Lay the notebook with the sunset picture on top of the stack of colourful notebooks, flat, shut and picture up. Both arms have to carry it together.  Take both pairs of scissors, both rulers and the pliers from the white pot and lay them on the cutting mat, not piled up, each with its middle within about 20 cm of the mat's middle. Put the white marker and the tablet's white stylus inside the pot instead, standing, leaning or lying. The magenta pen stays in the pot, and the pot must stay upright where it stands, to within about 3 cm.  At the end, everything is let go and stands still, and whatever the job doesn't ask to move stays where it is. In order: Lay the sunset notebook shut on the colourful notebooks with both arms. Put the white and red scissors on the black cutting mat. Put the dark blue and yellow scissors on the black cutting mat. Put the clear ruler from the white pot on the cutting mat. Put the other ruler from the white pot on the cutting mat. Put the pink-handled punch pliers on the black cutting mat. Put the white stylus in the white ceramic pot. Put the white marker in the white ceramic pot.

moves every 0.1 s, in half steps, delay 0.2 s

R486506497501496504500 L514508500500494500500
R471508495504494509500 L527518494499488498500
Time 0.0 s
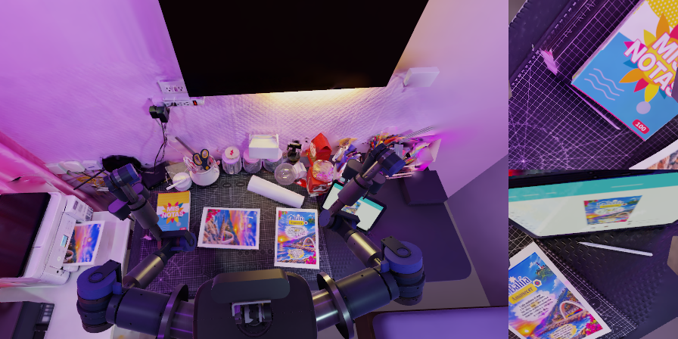C560 R606786389501600498579498439090e570777352 L366796369498600505569497573090e407788330

R436520487506486520500e438492471 L562538493497476499500
R409530481507480529500e419494457 L590554491496466498500
R386538476509476535500 L611566487495462496500
R379542472511474538500 L618570487496458498500
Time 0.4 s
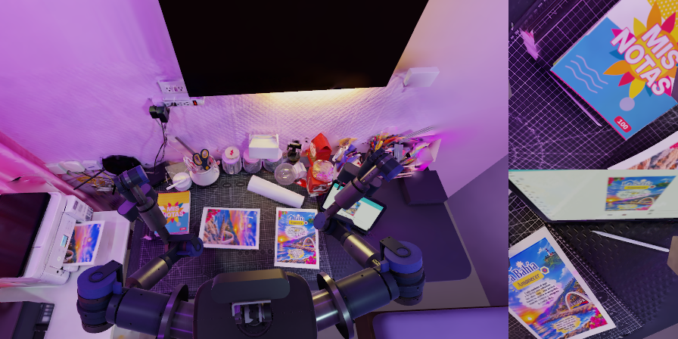C560 R594790386488599501585511448090e562777346 L378802369498600505555497583090e416790323

R375542477511472538500 L620570486496458498500e490554404
R374542482509472539500 L616574484494460499500e467554414
R376542478509472539500 L604570484494462499500
R374542472509472539500e474526419 L598564486496464498500
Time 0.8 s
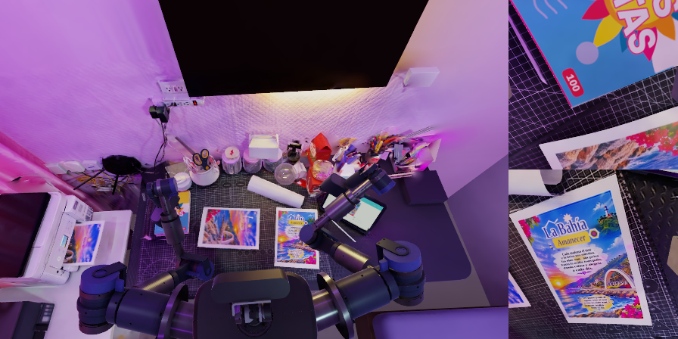C560 R569799381461592503587538467090e549779332 L404816368500600503524498597090e424795307

R376540464510472537500e514562407 L569546488496476498500e484518465
R385542456510472537500 L539530491497488499500
R384544459508472538500 L514514496498492501500
R382542465508472538500e533548416 L501506494e469510504
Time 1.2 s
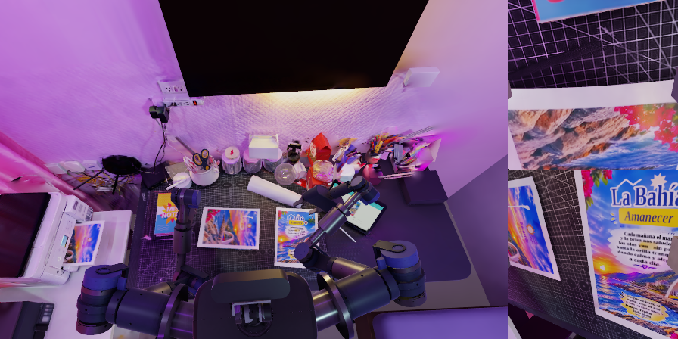C560 R543808374437578498577562489090e546785315 L420826367501600501505499600090e421800298

R389538470509474535500e530538433 L495504496e455514508
R400536472507478533500 L492504495
R431522483505484523500 L493504497
R457512490502490513500e521516484 L495504496e466508506
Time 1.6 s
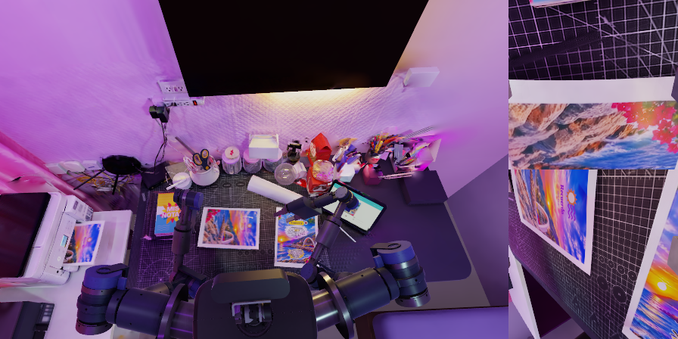C560 R520818368421560488559580506090e552793301 L421827367500600501504499600090e417801298

R479502497502496506500e521514491 Le462508508
L494502499
R501496504
R501496504
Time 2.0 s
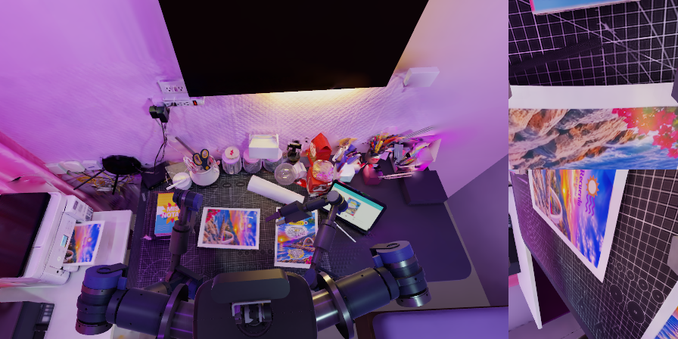C560 R513819365418555484554584510090e554795297 L420827366500600500504500600090e414802299

R499496503
R498496501
hold
hold
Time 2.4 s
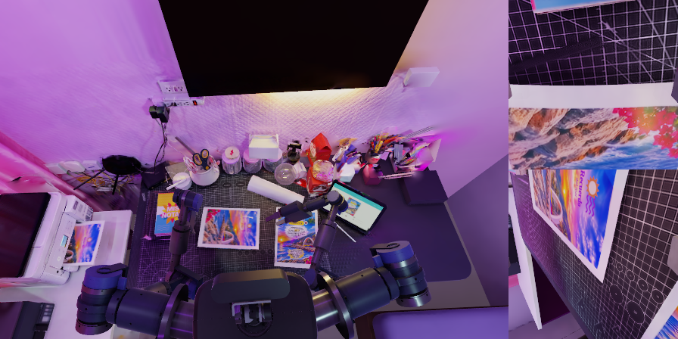C560 R513819365418555484554584510090e554795297 L420827366500600500504500600090e414802299

hold
hold
L501514502
L501530504
Re531518496 L500544507500504500500e459514489
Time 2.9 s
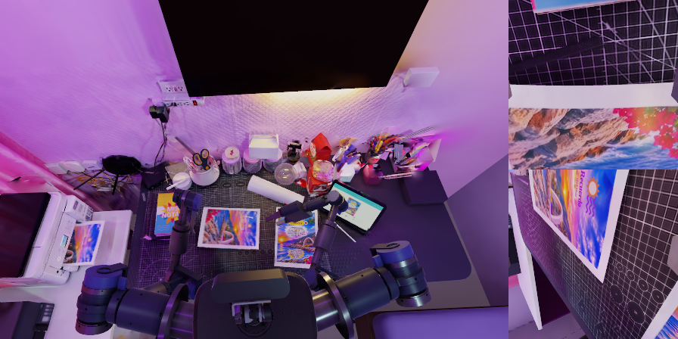C560 R513819365418555485554584510090e555796297 L420828366500600500504500600090e412802299

Re542524494 L503552508e447514489
R504504499 L511536498500500500500
L521518489500494500500
Re542522494 L527506475500486500500e493504483
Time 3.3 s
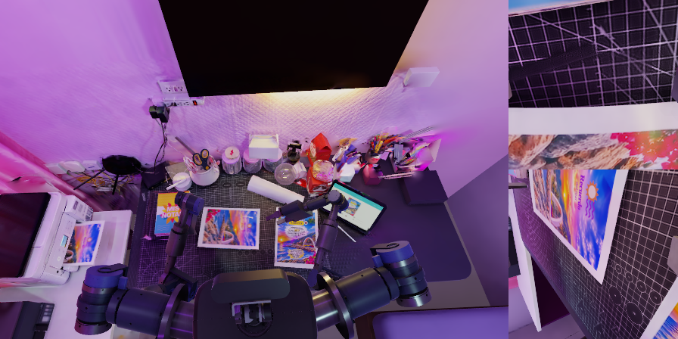C560 R514819366418555485554583510090e559798297 L421837367500600500505500600090e406804296

Re553528494 L527502465500478500500e490506478
R503504498 L527502461500478500500
L528502463500478500500
Re546520497 L518494476497488499500e490502495
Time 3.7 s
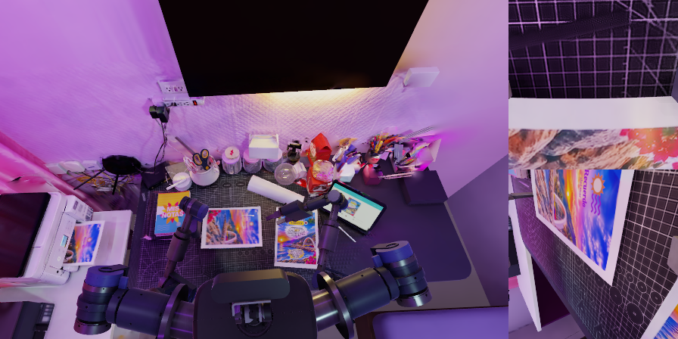C560 R514819366418555486554583510090e564801297 L427837362500600502490498599090e406805292

Re555524497 L503484491e469502518
R502504499 L489460498503504498500
L487440499507508496500
Re542516499 L500454512517524489500
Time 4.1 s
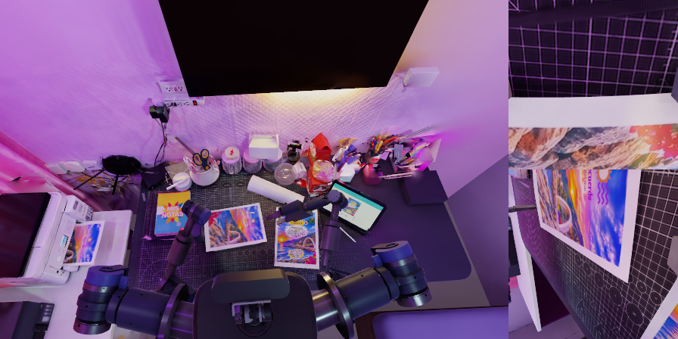C560 R514819366418555486554583510090e569803297 L428833358501600501485500599090e404806291

Re549518499 L511474524525538484500e435510492
L520488549531546478500e418510496
L526492576534552475500
L517492573534550475500
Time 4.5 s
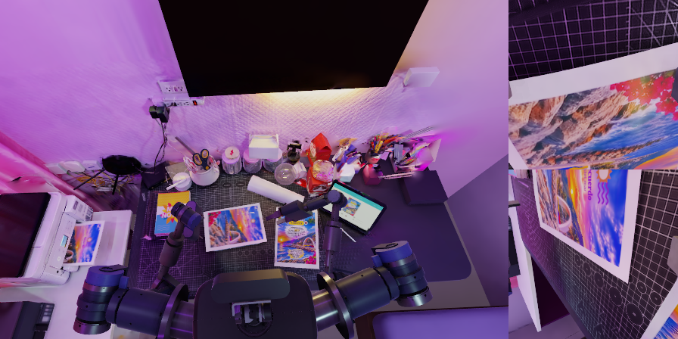C560 R514819366418555486554583510090e573804297 L431826364516598516511483598090e395807292

Re542512501 L504490562534550475500
Re543514500 L488492537534550475500
L479492519534550475500
L475494488534550475500e435502430
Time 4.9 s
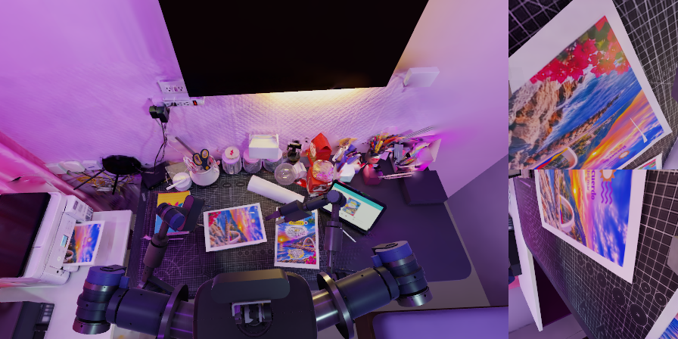C560 R514819366418555486554583510090e576805297 L433824377542586529540454579090e380808287

L474492464533550474500e443500420
R492500498e526508500 L488494434531550475500
R484502501e523506499 L496492417531550475500
R469506501500502500500 L509494404530546476500
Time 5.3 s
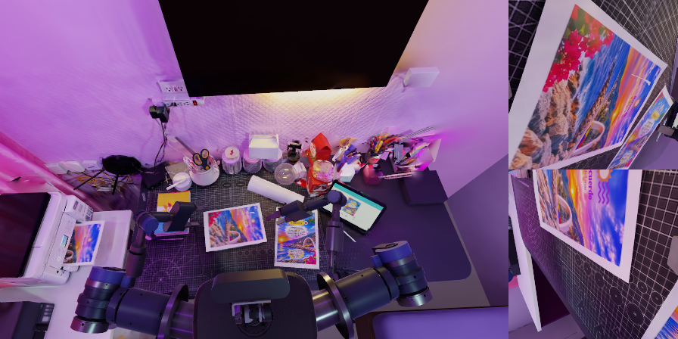C560 R513819366417555485554584510090e577806297 L429822370568568527554428544090e366808272

R457506500 L516494401528542477500
R464504500 L513498436518530484500e498496461
R476504499500502500500e512504497 L505498475511518491500e505502497
R488502500e518506498 L501498497505508497500
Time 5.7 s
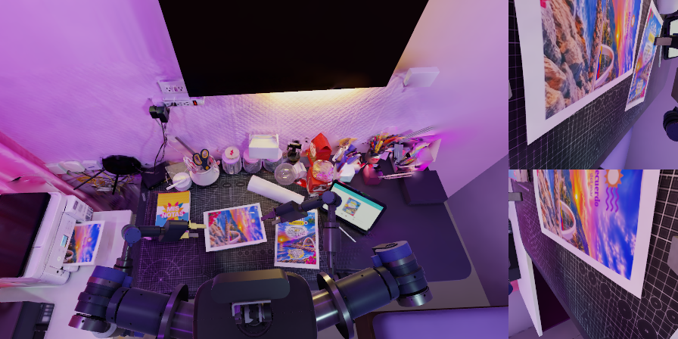C560 R506820366418555486554584510090e578806296 L432820352584551515550414512090e360806259

hold
hold
hold
hold
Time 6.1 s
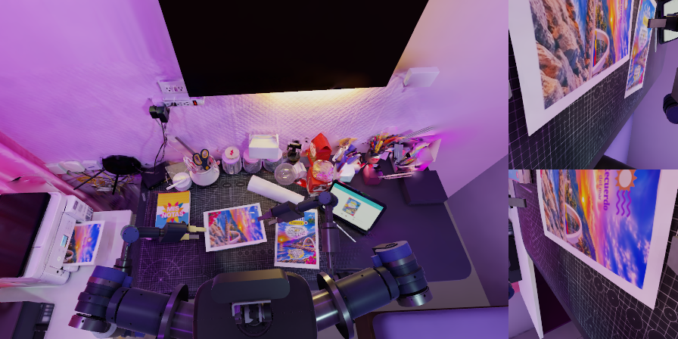C560 R504820366417555487554584509090e578806296 L432820352586550514549413508090e360806258

hold
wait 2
R493512500 L504510509502492499500
R487524499498498501500 L506518520502486499500
R489534498 L508532516500488500500
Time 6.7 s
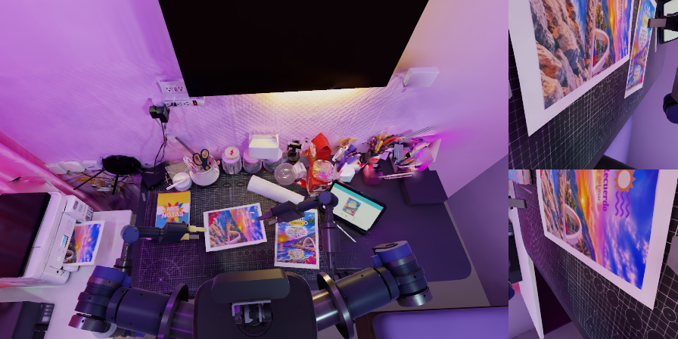C560 R504821367417555487554584509090e579806296 L432820353586549516549413508090e361806257

R492538498 L508540512500490500500
R494528499e522506497 L503530505
R497516499e525506502 L503518501
R503510501 L500512500
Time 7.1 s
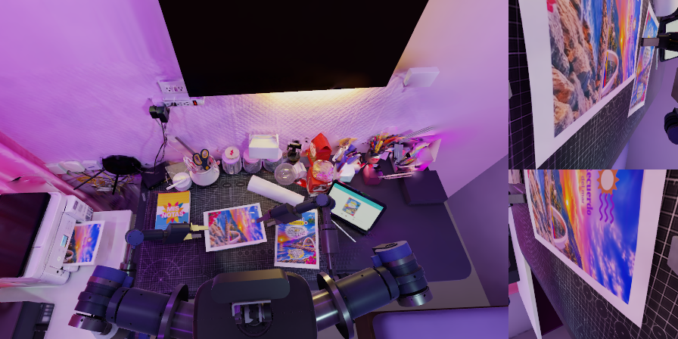C560 R501828366417554486553584509090e580807295 L434827355584549522548413512090e365807254

R503508501 L500508500
L500504500
hold
hold
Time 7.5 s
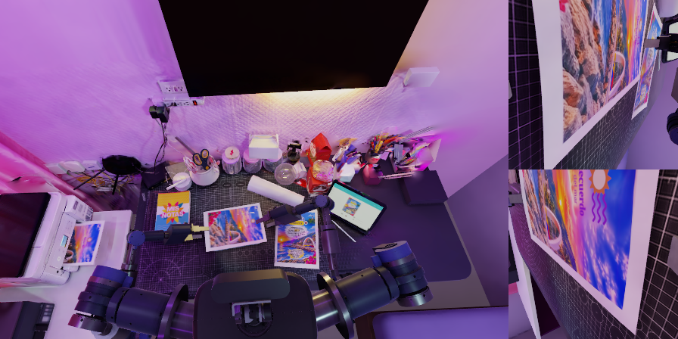C560 R502829366417554486553584509090e582807295 L434829355584549522548413512090e366807253

hold
L500502500
L500504500
L500504500
L500504500
L500500500
hold
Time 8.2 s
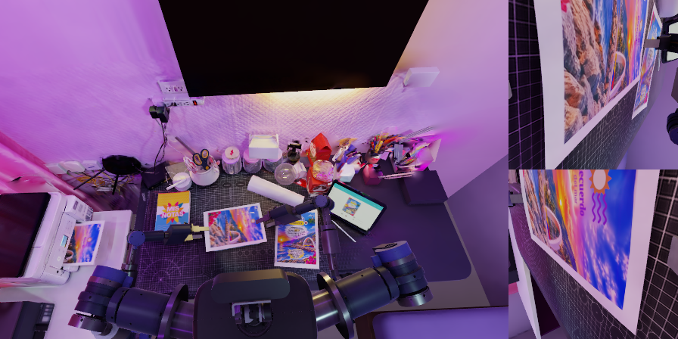C560 R502829366417554486553584509090e582807295 L434829356585549522547413512090e366807253

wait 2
R498498501 L501496502
R497496502 L502492506
R496496501 L513494508
R493494500502500499500 L527496509
R480496499e505502504 L536498508
R469498496e501500504 L540500507
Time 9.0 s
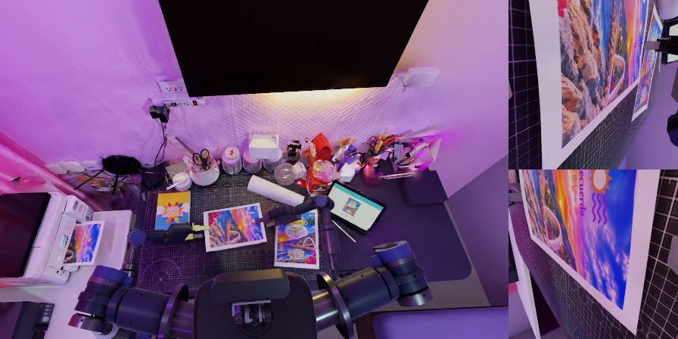C560 R502829366418555486554584509090e582807295 L436829357584550522548413512090e367807254

R462498494 L535500506
R460500493 L527500504
R467500493 L517500503
R476500496 L510500501
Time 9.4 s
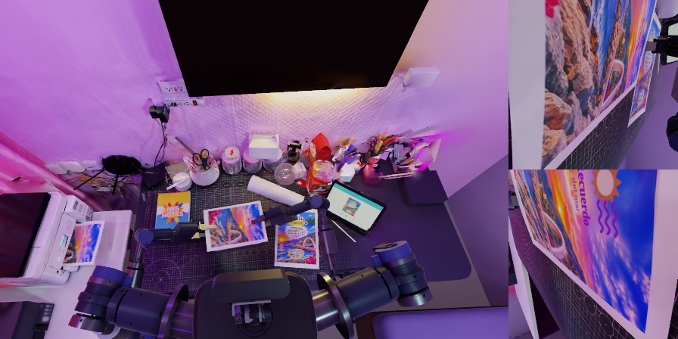C560 R494829365418555486554583510090e581807295 L443828358584549522548413512090e371808256

R487500499e509502506 L504500499
Re513502506
hold
hold
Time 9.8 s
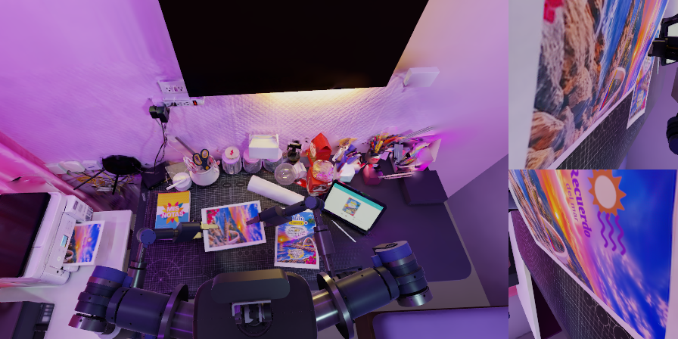C560 R491829364418555486554584510090e580807295 L444828358584549522548413512090e372808256

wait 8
R494500499 L503500501
R493500500
R494500499
L501500502
R497492499 L503492501
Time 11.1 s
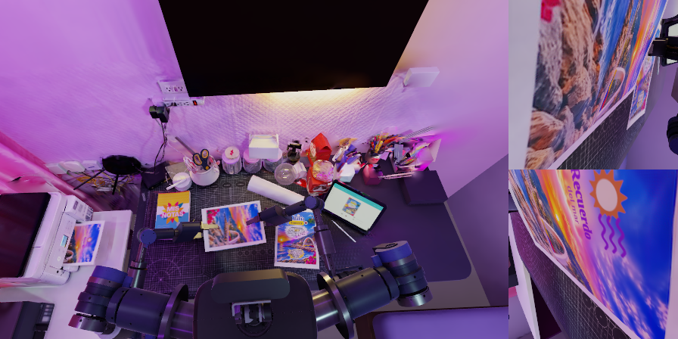C560 R490829365418555486554583509090e580807295 L444829358584550522548413512090e372808256

R497484499 L503484501
R494472499 L498474501
R491464501 L494464502
R476458504e496498524 L482458505
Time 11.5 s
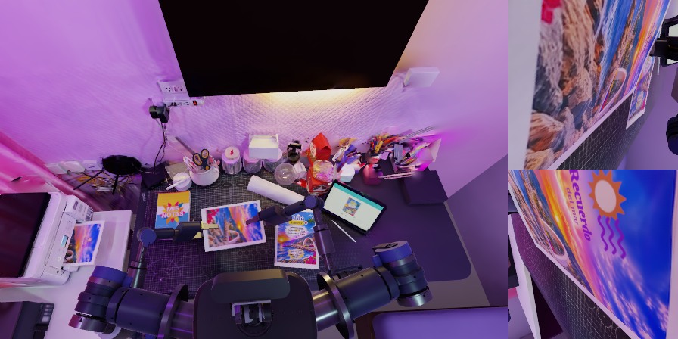C560 R490826365418555486555583509090e580807297 L444826358584550522549414513090e371808257

R466454506e494496528 L471456507498500501500
R457452507 L461452509
R451448508 L454450511
R452452507501502502500 L458456509
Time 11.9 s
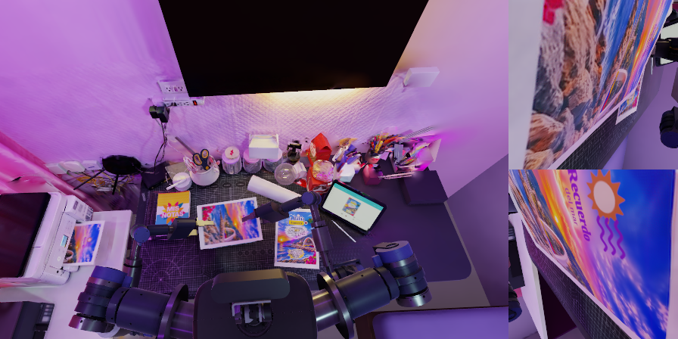C560 R484818366418556486555583508090e577806301 L438817359583551521549414514090e367808261

R458460506 L464460507e485498524
R473474503e503496527 L477472505e493500519
R482482502e516500528 L487482506
R491492501 L497492502
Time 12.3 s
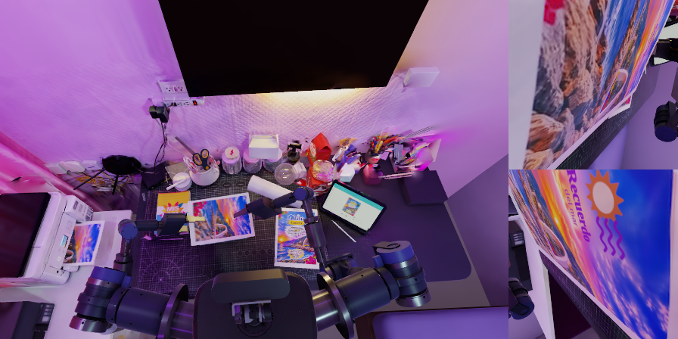C560 R476809367418555488555583508090e572804305 L430810361583551522549414514090e363807266

R496496501
hold
hold
hold
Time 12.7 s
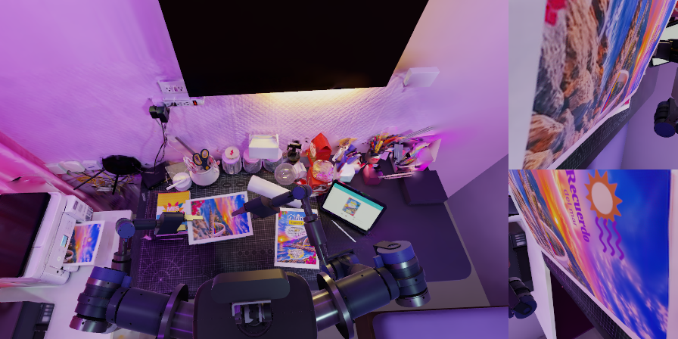C560 R475809368418555488555583508090e573803308 L429809361583551522549414514090e362807267

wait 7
R488498500 L491498501
R476498504 L481498503
R467498505 L473498506
R464498504e499496517 L468500506501500502500
R451502506500502500500e494494520 L455502508
R440504511 L444504510
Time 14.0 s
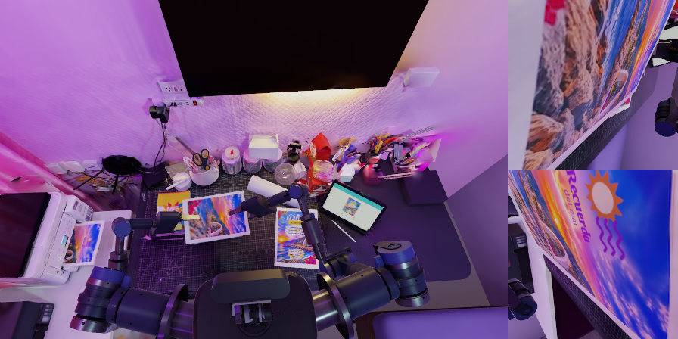C560 R469809369418555488555583508091e571802309 L423809362583552522550414514090e359806267

R433502511 L437504513
R430502510500502500500 L434504512498500501500
R428502511e478484524 L434504512
R428502511501502502500e482482531 L432504513
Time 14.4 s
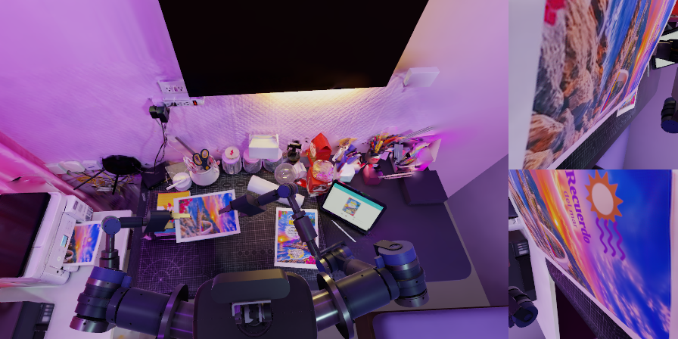C560 R456810371418556489555583507091e566799314 L410810365583552522550415514090e352804269

R429502513 L432504513
R428504511 L434504512499500503500e479492519
R428502511500502500500 L434504512e482492519
R428502511e475474531 L432504513
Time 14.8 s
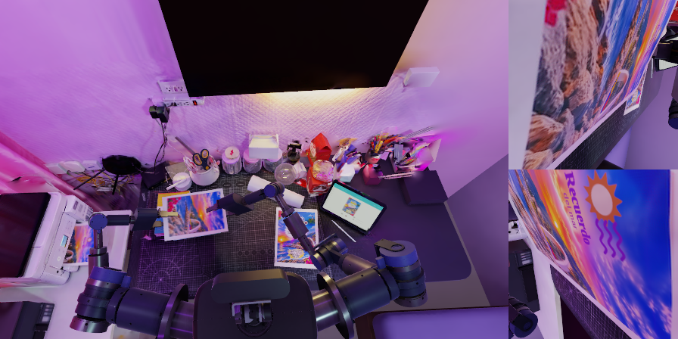C560 R441812374417555490555583507091e561795319 L396811367582553521551415515090e346802271

R428502511501502502500e478472536 L432506513
R429502513 L434504512
R430500510502502499500 L435504514
R430500510 L435504514501500502500
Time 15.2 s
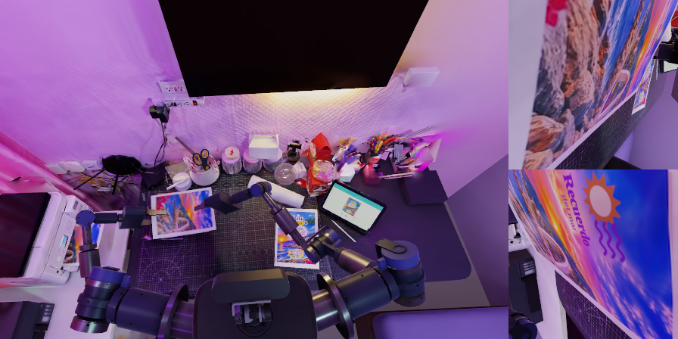C560 R427813376417555492555583506091e554789324 L381813369582553521551416515090e340799274

R443500508 L449504510
R457500507501502502500e486476526 L462504508e493494519
R466504506e493480526 L467506507e496496519
R467506507 L469506508
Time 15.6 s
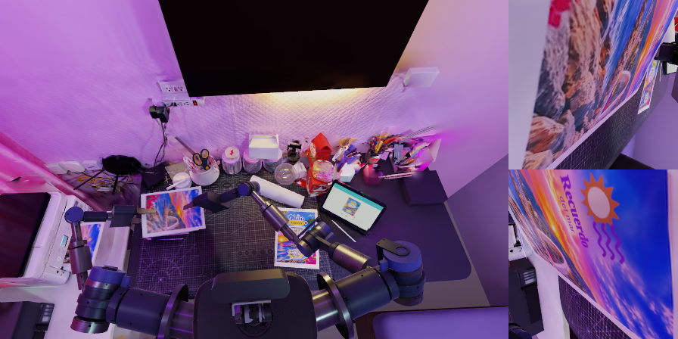C560 R415815378417556493556583505091e547782328 L370814371581554522552416515090e336796277

R474512505 L479514504
R484518501 L488520503498500501500
R494522499 L497522502
R497520499 L500522500
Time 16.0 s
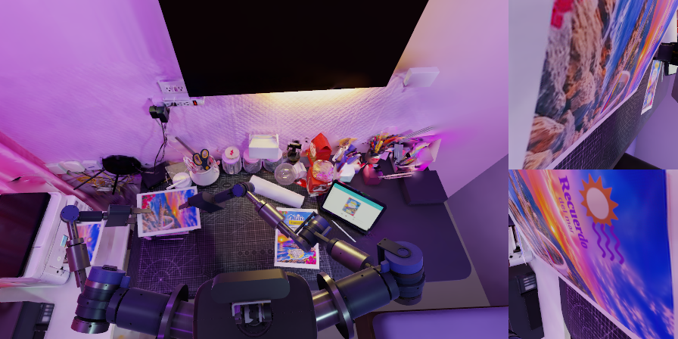C560 R410818379417556493556583505091e545779331 L365817372581554521552416515090e335796279

R499510498e508502509 L502512499
Re508502509 L503502501
hold
hold
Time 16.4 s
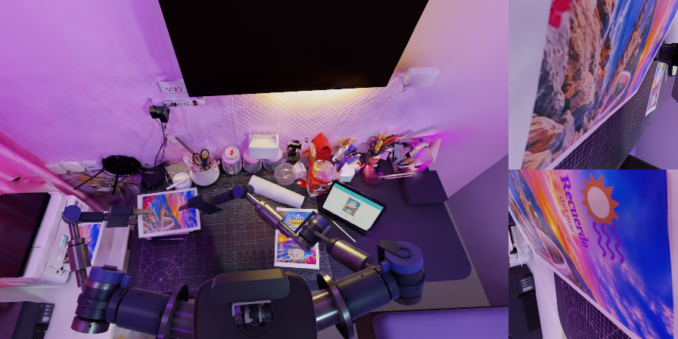C560 R410821379417556493555583505091e545779331 L365820373581555521553416515090e335796279

hold
R508498502 L493502497501502504500
R519500504498500501500 L483504497499502510500
R533500507 L465506494495500518500
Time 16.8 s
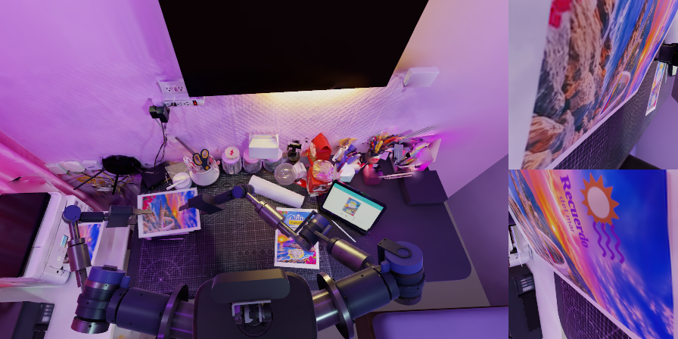C560 R410820379417555493555583506091e547780332 L365820373581555521553417515090e334795279

R545502506 L452506493494500523500
R554502510 L453490495495500522500
R557502510e554534505 L458474494496500519500
R571488518504504502500e569542503 L498442511500494519500
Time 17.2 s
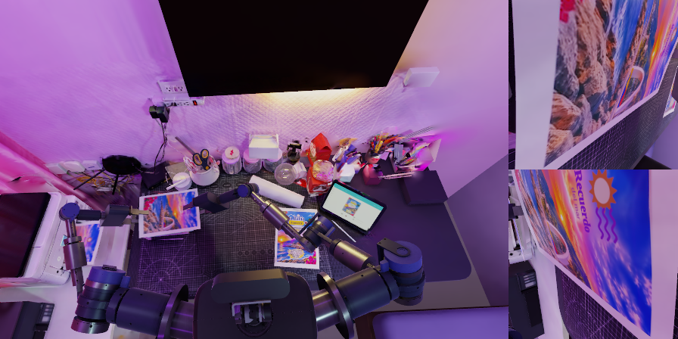C560 R418819380416554493554584505091e553785331 L357819372572566519564425517090e330793280

R583474525508508505500 L536418526508488519500e511506524
R603464530510510508500 L575428549516478528493e539524527
R617458533513510508500 L598448565520470537493
R624456536513512508500 L595456579520472537492
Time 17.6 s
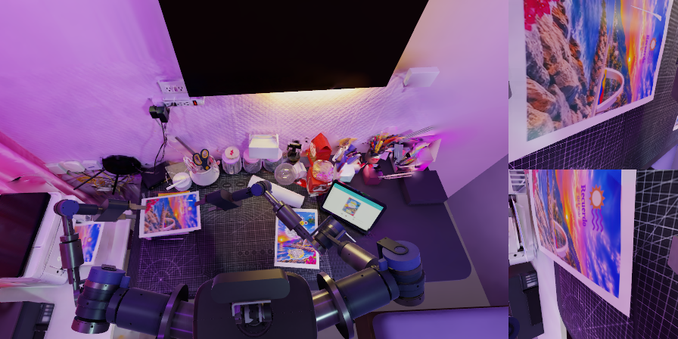C560 R435813385414551499551586507091e567793330 L362806377557577528574437522086e330791284

R622454537513512508500 L582458589519472536494
R622454537513512508500e571532466 L581460598517474534494e567502609
R621454535511512510500e563526461 L583458601516478532495e584498622
R620454534511512510500 L597456580516474532493
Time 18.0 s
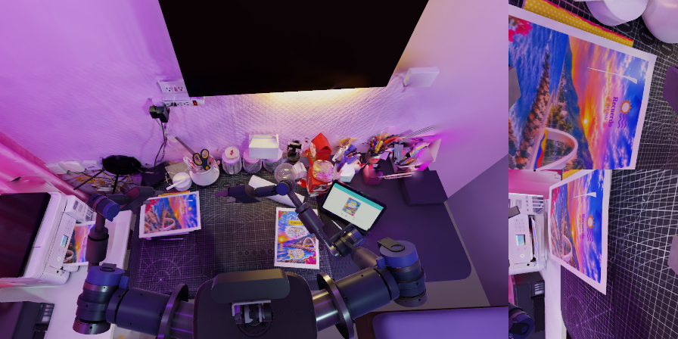C560 R461802393411545511546588511091e586801326 L381798395527583548583455532077e342793299

R623454534513510508500 L612454558519472533494
R623454534513510508500 L616448532521470539492
R621452535513512508500e554510469 L611444513521466543493e652478590
R621452535513512508500e543508467 L602446529520470542492e651470578
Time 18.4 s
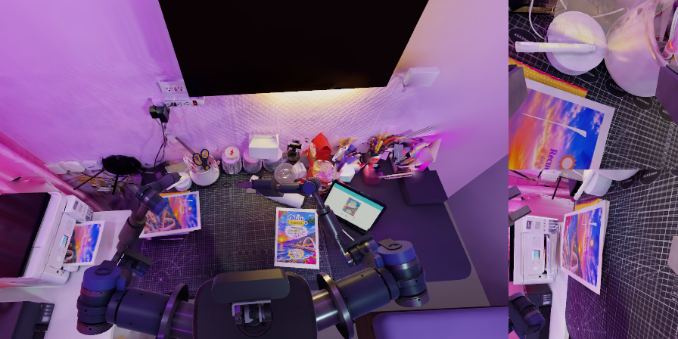C560 R486792400410537522540590515091e600805320 L402789407493579561584472547068e363790321

R621452535511512510500 L598452548519474536494
R620454534511512510500 L568462542514482525500
R621452535513512508500 L542476525507488514500
R615454533512510507500e535498484 L519488511503494505500
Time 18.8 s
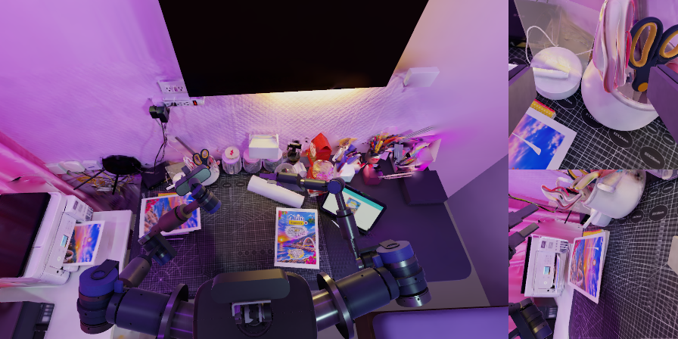C560 R511781407410528533535591520091e610806315 L421780414462566565579487559062e387784335

R606458531510510508500e522498486 L505494504
R572470519506508506500
R544482512504504502500
R520492506
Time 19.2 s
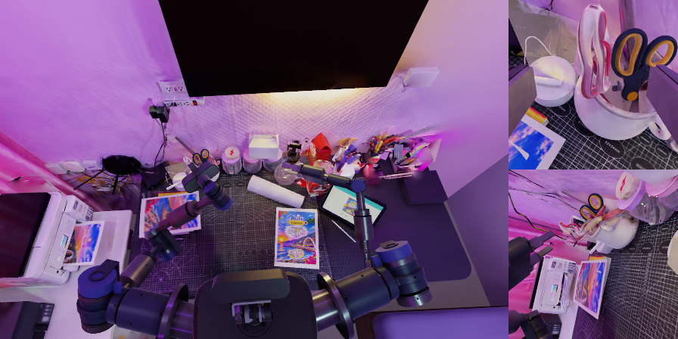C560 R532772414411520541532592524091e618806312 L422779416458564565578488562061e392781338

R506498501
hold
hold
L493510512
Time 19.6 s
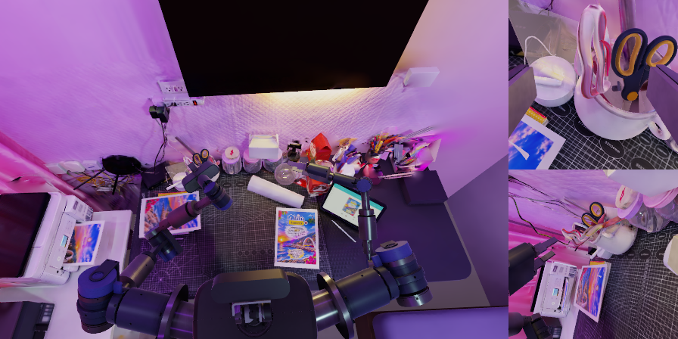C560 R534771415411520542532591525091e619805312 L422779416458564565578488562061e391781338

L484520523
L476530533
L470538539497498499500
L472538537
L476536533
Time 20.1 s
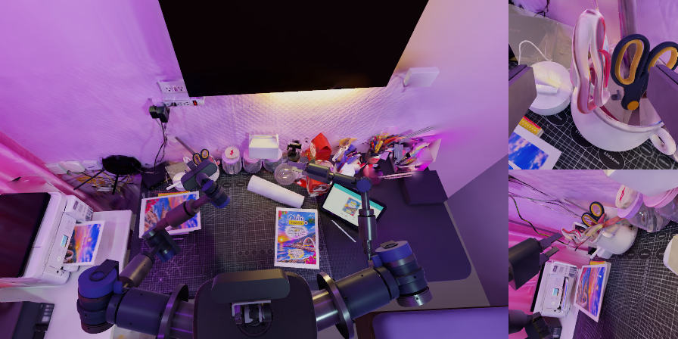C560 R534771415411520542532591525091e619805312 L418784422459564565577488562061e388782337

L480530528
L482524524
L490514514500500500460
L497504502500500500460
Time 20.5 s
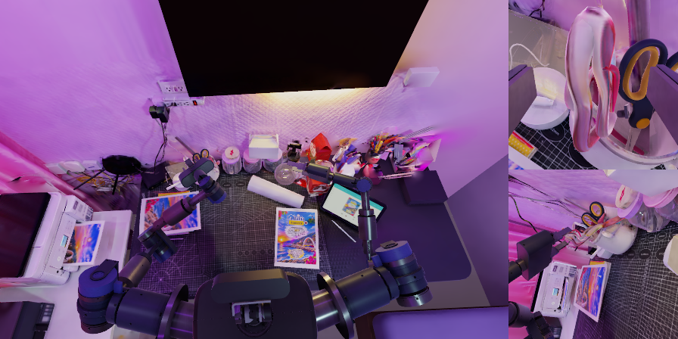C560 R534771415411520542532591525091e619805312 L414790428458564564577488562061e385783337

L500500500500500500460
L500500500500500500474
L500500500500500500475
L500500500500500500475
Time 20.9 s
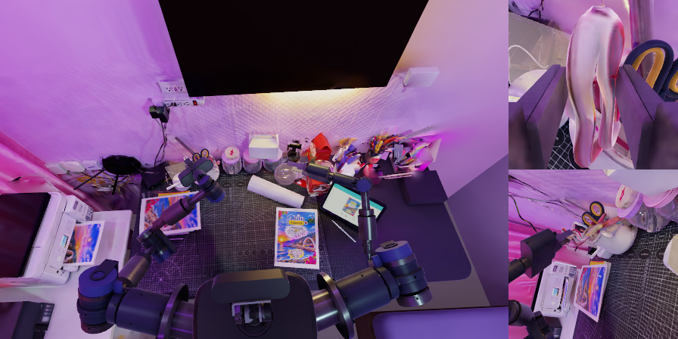C560 R534771415411520542532591525091e619805312 L414791429458564564577488562026e384783336

L500500500500500500475
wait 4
L504488495497500502490
L508476490492500505490
L510456486488500510490
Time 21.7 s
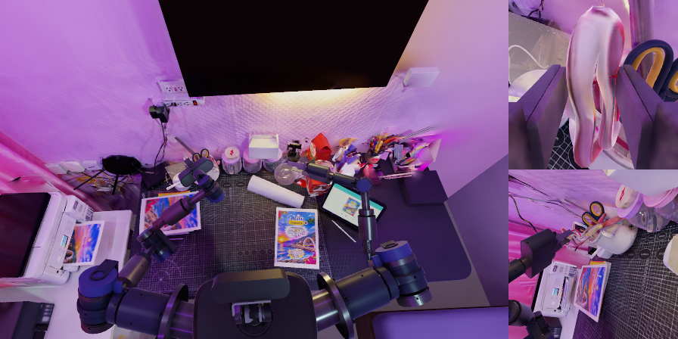C560 R534771415411520542532591525091e619805312 L413790429458565564577489563026e385781338

L513444487486500512490
L516424487486500512490
L516410487486502512490
L516394487485502510490
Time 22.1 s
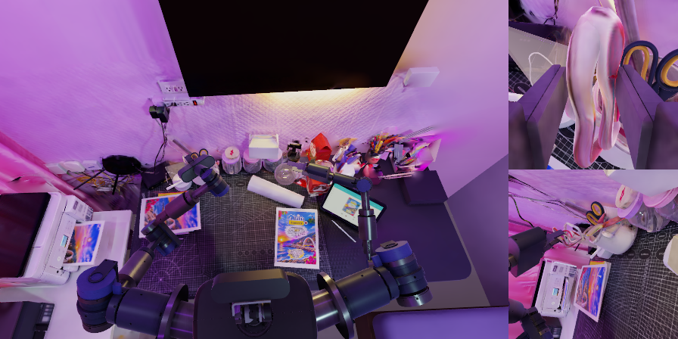C560 R534771415411520542532591525091e619805312 L415779426452567557577501564026e391773344

L516384487485500510490
L515380490488500510490e555416543
L514384493489502509490e550414536
L511416495492500505490
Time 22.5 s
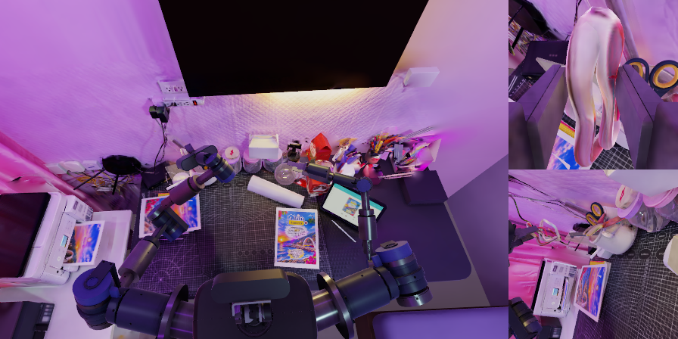C560 R534771415411520542532591525091e619805312 L418756423447569549577515561026e400759354

L507444496
L503474498
L503492501
hold
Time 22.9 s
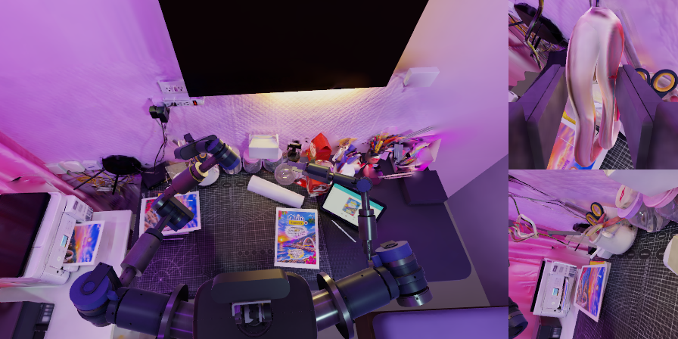C560 R534771415411520542532591525091e619805312 L420743422445569547577519561026e406748358

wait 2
L507500488494506499490
L516502477490510495490
L538504452480522484490
L554504429470532476490
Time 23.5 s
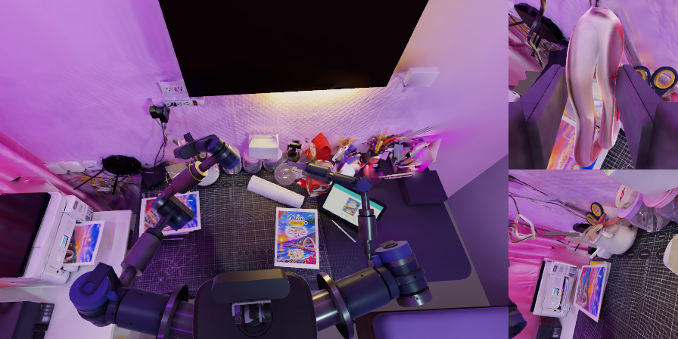C560 R534771415411520542532591525091e619805312 L421744420447572546579521558026e407748358

L563510418464538474490
L567518413463542472490
L562540419461542470490
L554558429461542470490
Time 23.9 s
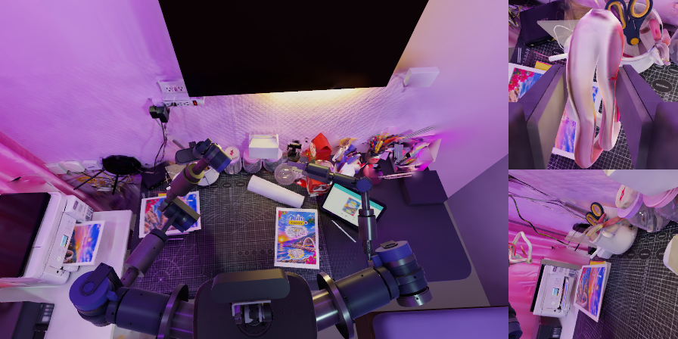C560 R534771415411520542532591525091e619805312 L434746403474590536594516529026e413750356

L544584440460542471490e494554476
L537602447460544471490e475566473
L529612453460542471490
L531616453460542471490
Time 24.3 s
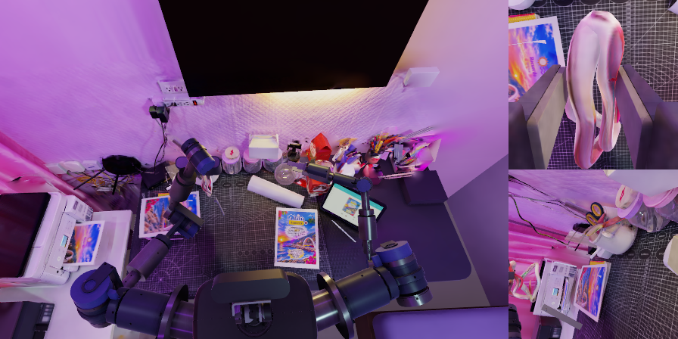C560 R534771415411520542532591525091e619805312 L444763389502599511600499494026e415760350

L530616454460542471490
L530616454460540471490e448554472
L529616453458540472490e445544478
L524614453458542472490
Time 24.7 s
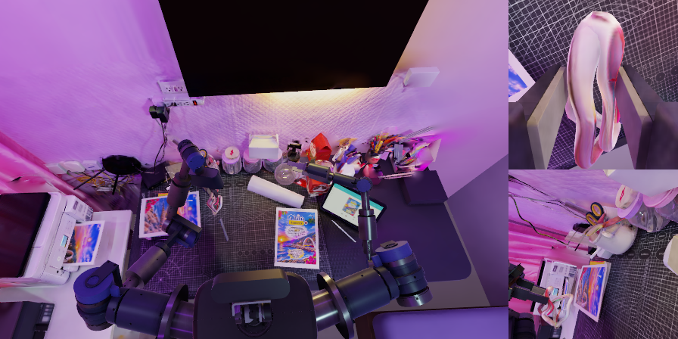C560 R534771415411520542532591525091e619805312 L451786380522595478590471468026e410773343

L528612455461540473490
L526608456461538473490
L518594469472524483490
L511580483485512491490
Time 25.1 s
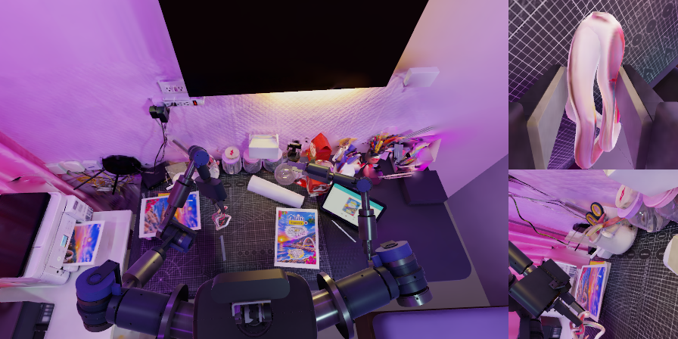C560 R534771415411520542532591525091e619805312 L456810371528578443568443455026e404778340

L503566493495506496490
L499554498
L500536500
L499524498
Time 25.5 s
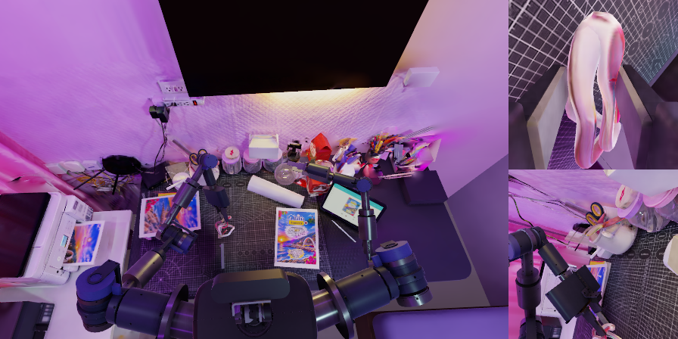C560 R534771415411520542532591525091e619805312 L458825369528573437563437455026e404779339

L500510500
Le491498504
Le491498504
hold
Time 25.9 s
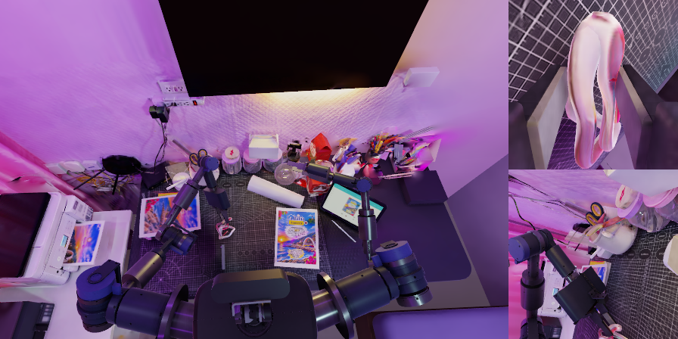C560 R534771415411520542532591525091e619805312 L458828368527573437563437455026e403780339

hold
hold
L500502500500500500536
L499502498500500500536
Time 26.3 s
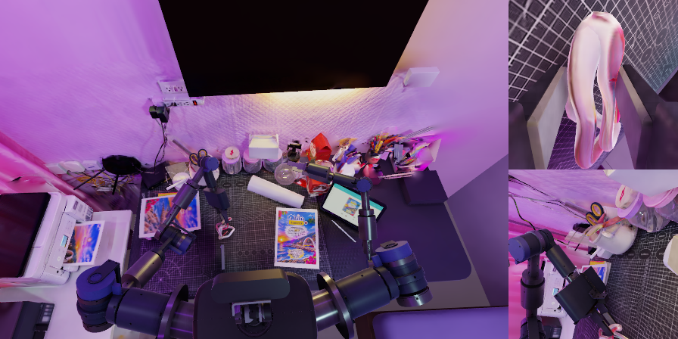C560 R534771415411520542532591525091e619805312 L458828368527573437563437455026e402779339

L500500500500500500526
hold
hold
hold
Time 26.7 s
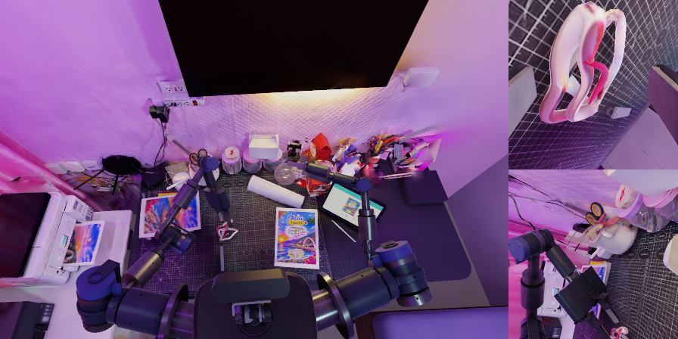C560 R534771415411520542532591525091e619805312 L458828368527573437564437455062e402779339

hold
L497486509
L492474517
L486456530
L485446539
L490436554510486508500
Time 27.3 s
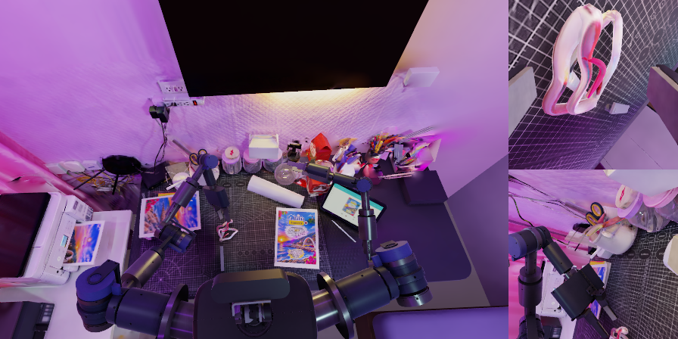C560 R534771415411520542532591525091e619805312 L456823372527573437564438455062e402776342

L496434563519472514500
L498428573529460519500
L499422582534452523500
L501418585537450524500
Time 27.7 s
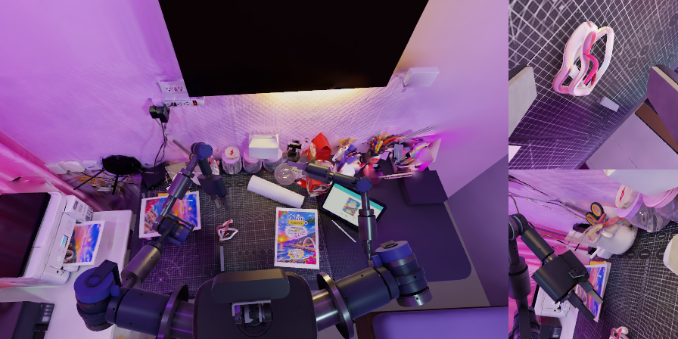C560 R534771415411520542532591525091e619805312 L455810384530582452578450462062e401771347

L500418588537450524500
L499418587535450525500
L501416585536450526500
L495424584538450525505
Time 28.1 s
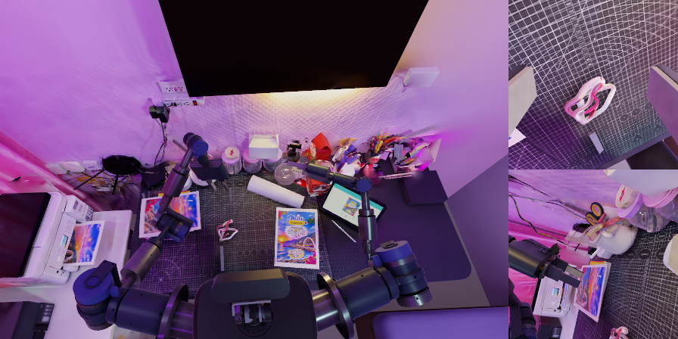C560 R534771415411520542532591525091e619805312 L454793403525596486595473487062e402766350

L489432581538452525505
L471458576540454524500
L457480573542456525500
L435516564545458525500
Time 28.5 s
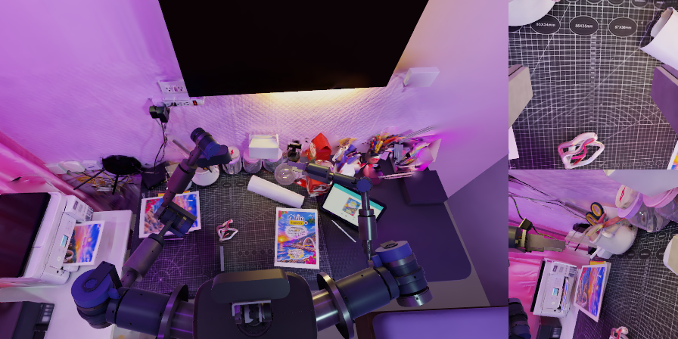C560 R534771415411520542532591525091e619805312 L452779420505598521598491518066e404761353

L420540560548460526500
L411556551544464524505
L414560544543468522505
L438546529530478516500
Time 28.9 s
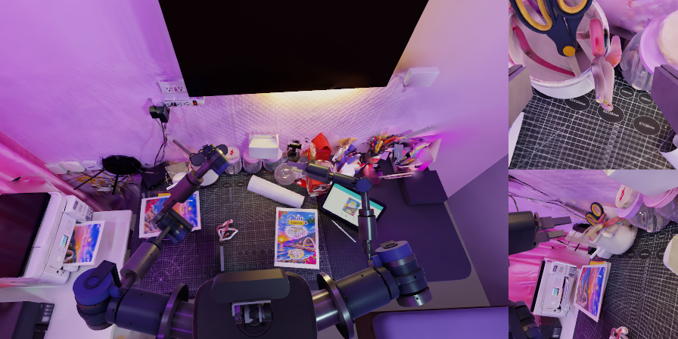C560 R534771415411520542532591525091e619805312 L436785434478584550589497545070e400767349

L460530516517488511500
L482512509508494505500
L494506502
L500500500
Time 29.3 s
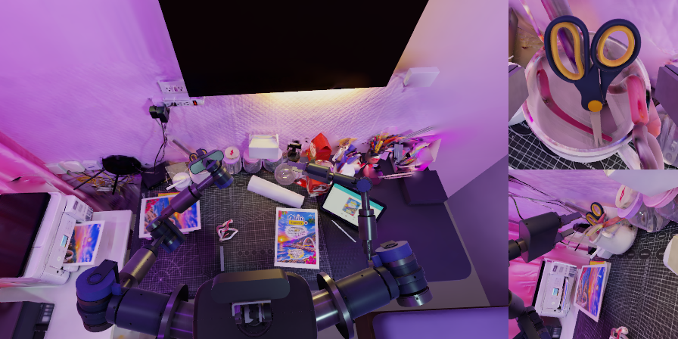C560 R534771415411520542532591525091e619805312 L426791438465572559584496555071e394774344

hold
L495510508502498499493
L491518515505498497493
L486532523508498497481
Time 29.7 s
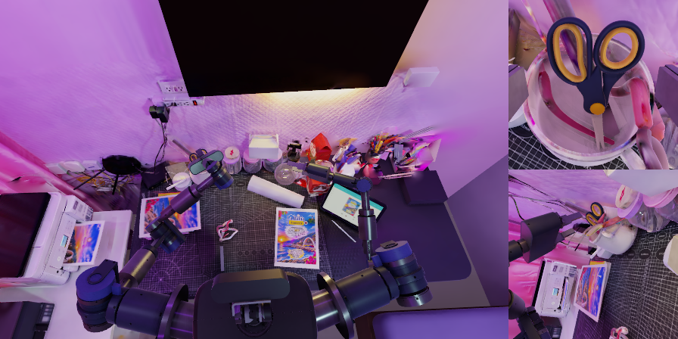C560 R534771415411520542532591525091e619805312 L427792439465572560583495555067e393775343

L479544530509496496482
L478542529508496497491
L481534526503498498495
L484530527
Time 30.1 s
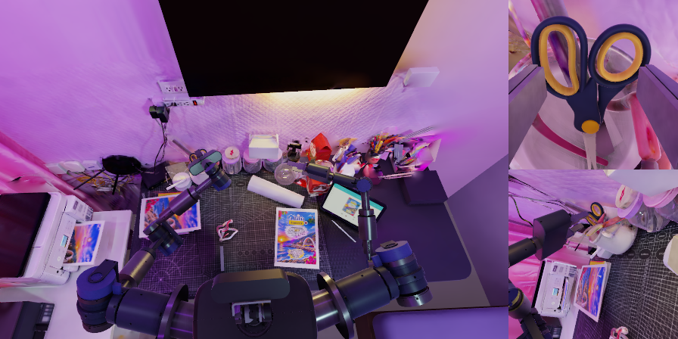C560 R534771415411520542532591525091e619805312 L423799445466570563582489557048e391777342

L484530527
L486526523
L490520518
L494512509500500500460
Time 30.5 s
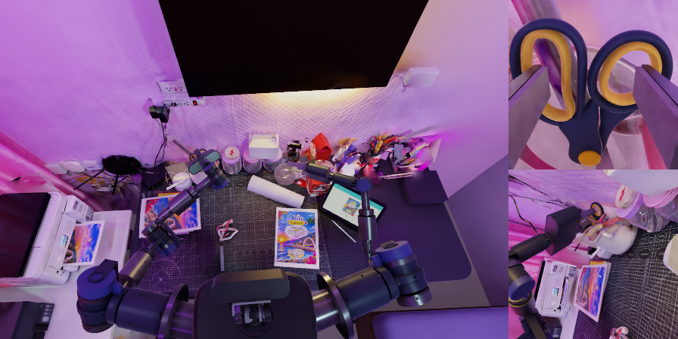C560 R534771415411520542532591525091e619805312 L420805450466569564582489556046e389778341

L497504502500500500460
L500500500500500500472
L500500500500500500478
L500500500500500500478
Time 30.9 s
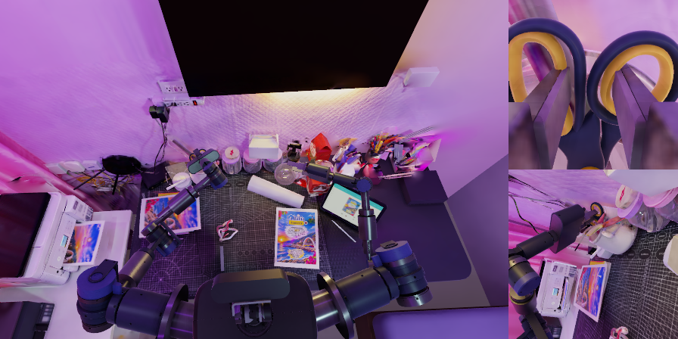C560 R534771415411520542532591525091e619805312 L419807451466569564582489556023e389778341

L500500500500500500478
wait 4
L494486499503500501490
L491474497506500501490
L483460497508500502490
L481448496510500501490
L474432493510500501490
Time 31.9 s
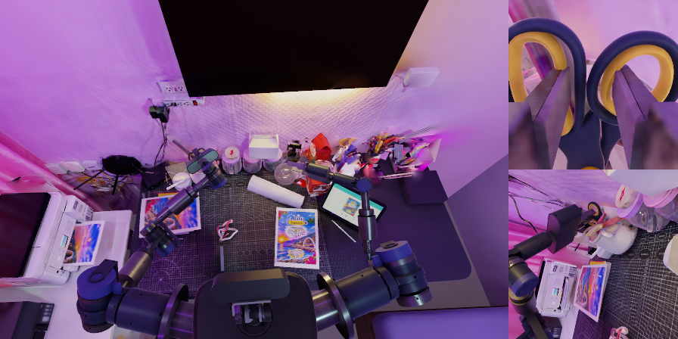C560 R534771415411520542532591525091e619805312 L418802451466567566582487556023e387778341

L471420493513500501490
L468404495513500501490
L465394494513502501490
L466392496514502500490e484490508
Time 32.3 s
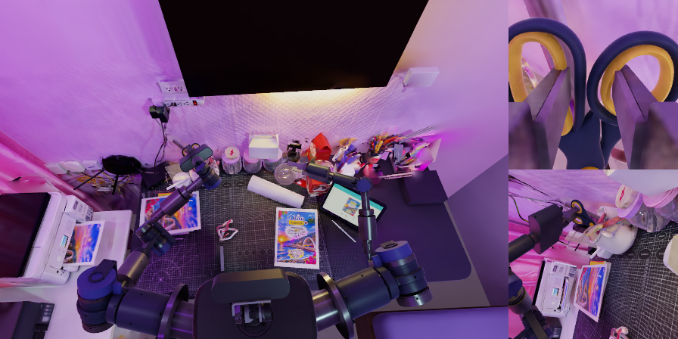C560 R534771415411520542532591525091e619805312 L412786449465561571582483555023e382777342

L466398496514500500490e491490508
L476426496510500501490
L486452497506500501490
L493478497
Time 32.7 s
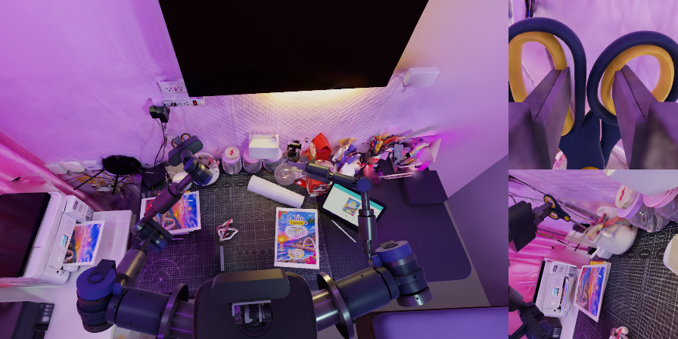C560 R534771415411520542532591525091e619805312 L406766448466554577583478552023e379775343

L497494499
L500500500
hold
hold
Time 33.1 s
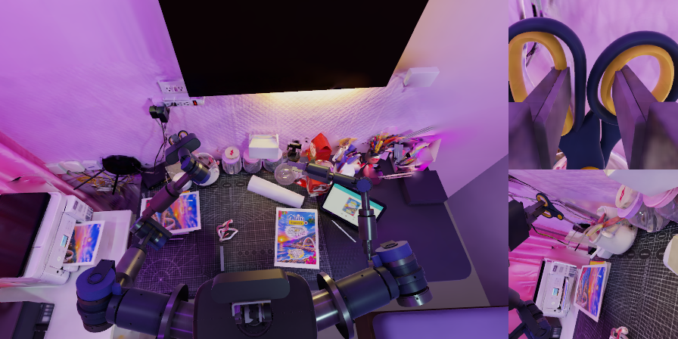C560 R534771415411520542532591525091e619805312 L405763448465553577582478552023e378774344

L507508488493504500490
L515516476487510502490
L534532446472520501490
L549548422458528501490
L560560408449534502490
L565568402446536505490
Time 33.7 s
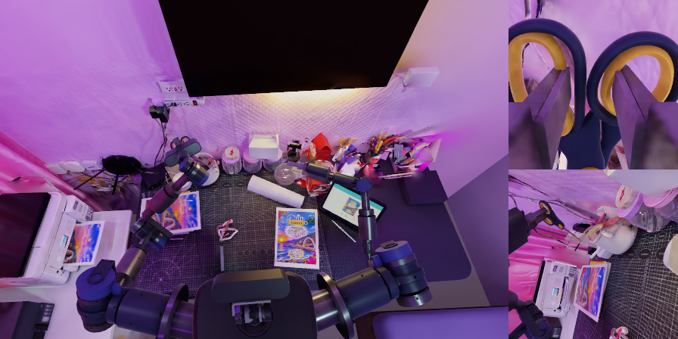C560 R534771415411520542532591525091e619805312 L410770438474567569589490544023e380774344

L564574403447534503490e548512493
L560582406449534502490e550520484
L557594412452532500490
L553600417456530502490
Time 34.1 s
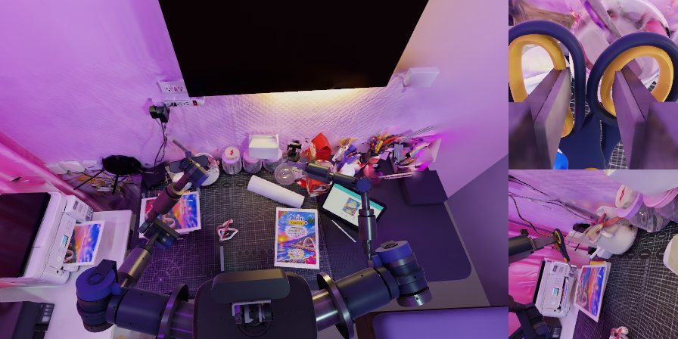C560 R534771415411520542532591525091e619805312 L423785418487589544598505520023e387776343

L548604421457528504490
L548608423459526503490
L546608424459526503490
L544606425459526503490
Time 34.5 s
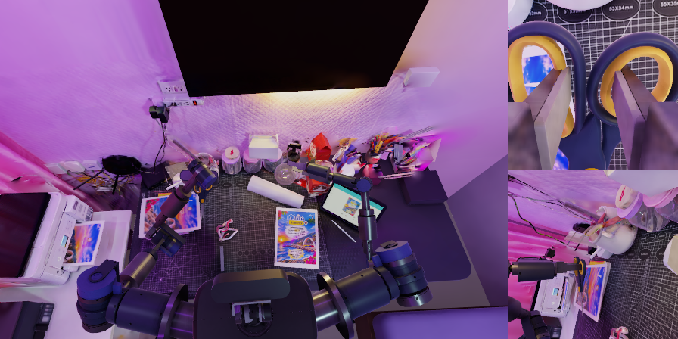C560 R534771415411520542532591525091e619805312 L434807401491598516599510497023e393781338

L532592446471518503490
L520582465483512499490e514520474
L511570483493506500484e505520475
L503562493497502499484
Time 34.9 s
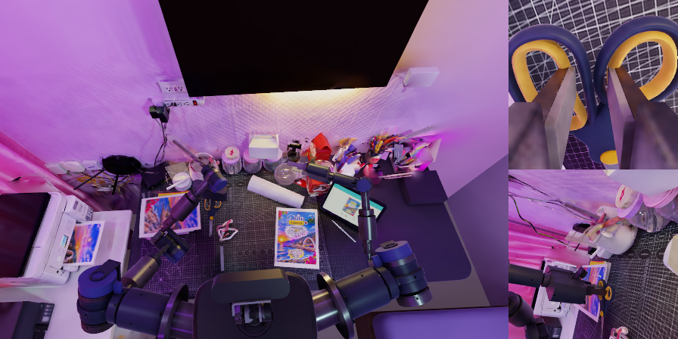C560 R534771415411520542532591525091e619805312 L440827389490599495597509479017e397785334

L499542498500500500484
L501524497
L500510500
hold
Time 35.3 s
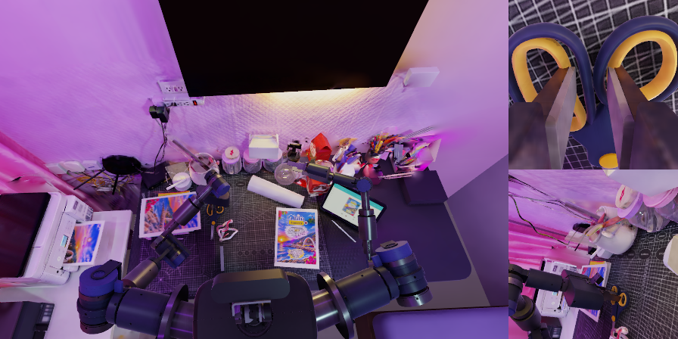C560 R534771415411520542532591525091e619805312 L441836388491599494597508479017e397787331

hold
hold
L500500500500500500525
L500502500498500501525
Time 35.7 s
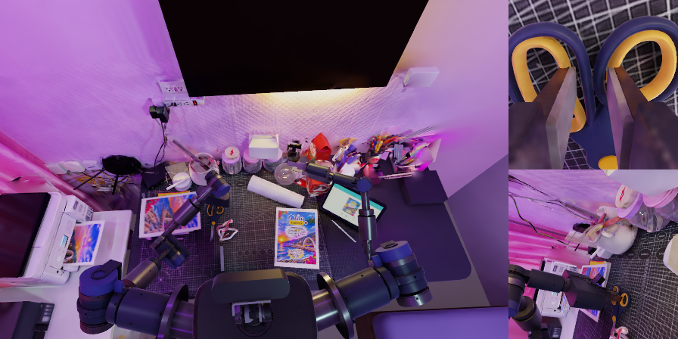C560 R534771415411520542532591525091e619805312 L441836388491599494597508479017e397788330

L500500500498500501515
hold
hold
hold
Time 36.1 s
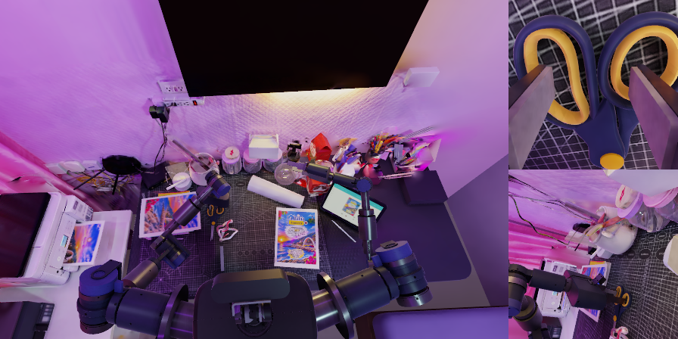C560 R534771415411520542532591525091e619805312 L441837388490599493597508479041e397787331

L503484501
L504468502
L502446511507492500500
L501430516513484501500
L500424529525468505500
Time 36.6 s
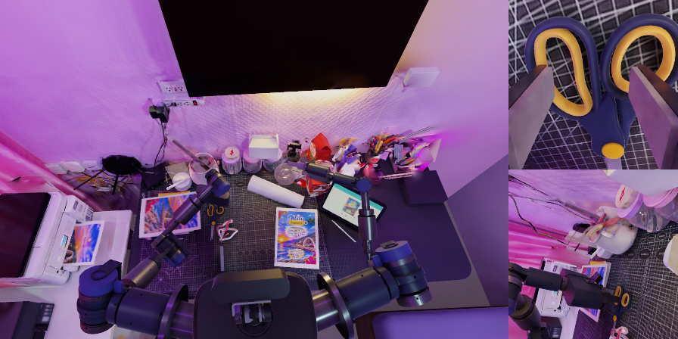C560 R534771415411520542532591525091e619805312 L441831389490599495598509481041e399786332

L497422540537454509500
L494422545540450510504
L493420548540450510500
L485426558542450509500
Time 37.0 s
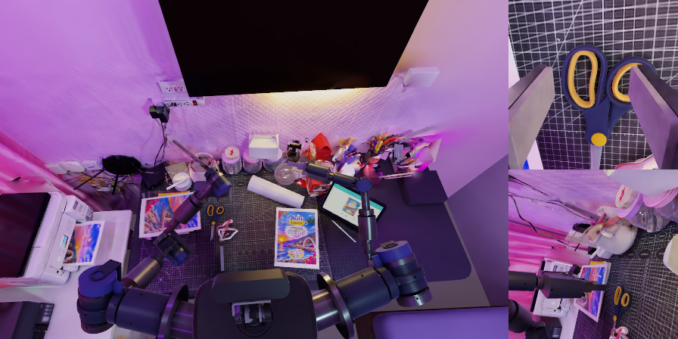C560 R534771415411520542532591525091e619805312 L440815397483598514598515515043e402783334

L479432566543450510500
L464444581543450510500e501470531
L454454594543450508500e493468533
L440464609546450508506
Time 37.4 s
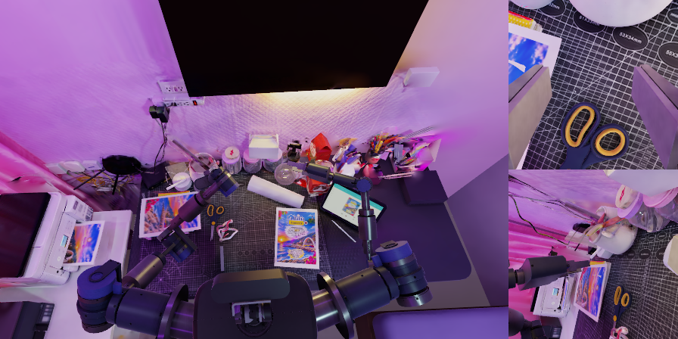C560 R534771415411520542532591525091e619805312 L436800410467588534583510554045e405779338

L432470616546452508506
L434474610540456507500
L439474604539458508500
L459480572528470506500
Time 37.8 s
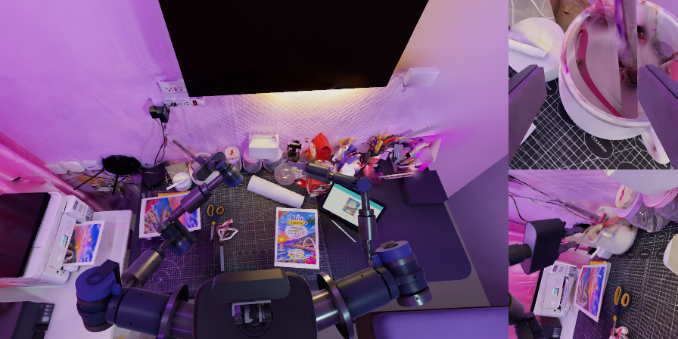C560 R534771415411520542532591525091e619805312 L422794434449573545558491581050e405772344

L476486544517482503500
L490492521507492500500
L496496505
hold
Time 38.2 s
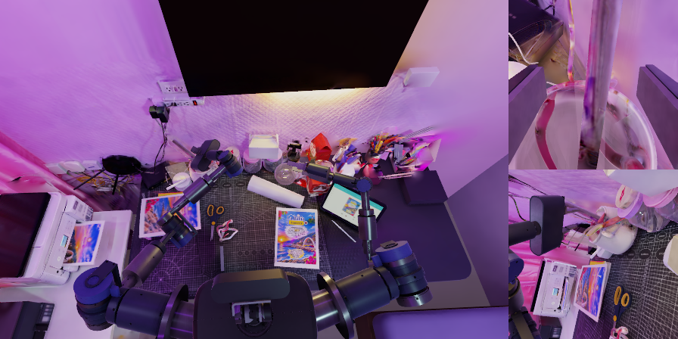C560 R534771415411520542532591525091e619805312 L415792445439565546544480587050e407766348

hold
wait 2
L490510507498498501506
L479520511497496502506
L470528517497494502505
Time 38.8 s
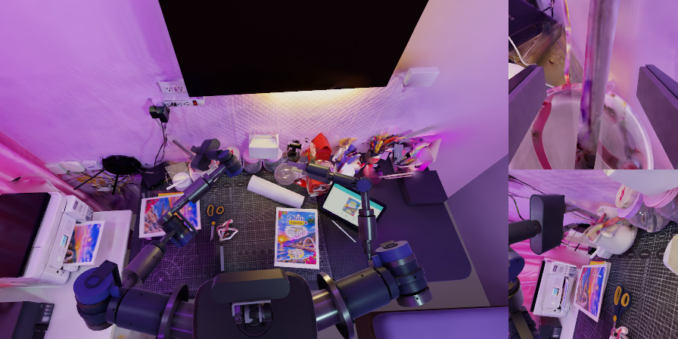C560 R534771415411520542532591525091e619805312 L415792445439564546545480587054e407766348

L465534520497494502500
L465532520
L468530521
L473526518
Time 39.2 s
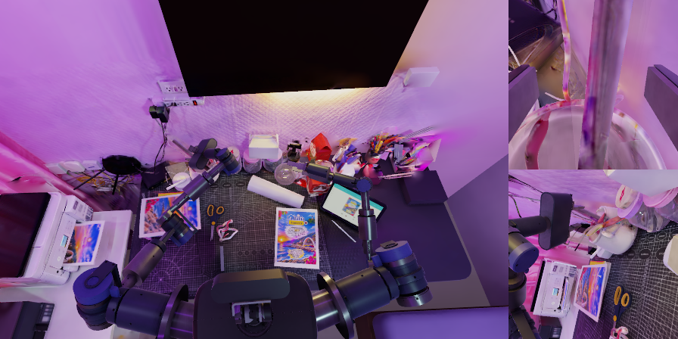C560 R534771415411520542532591525091e619805312 L409798449436564542542483589059e407765349

L477522513
L488512508500500500460
L497504502500500500460
L500500500500500500460
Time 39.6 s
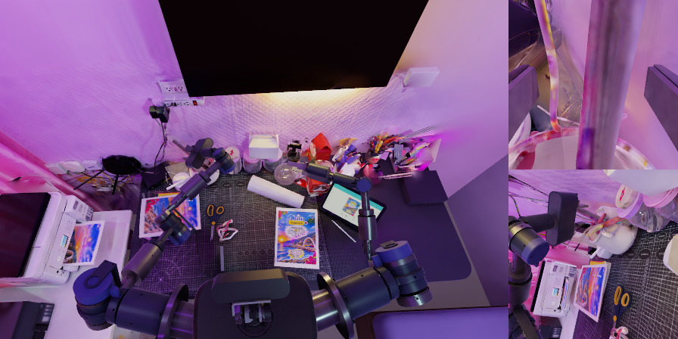C560 R534771415411520542532591525091e619805312 L404802453436564542542483589042e405765349

L500500500502500499469
L500500500502498499469
L500502500500498500469
hold
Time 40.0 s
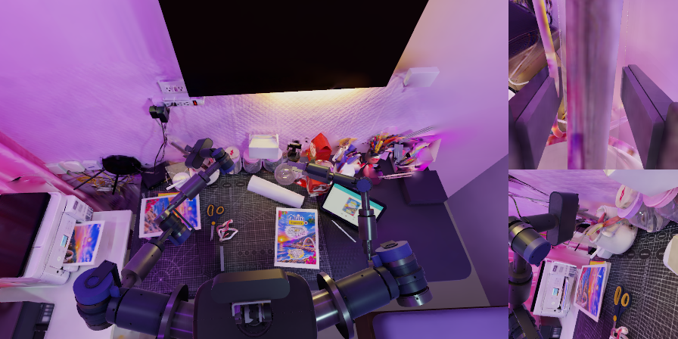C560 R534771415411520542532591525091e619805312 L404802453436564542542483589032e405765349

hold
hold
hold
L506490494503500505490
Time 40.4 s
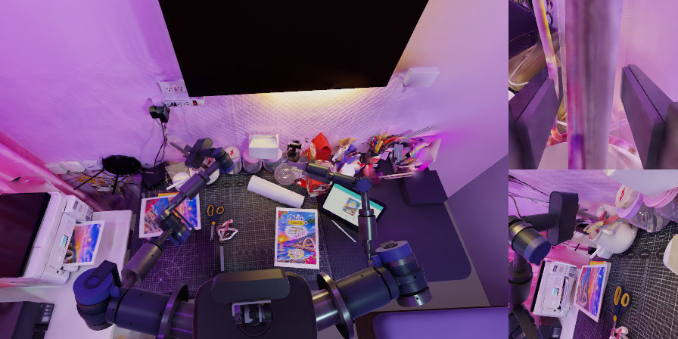C560 R534771415411520542532591525091e619805312 L404802453436564542542483589032e405765349

L510478486507498510490
L514468481510496515490
L519458478514496517490
L521442474516494521490
L521430470516494525490
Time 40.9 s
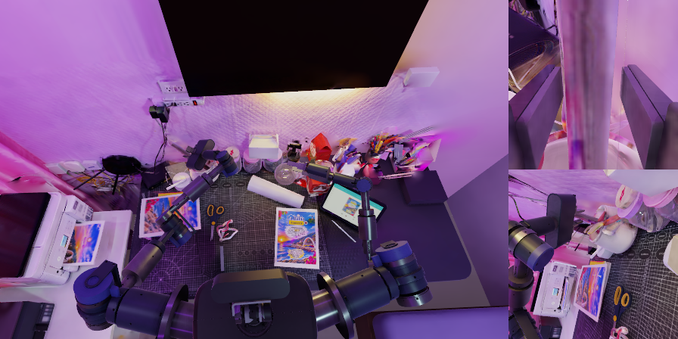C560 R534771415411520542532591525091e619805312 L406796449429555544541481589032e407766348

L520414468518494527490
L516404466520492527490
L510394465521492529490
L506388465521492529490
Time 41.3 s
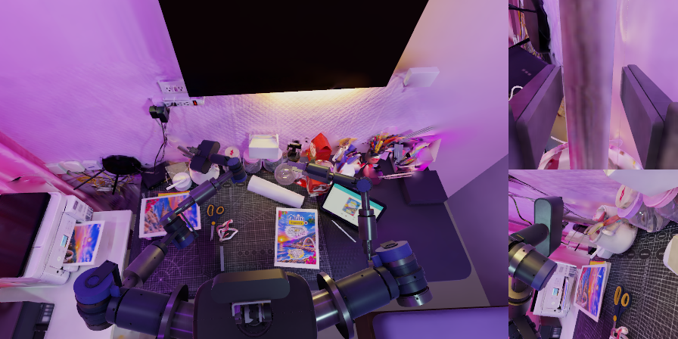C560 R534771415411520542532591525091e619805312 L409779442418534546540477589032e411765348

L498390468520492527490
L492394469519494526490
L491424479512496518490
L492452488508498512490
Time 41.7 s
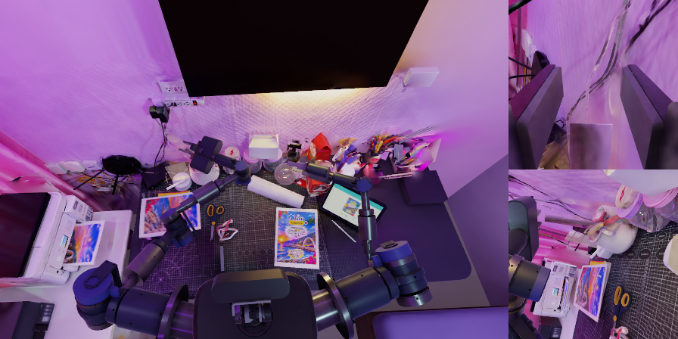C560 R534771415411520542532591525091e619805312 L410756435411510545541472587032e411762349

L497476495503498505490
L499492498e497490507
hold
hold
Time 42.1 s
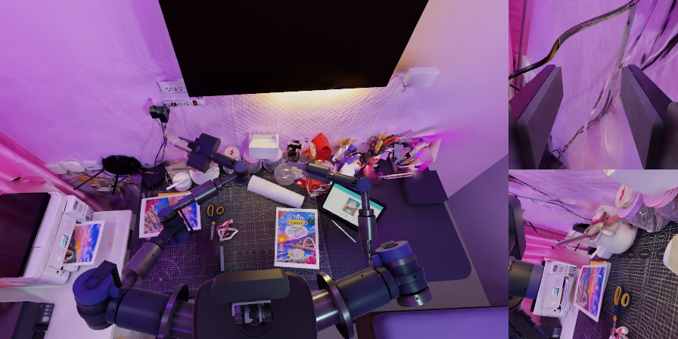C560 R534771415411520542532591525091e619805312 L409750433410504544541471586032e409761351

hold
hold
L511504488495504496490
L522508476491508494490
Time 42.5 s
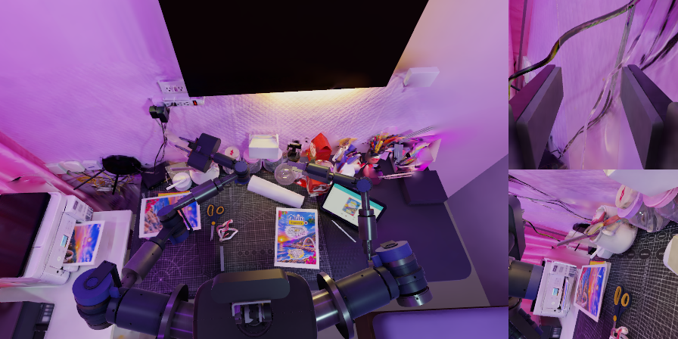C560 R534771415411520542532591525091e619805312 L409750433410504544541471586032e409761351

L547516448480518487490
L569526423470528479490
L583532408465532475490
L586536401462532475490
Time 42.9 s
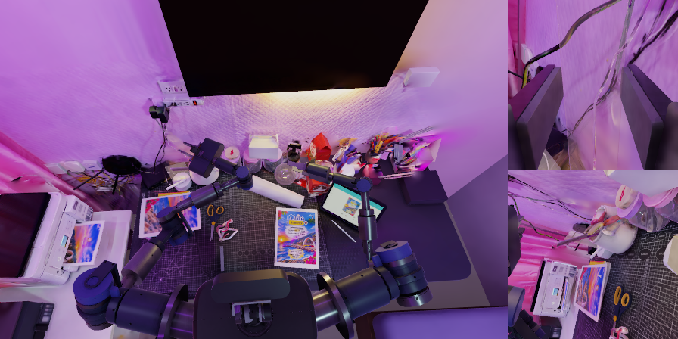C560 R534771415411520542532591525091e619805312 L418752423418518554550479584032e409764348

L591542402460534476490
L593548405460536476490
L595560412460538479490
L594568417459538481490
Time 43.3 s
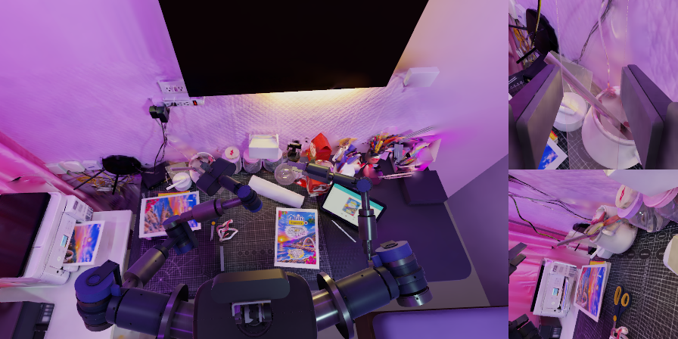C560 R534771415411520542532591525091e619805312 L437761403438548562567492574032e415771341

L591580424459540484490
L591586431458542487490
L588594438460540490490
L587600443463540491490
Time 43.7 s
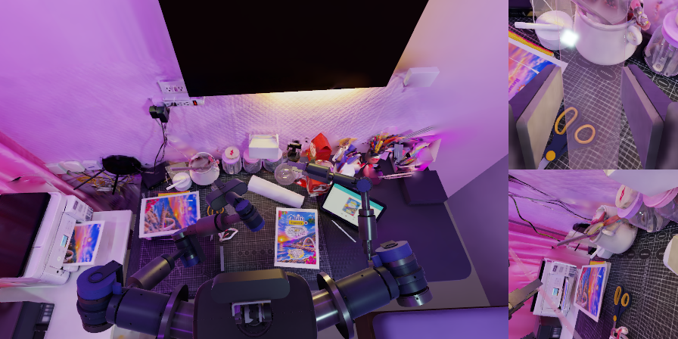C560 R534771415411520542532591525091e619805312 L457777387463573557586503552032e423778332

L585602444461542492490e496522476
L585602444461540492490e490514488
L582598446461540492490
L583600444461542492490
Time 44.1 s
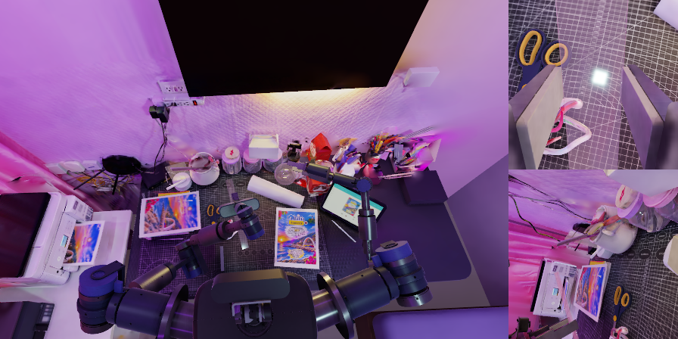C560 R534771415411520542532591525091e619805312 L475797375484589542597506522032e425783324

L584598445463540491490
L583598444464540492490e495498508
L561590458472528494490e484494520
L535580477482518498490
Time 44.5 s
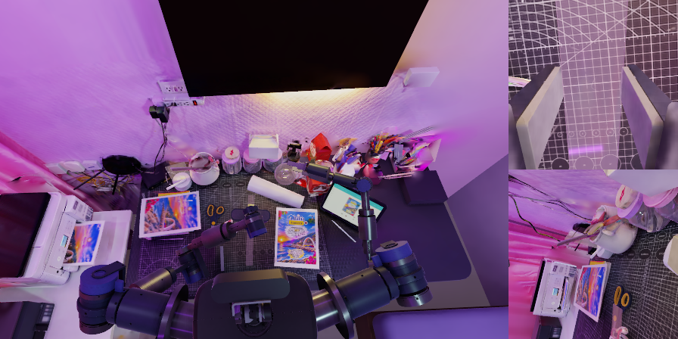C560 R534771415411520542532591525091e619805312 L494819362500598518599502489032e425786321

L517570489492510498490
L503562498
L497542499e475498516
L499526498e477490527
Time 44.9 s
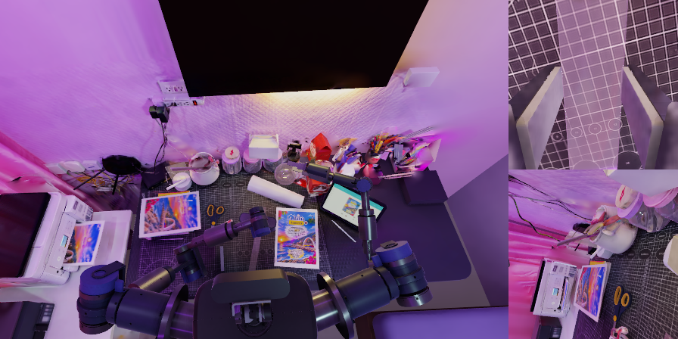C560 R534771415411520542532591525091e619805312 L499834360503599510598499481032e422786322

L498510504
hold
hold
hold
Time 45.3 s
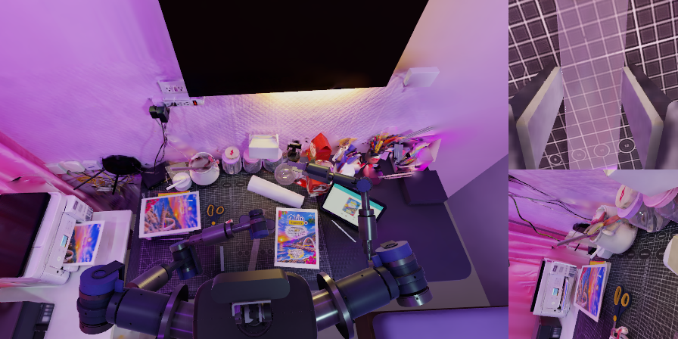C560 R534771415411520542532591525091e619805312 L498838360502599510598500482032e419786324

L499500498500500500522
L499500498500500500522
L500500500500500500516
hold
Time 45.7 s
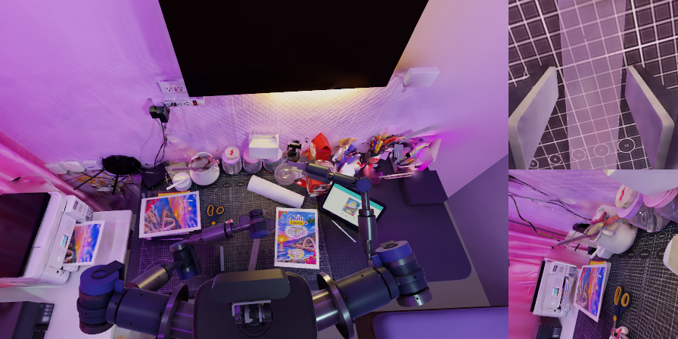C560 R534771415411520542532591525091e619805312 L498838360502599510598500482053e419786324

hold
hold
L499486498
L501470497
L491452504504496499500
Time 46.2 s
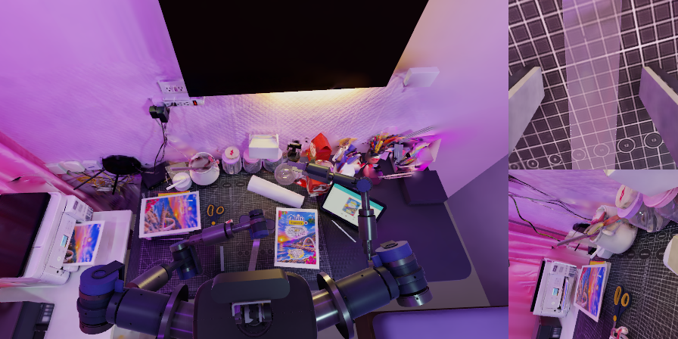C560 R534771415411520542532591525091e619805312 L498837360502599510598500482053e418785325

L479440509508490497500e479484530
L446440531522478493500e444500527
L414442554534466490500
L400446558537460490500
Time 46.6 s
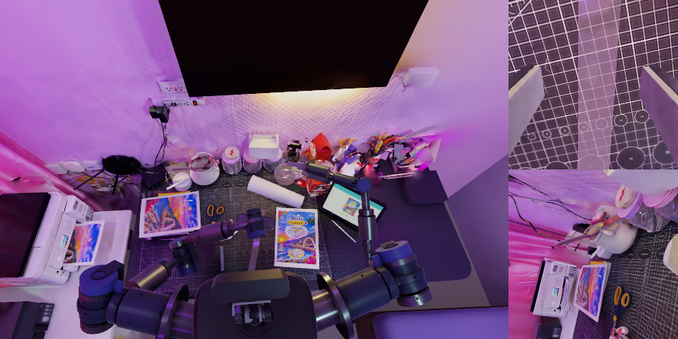C560 R534771415411520542532591525091e619805312 L493824363504598518599498490053e414785327

L397444558538460489500
L397442558540460488500
L395440559538460489500
L395440559538460489505
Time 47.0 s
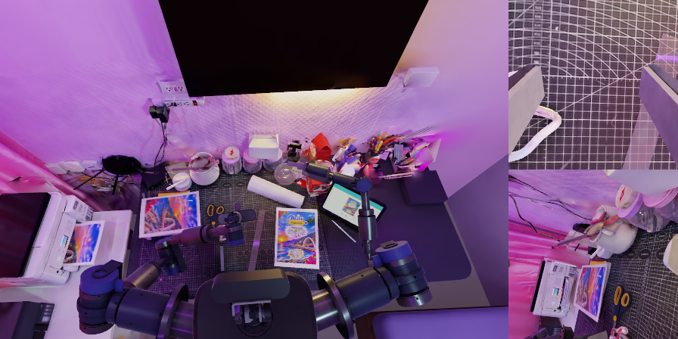C560 R534771415411520542532591525091e619805312 L472812375502588547597487519053e399789328

L397440558540460488505e449518476
L397442558538460489500e455520472
L397442555537458488500
L394438557540458488500
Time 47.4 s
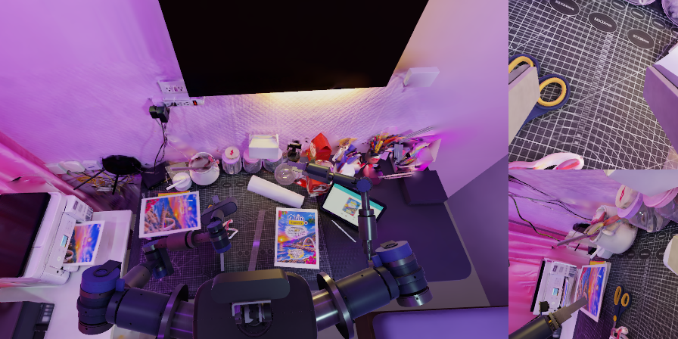C560 R534771415411520542532591525091e619805312 L451800388492572569587471541058e386791325

L396440556538460489500
L396440556538460489500e470508484
L396438556540458488500e479508483
L404446551536460489505
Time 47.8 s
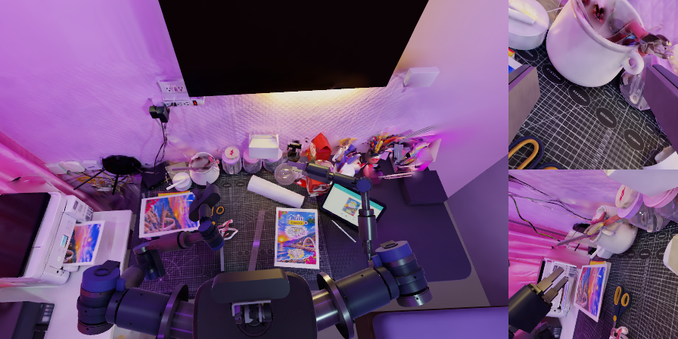C560 R534771415411520542532591525091e619805312 L428786400474551582568449553058e378792323

L412448548532466491505
L438462533523476495500
L461476521513486498500e501502497
L485490510506494498500e505506492
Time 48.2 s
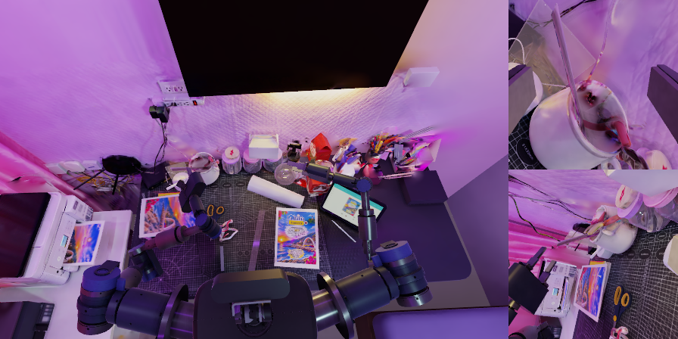C560 R534771415411520542532591525091e619805312 L410776409456535583550432555062e374793322

L497500502
hold
hold
hold
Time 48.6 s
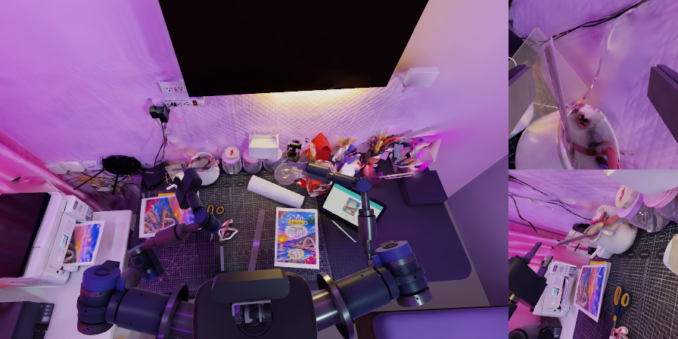C560 R534771415411520542532591525091e619805312 L408774411454532583548430554062e373793322

L493510500499506498493
L487522502497510495493
L478540503495518492480
L472550504493524490481
L470548512494518494487e437510443
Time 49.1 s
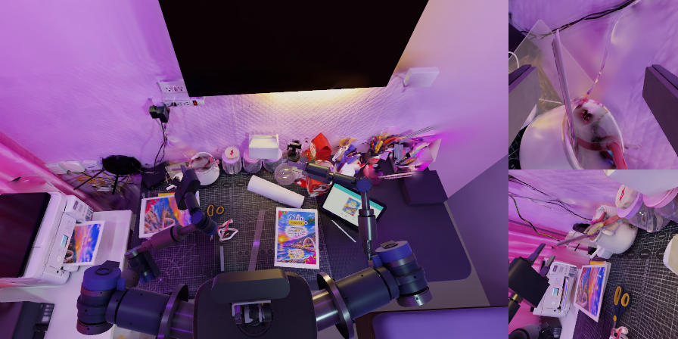C560 R534771415411520542532591525091e619805312 L407779412462535586550430551046e367794317

L477538523495512496492e463508458
L484528530498506497500
L484522534
L489516531
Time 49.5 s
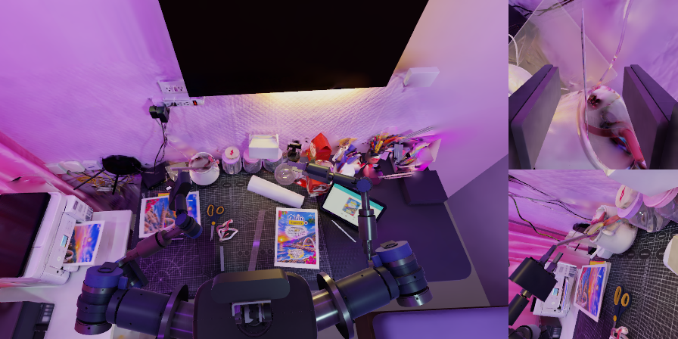C560 R534771415411520542532591525091e619805312 L402787416473539588552429548034e357795309

L490512525
L495504515500500500467
L498500504500500500467e508506495
L500500500500500500484e507506493
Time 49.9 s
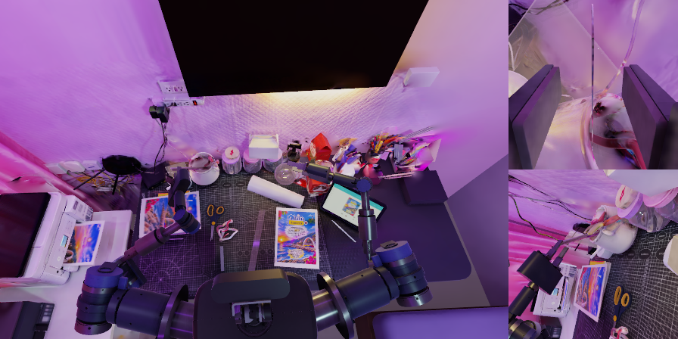C560 R534771415411520542532591525091e619805312 L400790421473540588552429548016e355795309

hold
hold
hold
hold
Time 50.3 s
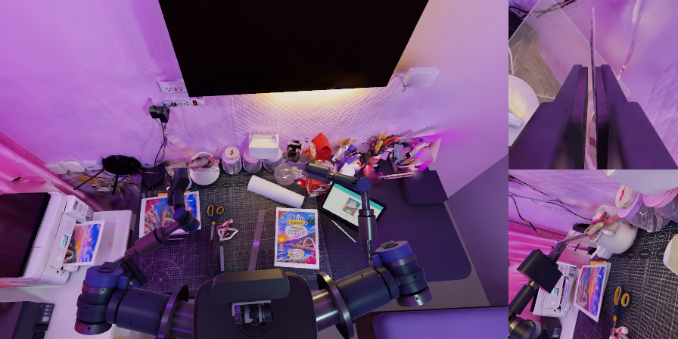C560 R534771415411520542532591525091e619805312 L400789421472540588551429548004e356795310

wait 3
L502488496498498501497
L503476493498496504497
L506464491496496505497
L505454490494494506497
L505438485494492506497e558496538
L506426484494492506497e567494544
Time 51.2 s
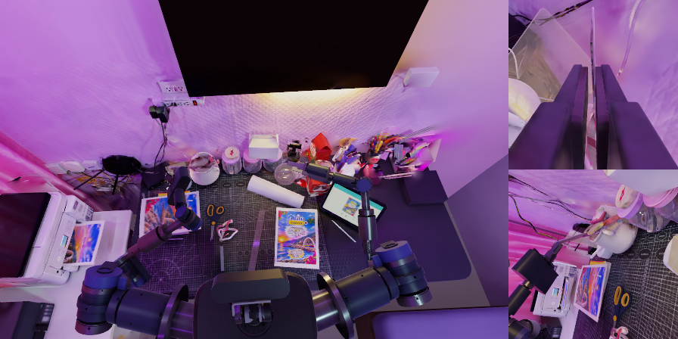C560 R534771415411520542532591525091e619805312 L400783419467541585552433553004e362794315

L507414481494490506497
L506404480493490507497
L506394480493490507497
L508390480494490509497e580444579
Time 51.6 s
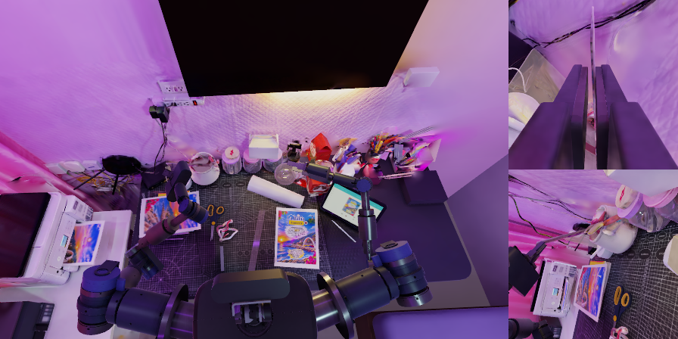C560 R534771415411520542532591525091e619805312 L401766415459544580553440560004e375789326

L507392481494490509497e578440571
L505400482493490507497
L502426489496494505497
L503452493499496503497
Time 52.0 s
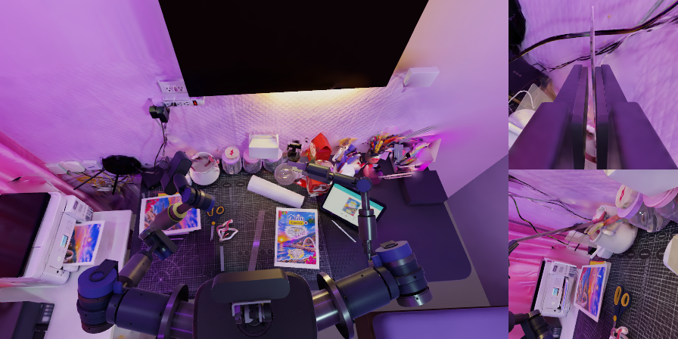C560 R534771415411520542532591525091e619805312 L402744410451545574552447567004e387779340

L501480497
L502494499
Le508504497
hold
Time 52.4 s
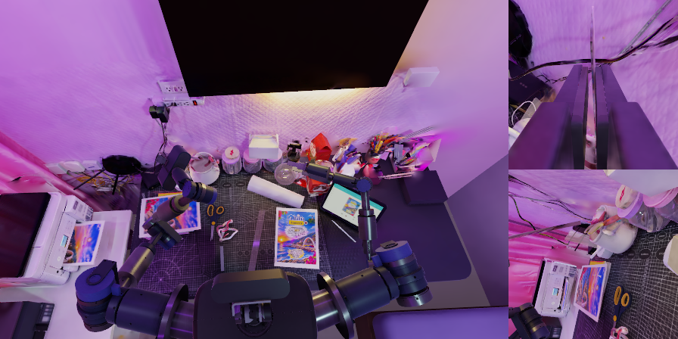C560 R534771415411520542532591525091e619805312 L402738410449545573551448568004e391772346

hold
hold
hold
L514506493494508499497
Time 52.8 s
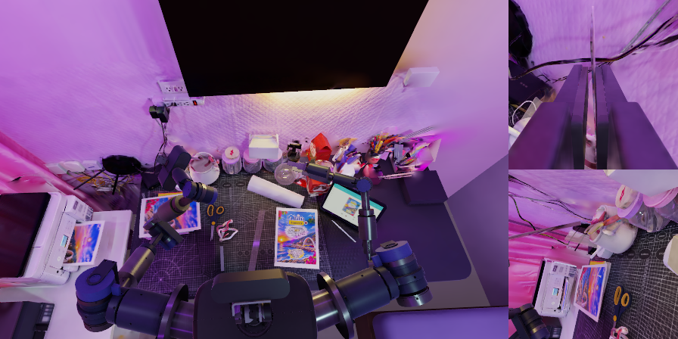C560 R534771415411520542532591525091e619805312 L402738409449545573551448568004e393773345

L529514486491516497497
L560528468480532492497
L588542452472544490497
L608550449468552488497e576522470
L616556448465556487497e582520465
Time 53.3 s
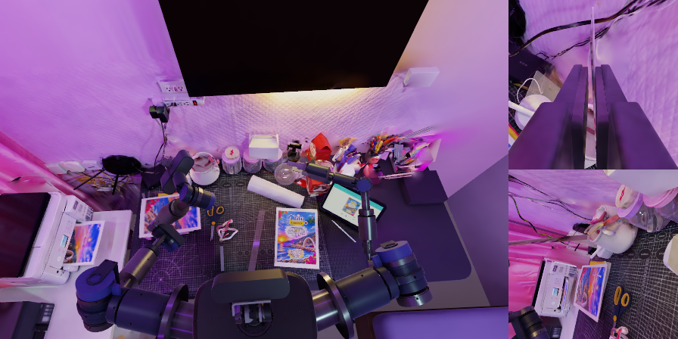C560 R534771415411520542532591525091e619805312 L414744403467557575564455562004e399775343

L612566441460556486497
L601572439458554487497
L595584445456552488497
L595594452454550492497
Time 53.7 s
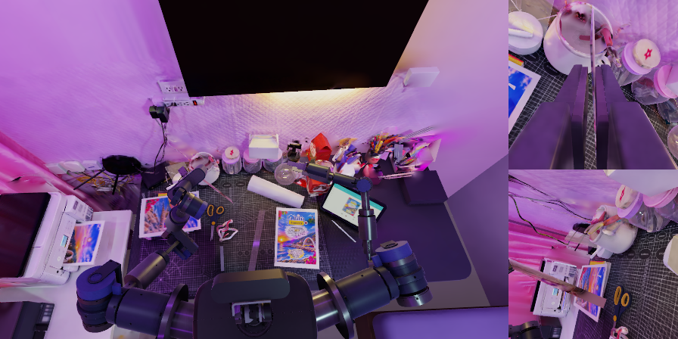C560 R534771415411520542532591525091e619805312 L437757392502579562582464544004e413778336

L588604459451548494497e514516477
L581610464449546495497e497514488
L575614468447544496497
L575616468448544498497
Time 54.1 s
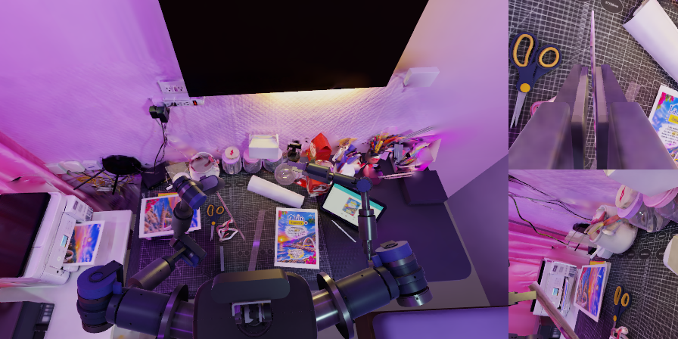C560 R534771415411520542532591525091e619805312 L455779382522594525593472523004e419782331

L576614467448542498497
L575614468447542496497e490482525
L575612468447542496497e491466542
L570610471448542498497
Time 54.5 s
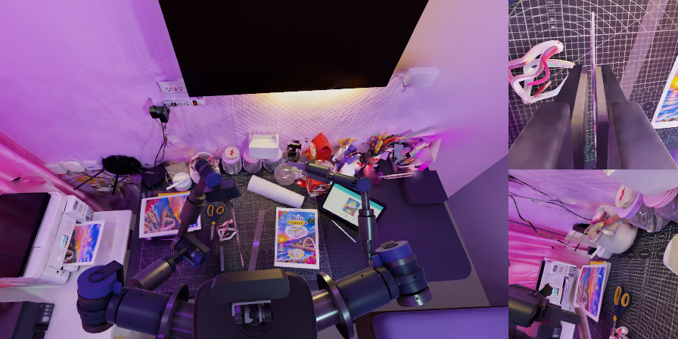C560 R534771415411520542532591525091e619805312 L472804375525595479597475502004e421780331

L553596479463532498497
L536582486477520501497
L517570493488510500497
L506560498e493494507
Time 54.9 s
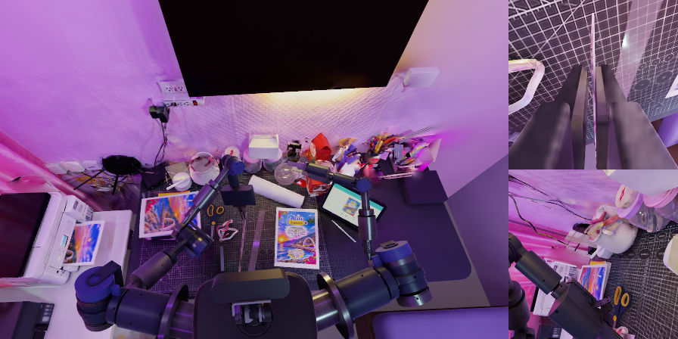C560 R534771415411520542532591525091e619805312 L482825370517584448595472486004e422772338

L500542500e484500505
L498526501
L500510500
hold
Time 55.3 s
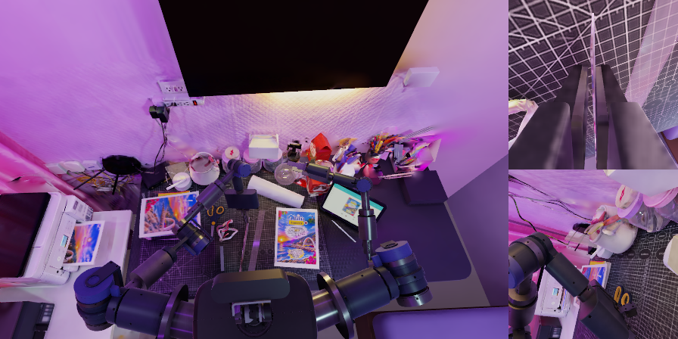C560 R534771415411520542532591525091e619805312 L484834370516583447595472485004e423769340

hold
hold
L506504498
L512506500503498501497
L514506500
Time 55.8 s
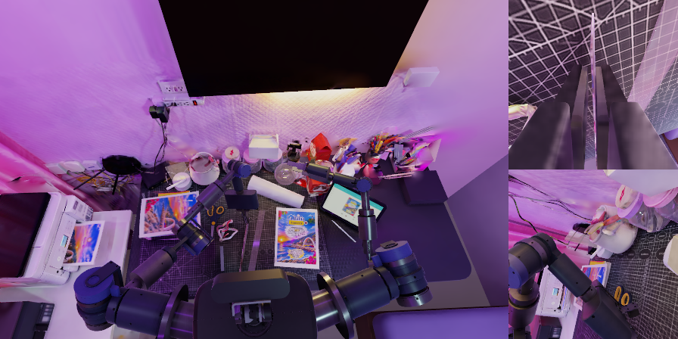C560 R534771415411520542532591525091e619805312 L484835371516583447595472486004e423769340

L514506500
L509502499e498490508
Le493494507
hold
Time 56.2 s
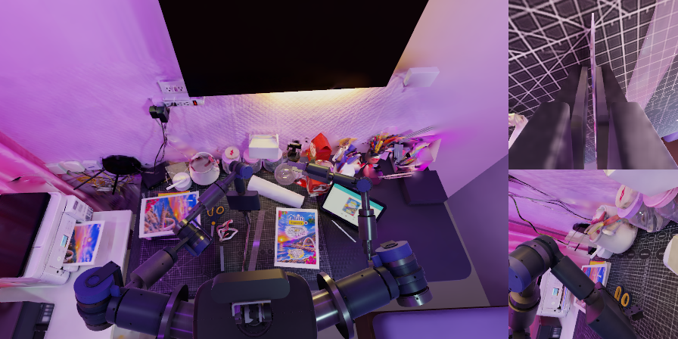C560 R534771415411520542532591525091e619805312 L487836370517583447595472486004e424769340

hold
hold
L500500500500500500522
L500500500500500500523
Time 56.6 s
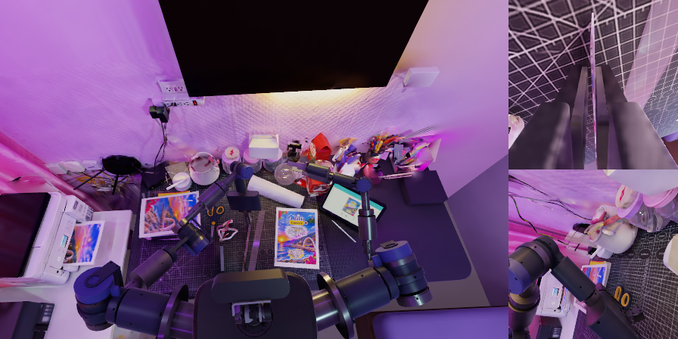C560 R534771415411520542532591525091e619805312 L486836370517583447595472486004e424768341

L500500500500500500511
L500500500
hold
hold
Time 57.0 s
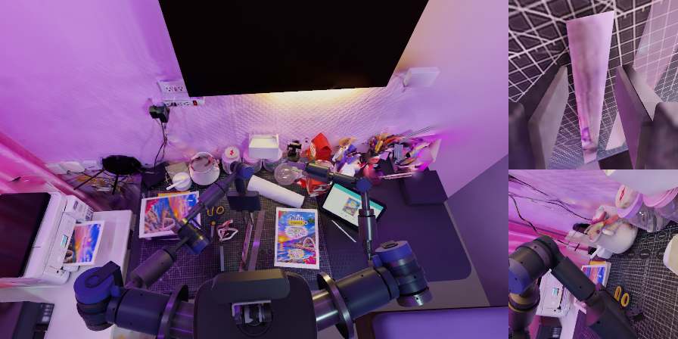C560 R534771415411520542532591525091e619805312 L486836370517583447595472486026e424768341

L497488507
L494474513
L490456525504498502500
L486446533507494503500
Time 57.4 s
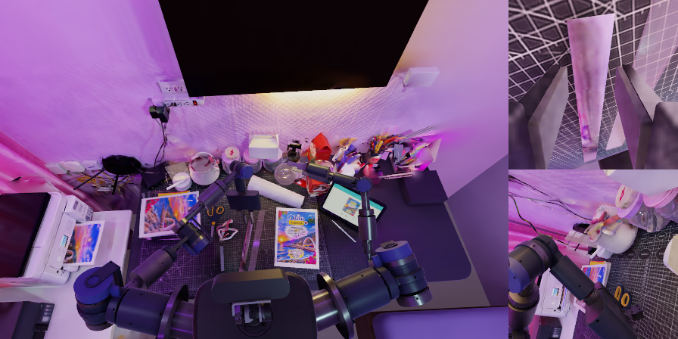C560 R534771415411520542532591525091e619805312 L486834371516584448595473486026e423768341

L468436554523484509500
L451430571538474514500e434518512
L441426577543470515506e431512514
L436424580544470516506
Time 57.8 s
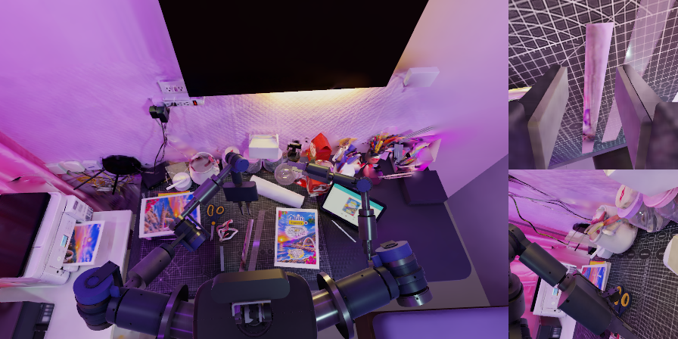C560 R534771415411520542532591525091e619805312 L480820383517592464598480494026e417767344

L439422583545470518505
L439420583545468518500
L436424585540470517505
L434430589535474513500
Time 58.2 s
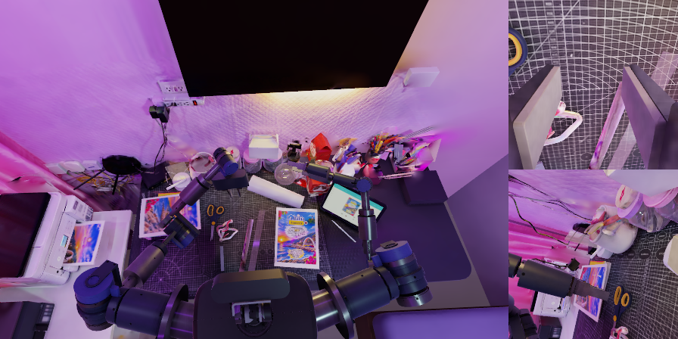C560 R534771415411520542532591525091e619805312 L467804399509600499599492513034e407767348

L433440594527478509507
L430450598520480506506
L434458593515484505506
L439466585511488502505
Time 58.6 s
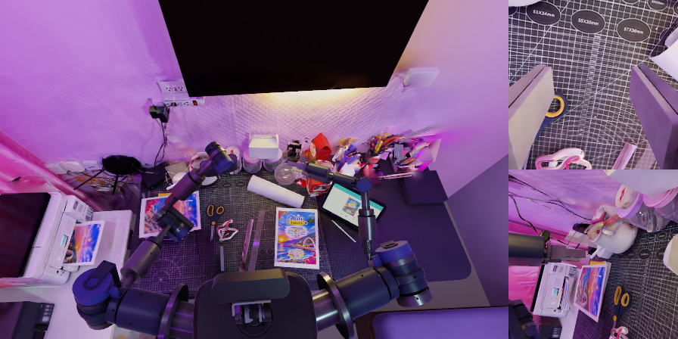C560 R534771415411520542532591525091e619805312 L453791419500598520596495528044e401761353

L457476559507492500500
L474484536504494499500
L488494518
L498498504
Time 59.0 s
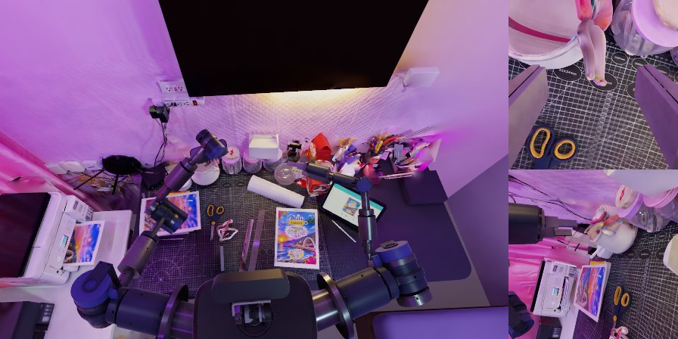C560 R534771415411520542532591525091e619805312 L443786432497597526594494535048e397755356

hold
hold
L498516504
L498532508501498497500
L498546511501496494500
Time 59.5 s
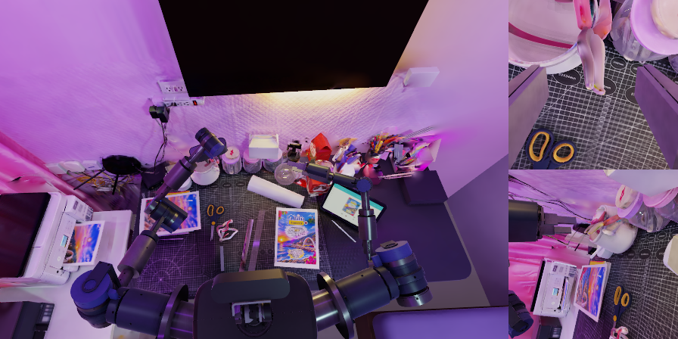C560 R534771415411520542532591525091e619805312 L444786433497596526594493535048e396756356

L496554512501496494500
L496554512
L499550513
L499540510
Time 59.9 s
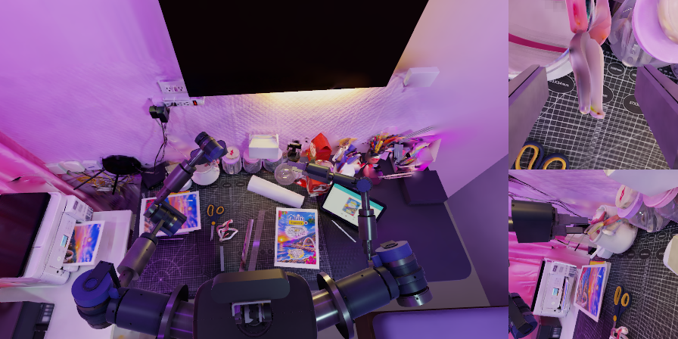C560 R534771415411520542532591525091e619805312 L443796435500596527592490537048e395759354

L500534507
L501518504500500500460
L500506500500500500460
L500500500500500500470
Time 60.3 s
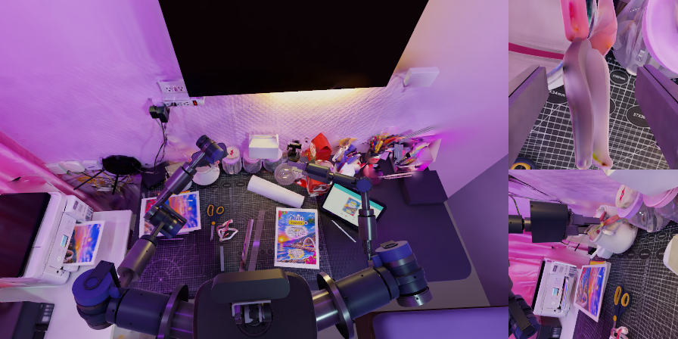C560 R534771415411520542532591525091e619805312 L443803437500596526592490537031e395762353

L500500500500500500473
L500500500500500500473
L500500500500500500473
hold
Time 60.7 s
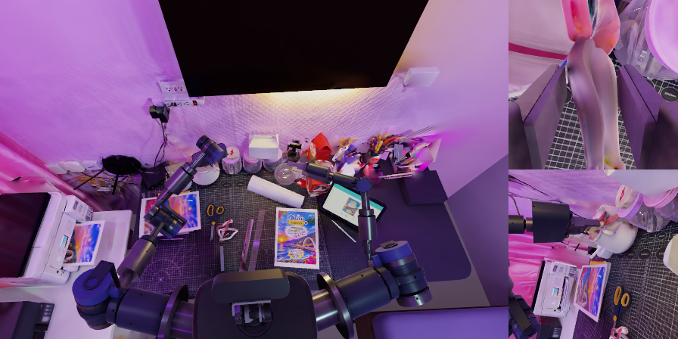C560 R534771415411520542532591525091e619805312 L443803437500596527592490537028e394762353

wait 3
L496488501501498497490
L492478498504496495490
L488464496505494492490
L485454495505492490490
L482438495507490488490
L478426493507490488490
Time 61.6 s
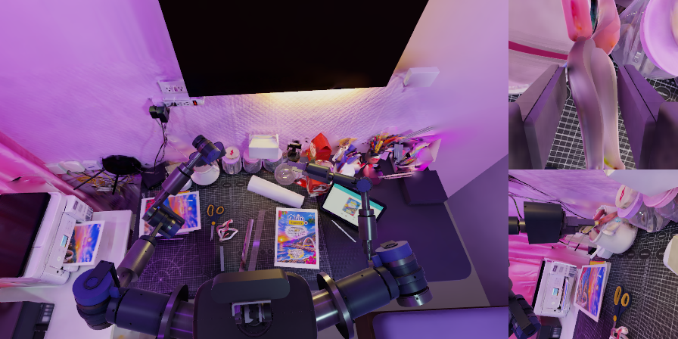C560 R534771415411520542532591525091e619805312 L441797436504595529590484540028e392762353

L476412492506490487490
L473402491507490486490
L476404492507490486490e501488509
L477410494507490488490e508486509
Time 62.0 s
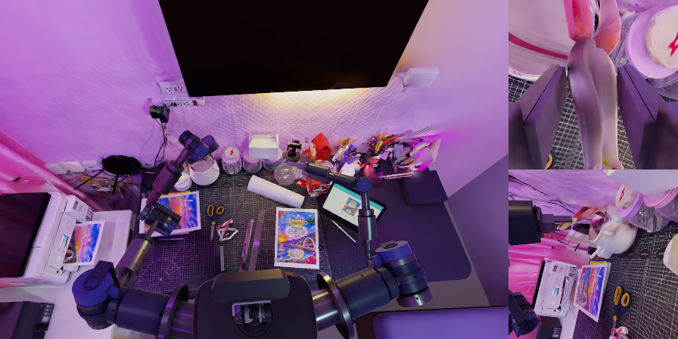C560 R534771415411520542532591525091e619805312 L436779435510593535585473546027e388761354

L487436494505494492490
L492460495504496495490
L496482498
L498494501
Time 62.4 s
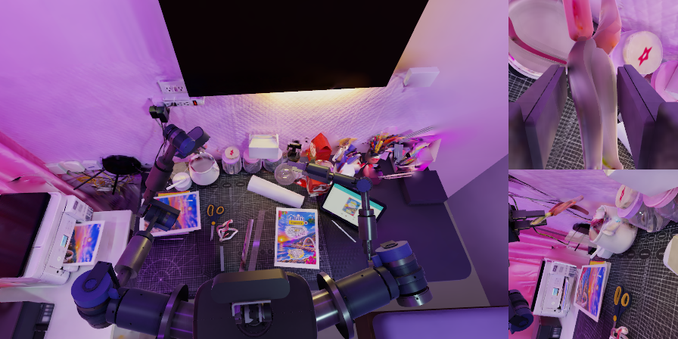C560 R534771415411520542532591525091e619805312 L432766433514591538580467550027e388758356

hold
hold
L514498488496498498490
L528496477493494497490
L561490455489486498490
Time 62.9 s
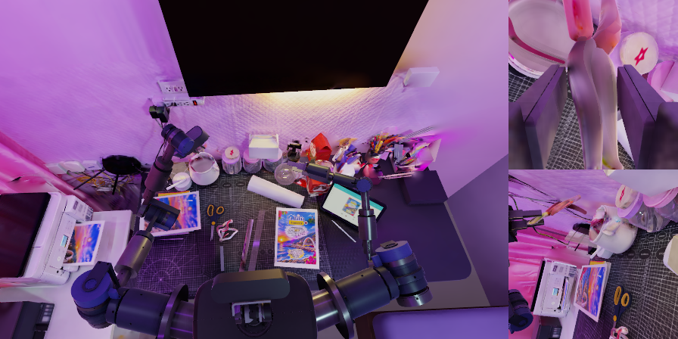C560 R534771415411520542532591525091e619805312 L432765433514591538579466551027e391757356

L588486433483480497490
L600510423492480505490
L602536422504480517490
L587574429521484529490
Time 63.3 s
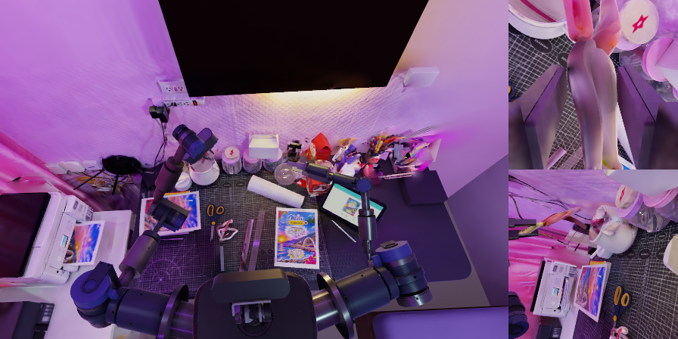C560 R534771415411520542532591525091e619805312 L448763421510594533571470564027e402758354

L570600440537488538490
L561614443540490543490
L559616444541490545490
L554618451541492548490
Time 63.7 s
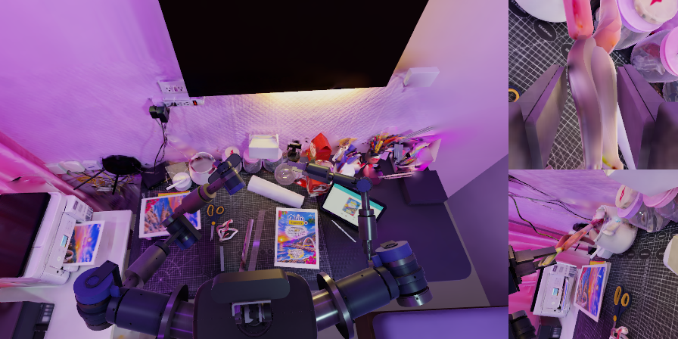C560 R534771415411520542532591525091e619805312 L464782407482583552570474566027e415769343

L550620453539496549490
L525626469528508553490
L502630484517518558490e523524459
L490616495508514545490e515518469
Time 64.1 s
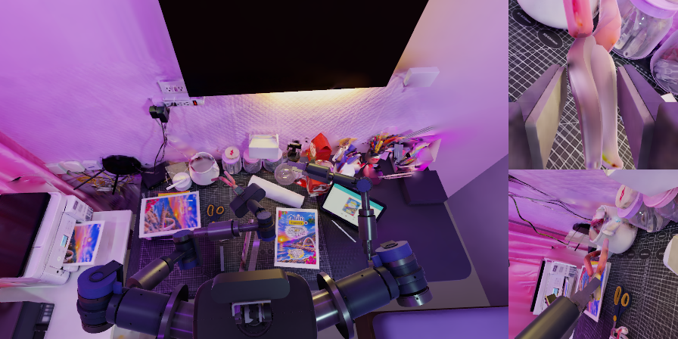C560 R534771415411520542532591525091e619805312 L474808398457555572578483560027e423778330

L493596500503510529490
L496576501502504513490
L500562500
L501542497
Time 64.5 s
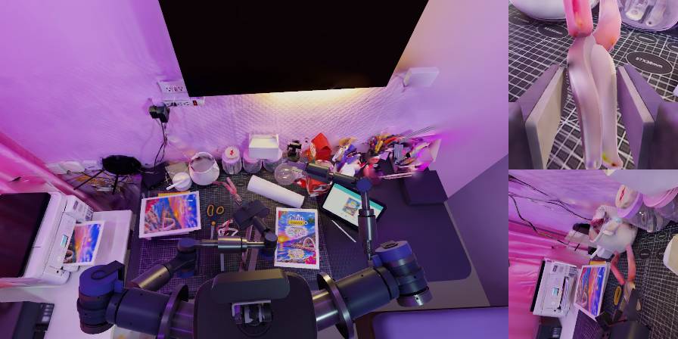C560 R534771415411520542532591525091e619805312 L472829399450540577584500554027e427782323

L501526497
L500512500
hold
hold
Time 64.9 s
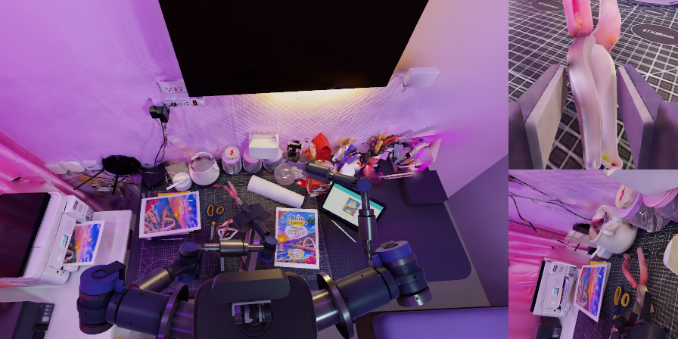C560 R534771415411520542532591525091e619805312 L472835399450540577584500554027e428783321

hold
hold
L500500500501500502526
L500500500500500500526
L502500499500500500519
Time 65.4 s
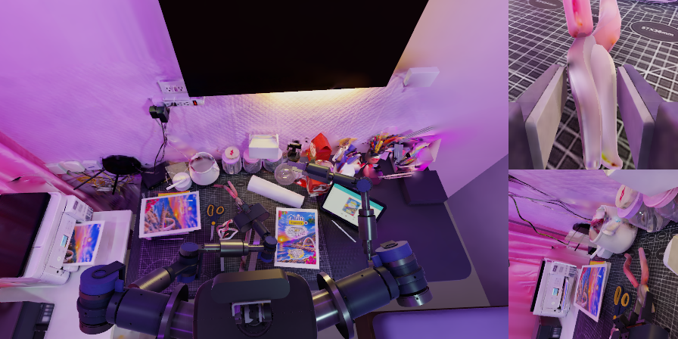C560 R534771415411520542532591525091e619805312 L472835399450540577584500554034e428783320

hold
hold
hold
R509508492498496494500 L500482500
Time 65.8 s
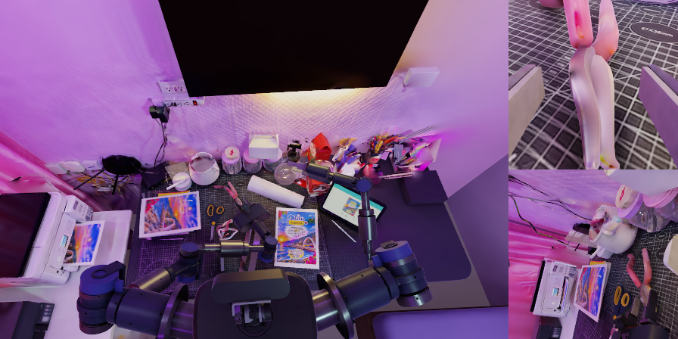C560 R534771415411520542532591525091e621805312 L472835399450540577584500554053e428783321

R518516484498494487500 L500466500
R539532465497486471491 L496448501499500498500
R554548448497480454491 L491432501499498496500
R568558439495476446488 L451444506504488476500
R575562432496474443490e569456548 L415464508505480456500
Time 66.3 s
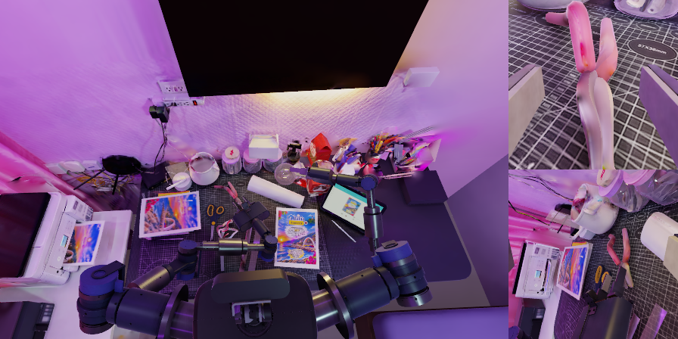C560 R542778407414539532548584527083e630801317 L471825398450541577584499555053e422784324

R579562431495474441487e557456547 L382474510504476447500
R579560434495474441490 L374476508505474442500
R579560434497474440488 L368478510506472439500
R578560432497474440490 L371480511503472438500
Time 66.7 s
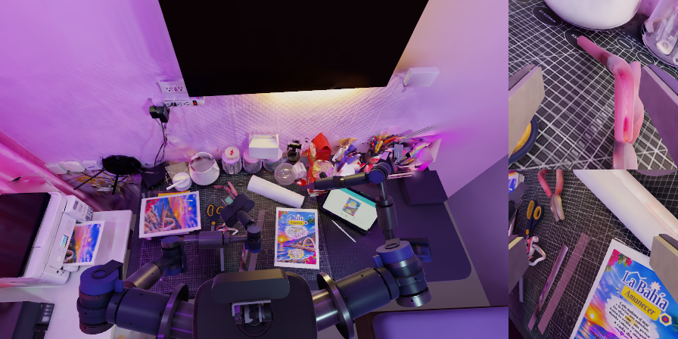C560 R557792392433573514572559536067e644792326 L451818400457556571567467566053e401788327

R578558432495474441487 L374486508504474440500
R578560432495474441490e499482534 L373490507504472440500
R578560432495474441488e489492527 L370496506504472440500e393534410
R575558432495472441490 L371498508506472439500e404534393
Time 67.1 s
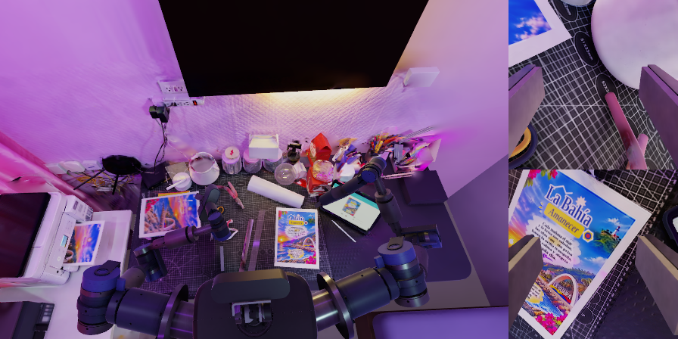C560 R575805377471596501583525550051e649785334 L424814402472570565531442575053e374794318

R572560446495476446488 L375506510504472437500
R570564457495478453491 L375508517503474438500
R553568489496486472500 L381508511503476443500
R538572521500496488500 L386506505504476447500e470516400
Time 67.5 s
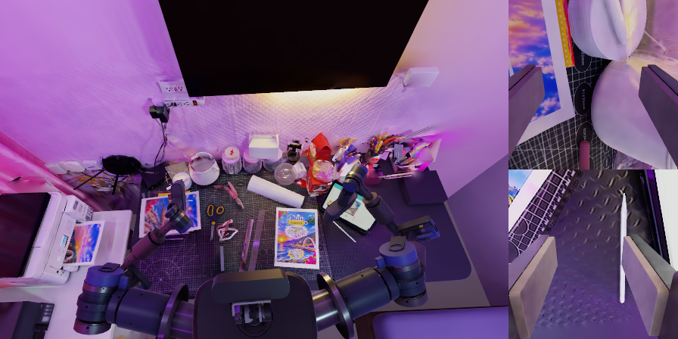C560 R590818365510599495576496565035e650784337 L398814405494576564486436575053e356799299

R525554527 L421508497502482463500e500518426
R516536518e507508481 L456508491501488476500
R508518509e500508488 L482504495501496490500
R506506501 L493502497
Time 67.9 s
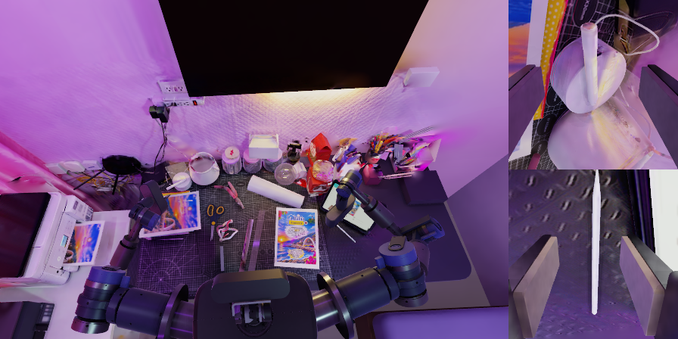C560 R596829369516599496574491566035e653783334 L381815405508575566458442570053e349801284

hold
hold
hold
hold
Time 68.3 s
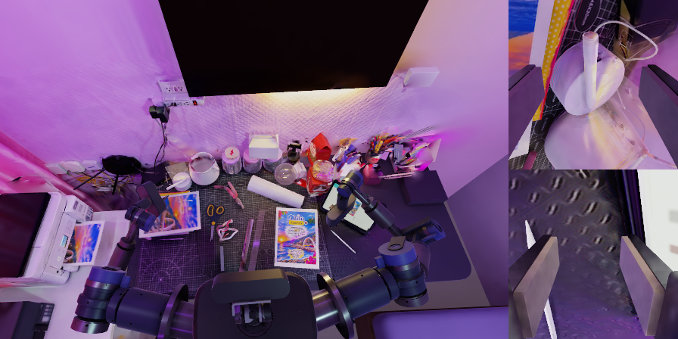C560 R596830369516599496574491566035e654784333 L380815405508574567457442569053e348801282

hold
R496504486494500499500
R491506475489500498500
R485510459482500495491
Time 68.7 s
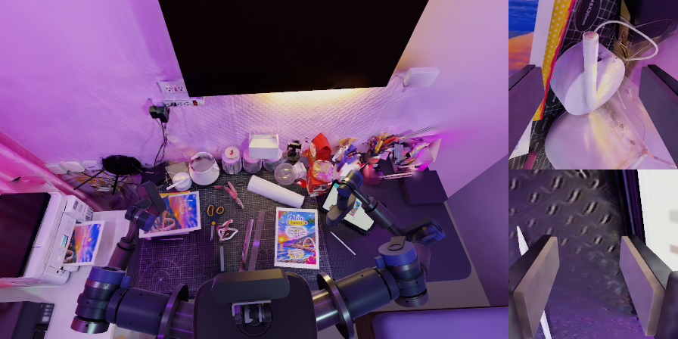C560 R596830368516599494574492566035e652784333 L380815405508574567457442569053e348801282

R482514450480500494491
R482518450481498493493
R484522453482498495495
R490526473489500498500
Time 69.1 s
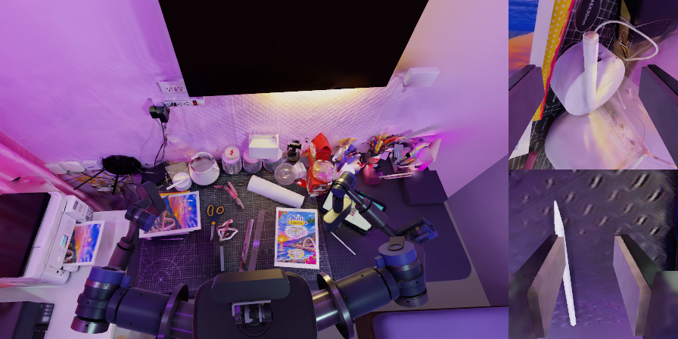C560 R593833359520596481574498567025e648787333 L380815405508574567457442569053e348801282

R496526493
R500520500
R502514499
R502510499
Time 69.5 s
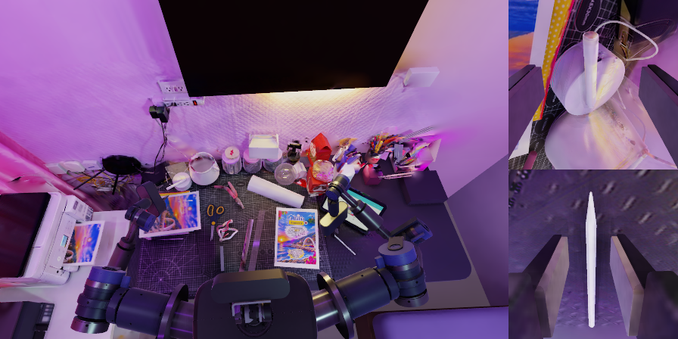C560 R592838356521595477574500567024e645789332 L380815405508574567457442569053e348801282

R500508500
Re496506493
Re496506493
hold
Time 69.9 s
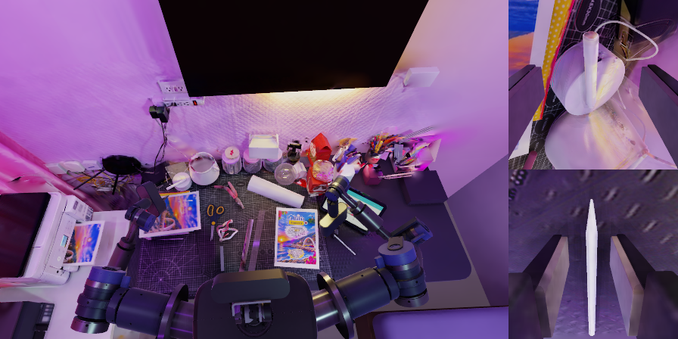C560 R592839356521595477574500567023e646790332 L380815405508574567457442569053e348801282

hold
hold
R500500500500500500477
R500502500500500500477
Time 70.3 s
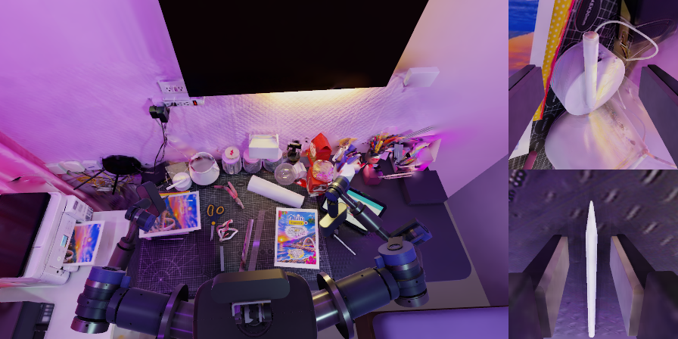C560 R592839356521595477574500567023e645790331 L380815405508574567457442569053e348801282

R500502500500500500494
R500500500500500500494
R500500500500500500494
hold
R500486500 L503508508500500500488
R500470500 L504516517499500498488
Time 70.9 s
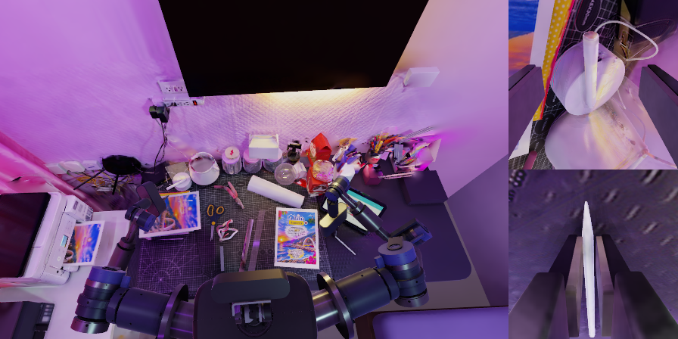C560 R592839356521595477574500567007e645790332 L380815405508574567457442569053e349801282

R489456505502500503494 L506528524499502498480
R476446511505500504494 L509534532500502500483
R438452526511498510494 L506534532500500500492
R406460540515498516494 L505530530
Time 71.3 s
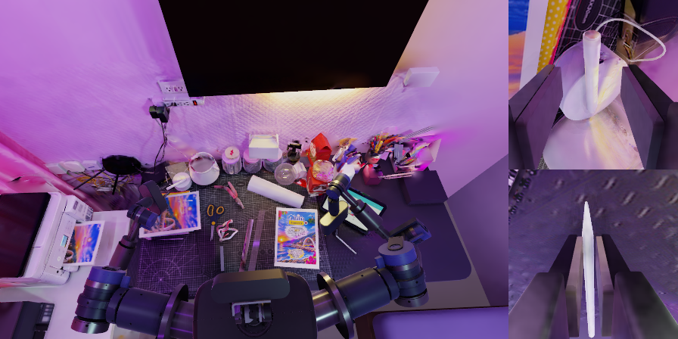C560 R590832356520595478574500567007e641790335 L381820410509574566457443570028e350802284

R389462546518498520494 L504530528e524508511
R386460548518498520494 L506530527e527508511
R393462544516498518494 L505526523
R400464541517498515494 L503520519
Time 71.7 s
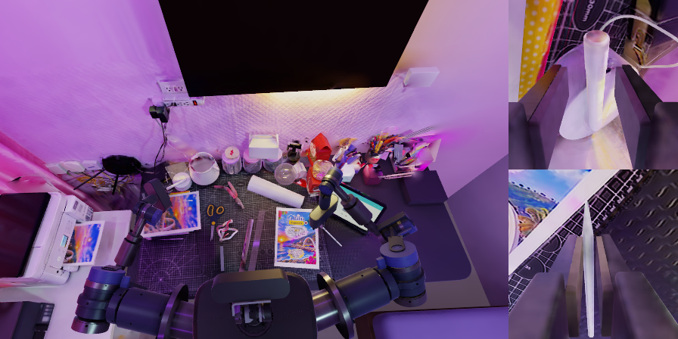C560 R568823365508599490573501568007e629790342 L383827415510574566457443570025e353802286

R430476529512498511494 L500512512
R459484517507498507494e467504505 L501502504
R483494507e482506498 L501498502500502500475
R493498500 L500500500500502500475
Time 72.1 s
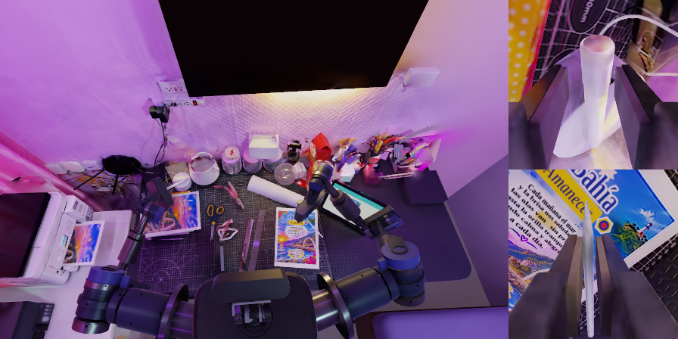C560 R553818372500600499572501569007e618790347 L383829418509574566457443570025e355803287

L500500500500500500487
L500500500500500500487
L500500500500500500487
hold
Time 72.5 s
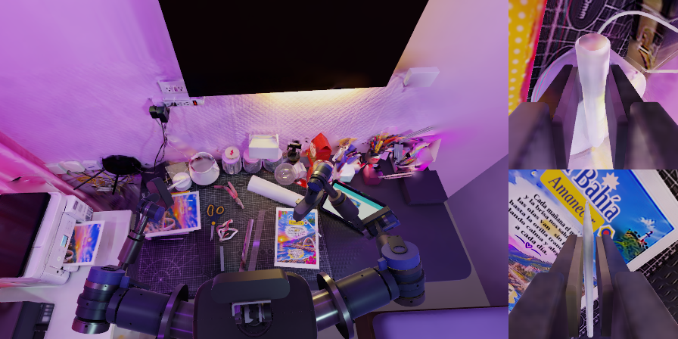C560 R552817372499600499572501570007e617790347 L384829418510574566458443570014e355803287

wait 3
L501488494
L501476490
L501460480
L502450470
L515432471487498513490
L526418474476494525490e548484617
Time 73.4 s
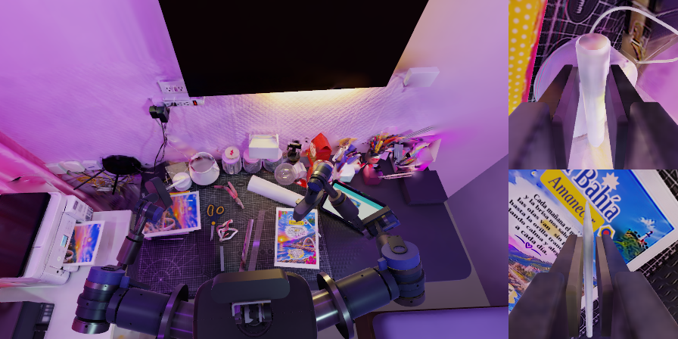C560 R552817372499600499572501570007e617790347 L384822415510574566458443570014e356802293

L541390483468494535490e584458677
L550384482459492543490
L556380502461498550490
L560384516462506551490
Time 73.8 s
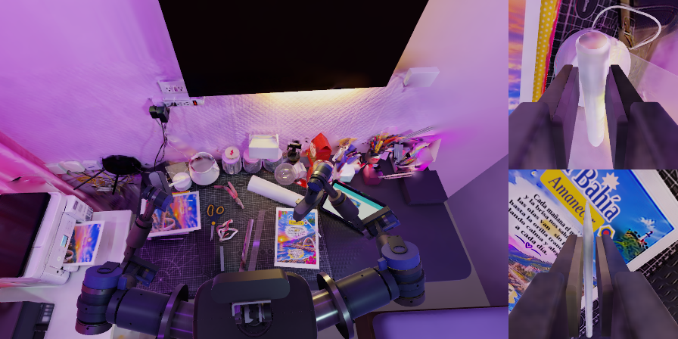C560 R552817372499600499572501570007e617790347 L390803408486588545468453582014e368792318

L564406547467522548490
L567426573471536543490e586392594
L562456595478546536490e569410565
L565472610484552530490
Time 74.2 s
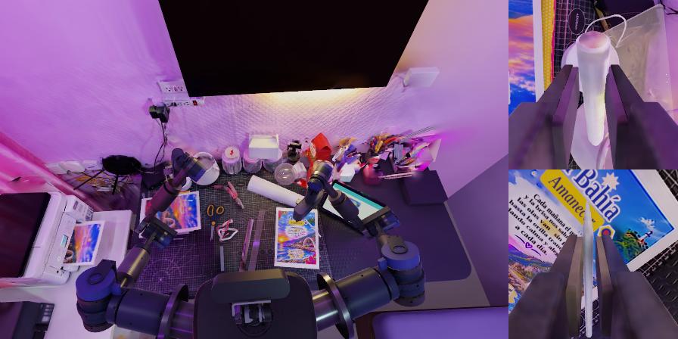C560 R552817372499600499572501570007e617790347 L402785416458587526496470595014e386770347

R486490504502500503494 L558482610484552527490
R474482508504500507494 L555484605486550526490
R443458516512500511494 L536518570492532517490
R416438521517498515494 L520550535497514507490
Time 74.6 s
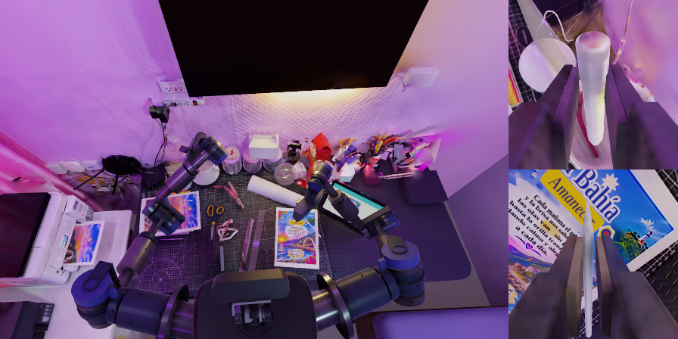C560 R550816373497600500572502569007e614789348 L415781439451581533538485591014e396756356

R398426526520496520494 L508570516
R390422529521498522494 L505574508
R388418530523498523494e417482519 L506576506e516534480
R390418529523496523494e417480511 L506576506e517532479
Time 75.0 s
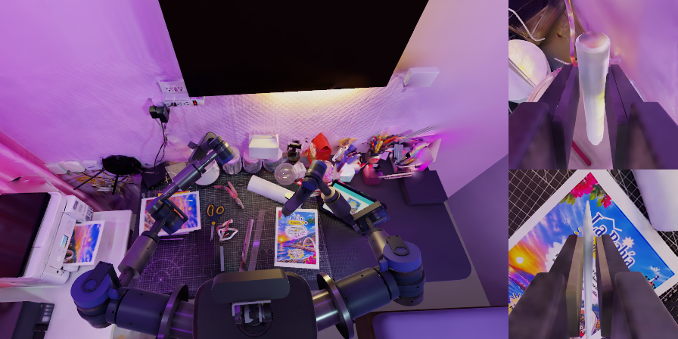C560 R530802378484598514571502570007e602786352 L418793444452580535544488589014e400755356

R389418527521498522494 L505568504
R389418527521498522494 L502558503
R395424526520496520494 L502548503
R404428525519498518494e433482496 L502542503
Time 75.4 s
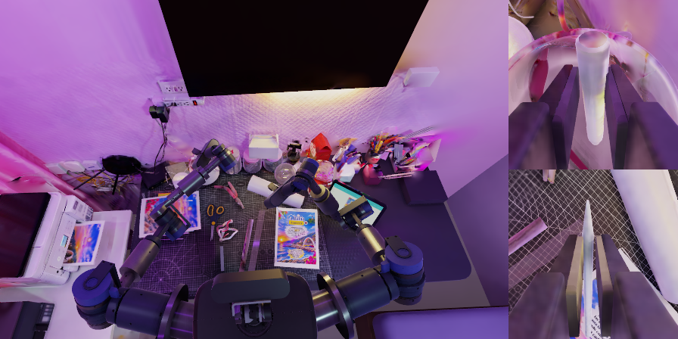C560 R507785385467590530570502572007e586782355 L419807446452580535544488589014e402760353

R433448518513498513494e446494487 L502536503
R457468507507498510494 L502532503
R481486503 L503518501
R496496501 L502504499
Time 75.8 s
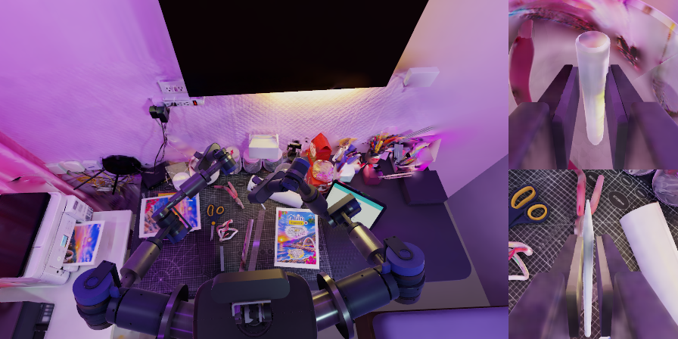C560 R492774388458583537568501573007e576779356 L419815447452580535544488589014e403762351

hold
hold
L500500500500500500514
L500500500500500500514
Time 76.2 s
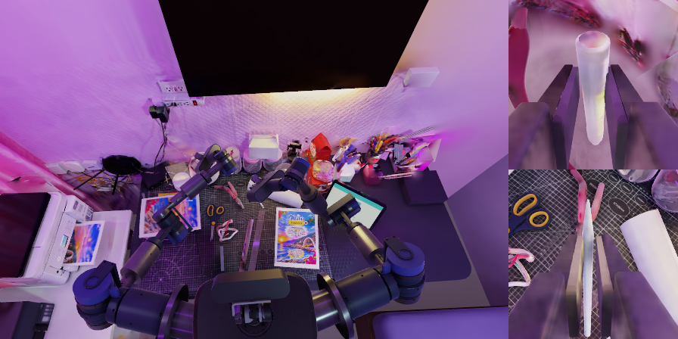C560 R491773388458582538568502573007e576778356 L419816446452580535544488589014e404763351

L500500500500500500507
hold
hold
hold
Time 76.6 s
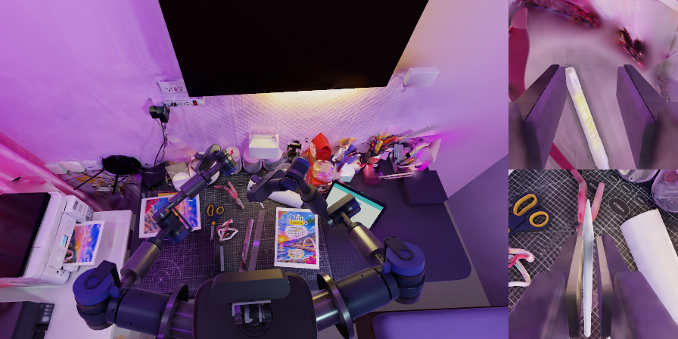C560 R491773388458582538568502573007e576778356 L419816446452580535544488589028e404763351

L505486497
L510472493
L517454486
L523436485503502501500
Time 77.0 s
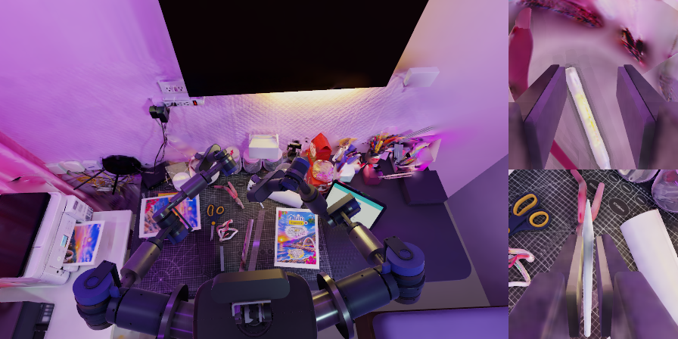C560 R491773388458582538568502573007e575778355 L420814446451580535544488589028e404762351

Re487508487 L521436489507520503500
Re485510484 L515442490510536505500
L502454492514546507500
L501460497518556510500
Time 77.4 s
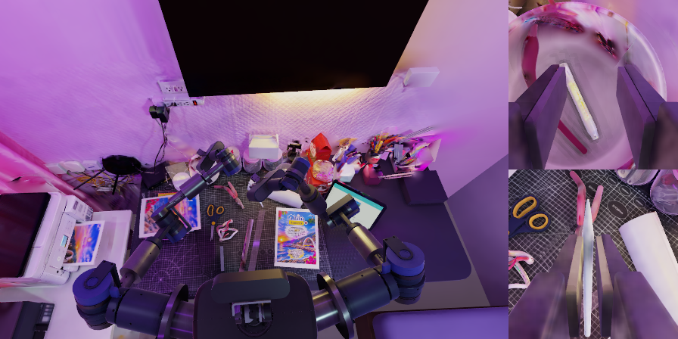C560 R491773389457582538568502573007e574779355 L426800443456577546557485581028e398764350

R486500512504500502495 L498462497518560510500
R472498523505502504495 L497462492518560510500
R440496547511502510495e470506479 L491460489518560510500e383534452
R411494565516500513495e460508471 L485460484517560508500e378526446
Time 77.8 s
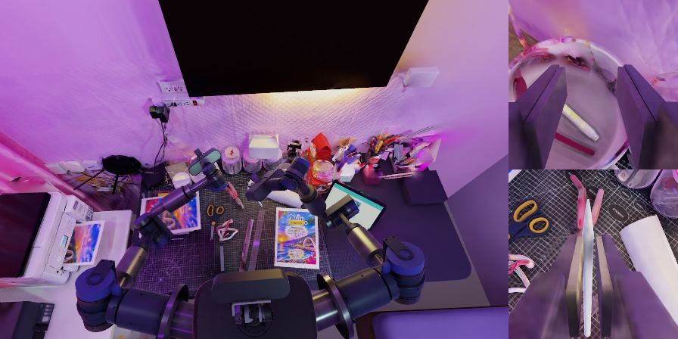C560 R489773391456581540569502573007e573779353 L426791442477567570586481546028e376772344

R396496575517502515495 L472458475517558508500
R389494582518502517495 L463458469517560508500
R388492585521502517495 L448454457515560509500
R388492585521502517495e451492477 L433450448514560510500e337458401
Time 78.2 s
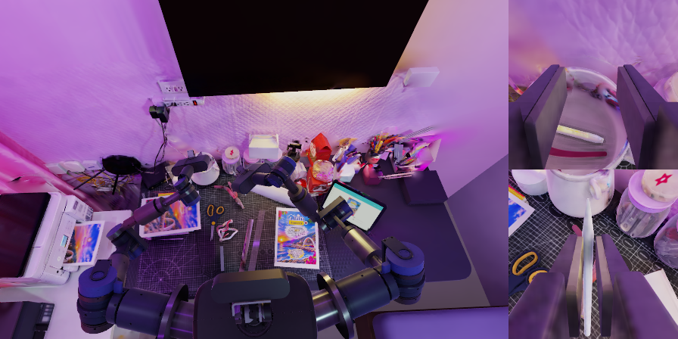C560 R467772407448569550569500572007e566779350 L423782438509556582599484500028e348773332

R387492583521502517495e446486476 L427450443513560508500e341434392
R388492581520502516495 L426450441513558506500
R391492581520500516495 L428452444513554508500
R389492579520500516495 L431454449510550508500
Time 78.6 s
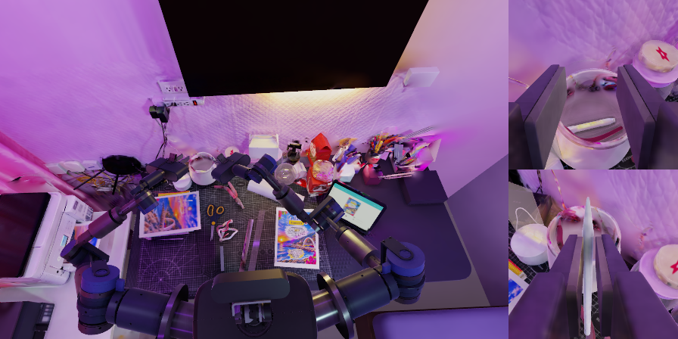C560 R444770426441554560571498571007e557775348 L409771426543549576588493454028e316760313

R421516559515502512495 L452466467507534503500
R452538536509500506495e473492484 L466476481504518499500e475460469
R483566521 L486492490501508502500e494496487
R498578511 L496498498
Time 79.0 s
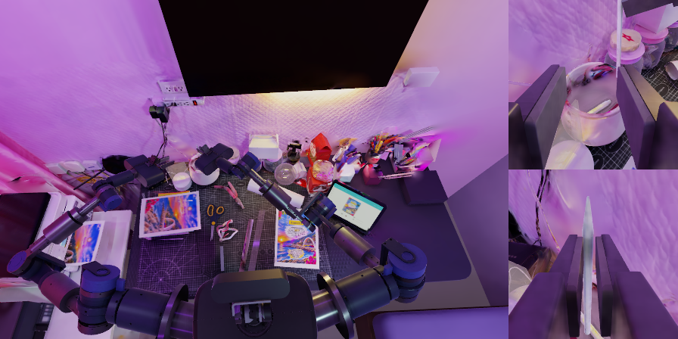C560 R427772439437541566571497570007e550770348 L400763418561547564572500431028e299741300

R504584509
R504584509
R503576508
R502566506
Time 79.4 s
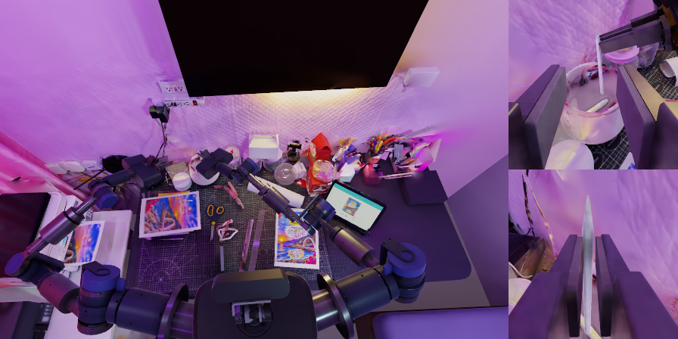C560 R426788442436540566571498570007e550773345 L399763418561547564572500431028e298740299

R502556503
R501548502
R500540500
R500536500
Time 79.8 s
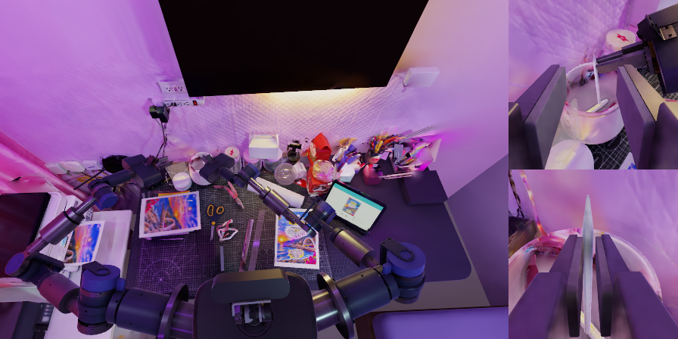C560 R427800444436540566571498570007e551774344 L399763418561547564572500431028e299740299

R498522497 Le503512498
R497508495 Le503512498
R497504495
R497504495
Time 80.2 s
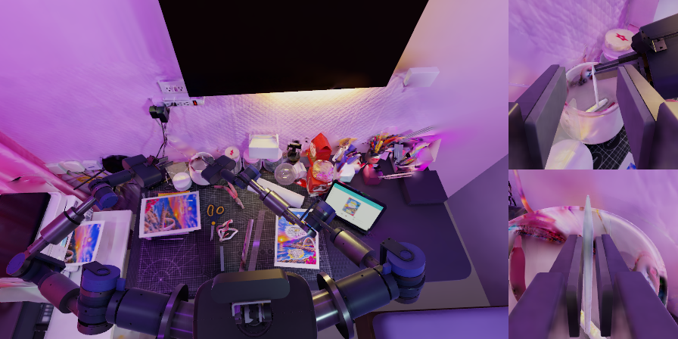C560 R428804445436541566571498570007e551775344 L400763418561547564572500431028e299741299

R497502495
hold
hold
hold
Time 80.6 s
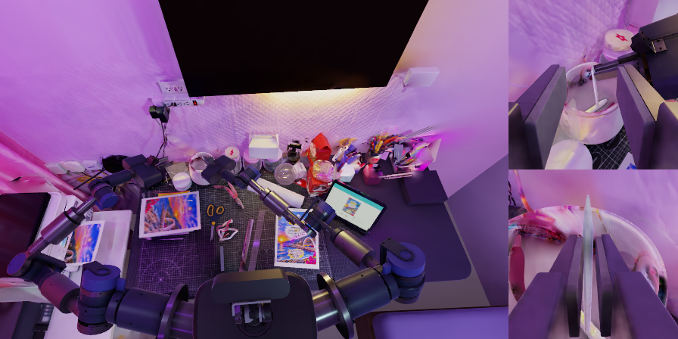C560 R428804444436541566571497570007e551775344 L400763418561547564572500431028e299742299

R500500500500500500518
R500500500500500500518
R500500500500500500508
hold
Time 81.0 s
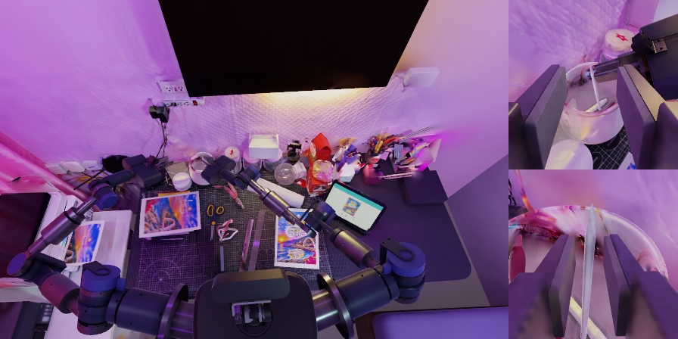C560 R428804444436541566571497570024e551775344 L400763418561547564572500431028e299742299

hold
hold
R509494492
R515484483
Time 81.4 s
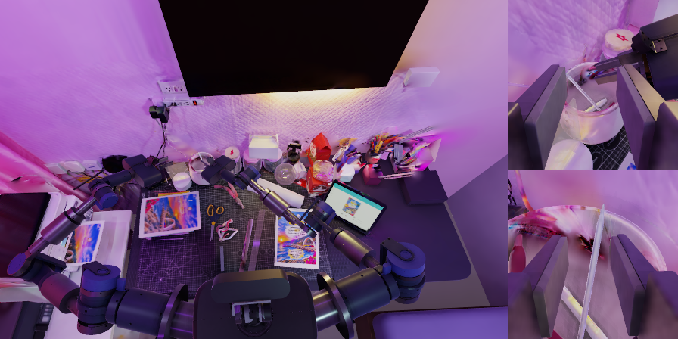C560 R428804444436541566571497570024e552776343 L400763418561547564572500431028e299742299

R524474475
R534466468
R545450459
R549436451
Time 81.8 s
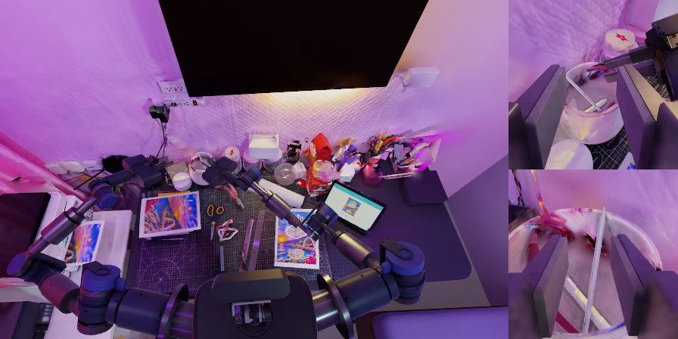C560 R431799438436541565570497571024e556781341 L400763418561547564572500431028e299742299

R549432451
R548434452
R536454467
R523472480e521504510
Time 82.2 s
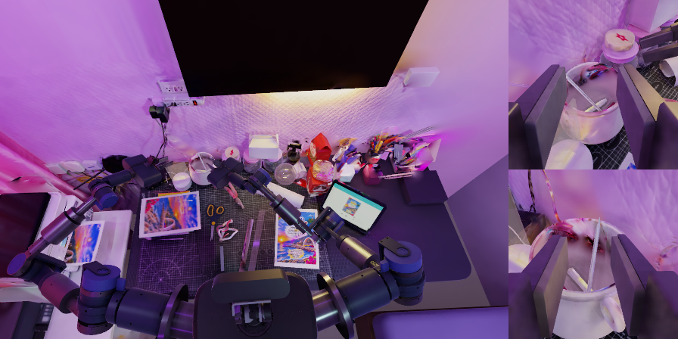C560 R441784428436541565571497571024e562786338 L400763418561547564572500431028e299742299

R511488491e515500512
R502496499
hold
hold
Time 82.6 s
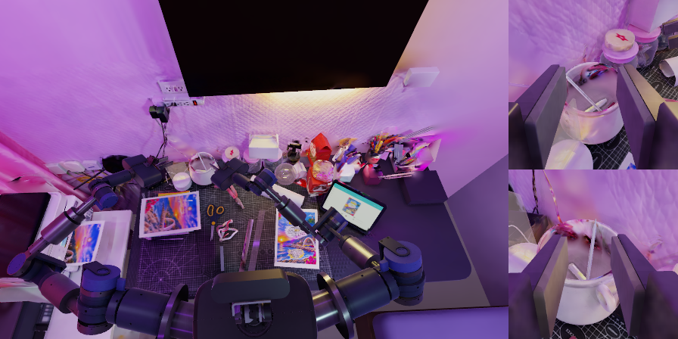C560 R445781426436541565571498570024e565788339 L400763418561547564572500431028e299742299

hold
hold
hold
hold
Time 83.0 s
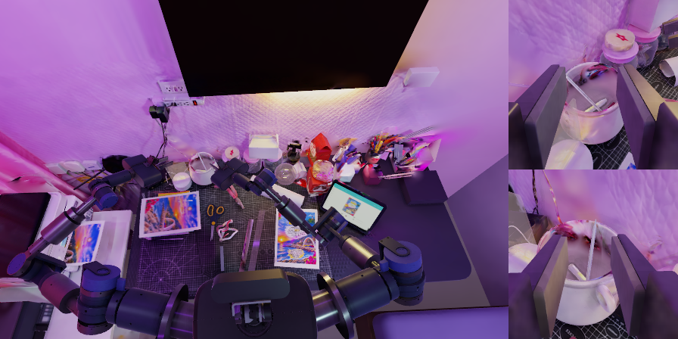C560 R445781426436541565571498570024e565788339 L400763418561547564572500431028e299742299

hold
hold
hold
hold
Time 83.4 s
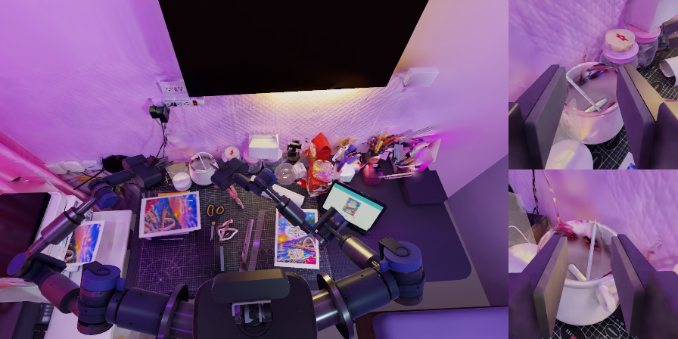C560 R445781426436541565571498570024e565788339 L400763418561547564572500431028e299742299

hold
hold
hold
hold
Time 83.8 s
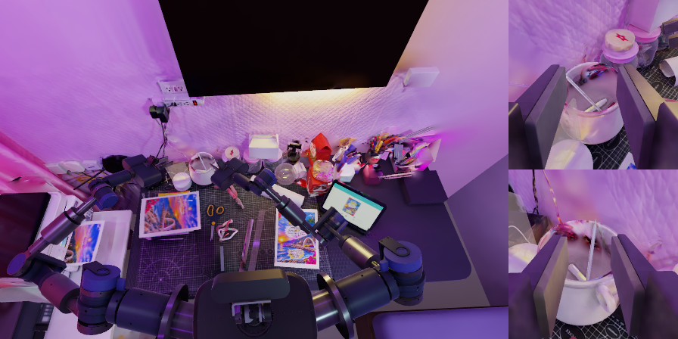C560 R445781426436541565571498570024e565788339 L400763418561547564572500431028e299742299

done
